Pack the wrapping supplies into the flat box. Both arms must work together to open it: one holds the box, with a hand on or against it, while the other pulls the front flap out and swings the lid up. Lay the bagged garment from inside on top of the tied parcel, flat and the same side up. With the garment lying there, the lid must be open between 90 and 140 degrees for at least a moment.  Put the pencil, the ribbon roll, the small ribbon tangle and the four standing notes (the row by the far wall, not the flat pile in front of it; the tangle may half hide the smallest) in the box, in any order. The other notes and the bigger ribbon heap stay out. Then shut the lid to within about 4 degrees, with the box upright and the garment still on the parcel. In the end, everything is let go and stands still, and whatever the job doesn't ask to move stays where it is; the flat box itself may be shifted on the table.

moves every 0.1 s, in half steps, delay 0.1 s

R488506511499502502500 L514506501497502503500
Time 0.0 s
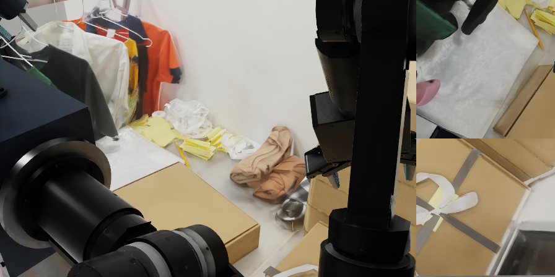C533 R553591366539581543592467479087 L366595532539584538592464484085

R476516519496502505500 L526518500494504508500
R451532540491504508500 L556532501489510514500
R432544558487506513500 L580544503485514519500
R413556571486506514496 L600564501482518519494
R400564581485508516500 L614576503480520518494
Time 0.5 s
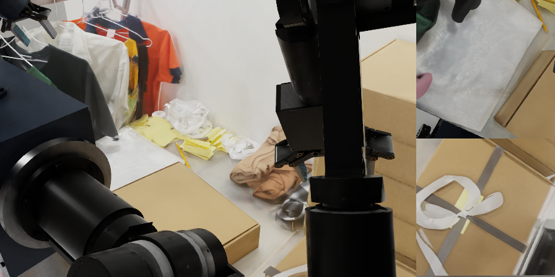C533 R541598376534587537593474475086 L380602533534590526593471480084

R397566581485508516492 L614582503480520512489
R396568580487508515495 L615586501480522509494
R394568579490508515494 L612588499482522506491
R393570578490508515500 L612590499483520505494
R392572575490506515493 L608592498483520502490
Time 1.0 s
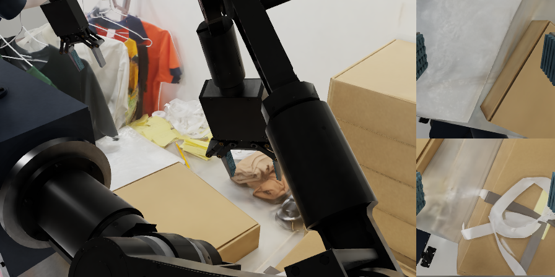C533 R513615399523594525593485467077 L412623534530595504590472467070

R392570572493506515495 L608592495484520500495
R389570572496508515493 L608594495484518500491
R391570571496508515500 L607594492486516499494
R389572569497508516494 L606596491488516496490
R387572568500510516500 L605598488488516496495
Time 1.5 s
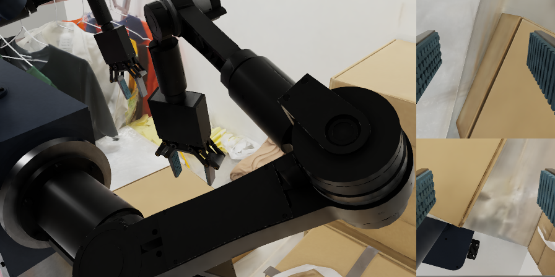C533 R484633419511597520591498458066 L442646535532594486583465456056

R387568565500510516493 L601598484489516494495
R386568564502508517495 L599602480489516491500
R383568564505508517493 L580594478489512494500
R384568563505510517500 L563586474491510495500
R385568561505512517493 L536562475494508498500
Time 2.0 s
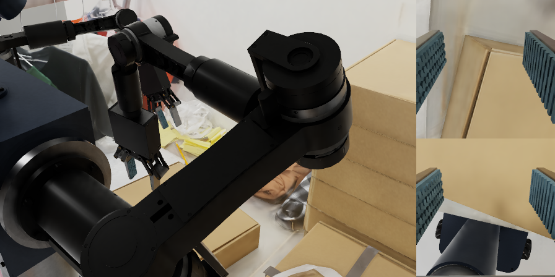C533 R454651438499597522585513449056 L467671532536589473574455450052

R383568562506512518500 L516542480496506499500
R381568560508510519500 L506522487
R385564559508512519500 L499508492
R402560544505512517500 L498502496
R425554532503510515500 L497502495
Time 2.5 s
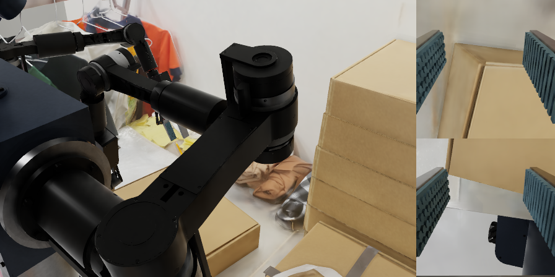C533 R424667455486594530574530440050 L471679530537588470571452449051

R454544519501508511500 L498502493
R479534506499508507500 L498502496
R492518501 L498502496
R498506499
hold
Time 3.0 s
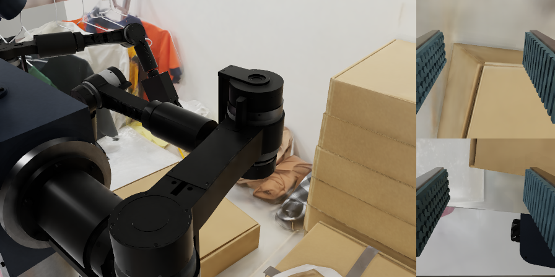C533 R415676459481593532567536435050 L472679530537588470571452449051

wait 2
R495510496500500500494 L504506495500500500492
R492520494500500500494 L506514489499502502492
R483540489502500501479 L515528479497502503479
R477556484503500500485 L520538470497502503485
R477562484502500501477 L522546466499502502476
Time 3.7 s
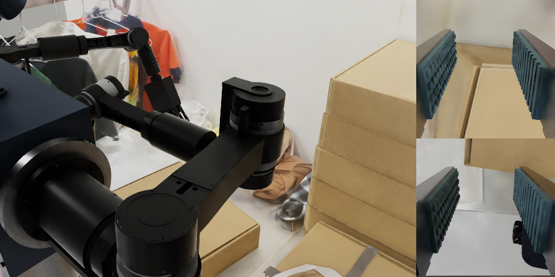C533 R414682459481592534566537435030 L473683526535588468571453448031

R477564487502502501490 L524548468499502502488
R488578490500502500486 L523562465499502502485
R494592495 L526576462499500502495
R495574496500500500491 L520564470499500502491
R500552497 L514544480
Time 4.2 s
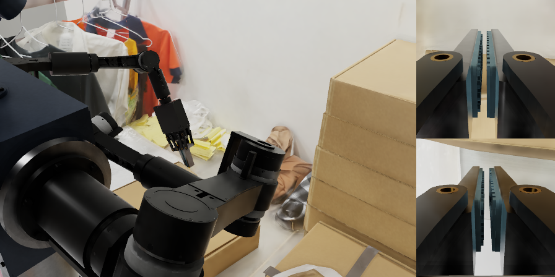C533 R410701457482592535566538435002 L480699517533588467572453448001

R509524505503502497500 L498520483
R515506510504504495500 L485504483
R518502512504502495500 L482500488
R517500514504502495500 L482500488
R514500501501502496500 L490502490
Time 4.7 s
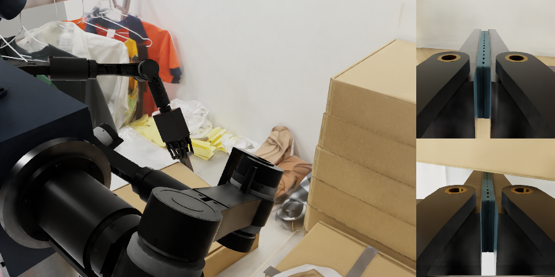C533 R411706458484591537566538435000 L479703514534588468571453448000

R515500491497500495500 L500502487
R522502479492500494500 L506500474503502503500
R528500469489500491500 L511500465505502504500
R534500461486500489500 L517502457505502504500
R537500455485500487500 L518502453505502504500
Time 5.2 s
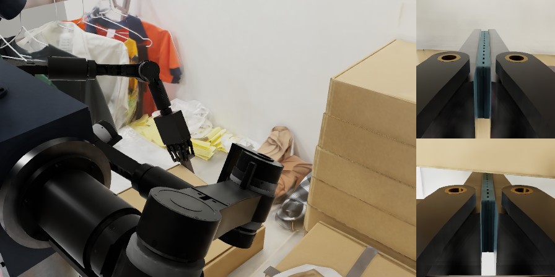C533 R415706452489595530567530432000 L481703510534589470572455446000

R539500449482500488500 L520500447506504505500
R540500448482500488500 L520500447505504507500
R539498452483500486500 L520500447505504507500
R538500454485500487500 L520500450506502505500
R534500458486500491500 L517500454505502504500
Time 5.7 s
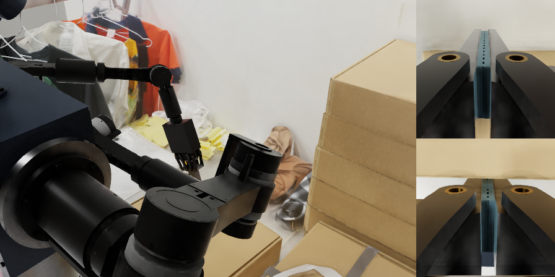C533 R425706437500599513569510428000 L487703497529592475572462442000

R532500464489502491500 L513500459502504504500
R525500476494500495500 L510500469502502504500
R517500488 L505500478
R511502496 L500500487
R509502502 L496502492
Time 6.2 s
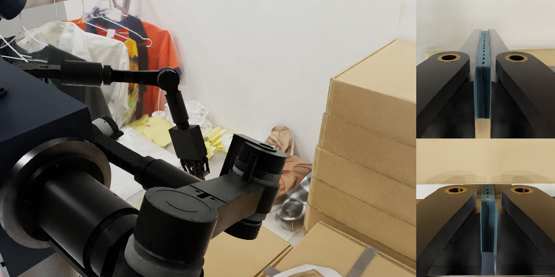C533 R430706429503600506570502429000 L491703490527594477572465440000

R507500504 L497502495
R506500505 L497502495
R506500505 L497500495
R506500505 L497500495
R506502505 L497500495
R506502505 L497500495
R506500505 L497502495
R506500505 L497502495
R506500505 L497500495
R505500504 L497500495
R506500505 L497500495
R507484501 L497502495
R507466498 L495502493
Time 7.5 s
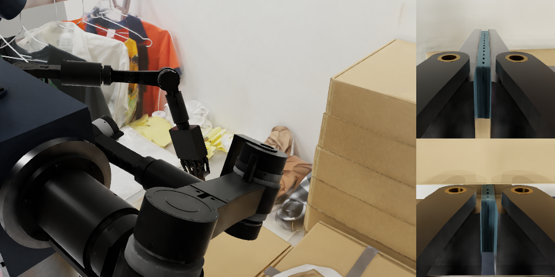C533 R430705429503600506570502429000 L491703490527594477572465440000

R508442499498500499500 L497500495
R510426500 L495500496
R512420507 L495500496
R511420512 L498500496
R515420517505500497500 L497502495
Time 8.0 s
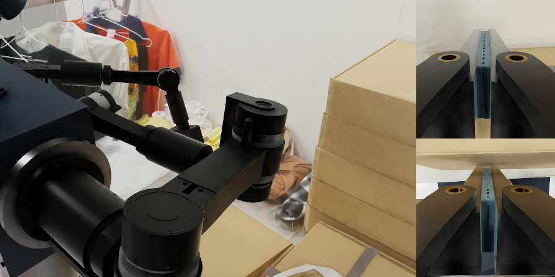C533 R430688427503600504570501429000 L491703490527594477572465440000

R517420517507500495500 L495502493
R522418521508502494500 L494502498495500496500
R524420522508502494500 L493502499489498491500
R525422526508500494500 L490504502486496491500
R528424528509500492500 L490504502486496491500
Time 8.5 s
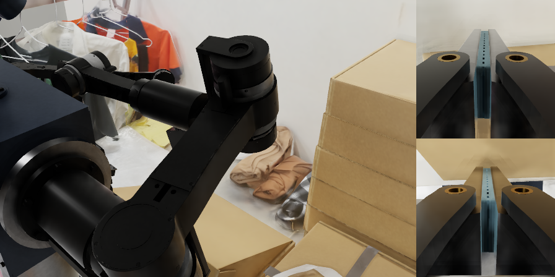C533 R433668430506600507571501429000 L490703491532591474571459442000

R532424531510502490500 L494502498491498495500
R533426532510502490500 L495502496
R528442528509502492500 L495502496
R524456525508502494500 L494502495
R516478515505500497500 L494502495
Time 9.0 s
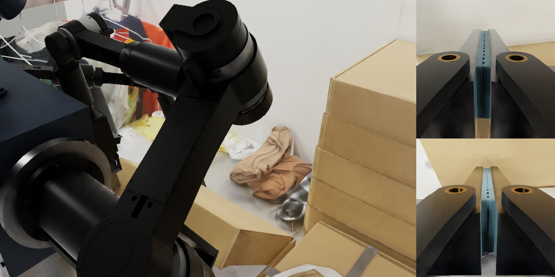C533 R440651436513598514570501429000 L490703492536589470570453445000

R508494506 L494502495
R506498505 L494502495
R505498507 L495502493
R503498505 L495502493
R505500507 L494502495
R506500505 L494502495
R505498504 L494502495
R505498507 L495502493
R505498507 L495502493
R505500504 L494502495
R506500505 L494502495
R505498507 L495502493
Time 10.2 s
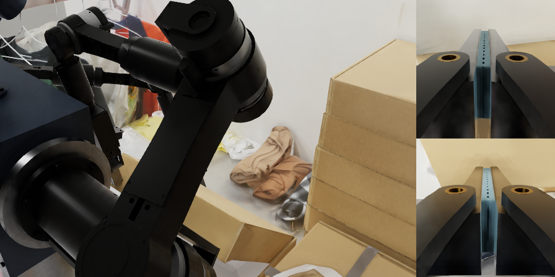C533 R441649437514598515570501429000 L490703492536589470570454445000

R505498507 L495502493
R506498505 L494502495
R505500504 L494502495
R492500494499500502500 L495502493
R480502484493502505500 L495502493
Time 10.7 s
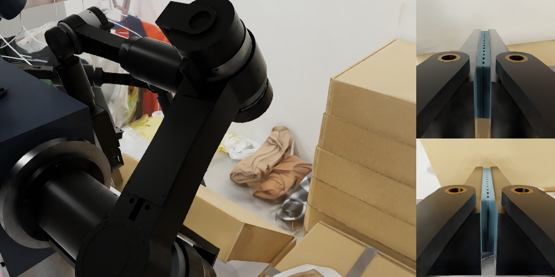C533 R441649437514598515570501429000 L490703491535589470570454445000

R473516476492502506500 L497502495
R468532469494500508500
R481544479
R495548493
R506534505
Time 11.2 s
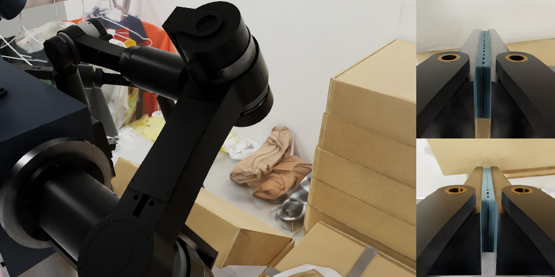C533 R435655432509599511569502428000 L489704490534589469570454445000

R513518513
R527484527504500495500
R541458539508500491500
R549440548513502487500 L495500496
R555430556517502485500 L495500493
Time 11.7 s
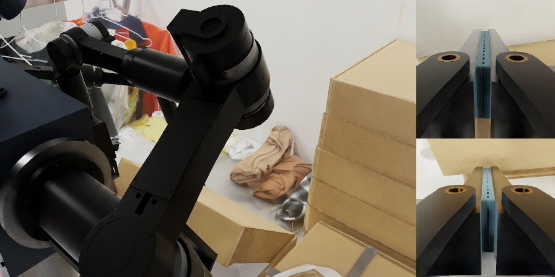C533 R439653434512599512571500429000 L490703492535589471570454445000

R559430561517500485500 L496500492
R562434563517500485500 L496500492
R565442566518502484500 L495500493
R566446564518502484500 L495500493
R569456567518502484500 L495496503
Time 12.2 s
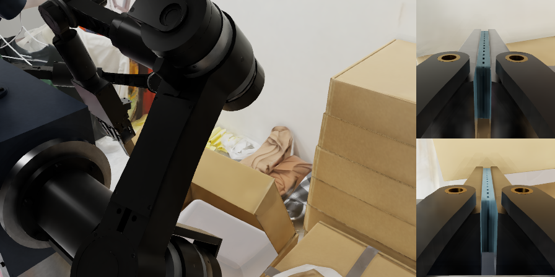C533 R451632447524593527571502429000 L490703492535589470570454445000

R571454565521502481500 L495492516
R500500500500500500500 L500500500
R500500500500500500500 L500500500
R541490539509498489500 L499498504
R524492522507502495500 L499498504
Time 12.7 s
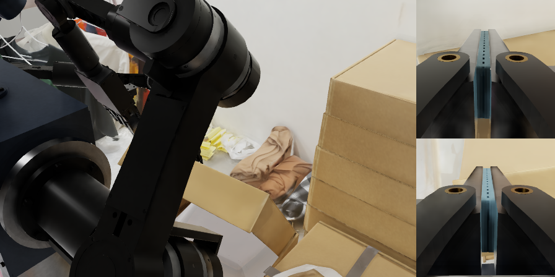C533 R456626453530589533571503429000 L488703491534589468570454445000

L502500501
hold
hold
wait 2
R497488495
R492476488
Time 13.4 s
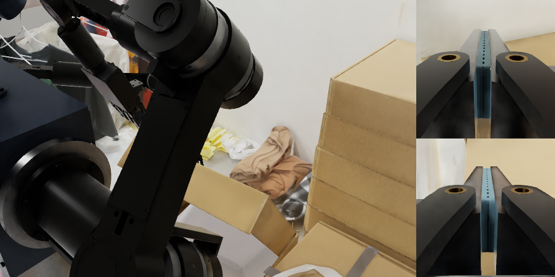C533 R457626455531589534570503429000 L488703492534589469570454446000

R490484474495496503500
R492498462489492504500
R492514440482486509500
R492528418477480512500
R483536426480488512500
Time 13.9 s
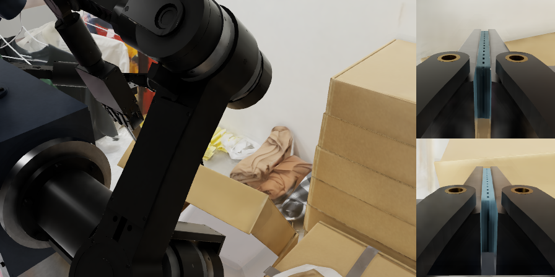C533 R455625443524593528576499435000 L488703492534589469570454446000

R472540439483494512500
R474534456487496510500
R478526469491500508500
R489512486
R497502497
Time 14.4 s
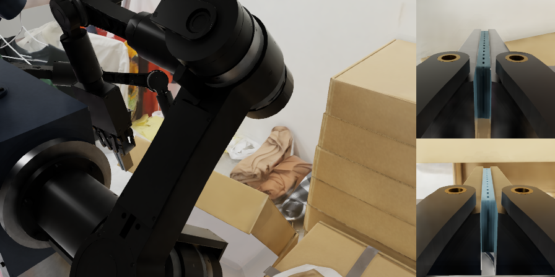C533 R449634430515598516579498439000 L488703492534589469570454446000

R500500500
hold
R494516498 L497500500500494500500
R487532497 L496500502500490500500
R484548497 L497502500500488500500
R486562499 L496502502500486500500
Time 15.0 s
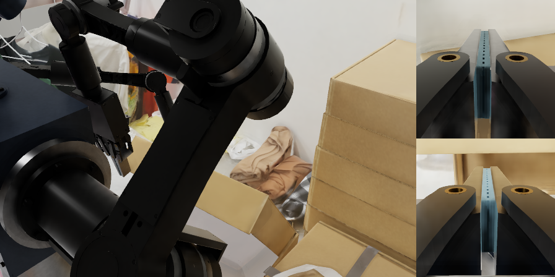C533 R448638430514598516579499439000 L488703491535589470573454449000

R496558505 L496502502500486500500
R505550509 L496502502500486500500
R513524516501500498500 L494502501502486501500
R519498524503500497500 L494502501502486501500
R528472538507500495500 L494502501501488498500
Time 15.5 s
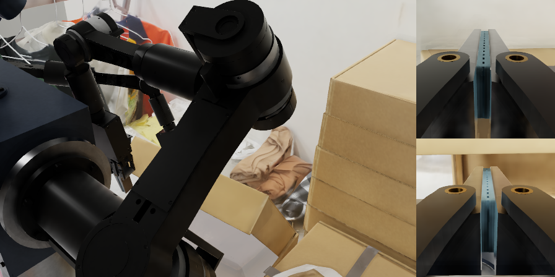C533 R448649433515597517579498439000 L487703492539589476579454460000

R536454548509500492500 L496502502501488498500
R538442549512500489500 L499500502500492500500
R536436545514500486500
R535436546516500487500
R538438549517500485500
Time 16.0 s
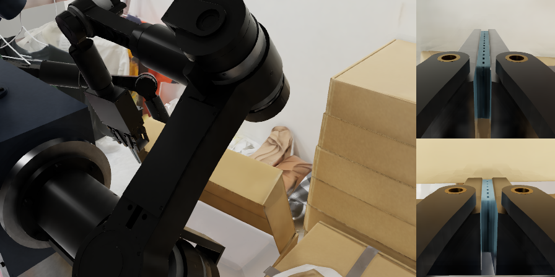C533 R457636445524594526580497440000 L487703492541589479582454465000

R542442553518500484500 L495496509
R543448555517500485500 L492492522
R543452558520500482500 L487486541
R546456558522500479500 L483480553
R547458559521500478500 L486482545
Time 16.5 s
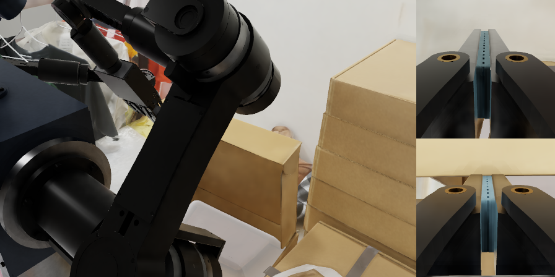C533 R469622459537583542579495439000 L484701498541589479582454465000

R546458561519500480500 L490488531
R547464562518498484500 L496494515
R547468562514498486500 L499500504
R547472562510500490500
R548474565508500494500
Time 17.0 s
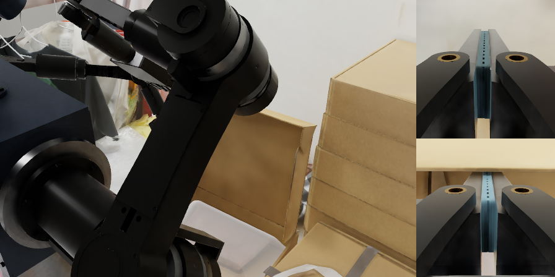C533 R481611476549568555579492439000 L483699504541589479582454466000

R536482548504500495500
R523490532
R512496517
R503500503
R500500500
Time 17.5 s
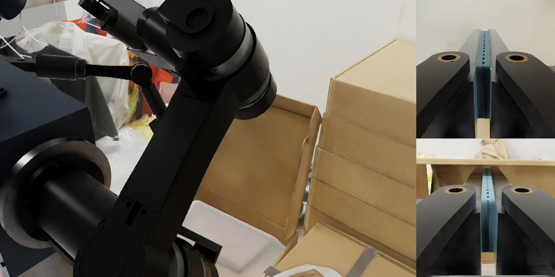C533 R489607486551565556578492438000 L483699504541589479582454466000

hold
R490496487 L494484511
R479494472 L489470520
R473492457502502501500 L484448539502498501500
R469494446502504501500 L477430556500496503500
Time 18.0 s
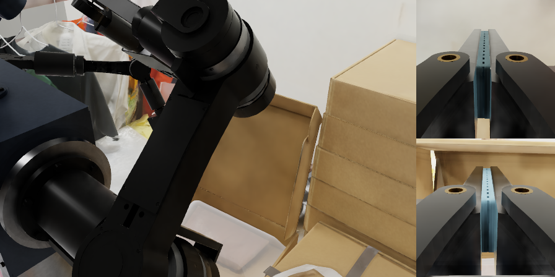C533 R485607482551565556578493438000 L481694507541589479582454466000

R486510442501510508500 L477442572502488510514
R500526440500516516500 L481458580506478518508
R513554436501526524514 L485480573506474518515
R519578433500534531509 L488494562503474515509
R517596431499538536520 L485504575503466515526
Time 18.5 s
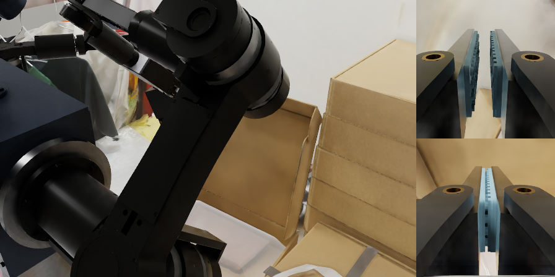C533 R484615466550572549566505425004 L476683526532594488592466479010

R513606430500542538512 L480508587506458515522
R510612434500542538522 L480510582506458512532
R509614435500544538516 L482512573504460511521
R506616435498544540523 L485512553502466510519
R505614437500546538515 L492512532504472508509
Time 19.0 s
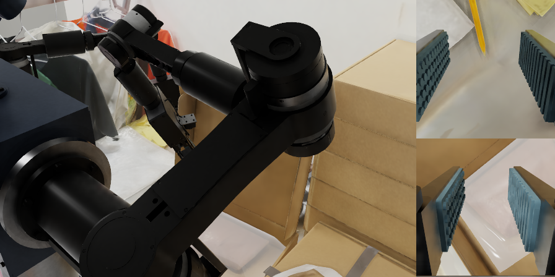C533 R487644447537588531525523406032 L470686547523597501596477515048

R504618439498548537522 L496510520502474507506
R503618443497548539515 L499508507501478506500
R500614453498548537510 L502506501500488503500
R500606462499546533500
R501574480499532523500
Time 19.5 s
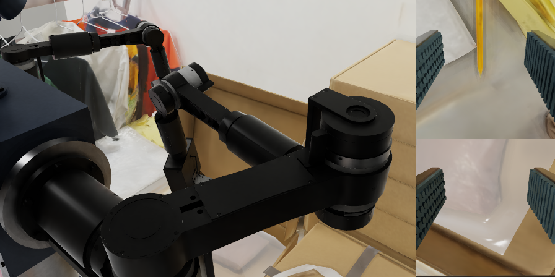C533 R488675434515597519473523406055 L470688550517598506593482532053

R501548493500522516500
R501524496501512508500
R501506498
hold
hold
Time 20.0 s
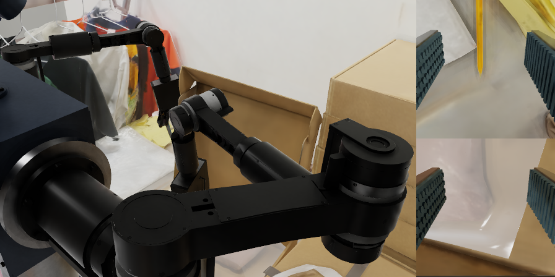C533 R488684431508598518458520411055 L470688550517598506593482532053

R502516504 L499512504500500500496
R502532507 L499524507
R503560513 L501544514501500498495
R506582521 L503560518501500496490
R505586519 L503566518501500496490
R503584518 L503566518501500498490
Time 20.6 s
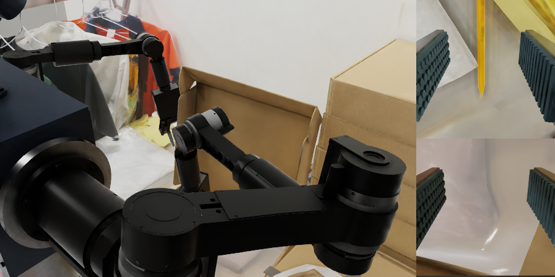C533 R489697435508598518458520411055 L470699554519598507592480532043

R501558508 L501556514501500498490
R499536502 L500546510501500498490
R499526502 L499534504500500500490
R499522502 L501522498500500500490
R500520500500500500495 L501518498500500500495
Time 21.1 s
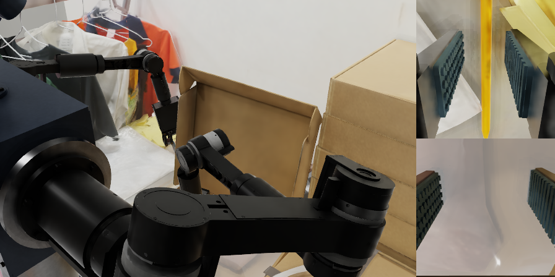C533 R489710437508598518458520411055 L470711557520598508592479532025

R500520500500500500495 L500518500500500500490
R500512500498500499495 L501510498500500500490
R500502500498500499490 L502508501500500500495
R500500500498500499495 L503510505500500500494
R500500500500500500490 L500500500500500500495
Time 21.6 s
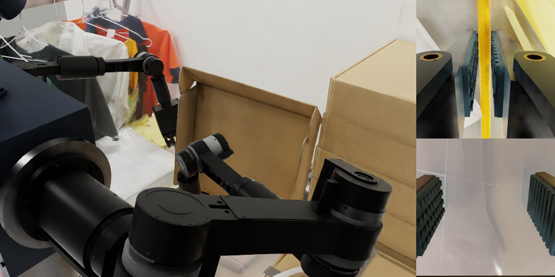C533 R490712438508598519458520412044 L470713557520598508592479533009

R500500500500500500490 L500500500500500500495
R497500500500500500490 L497514497500502500495
R498498499500500500490 L498502499500500500495
R504500495497500500490 L497500500500500500495
R500498497497500500495 L500500500500500500505
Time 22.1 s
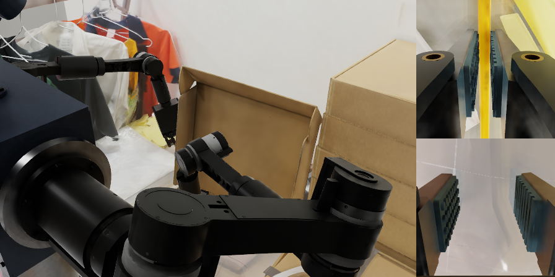C533 R489711438508598519458521412029 L470713558520598508592478533007

R500500497500500500490
R500500500500500500490
R502500501500500500495
R503500500500500500491
R500500500500500500492
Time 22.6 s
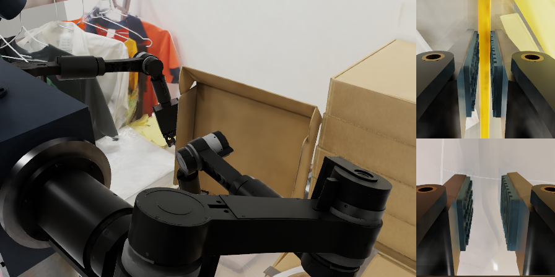C533 R489711438508598518458520411015 L470713558521598508592478533007

R500500500500500500493
R502500501500500500495
R500500500500500500495
R500500500500500500495
R502500501500500500505
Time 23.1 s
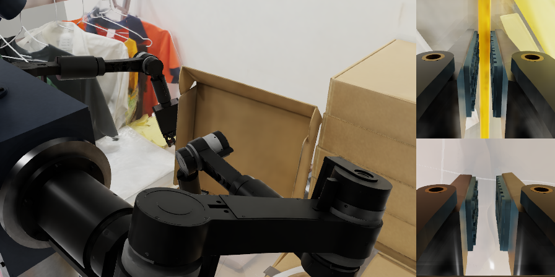C533 R489711438508598518458520411010 L470713558520598508592478533007

hold
hold
hold
hold
hold
R501486498 L502490494
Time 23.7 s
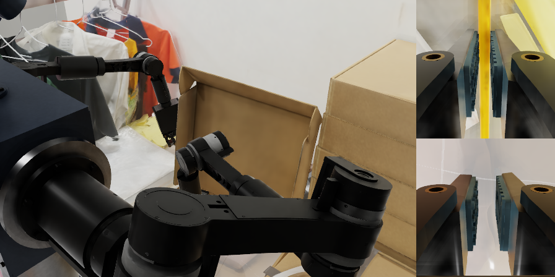C533 R489711438508598518458520411010 L470713558520598508592478533007

R503470497 L504480488
R501442496500502500500 L504464480
R504422495 L504450473
R507414495 L505438468
R508414491 L501434467
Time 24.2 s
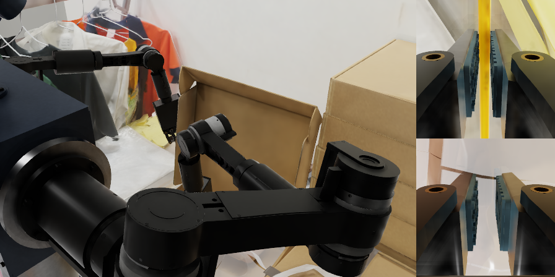C533 R490698437508598518457519412010 L471704551520598507592478533007

R510414488501498498500 L502450473
R513414485501494498500 L501466486
R514414480500492500500 L501484493
R512416476500490500500 L501496498
R516418474500488500500
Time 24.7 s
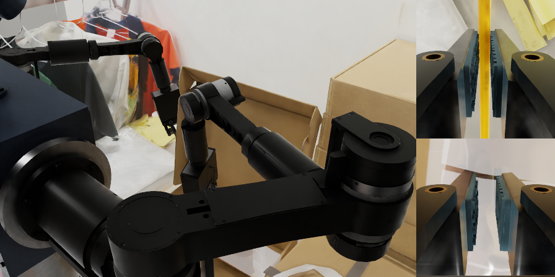C533 R493675432508598518462520410010 L472695547520598508592478532007

R517420473500488500500
R514438480502492501500
R507460488502494501500
R505480494
R501494498
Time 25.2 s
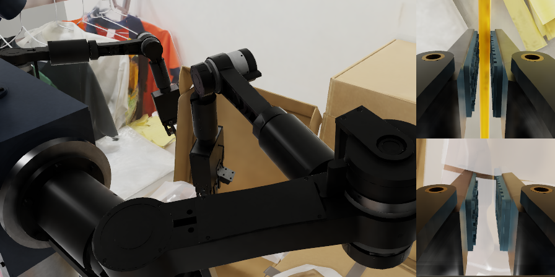C533 R496660427506598519470520407010 L472695547520598508592478532007

hold
hold
hold
hold
hold
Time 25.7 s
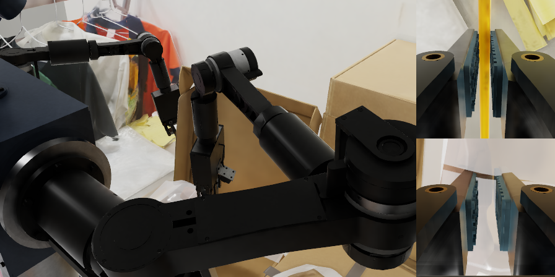C533 R496659427506598519470520407010 L472695547520598508592478532007

hold
hold
hold
hold
hold
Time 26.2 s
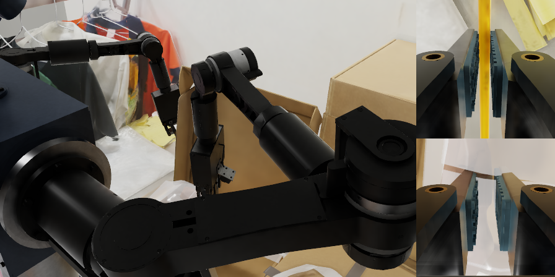C533 R496659427505598519470520407010 L472695547520598508592478532007

hold
hold
hold
hold
hold
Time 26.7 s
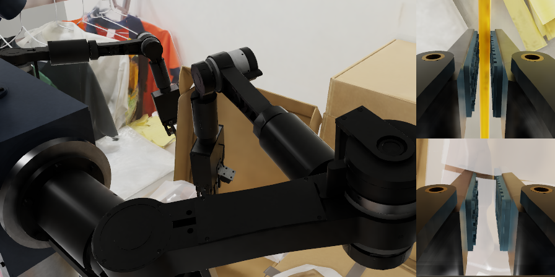C533 R496659427505598519470520407010 L472695547520598508592478532007

hold
hold
hold
hold
hold
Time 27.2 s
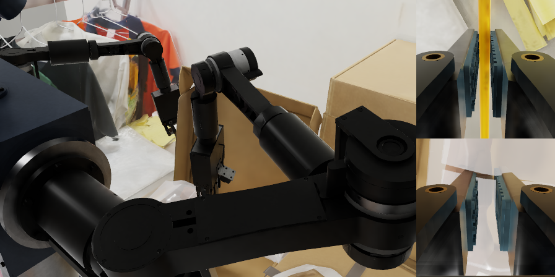C533 R496659427505598519470520407010 L472695547520598508592478532007

hold
hold
hold
hold
hold
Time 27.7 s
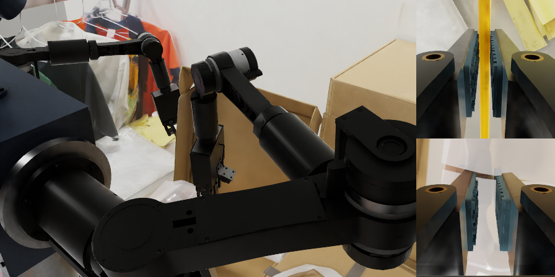C533 R496659427505598519470520407010 L472695547520598508592478532007

hold
hold
hold
hold
hold
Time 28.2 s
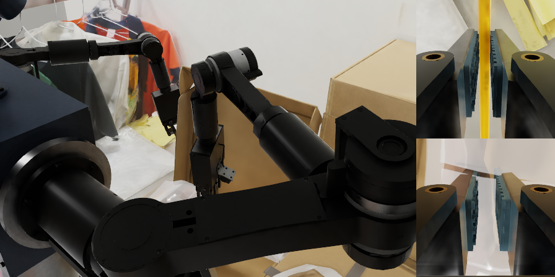C533 R496659427505598519470520407010 L472695547520598508592478532007

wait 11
R501494493497490497500 L495496483499504502500
R499486486494480498500 L490492468499508502500
R500474474491468498500 L482484436497514500500
R502464466487456497500 L474476412496520502500
R506462461485452496500 L466472393496524502500
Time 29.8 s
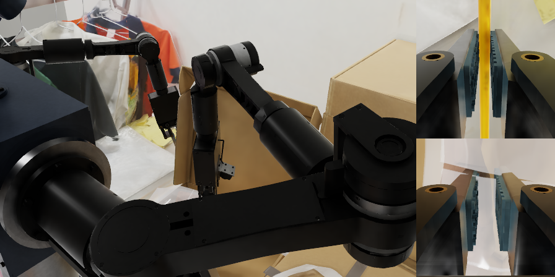C533 R496655422504599514491514401010 L469692536520598504595480525007

R510466459485452496500 L465472378496526502500
R518472456485452496500 L465476376496526502505
R526478452485452496500 L464478373496526499505
R539486446487452497500 L466480371496526499500
R551494441487450497500 L468484368496526502500
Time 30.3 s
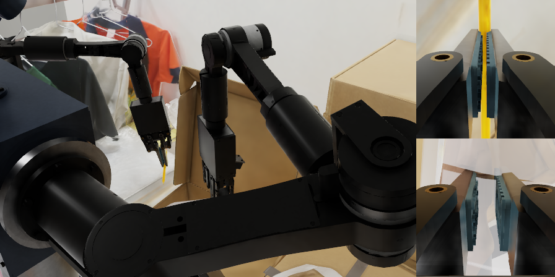C533 R501648410504600502539500408010 L460686502519598496598481502002

R562504437485454496500 L473488369497526503505
R570510436487456494500 L475492369497526503500
R573514439488460496500 L481496368497526503500
R576516438490466497500 L488498366500526503500
R578518440491472498500 L501500388503526503500
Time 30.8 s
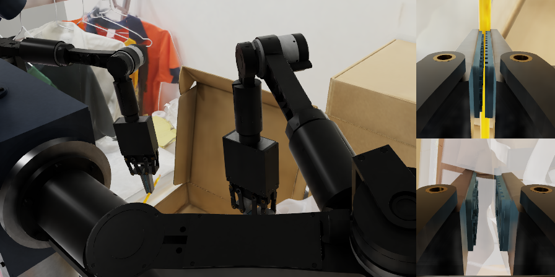C533 R519649393510599493575488435010 L454683466515598489596483479001

R577520444493476499500 L514504413503526503500
R576522441494482498500 L528510430506526502500
R575524440496488499500 L539512446507526501500
R573526439 L537526461509528502500
R572526437 L534540474510528503500
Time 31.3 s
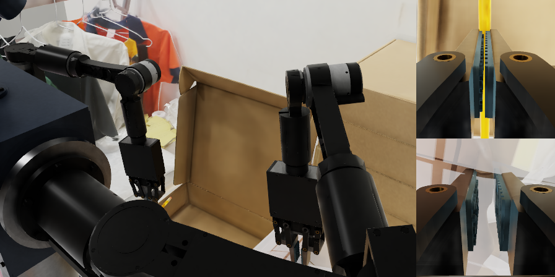C533 R540655378513599489586483452010 L460686447510599491588487455001

R572524437 L521564484507520504500
R572524434500506500500 L509584489505512504500
R570518436 L502586494502506501500
R572514437 L500582497
R555510452500502500531 L498560499500500500527
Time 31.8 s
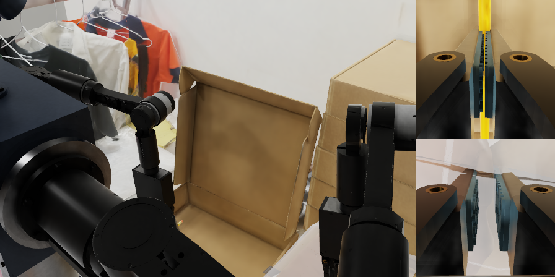C533 R559661361513599489586483452010 L463705444507600495582492443001

R537506468500502500531 L498536499500500500527
R518502484500500500524 L498516499500500500521
R504500495500500500506 L500504500500500500505
hold
hold
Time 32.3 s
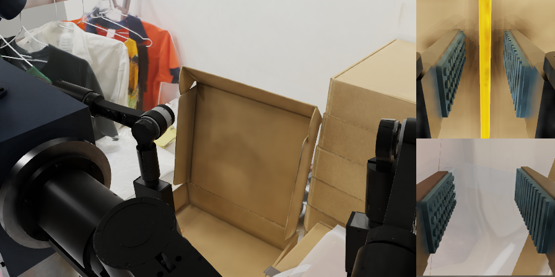C533 R565662355513599489586483451039 L463712444507600495582492443026

hold
hold
hold
R497486503 L500484500
R495472506 L500468500
R485446516 L499436502
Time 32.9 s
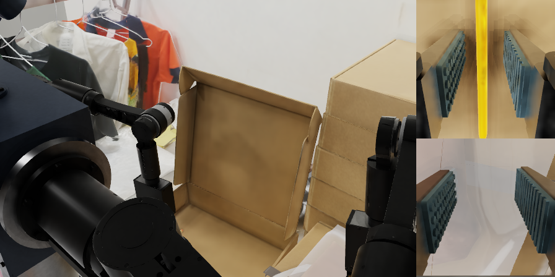C533 R565660355513599488586483451039 L464709444507600495582491443026

R475428524 L497412503501502498500
R459424541 L497416516506506489500
R446424554 L495428525512508482500
R436430566506498499500 L493446541515508479500
R431438578510498498500 L490462551515510479500
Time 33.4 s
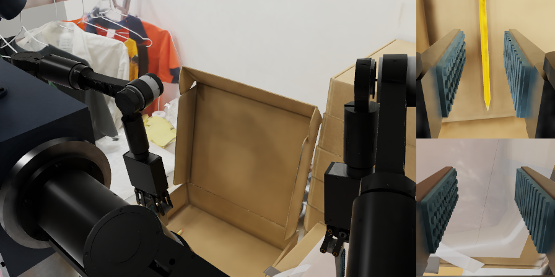C533 R554642365512599489585484450039 L462690447516599501578488438026

R432444584514498499500 L483466581516510477500
R429450587517498501500 L478464606520510475500
R429452590518498500495 L477458629525508476506
R429454590520498498495 L480454641525506476506
R429454587520498498495 L494458634522504482512
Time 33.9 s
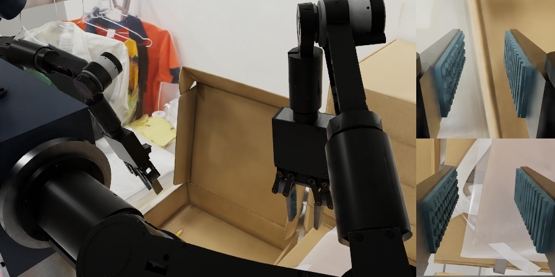C533 R536628387513599504585491448036 L457679472538591516568485428028

R429454587518498500490 L505462623520502488510
R434458578517498498495 L531466623517498488516
R440464570517500498490 L552470625516496490512
R460474550511500499490 L570482627516496493516
R474484528506498499495 L579494621515496494511
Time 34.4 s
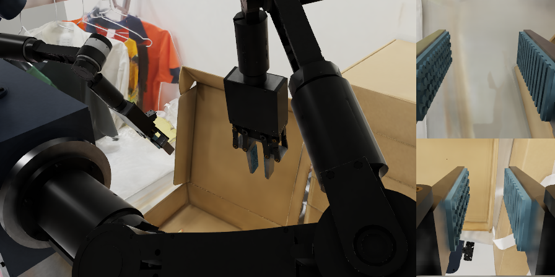C533 R519618408514597520585499447021 L465670507548582532566491425046

R486492514503500500491 L589506612514494496515
R496498505501500498494 L596516601515494497511
R500500500500500500495 L606530589521496494515
R500500500500500500496 L611538585522496492510
L597544564520502488507
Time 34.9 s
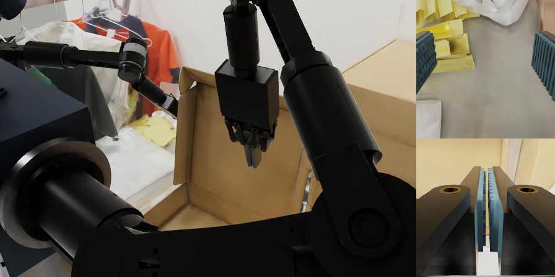C533 R516616411514597522585500447001 L491674537550572547569500428064

L578544559518508481500
L549538538513510485500
L525524526509508486500
R500500500500500500505 L510512513504504493500
L502504504
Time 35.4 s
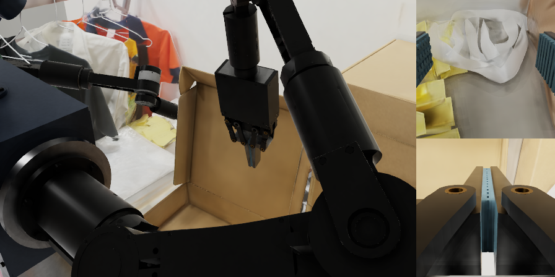C533 R516616411514597522585500447000 L506682547562559552564500423067

hold
hold
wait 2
L504508501496498499496
L509514502494498498500
L515522504491496495495
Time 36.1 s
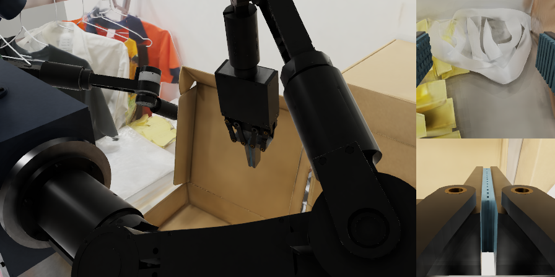C533 R516616411514597522585500447000 L507684549562559552565498424066

L518528507487494494490
L521530506485494496490
L519530508485494496490
L521532506485494493490
L521530506485494493490
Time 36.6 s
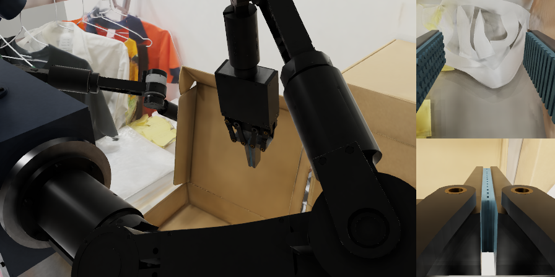C533 R516616411514597522585500447000 L512691551562562548568486428050

L521530506487496494490
L521530506487496494490
L519530505485494496495
L521530506485494496490
L517532504488494496490
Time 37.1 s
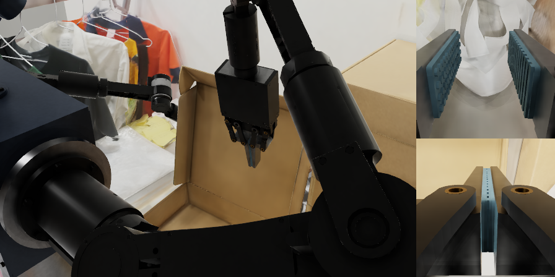C533 R516616411514597522585500447000 L517699553564565542571473435032

L513532503491496495495
L512534502494498498490
L507538504498498499490
L503530500500500500495
L500522497500500500493
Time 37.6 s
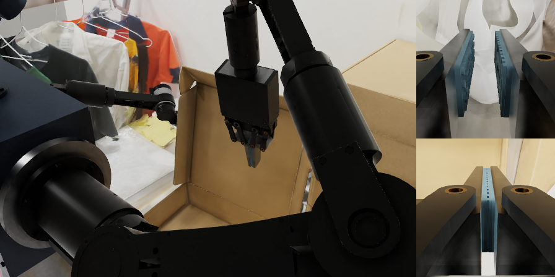C533 R516616411514597522585500447000 L520708555564565541572468438013

L489510486496500502494
L477504474493500505494
L459504461492498509496
L447504451490498512500
L444502449490500512500
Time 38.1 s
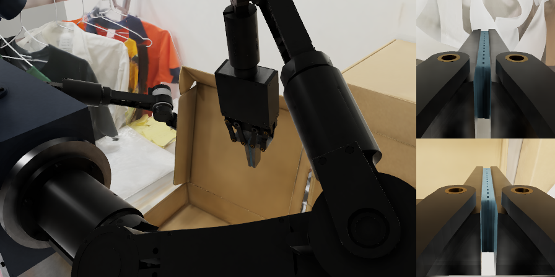C533 R516616411514597522585500447000 L515709547562569537573468439000

L441502449490498512500
L442504448489498514505
L443504446487498513500
L443504446488498511500
L443504446490498512500
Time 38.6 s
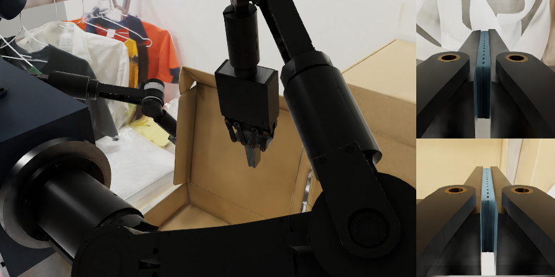C533 R516616411514597522585500447000 L501709532553579530577470444000

L439504448490498512500
L440504451490498512500
L436504455491498514500
L434502454491498514500
L430504459489496514500
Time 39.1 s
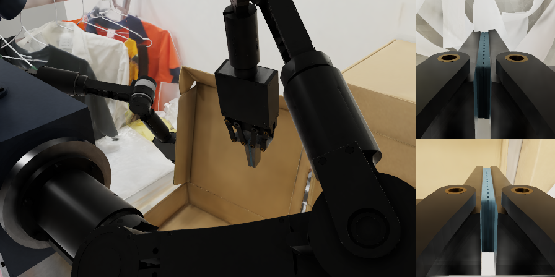C533 R516616411514597522585500447000 L485710518543587523581474447000

L431504462490496512500
L443504472494498511500
L458504479495500509500
L479486488
L493470496
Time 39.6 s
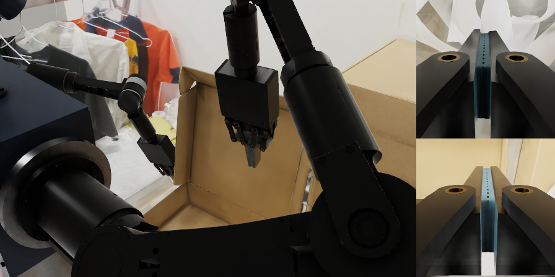C533 R516616411514597522585500447000 L471710510535592517584478450000

L498462506497490500514
L500458510495482503508
L500462518489470507517
L501464527486458507512
L499464530484448510528
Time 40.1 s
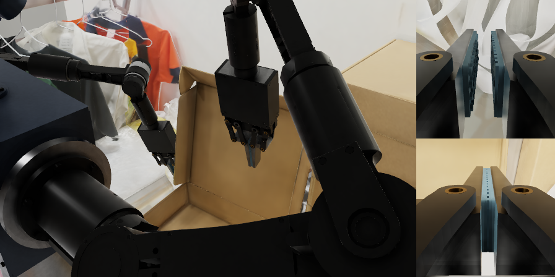C533 R516616411514597522585500447000 L470701513528595517593479469012

L499460533480440512522
L502458533480440512532
L502458533480440512521
L501464527481444510528
L501466524482450509518
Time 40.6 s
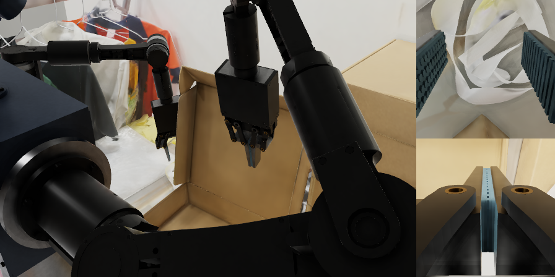C533 R516616411514597522585500447000 L470690522509599509596488527053

L502476517486466507518
L502486510493480505510
L501494506497490503506
hold
hold
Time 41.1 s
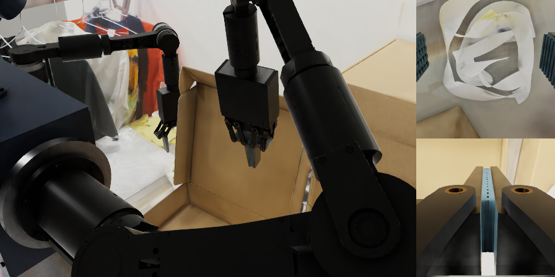C533 R516616411514597522585500447000 L470686526503600502587496549071

hold
hold
L504514493
L507530488501502498500
L516556480501508498495
L522576469501510498495
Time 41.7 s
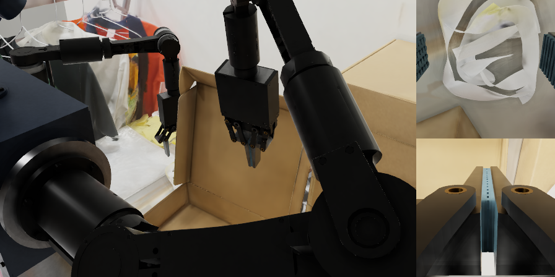C533 R516616411514597522585500447000 L471690524503600503588496548071

L521580471501508498495
L520578472500510500494
L513556485500506500495
L505536494
L501528498500500500492
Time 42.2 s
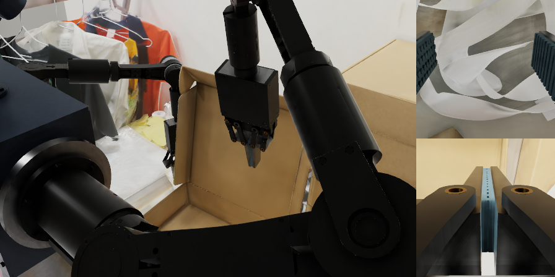C533 R516616411514597522585500447000 L475708518504600503591495542062

L501524498500500500495
L500512500500500500492
L500502500500500500492
L500500500500500500495
L500500500500500500492
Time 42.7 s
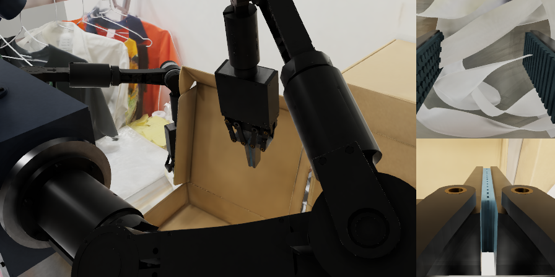C533 R516616411514597522585500447000 L476712518504600503591495542050

L500500500500500500492
L500500500500500500495
L500502500500500500492
L500502500500500500492
L500500500500500500495
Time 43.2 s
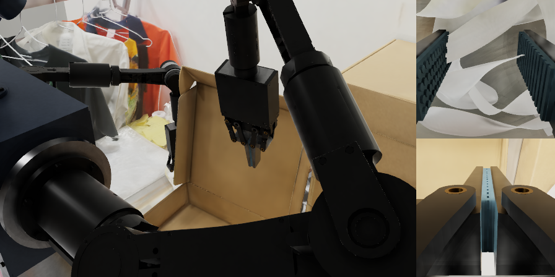C533 R516616411514597522585500447000 L476711519505600503591494542043

L498484499500500500492
L497470500500500500492
L486448507500500500492
L477430515500500500495
L476438519500500500495
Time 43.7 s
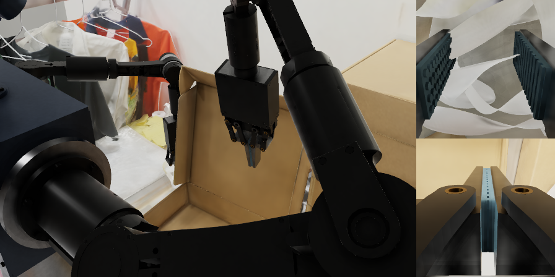C533 R516616411514597522585500447000 L474703519505600503591494541039

L482456516500500500506
L491478508
L499494502
hold
hold
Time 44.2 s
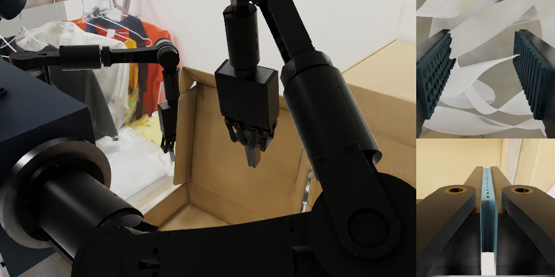C533 R516616411514597522585500447000 L472696521505600503591494541039

L495494496501506496500
L491486492501512493500
L472476474501520493500
L455470451500528490500
L434466426500532490500
L420462409501532493500
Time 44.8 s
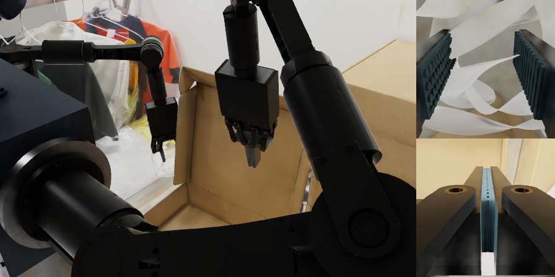C533 R516616411514597522585500447000 L464690512512599502596488524039

L416464398499530494500
L420466393498526496500
L441476392498520496500
L461484399498516496500
L488490397497512497500
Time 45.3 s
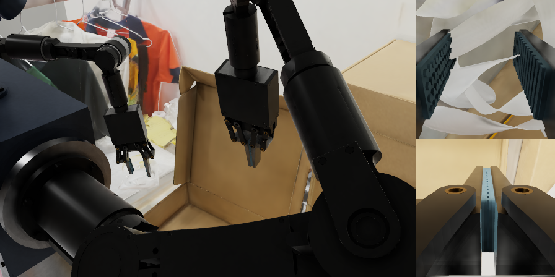C533 R516616411514597522585500447000 L445682483517599497599483500039

L508494393497508497500
L539496389497504497500
L563498388497500497500
L578498386497496497500
L588496386498490499500
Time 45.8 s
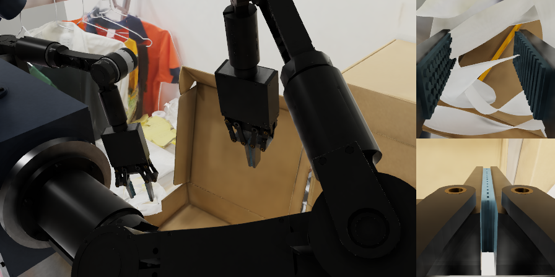C533 R516616411514597522585500447000 L454681454519598494598481499039

L579500397502488501500
L566504412502488501500
L549520437500488503500
L531534456502490504500
L519560474503492503500
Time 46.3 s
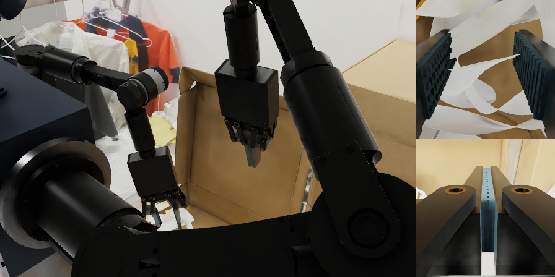C533 R516616411514597522585500447000 L472683433519598496598482511039

L513580487502494501500
L506586492
L503586497
L500564497500500500525
L500540497500500500525
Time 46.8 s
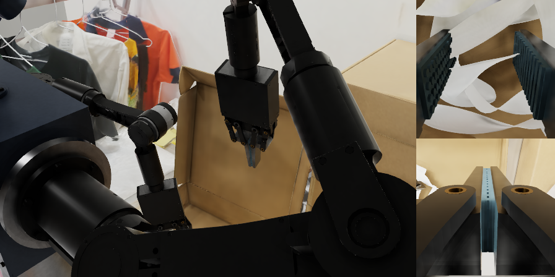C533 R516616411514597522585500447000 L474704430517598498598483514041

L501518498500502500519
L500504500500502500506
hold
hold
L498482499
L497464500
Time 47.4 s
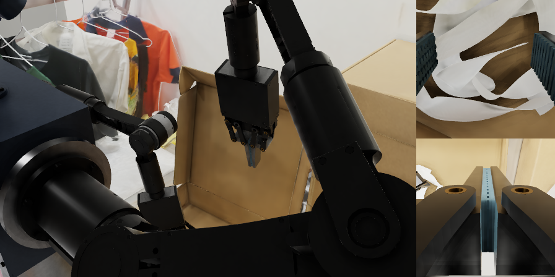C533 R516616411514597522585500447000 L474707430517598498598483513061

L496438502
L495416503
L489426517505510497500
L485442531509518495500
L474462557512522494500
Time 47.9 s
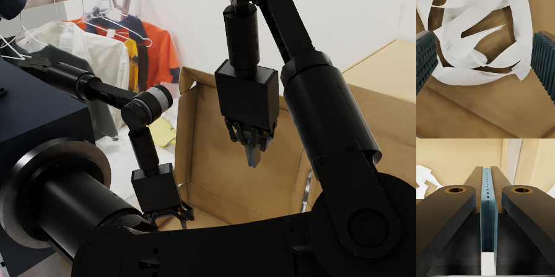C533 R516616411514597522585500447000 L472690432519598499598481508061

L468478574515524494500
L452480606519524495500
L442480628521526496500
L439478641523526498505
L440478647524526496505
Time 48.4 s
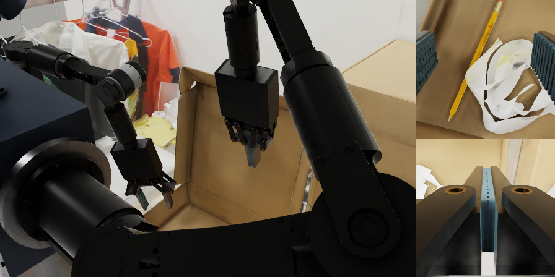C533 R516616411514597522585500447000 L460683457524596510595478479062

L455480641523522498508
L471482631521518499506
L497486624521516499508
L521488623520512501506
L543488631520510501509
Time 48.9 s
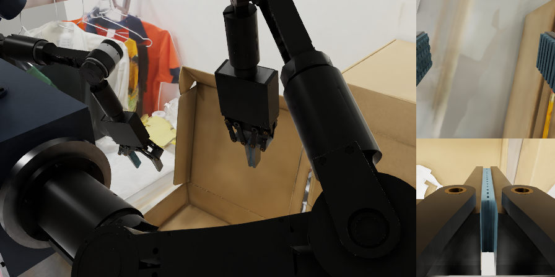C533 R516616411514597522585500447000 L453678493528592525588485456069

L560490639522512502507
L565494638523512501509
L568494638523512501507
L566502637525514497509
L565508638526514493507
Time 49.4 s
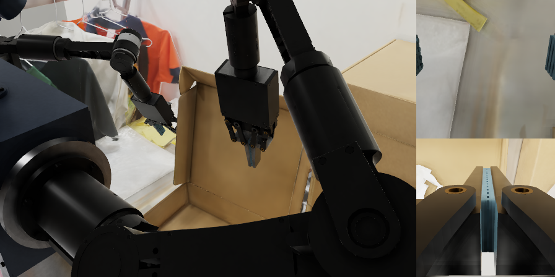C533 R516616411514597522585500447000 L469676531532585541582497443078

L552518623524516486505
L539528607524518481500
L523526573517514485500
L512518546510508490500
L508508522505504494500
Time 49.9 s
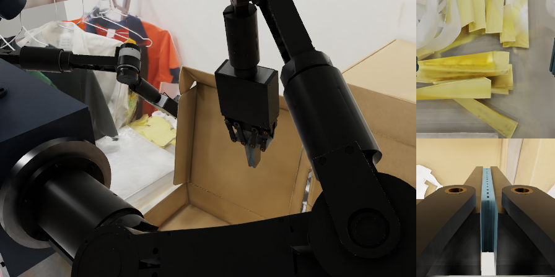C533 R516616411514597522585500447000 L481681558548571551573500432081

L501502506
hold
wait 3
L514504511500498503500
L528508523501494506500
L548518542503492503500
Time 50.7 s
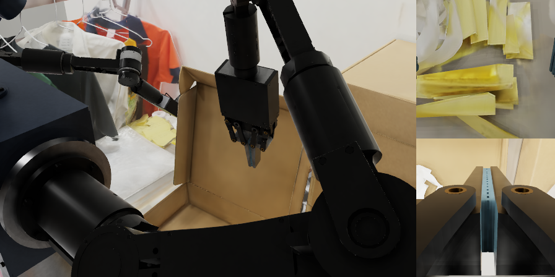C533 R516616411514597522585500447000 L483682562549570553573501432081

L564526560504492501500
L545526552502498494500
L529520531502506488500
L509512520502504494500
L501504506
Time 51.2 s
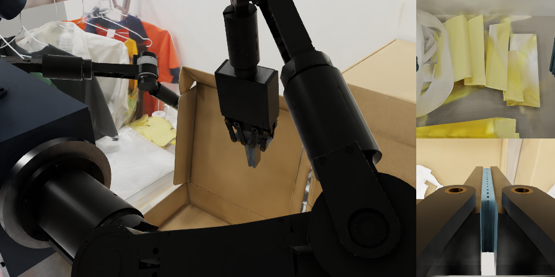C533 R516616411514597522585500447000 L494688573550567555574500433081

hold
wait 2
L511510496
L522522492500502500500
L540542483500506500495
L556558479501508498495
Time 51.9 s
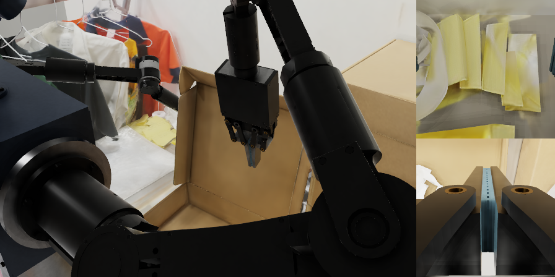C533 R516616411514597522585500447000 L497691573551566555574500432081

L553558479501508498495
L544552481501506498491
L529544487500504500491
L513538497500502500491
L504528501
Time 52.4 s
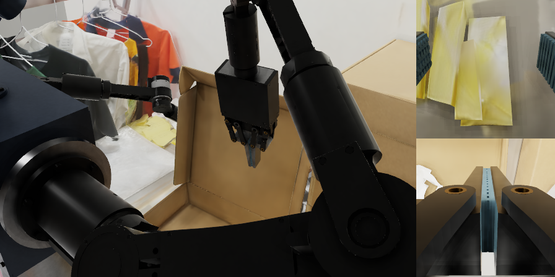C533 R516616411514597522585500447000 L508705570554565553570500428067

L499520502
L508510494
L517504485
L519500480
L519500480
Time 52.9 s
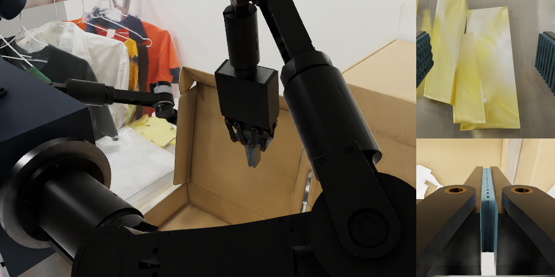C533 R516616411514597522585500447000 L510708569554565553570501428066

L504488495
L490476510
L482484516
L473496527
L485512516
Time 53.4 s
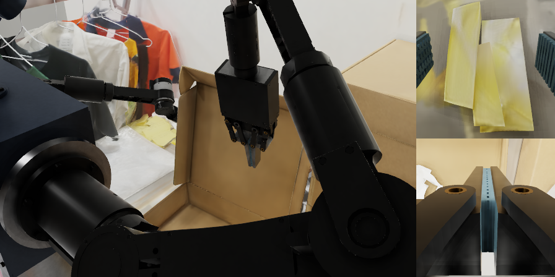C533 R516616411514597522585500447000 L510705569555565553569500428066

L495524506
L500526500500500500495
L501526498500500500495
L498516499500500500491
L500504497500500500491
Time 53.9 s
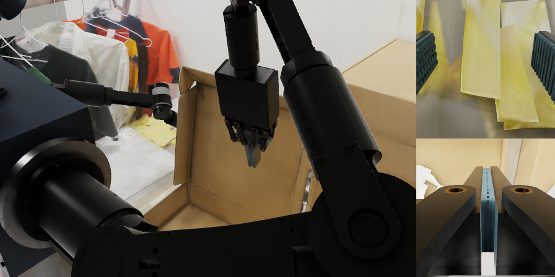C533 R516616411514597522585500447000 L507711571554565553570500429061

L500500500500500500491
L501500498498500499491
L500500500500500500491
L500500500500500500491
L500500500500500500491
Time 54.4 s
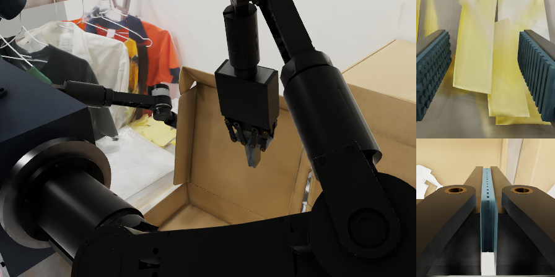C533 R516616411514597522585500447000 L508711571554565553570500428043

L500500500500500500491
L500500500500500500491
L500500500500500500491
L500500500500500500491
L500500500500500500495
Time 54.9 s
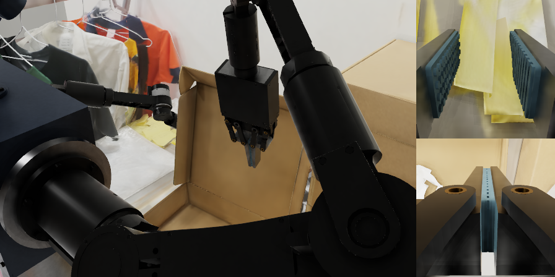C533 R516616411514597522585500447000 L508711571554565553570500428032

L498486499500500500495
L497470497500500500495
L491450495500500500506
L486438489
L483444489
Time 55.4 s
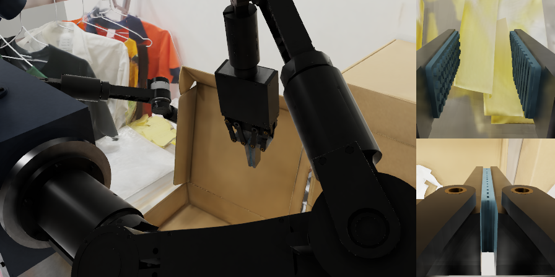C533 R516616411514597522585500447000 L507703568555565552569499428032

L484456492
L493478496
L501496498
L500500500
hold
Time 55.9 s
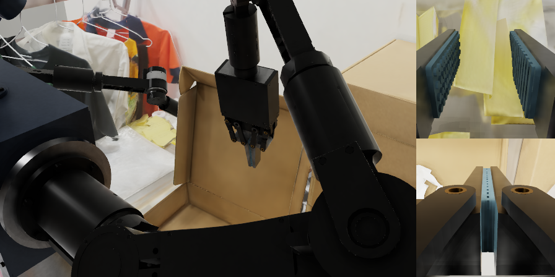C533 R516616411514597522585500447000 L505696567555565553569500428032

hold
hold
hold
L494486495499498502500
L488472490496498505500
L476454473495498509500
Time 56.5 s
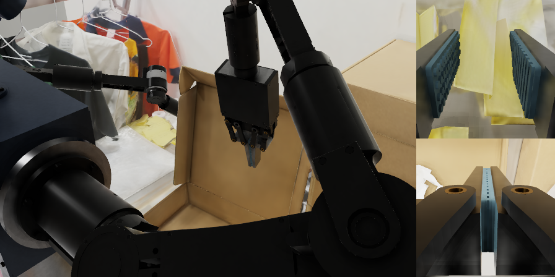C533 R516616411514597522585500447000 L504694566554566552570500428032

L463442457494496511500
L450436438491496511500
L441438421490498512500
L431448407491504511500
L423454404491506508500
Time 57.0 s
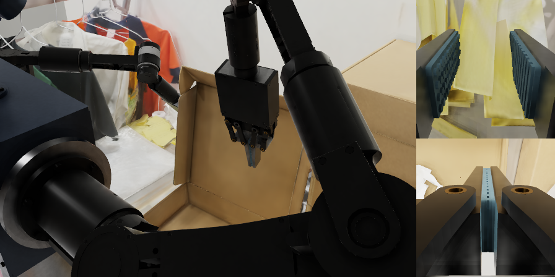C533 R516616411514597522585500447000 L492679549546575548571502430032

L417464399492506506500
L415472389492510506500
L414486391492510506500
L416492390495510506500
L418498382495512509500
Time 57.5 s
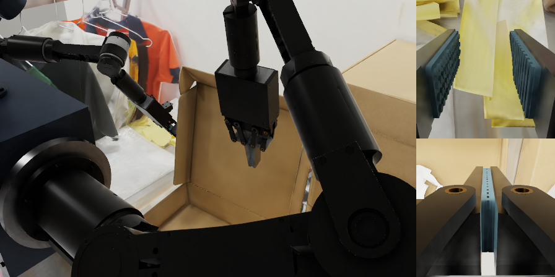C533 R516616411514597522585500447000 L469672519544581538565500424032

L422506377496512512500
L427508378497512513500
L432510375497514516500
L447510382497514516500
L458510383498514512500
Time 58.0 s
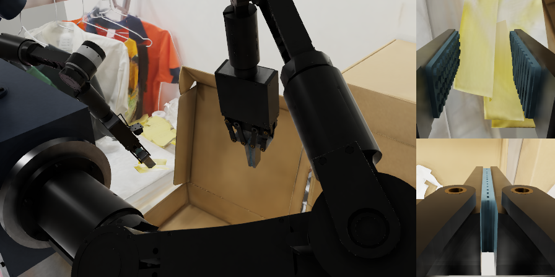C533 R516616411514597522585500447000 L450674487537588530557505418032

L484510402498516506500
L502508422499516502500
L527506419498518496500
L549508408498522490500
L577508400496526486500
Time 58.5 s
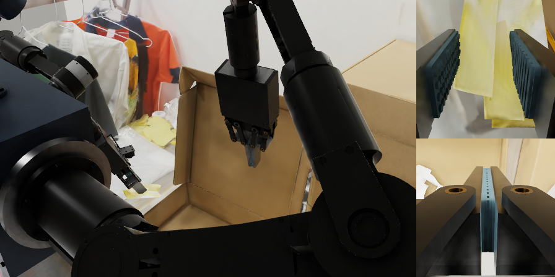C533 R516616411514597522585500447000 L450676463539589524543505410032

L592508394494528485500
L599508395495528483500
L603508399497528485500
L600508403497526487500
L595506409499524489500
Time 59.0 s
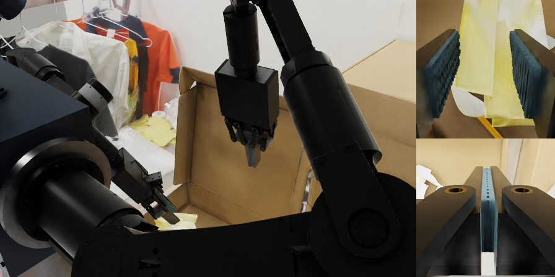C533 R516616411514597522585500447000 L476678436556583508519497402032

L580510424502520491500
L562514440504518493500
L550530451502518494500
L546546463504516495500
L533570478503510497500
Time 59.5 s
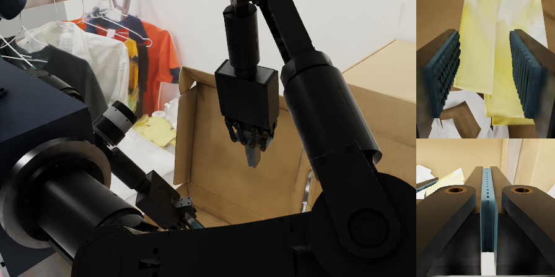C533 R516616411514597522585500447000 L495684420562578499501499400032

L524588486
L516590493
L514584499
L507560495500502500524
L501538496502502501524
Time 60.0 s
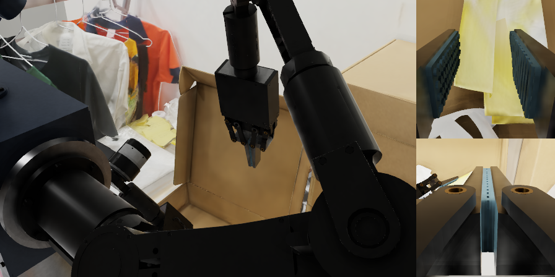C533 R516616411514597522585500447000 L500705418563578498497500400035

L498518499500500500518
L500504500500500500505
hold
hold
hold
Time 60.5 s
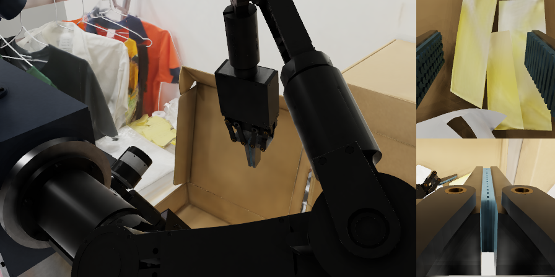C533 R516616411514597522585500447000 L500709417563578498497500400054

hold
L494486501
L490468500
L485440503
L478420505500498500500
L474424520500492500500
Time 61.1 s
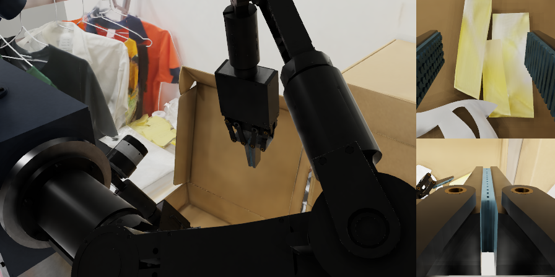C533 R516616411514597522585500447000 L498699417563578497496500400054

L469436534499488502500
L467456550499486502500
L463472561500486503500
L448474586502482504500
L436472607502480504500
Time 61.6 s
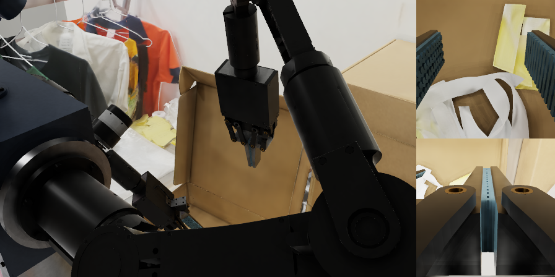C533 R516616411514597522585500447000 L488686429561579504509498400054

L431472622503478505500
L428474632505476507500
L428474632505478507505
L431474632505476507505
L437476634505476507508
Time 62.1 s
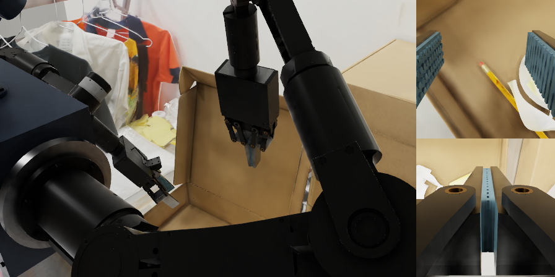C533 R516616411514597522585500447000 L469678461555582519529503404055

L443476637503478505507
L462482626505478504508
L478486609503480503506
L503490611500480503508
L520494617502478501506
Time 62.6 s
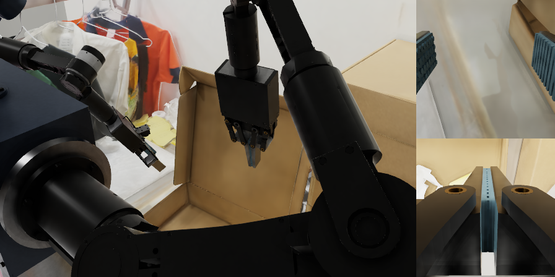C533 R516616411514597522585500447000 L458674494545583532547508412063

L538500627503476500509
L552506633501476498507
L559512636503478497510
L561518630504480498507
L564524627505480497509
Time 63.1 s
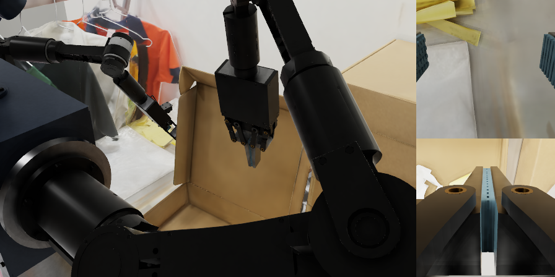C533 R516616411514597522585500447000 L471675530538582543565509425073

L565526626505482494507
L562532626506486489508
L554536630510488485506
L541536608509496479505
L528538595509502476500
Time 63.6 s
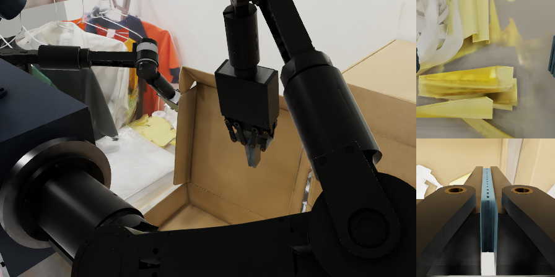C533 R516616411514597522585500447000 L487683564540574553575506434080

L514530565507504482500
L504518542504502488500
L504508521502500494500
L501504506
hold
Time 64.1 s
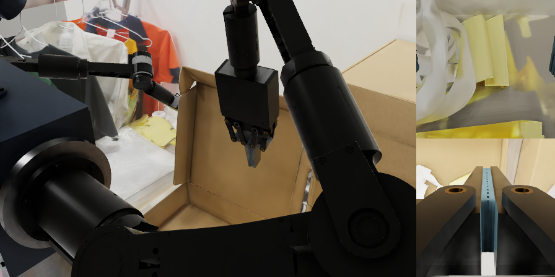C533 R516616411514597522585500447000 L490688577550567556574500433081

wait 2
L507512504
L515526507500498500500
L527550514501494498495
L542568519501492498495
L530564514501494498495
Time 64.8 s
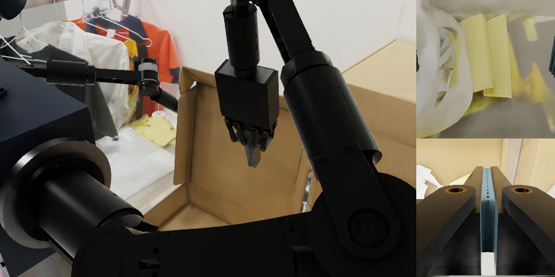C533 R516616411514597522585500447000 L494696581548566558577500436079

L522552502501498498491
L510540503500500500491
L506532502500500500491
L506528499500500500491
L503528500500500500491
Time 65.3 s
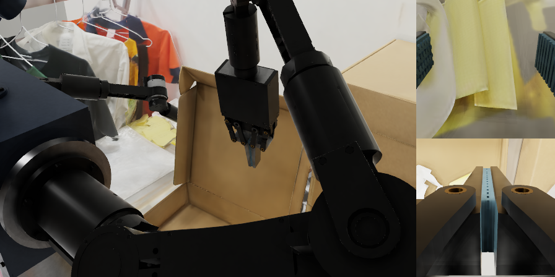C533 R516616411514597522585500447000 L498707583548565559578500437066

L500516500500500500491
L501504498498500499491
L496508499497500500491
L497502497497498500491
L497500500500500500491
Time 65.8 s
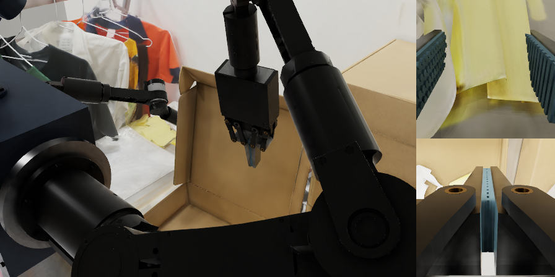C533 R516616411514597522585500447000 L499710582548565559577499437048

L499500502500500500491
L501500498500500500491
L500500500500500500491
L500500500500500500495
L500486497500500500495
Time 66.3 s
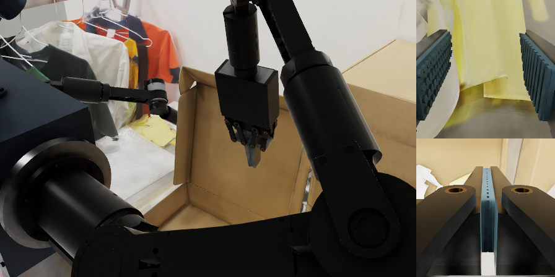C533 R516616411514597522585500447000 L498710582548565559578499437043

L501470496500500500495
L496450489500500500506
L492436481
L490446484
L490458487
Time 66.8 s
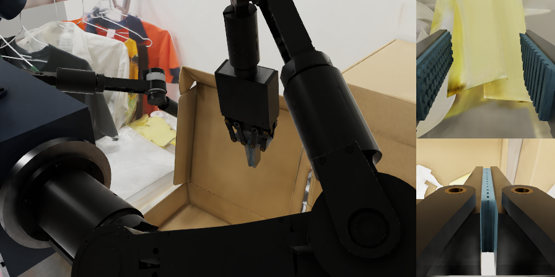C533 R516616411514597522585500447000 L498699579549565558577499437043

L494478495
L498494499
hold
hold
hold
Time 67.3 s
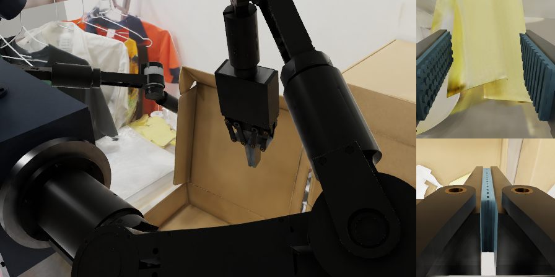C533 R516616411514597522585500447000 L497695577549565558577499437043

L495486493499500504500
L490472484498498506500
L478458461494498511500
L467450437490500515500
L453450405487502515500
L441456385486504517500
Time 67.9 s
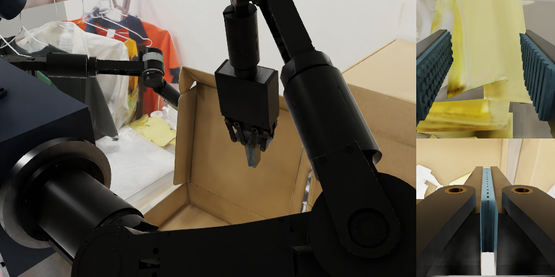C533 R516616411514597522585500447000 L491686566541573554577503437043

L436466376487508515500
L433472376487508513500
L432480378490510510500
L431484376492512506500
L429488375492512506500
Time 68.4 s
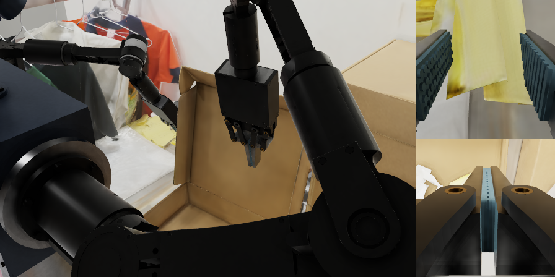C533 R516616411514597522585500447000 L474678532536583542572505430043

L430488373492512506500
L433490373492512506500
L433492373492512506500
L436494370495514506500
L438494367496514505500
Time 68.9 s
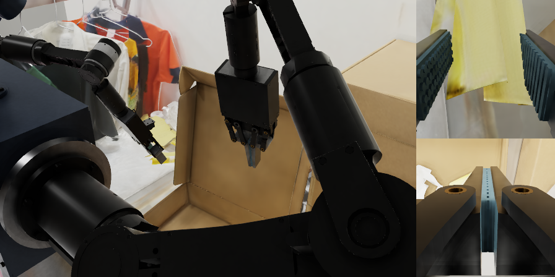C533 R516616411514597522585500447000 L455676497535588532563503423043

L455494378496514502500
L470496385496514502500
L493498407497512500500
L511500424500512497500
L537502429499512494500
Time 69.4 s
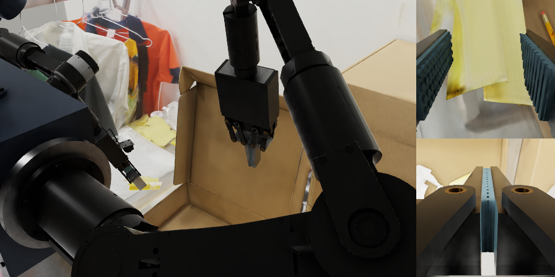C533 R516616411514597522585500447000 L447675467537590525554501416043

L558502432499514492500
L586506436502514488500
L608508441503512487500
L620512445503512487500
L624514452504512485500
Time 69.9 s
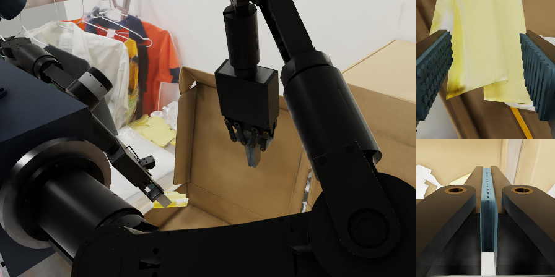C533 R516616411514597522585500447000 L469676452548585522545498410043

L601514461504508488500
L578516471505506491500
L566534476506506492500
L561550482506506492500
L543572489504504495500
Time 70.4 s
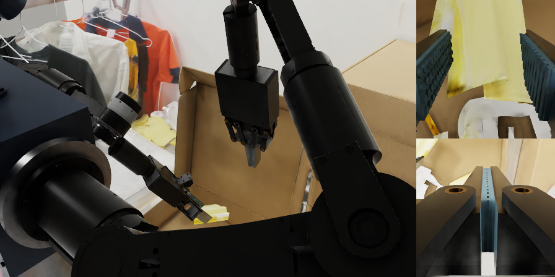C533 R516616411514597522585500447000 L493683444557579523538499407043

L528590497504502498500
L519594502
L513590500
L506564499497500500521
L500542500499500502521
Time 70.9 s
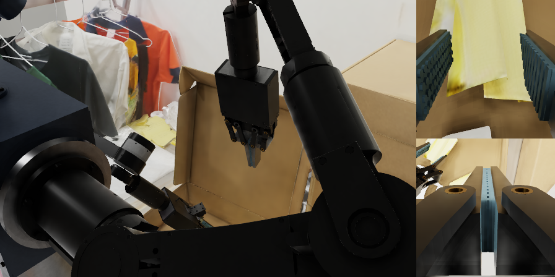C533 R516616411514597522585500447000 L500705444559577523536500407045

L500520500500500500517
L501504498500500500505
hold
hold
hold
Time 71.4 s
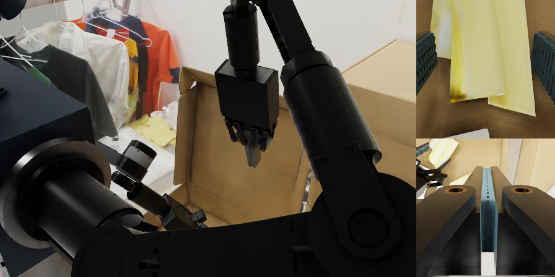C533 R516616411514597522585500447000 L500709444559578523536500407062

hold
L494484498
L490466497
L484438497
L478414495498500499500
L468416507496500499500
L459428521493498499500
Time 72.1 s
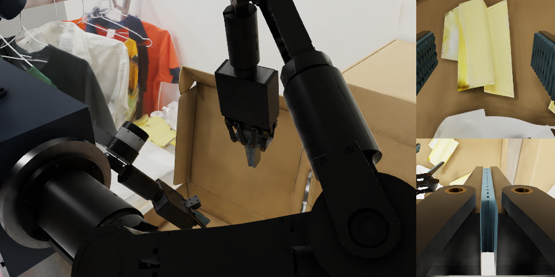C533 R516616411514597522585500447000 L496694442559578521536498407062

L452448536493494502500
L446464544495494503500
L425466563496492505500
L405462582498490506500
L404464605501488506505
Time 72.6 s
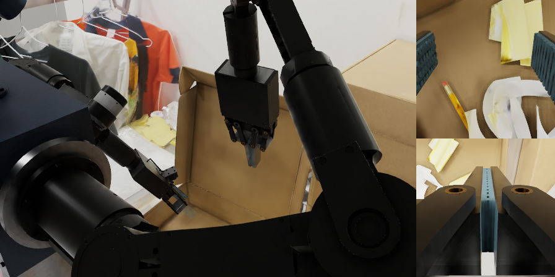C533 R516616411514597522585500447000 L479681453556580520541494409062

L409464612503486505505
L423468626505486507508
L437474637506486508507
L464480633505484507509
L486486631504484508507
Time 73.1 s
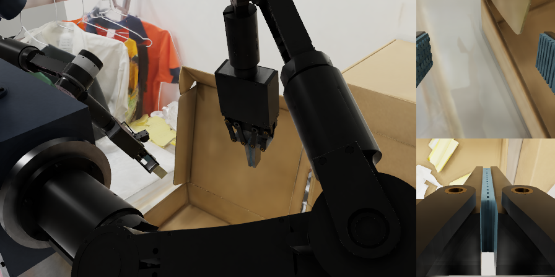C533 R516616411514597522585500447000 L459673485548583529551500414068

L506492642502482510509
L522498647502482510507
L527510644502486507509
L528520636500490503506
L523540630502496494507
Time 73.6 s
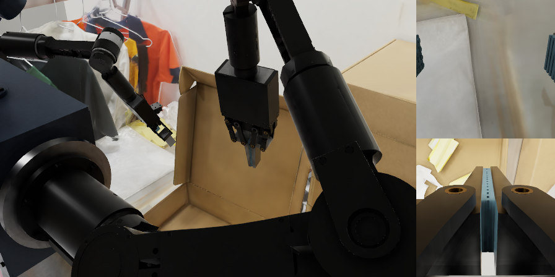C533 R516616411514597522585500447000 L462673523537585537562507422077

L520556627504500485506
L514560609502502481505
L506558598504502480500
L501542568504502485500
L499528543502502491500
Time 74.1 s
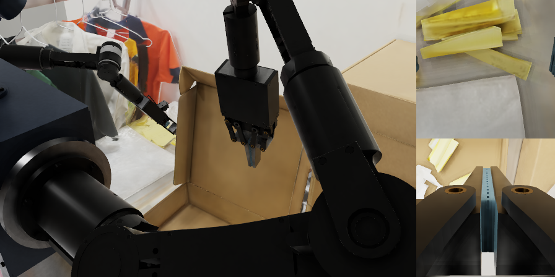C533 R516616411514597522585500447000 L466686553549578540562501422081

L500512518
L499504504
hold
hold
hold
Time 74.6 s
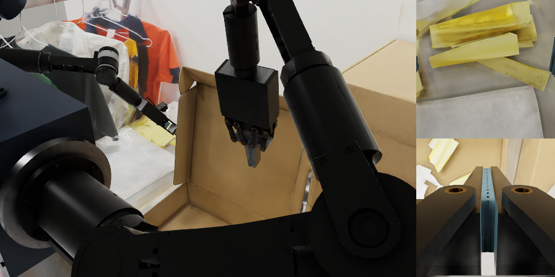C533 R516616411514597522585500447000 L466689556551576540562500421081

hold
hold
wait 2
L497502503496490499500
L496502505491482495500
L496504505485470493496
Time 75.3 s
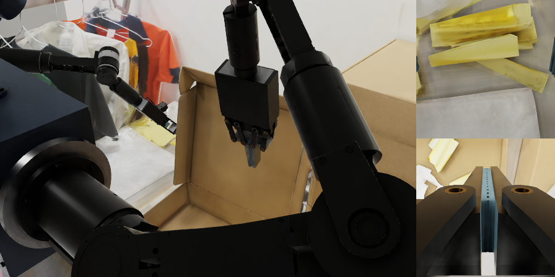C533 R516616411514597522585500447000 L466689557550576540565497424081

L492506509479460491500
L494504508479458491495
L494504508479456491494
L494506508478458489491
L492506509478458489492
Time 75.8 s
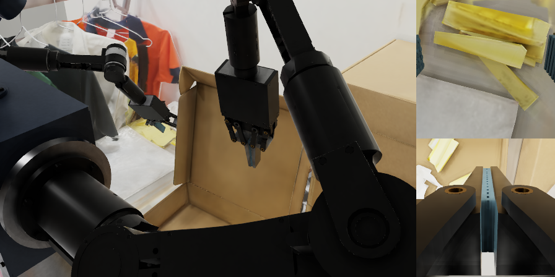C533 R516616411514597522585500447000 L465690559541580543588477457074

L492506509476456491492
L492506509478456489500
L494506508478458489495
L494506508476458491494
L492504509478456489491
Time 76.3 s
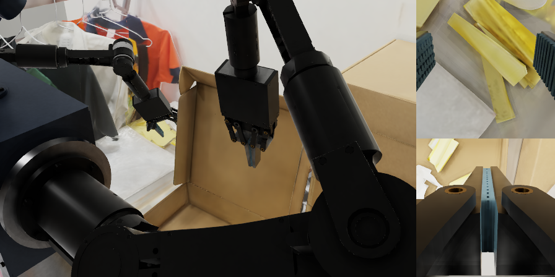C533 R516616411514597522585500447000 L462692562532586539593463503063

L492506506479456491493
L491506508478458492493
L492506509478456489495
L494506508478456489491
L494506508478458489495
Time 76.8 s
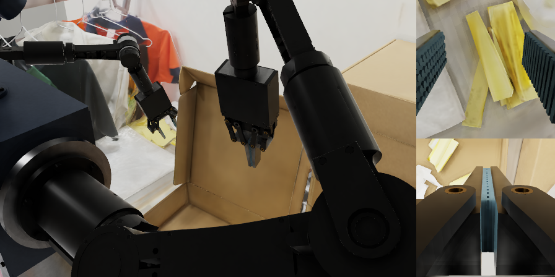C533 R516616411514597522585500447000 L460694564526591532578461549050

L495504506484468492495
L496502505488478496500
L499502502494488498500
hold
hold
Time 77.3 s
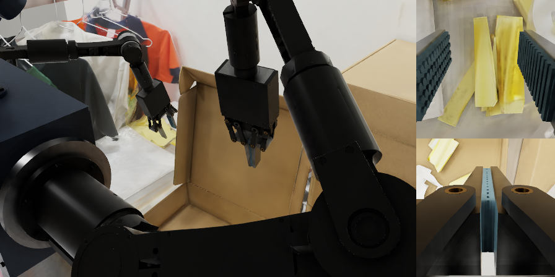C533 R516616411514597522585500447000 L459694566524593527562464570045

hold
L506518502500500500495
L512536504500500500495
L516552508500500500495
L521560509500500500495
L515546507500500500495
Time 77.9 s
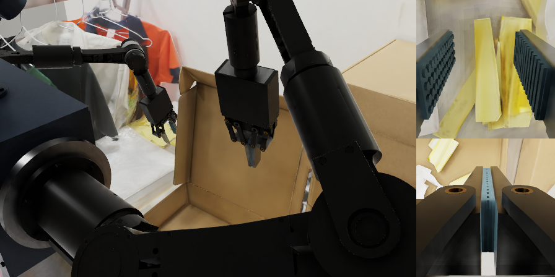C533 R516616411514597522585500447000 L461703567524593527562464570039

L509530505
L506522505500500500495
L505522504500500500495
L503512503500500500495
L502504501500500500495
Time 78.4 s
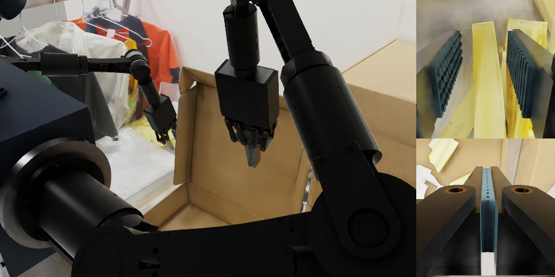C533 R516616411514597522585500447000 L463711569524593527562464570030

L500500500500502500495
L500500500500502500495
L500500500500500500495
L500500500500500500495
L500490500500500500495
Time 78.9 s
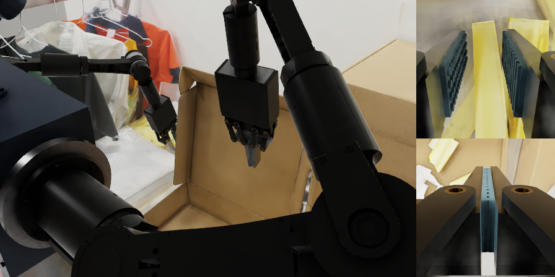C533 R516616411514597522585500447000 L464711569524593527563464569022

L500480500500500500495
L500476500500500500495
L500476500500500500495
L500486500500500500495
L500498500500500500495
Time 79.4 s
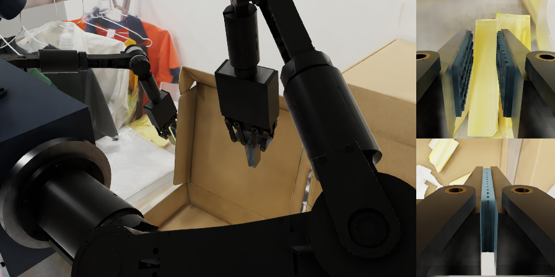C533 R516616411514597522585500447000 L464706569524593527562463569014

L500500500500500500495
L500500500500500500495
L500500500500500500495
L517500504500496500495
L535498511500492500508
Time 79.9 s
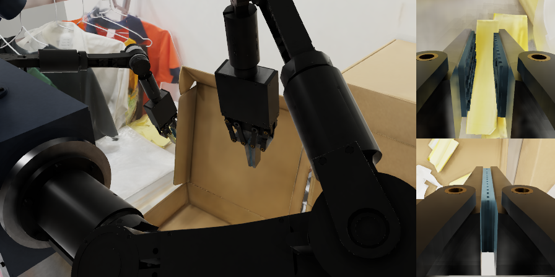C533 R516616411514597522585500447000 L465706569524593528562464570011

L550498512500490500500
L555498514500490500500
L539506506500494500516
L518514500498496499516
L505494494498500499512
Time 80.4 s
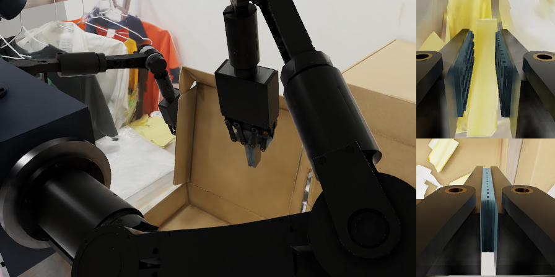C533 R516616411514597522585500447000 L475706572521593529556464575018

L497472487
L494464482500508503500
L488462480500512503500
L491472470497526503508
L492486462495538506508
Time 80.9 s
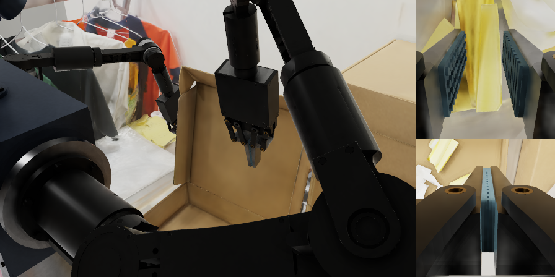C533 R516616411514597522585500447000 L474699568523594526563465570025

L492488460495542506511
L493488455495544506508
L491488457494544508510
L494488457494544508507
L498492465496532505507
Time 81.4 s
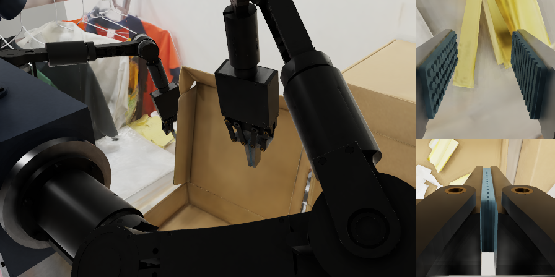C533 R516616411514597522585500447000 L472696556524596512588473538037

L498494477497520503505
L498498490499510502500
hold
hold
hold
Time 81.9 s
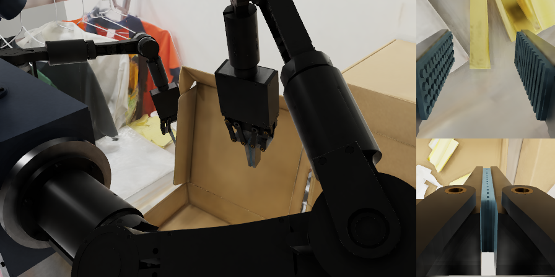C533 R516616411514597522585500447000 L471695552524597507593475527041

hold
L503504500500500500496
L504510498
L507516498500500500495
L508520499500500500491
L508522499500500500490
L508522496500500500490
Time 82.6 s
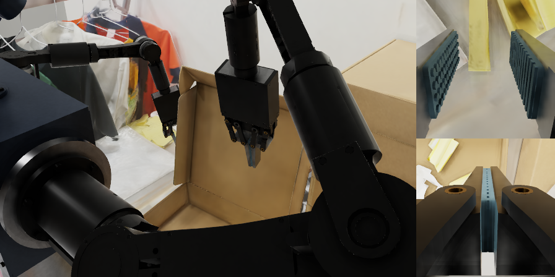C533 R516616411514597522585500447000 L472699552523597507593476527031

L508522496500500500490
L510522498500500500490
L508522499500500500490
L508522496500500500492
L507522498500500500492
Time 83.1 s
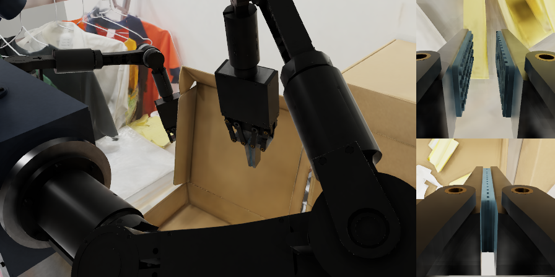C533 R516616411514597522585500447000 L475705551523597507593476527013

L504522498500500500495
L501524498500500500495
L500526500
L500520500
L500514500
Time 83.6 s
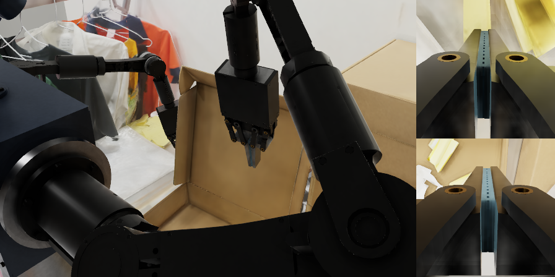C533 R516616411514597522585500447000 L475711551523597507593476527000

L500508500
L500502500500500500505
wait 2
L500504500
L500508500
L502506501501494498500
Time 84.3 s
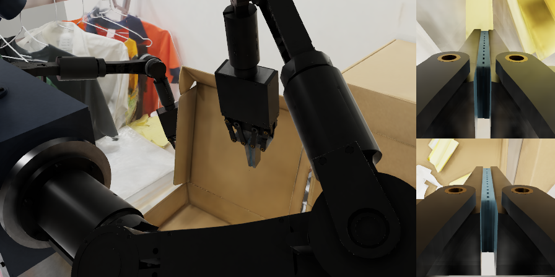C533 R516616411514597522585500447000 L476712551523597507593475528000

L503502503501490498500
L505502504501488498500
L506502502500484497500
L506502502501484496500
L505500504503486497500
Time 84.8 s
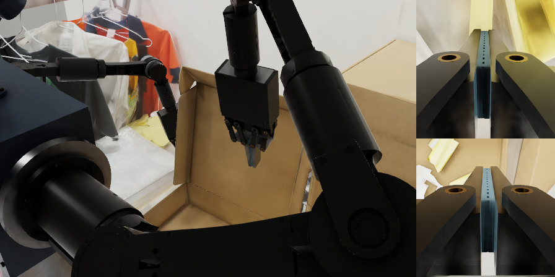C533 R516616411514597522585500447000 L477713552525596511589473538000

L503500505501486498500
L504502501501484498500
L506502502501486498500
L504502501501486498500
L504502501501484498500
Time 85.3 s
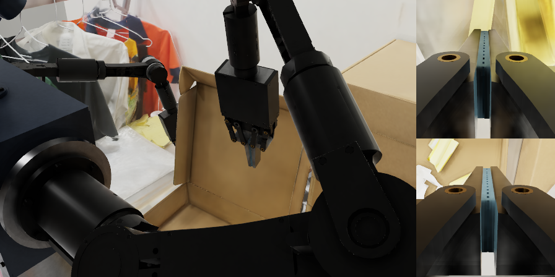C533 R516616411514597522585500447000 L478713553525596516581471550000

L506500502503486497500
L507502501503486497500
L507502504503484497500
L509502502503486497500
L512502502503486497500
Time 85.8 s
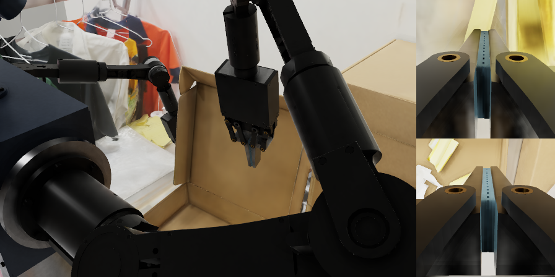C533 R516616411514597522585500447000 L480712554525595521572467561000

L500500500500500500500
L500500500500500500500
L503502500500492497500
hold
hold
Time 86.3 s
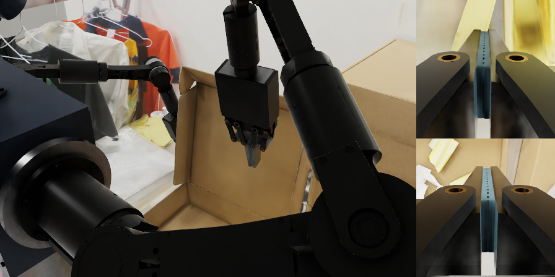C533 R516616411514597522585500447000 L482712554526594523569465563000

hold
hold
L500486497
L498470496
L491460498500498500514
L489456501500498500507
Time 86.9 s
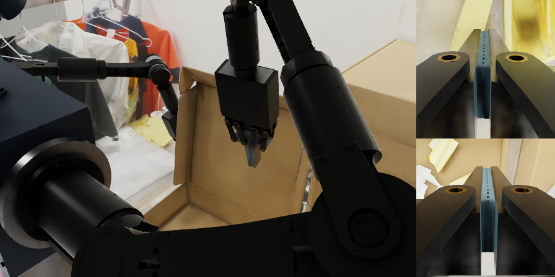C533 R516616411514597522585500447000 L481708553526594523569466564000

L485460506503496500515
L481466508504494498510
L478466511503494497521
L477464512501492498516
L476466511503492500524
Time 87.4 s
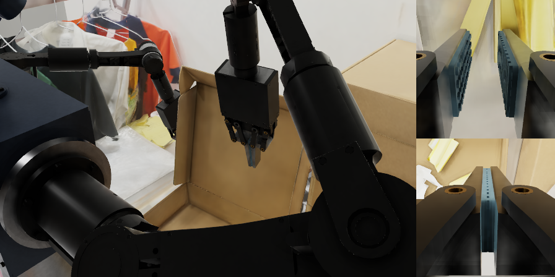C533 R516616411514597522585500447000 L477698554526593525565464567021

L477466509504494498517
L478466511503494497524
L478466511503494497516
L482474509501494498516
L488482506501496498509
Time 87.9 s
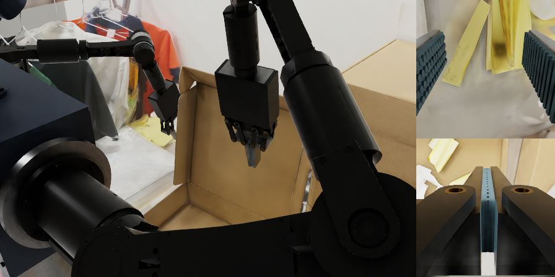C533 R516616411514597522585500447000 L471690557525592529560461570052

L496492502501498498506
hold
hold
hold
L508510494499510502500
L517520488499518504500
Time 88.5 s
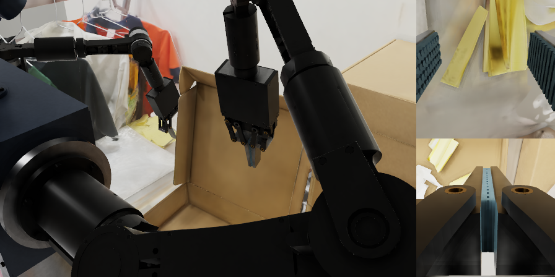C533 R516616411514597522585500447000 L470688557526592529560461570057

L531538478498530506495
L542550467495542506495
L543556466492542506495
L543554466494542508494
L534548471495532506493
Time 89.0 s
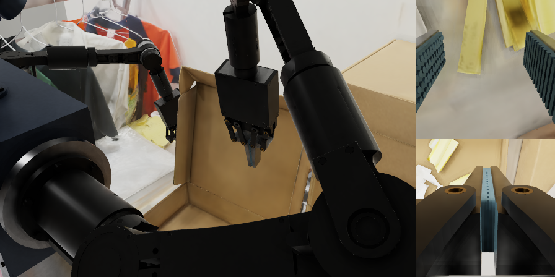C533 R516616411514597522585500447000 L478700551527595517583468546052

L525540479497520503494
L514538486499510502500
L504540495
L500528500
L500518500
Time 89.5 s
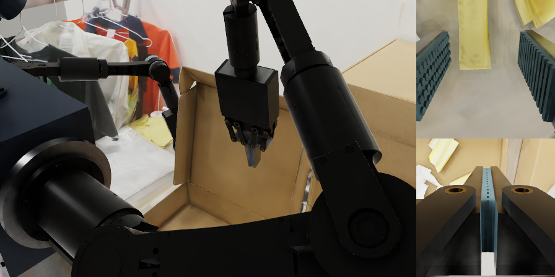C533 R516616411514597522585500447000 L483711547527596512589471536045

L506508502500494497500
L509502505501488496500
L500500500500500500500
L500500500500500500500
L493500502501494498500
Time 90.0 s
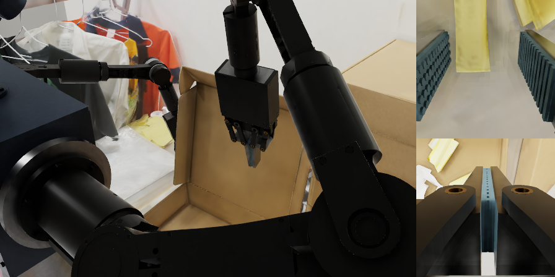C533 R516616411514597522585500447000 L484712548528595513587469538045

L491502498
hold
hold
hold
hold
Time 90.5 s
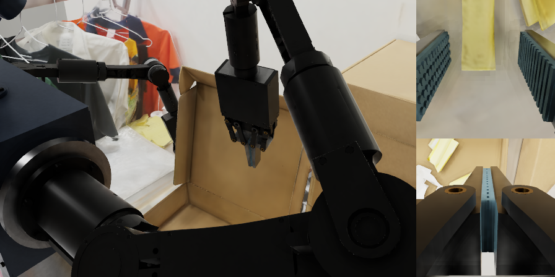C533 R516616411514597522585500447000 L483712547528595513587469539045

L500498500
L500496500
L506498499497504500500
L511498499497506500500
L510498503500496497500
L510498503501490496500
L507498504503490497500
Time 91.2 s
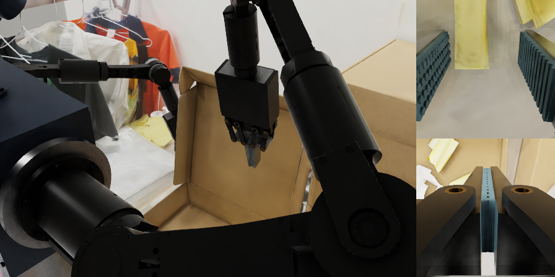C533 R516616411514597522585500447000 L484712547529595513586468540045

L505498504503488497500
L505498504503488497500
L505498504503488497500
L505498504503488497500
L506498505503488497500
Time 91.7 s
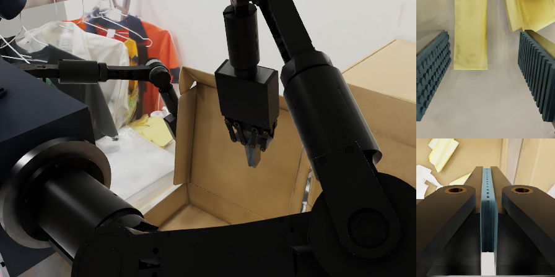C533 R516616411514597522585500447000 L486711549530594518580465549045

L507498504503490497500
L507498504503490497500
L507498504503488497500
L509498502503488497500
L509498502503488497500
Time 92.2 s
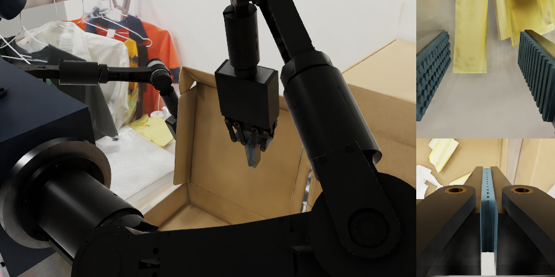C533 R516616411514597522585500447000 L487711550530592524572462558045

L510498503503488497500
L512498502504490495500
L510498500504490495500
L509498502503490497500
L509498502504490498500
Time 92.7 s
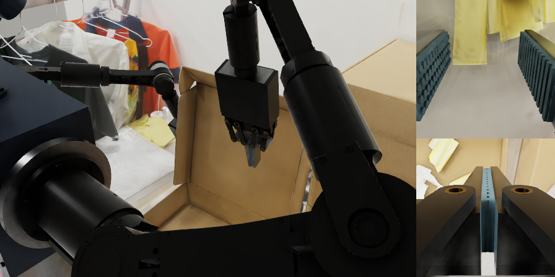C533 R516616411514597522585500447000 L490711551530591530564457564045

L503486500503494500500
L498472496
L489460504501498498500
L483454512
L471454523503496497500
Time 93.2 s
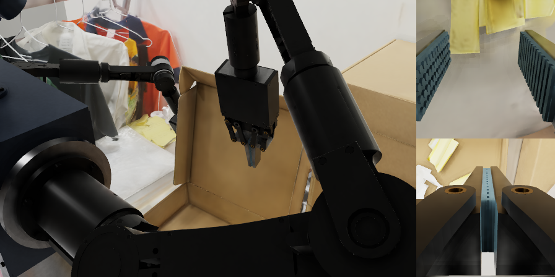C533 R516616411514597522585500447000 L489704551531589533561455566045

L465456531503492497500
L469464529504494498495
L478472521503496497495
L488486511501498498495
L496496505
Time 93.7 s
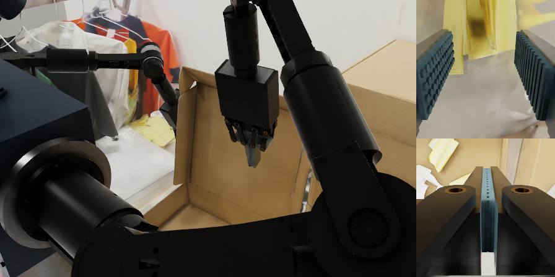C533 R516616411514597522585500447000 L482695557531588536557452567041

hold
hold
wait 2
L506504499500500500495
L508510499500500500495
L511516499499500502490
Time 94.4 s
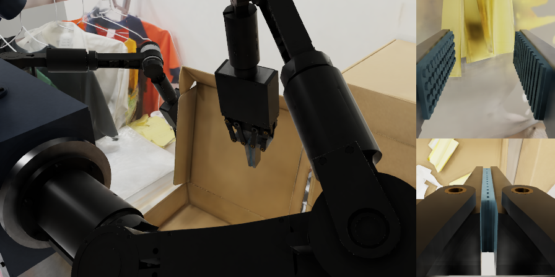C533 R516616411514597522585500447000 L482696557531588536556452568037

L516518500499500502490
L517518498500500500490
L516518500500500500490
L516518500500502500490
L517518498500500500490
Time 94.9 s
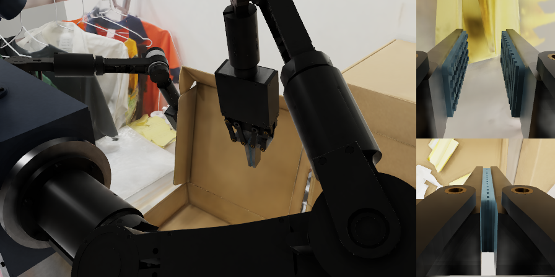C533 R516616411514597522585500447000 L486700558530588536557453568019

L516518500500500500492
L517518498500502500493
L511522499500500500495
L508528499498500499496
L506526499
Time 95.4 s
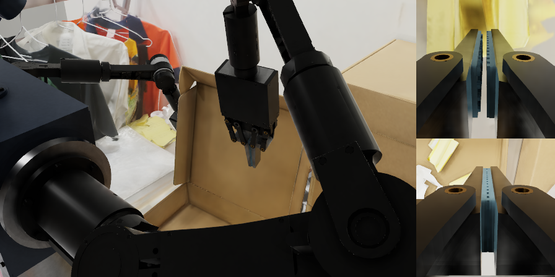C533 R516616411514597522585500447000 L490706558530588536557453568001

L504522501
L503516500
L501510498
L504504495503500500505
L509500492
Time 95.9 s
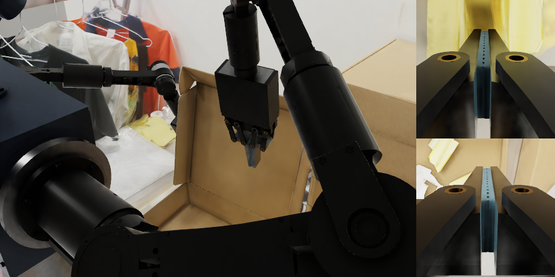C533 R516616411514597522585500447000 L490710558530588536556453568000

L510500490
L512500489501500498500
L505484491
L498468493
L493458499503506503514
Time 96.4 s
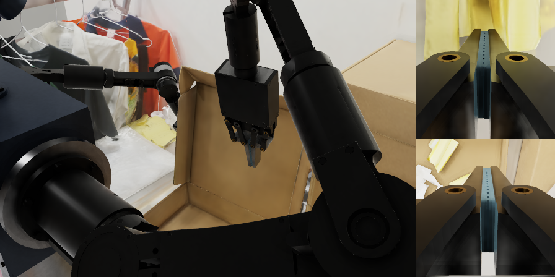C533 R516616411514597522585500447000 L493708555532587537556451567000

L493458499506512505507
L489468507514524509511
L488476511520534514506
L487478513523540519517
L486474514525544520514
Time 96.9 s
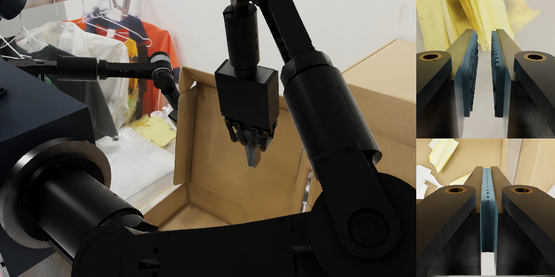C533 R516616411514597522585500447000 L490699556532586540573451547011

L486476514526544519521
L487476515526544519515
L486476514525544520521
L486476514526544519515
L485474516526544519521
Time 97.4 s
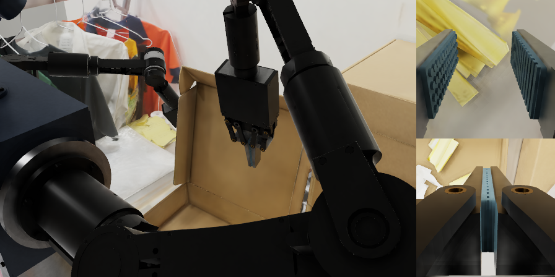C533 R516616411514597522585500447000 L487693559535581547592461498039

L485476516525544520515
L487476515523544519521
L486476514525544517515
L485476516525542517521
L486476514525542517515
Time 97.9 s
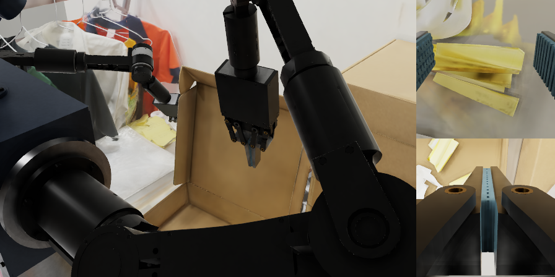C533 R516616411514597522585500447000 L483687563541577550586485451067

L491482511518530512514
L492488509511518509508
L496494505505510504506
hold
hold
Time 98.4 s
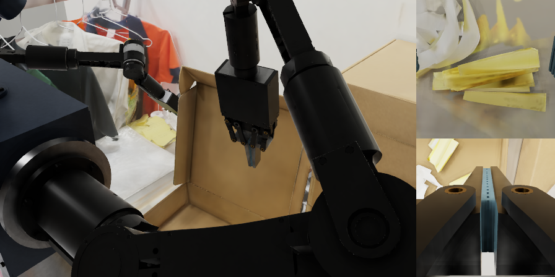C533 R516616411514597522585500447000 L481683565545574550574500433081

hold
hold
L505504497500500500496
L512510494
L520516491499500502495
L527522489497500503490
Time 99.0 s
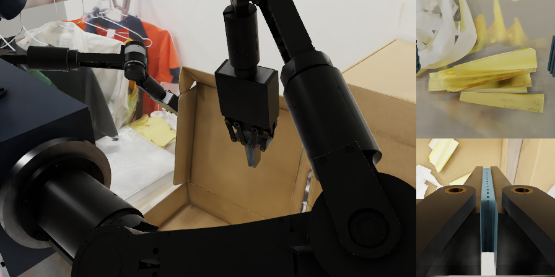C533 R516616411514597522585500447000 L482684565545574550574500433078

L530524486497500503490
L531524484499500502490
L533524485499500502490
L531526487497500503490
L530526486497502503490
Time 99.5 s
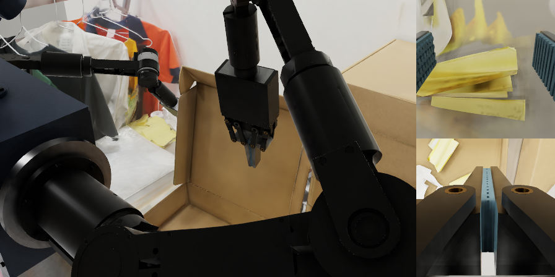C533 R516616411514597522585500447000 L490691562543576549575500434060

L531524484497502500490
L533524485497500500490
L533524485499500502490
L530522486499500502490
L527522486497500503490
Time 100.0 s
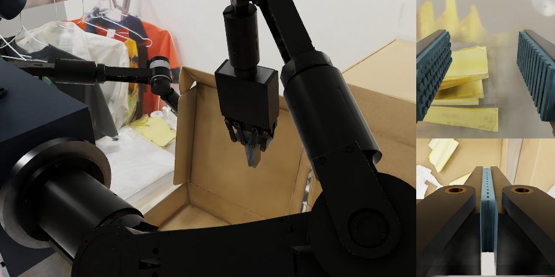C533 R516616411514597522585500447000 L498697558542578547575500434042

L519526492499500502490
L514532496500500500490
L508536499500500500495
L506536505500500500490
L496522507500502500490
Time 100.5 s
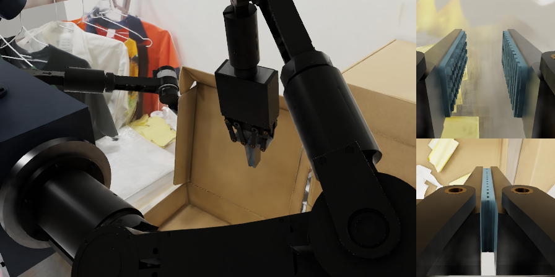C533 R516616411514597522585500447000 L502705558541578546575500434024

L488508511498500499495
L486502514500500500492
L485500516500500500493
L491486508500500500495
L499472502500500500495
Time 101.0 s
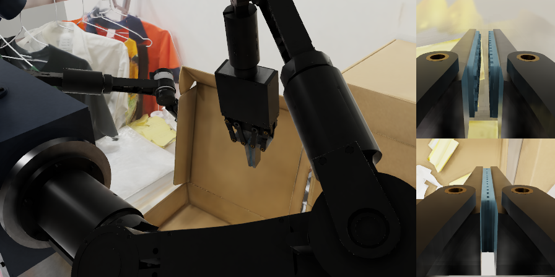C533 R516616411514597522585500447000 L500707560542578546574500433004

L500460500500500500504
L498456499500500500505
L489464507501498498510
L481478510503498497509
L470478517504498498522
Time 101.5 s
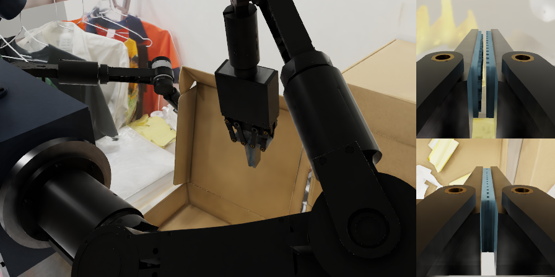C533 R516616411514597522585500447000 L499697560542578546574499433004

L462474521504496498518
L461472522505496497526
L462474521505496497518
L461474522504496498526
L461472522504496498518
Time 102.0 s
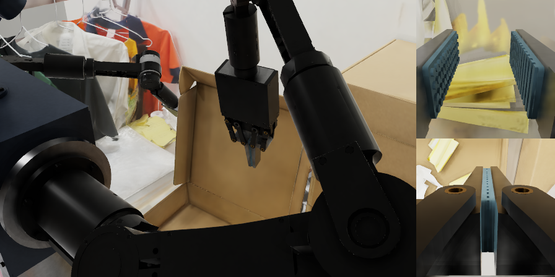C533 R516616411514597522585500447000 L490691565543575551577500436037

L462474521504496495524
L464476519504496495516
L473482514504498498516
L484488510503498500509
L493494505500498500506
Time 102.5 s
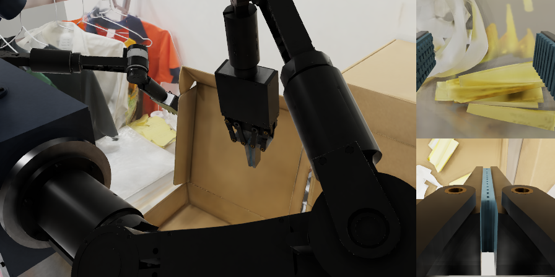C533 R516616411514597522585500447000 L481685569543572554578500438065

hold
hold
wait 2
L493500512500494503500
L487498523501486506500
L469496547501472511505
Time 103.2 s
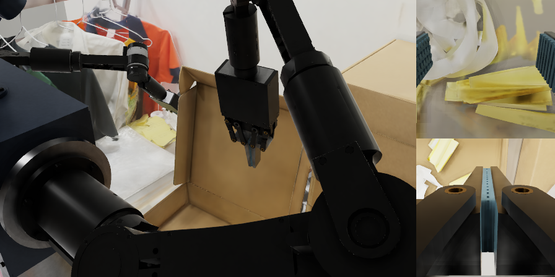C533 R516616411514597522585500447000 L479684572540573556581501441067

L456496567503462515505
L440500580506462508508
L425506586509464502507
L412514588509472495509
L409518586512478489507
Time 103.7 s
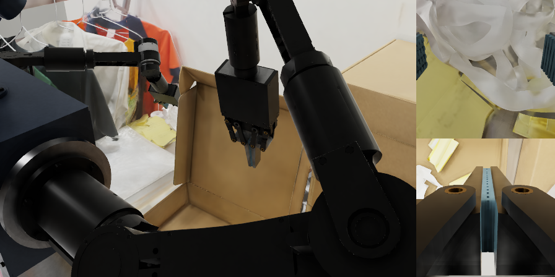C533 R516616411514597522585500447000 L463684592515571569595508471074

L412520576513484487505
L428518563513490487500
L447514542509494492500
L466510526507498495500
L484506513
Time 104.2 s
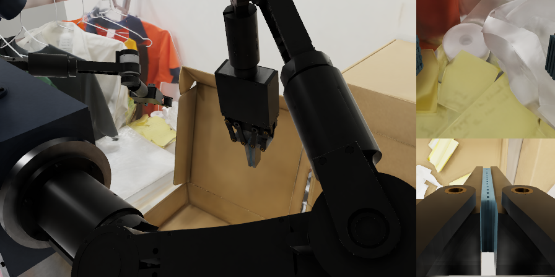C533 R516616411514597522585500447000 L445689608513562577599501483077

L495502503
hold
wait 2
L498510512
L495520525
L492540545499498502500
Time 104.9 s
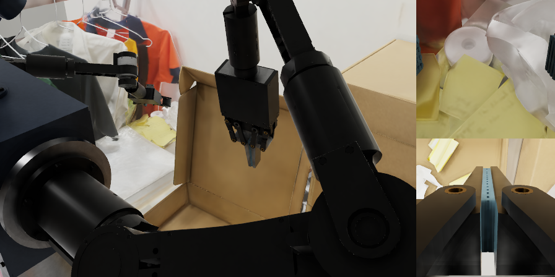C533 R516616411514597522585500447000 L443690611514562578599500483077

L491556562
L492558561497498500500
L493558559
L500546538
L504536521
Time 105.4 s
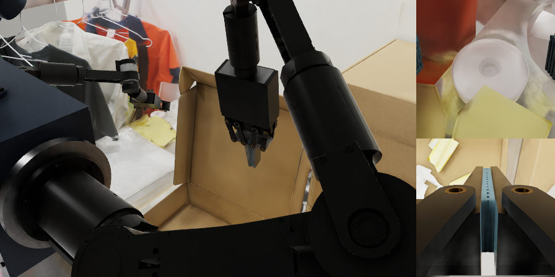C533 R516616411514597522585500447000 L441704626512563577599500485077

L503528515500500500495
L507526511500500500495
L505516507500500500495
L503504500500500500491
L500502497500500500491
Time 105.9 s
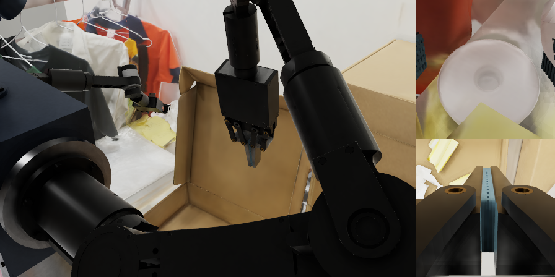C533 R516616411514597522585500447000 L442709630512562577599499485072

L498502499499502502491
L498502499499502502491
L498504499499500502491
L498504499499500502491
L498504499499502502491
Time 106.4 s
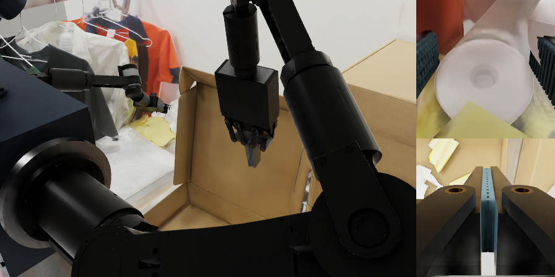C533 R516616411514597522585500447000 L443709630513562577599498484059

L496504499500502503495
L497502497502500501495
L497502497500500503495
L497504497499500502506
L498504499
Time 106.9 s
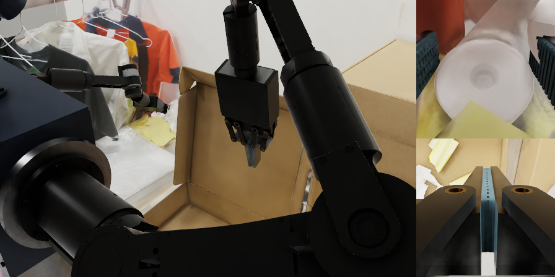C533 R516616411514597522585500447000 L443709630513562577599498484059

hold
L498504499
L497490495
L498478490
L499468489
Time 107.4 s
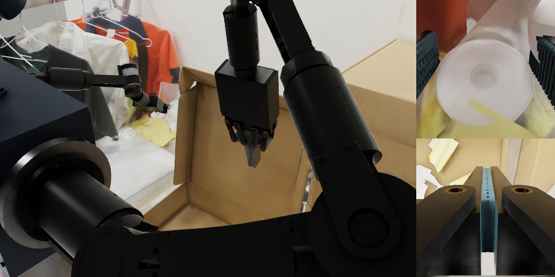C533 R516616411514597522585500447000 L443708629513563577599499484059

L500460487
L506456477
L512454463
L511462468
L511474478
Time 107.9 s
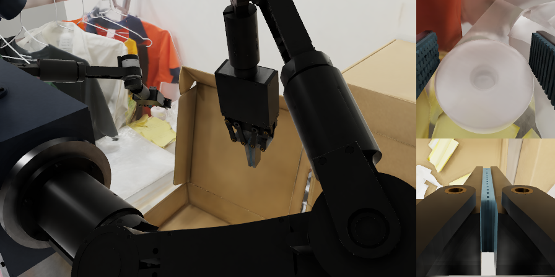C533 R516616411514597522585500447000 L445698622513563577599499484059

L506488487
L500498497
L500500500
hold
hold
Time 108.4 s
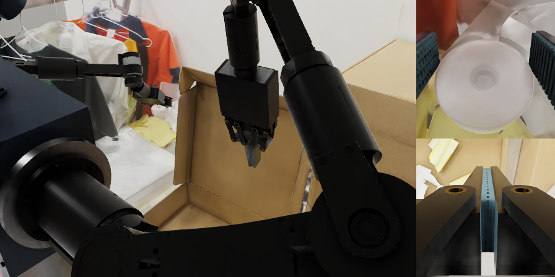C533 R516616411514597522585500447000 L446695619513563577599499484059

L499486492497500503500
L500472484493498505500
L509446461486496507500
L512430440484496510500
L521428424484500507500
L523434415484504507500
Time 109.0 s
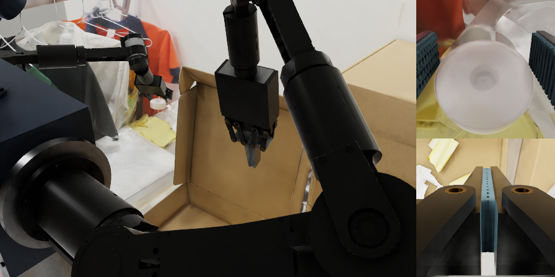C533 R516616411514597522585500447000 L447683610507571570599504486059

L522442397489512504500
L523448380493520499500
L520458364494528498500
L516464361495530496500
L510472358497532497500
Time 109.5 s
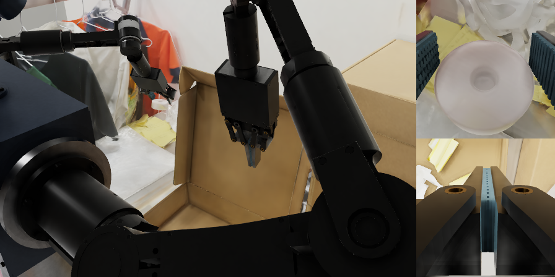C533 R516616411514597522585500447000 L453669577517577561595504468059

L507478359497532497500
L501486356496532499500
L498492357494532501500
L497500355494532501500
L495506357496530502500
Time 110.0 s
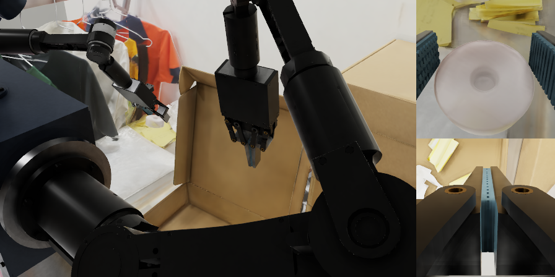C533 R516616411514597522585500447000 L455665538535579550581501441059

L495516357495528503500
L497524355493528502500
L500528355493526505500
L502530355492524506500
L504524359495520503500
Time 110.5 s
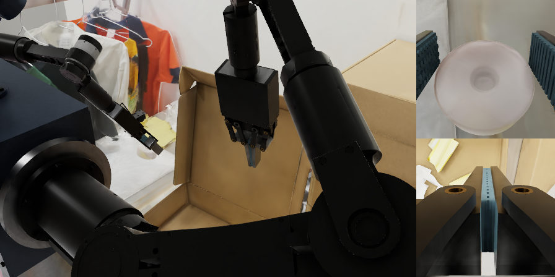C533 R516616411514597522585500447000 L454671499544583535564499423059

L506516363497516503500
L515510386499514502500
L521506411500512497500
L536504431499510494500
L550506445499508494500
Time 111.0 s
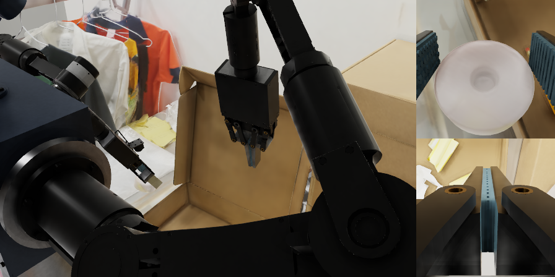C533 R516616411514597522585500447000 L458674469547584527553498415059

L571508457502506494500
L585512466502504494500
L583516477
L575520487503500497500
L566538492507500498500
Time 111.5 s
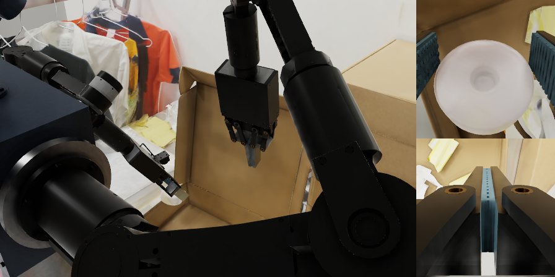C533 R516616411514597522585500447000 L477677461552581527551497414059

L559554494506500499500
L541576500503498500500
L526592503
L514596501
L512592504
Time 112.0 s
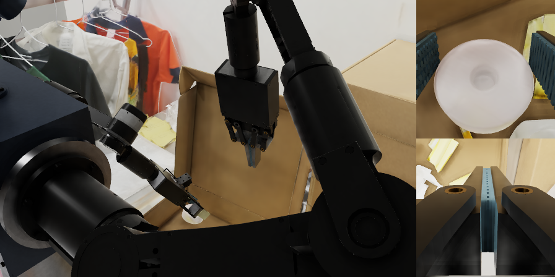C533 R516616411514597522585500447000 L489696462552579531551499414059

L506566502502500501519
L501542498502500501519
L501518498500500500515
L500504500500500500506
hold
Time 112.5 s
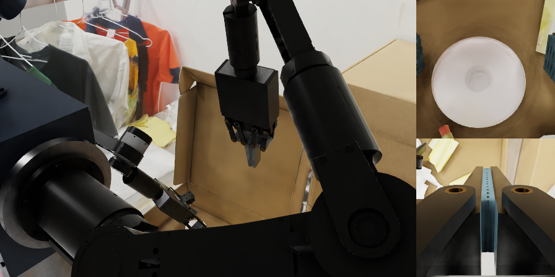C533 R516616411514597522585500447000 L491709462552580531551500414075

hold
R496490515504500498500 L497484497
R490480531507500495500 L494468495
R479462560512502489500 L487438494
R470446587517502485500 L479412491499500502500
R463438602520502482500 L468418492495500503500
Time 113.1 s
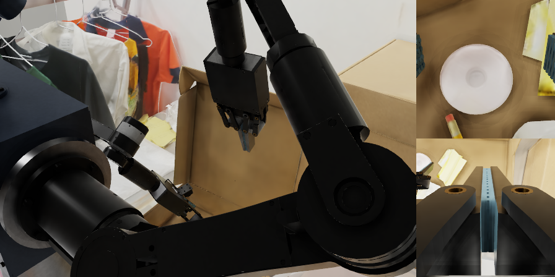C533 R513610421519594529584499446000 L489698460552580530551500414075

R461434611521502481500 L457428493492500506500
R463434612522502479500 L448452501494500508500
R466432614525504479500 L441466506494502508500
R478440606523504478500 L428474529494502511500
R490446600521506478500 L417476548496504512500
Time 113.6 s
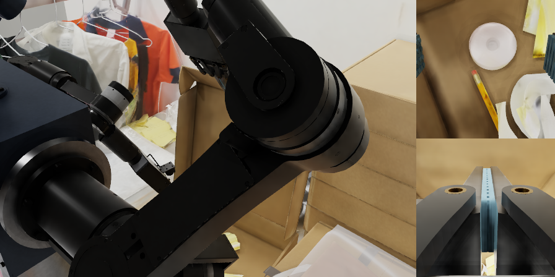C533 R505592450537581546581496442000 L475684460547585524550497413075

R504466571515506484500 L412476570496504512500
R513484544510504488500 L412474583496502515500
R509492520505502494500 L413468594497500516500
R501500506 L416464594496500515500
L417460592496498515500
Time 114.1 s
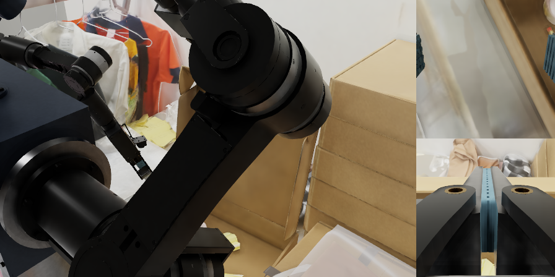C533 R506585464548570553579493438000 L451676479536591519546501411075

L415456588494496513500
L415452585494496511500
L415450583492498509500
L421452575492498506500
L429454568495496503500
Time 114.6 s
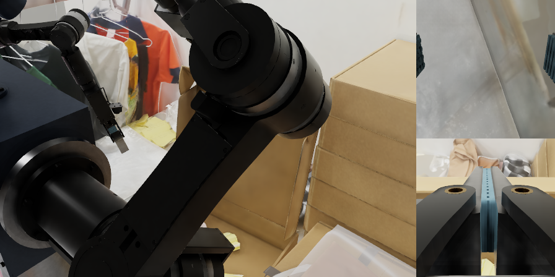C533 R506585464547570553578493438000 L429664501526596514546501411075

L449468546
L468480530497498500500
L484490513
L496496505
hold
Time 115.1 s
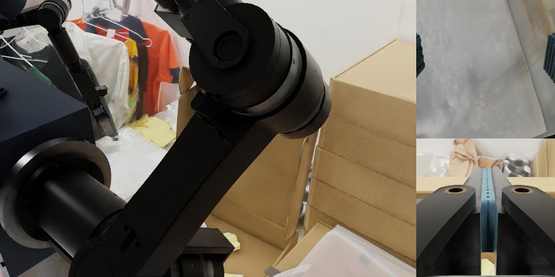C533 R506585464547570553578493438000 L419658510524596512547500412075

hold
R508506512
R517510524
R530520542498498499500
R543528558
R535530549
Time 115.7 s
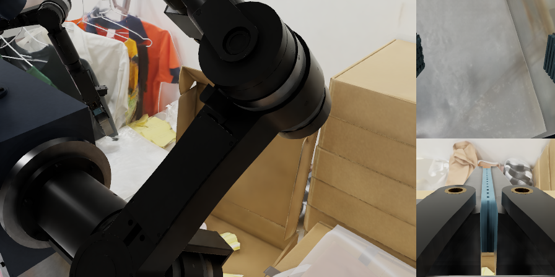C533 R511588471547570553579493439000 L419658510524596512547500412075

R525528536
R510536516
R497548497
R484554479
R474554466
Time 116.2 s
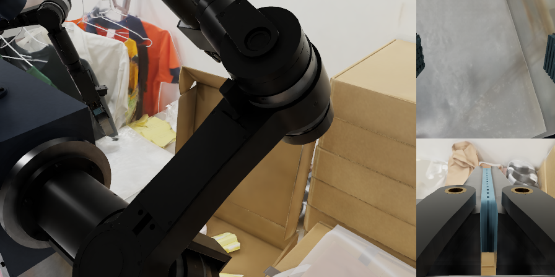C533 R514598476547570553579493439000 L419658510524596512547500412075

R479546472
R491540482
R496536492
R500534497
R501518498
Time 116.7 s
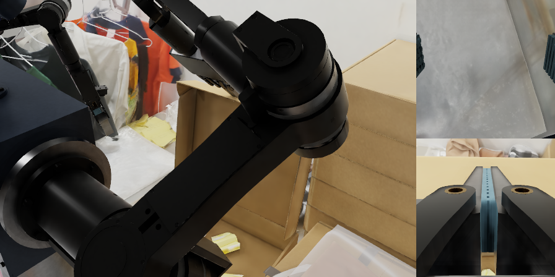C533 R511609471547570553579493439000 L419658510524596512547500412075

R500506500
hold
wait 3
R508496512493500505500
R518492525490500510500
R529488544485502516500
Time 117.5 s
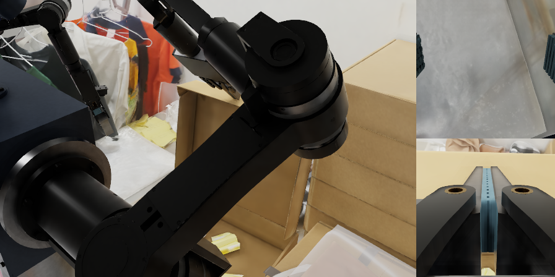C533 R512610473546573551579493439000 L419658510524596512547500412075

R540482556479502519500
R536498548486502514500
R524520537492502509500
R522536531
R521544528
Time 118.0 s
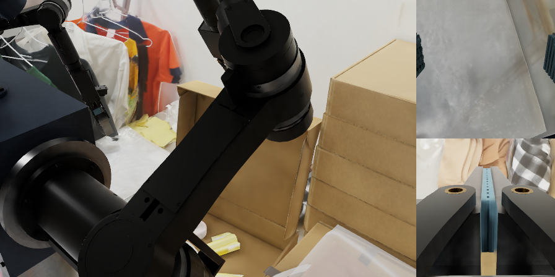C533 R520611484537584541579495439000 L419658510524596512547500412075

R507534504
R488524483
R467516452
R450512428497500503500
R439506414493498505500
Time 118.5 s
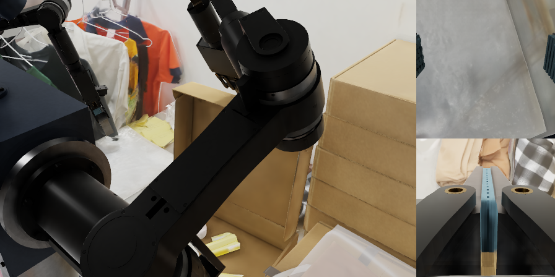C533 R517619480536584540579495439000 L419658510524596512547500412075

R432500406492500506500
R432510406492500506500
R434522407492500506500
R434534410491500508500
R434542413490500510500
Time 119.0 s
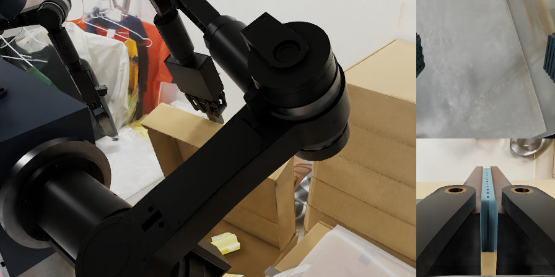C533 R498623455530589534579496439000 L419658510524596512547500412075

R437554415488500511500
R439562419488498511500
R446572427490498510500
R449582430491500508500
R454590436492500506500
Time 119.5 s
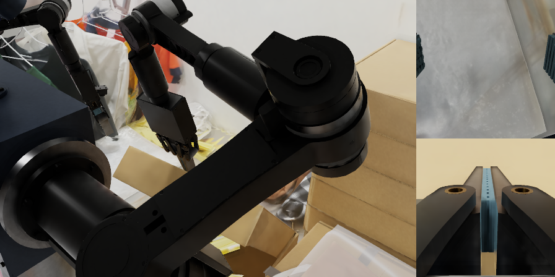C533 R482640433522595524580497440000 L419658510524596512547500412075

R457596442492498506500
R462602448492498506500
R467606455492500506500
R471610463491500508500
R474612469491498508500
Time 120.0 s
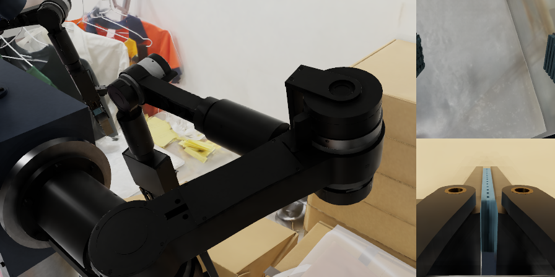C533 R472666419516597517580498439000 L419658510524596512547500412075

R482590478495500506500
R489570486496500505500
R494552492
R497540495
R498534496
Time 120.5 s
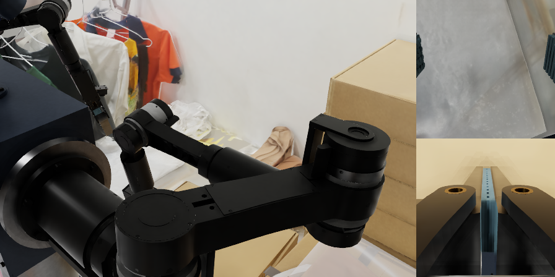C533 R469687415512598514580499440000 L419658510524596512547500412075

R497532497499500502500
R498518499
R500504500
hold
hold
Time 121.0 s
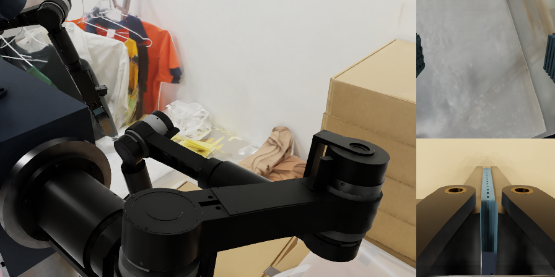C533 R468691414511599513580499440000 L419658510524596512547500412075

R500486500
R500470500
R500454500500500500514
R499442502500500500507
R497452500500500500513
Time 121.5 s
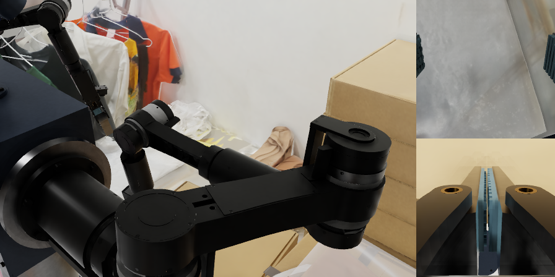C533 R468684414511599512580499440004 L419658510524596512547500412075

R494464501500500500507
R491464498499500502523
R488460496499500502520
R488456496499500502531
R488458496499500502521
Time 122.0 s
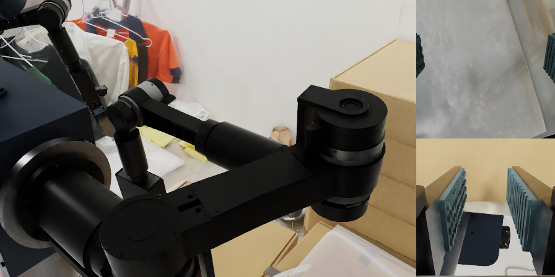C533 R465673412509599511580499440031 L419658510524596512547500412075

R488458496499500502531
R488458496497500500521
R490462497498500499527
R491464498500500500517
R493474499499500502516
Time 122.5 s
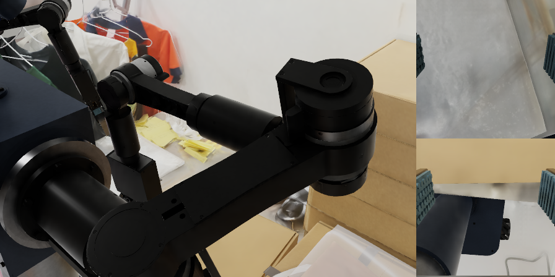C533 R462663411508599509580499440071 L419658510524596512547500412075

R496484499500500500509
R498494499500500500506
hold
hold
hold
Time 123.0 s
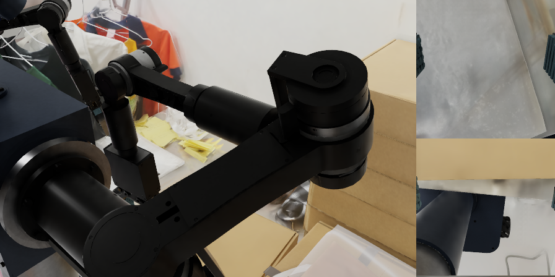C533 R461660411508599509580499440082 L419658510524596512547500412075

hold
hold
hold
hold
hold
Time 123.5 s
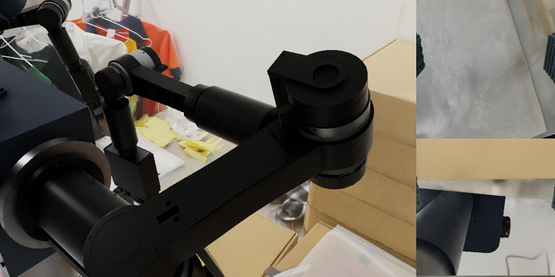C533 R461660411508599509580499440082 L419658510524596512547500412075

hold
hold
hold
hold
hold
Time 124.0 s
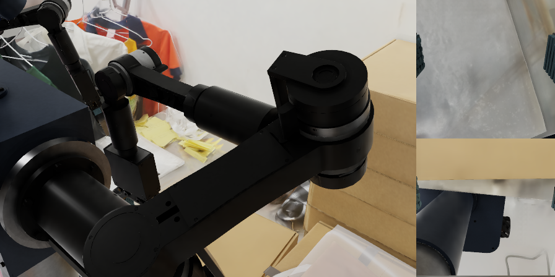C533 R461660411508599509580499440082 L419658510524596512547500412075

done
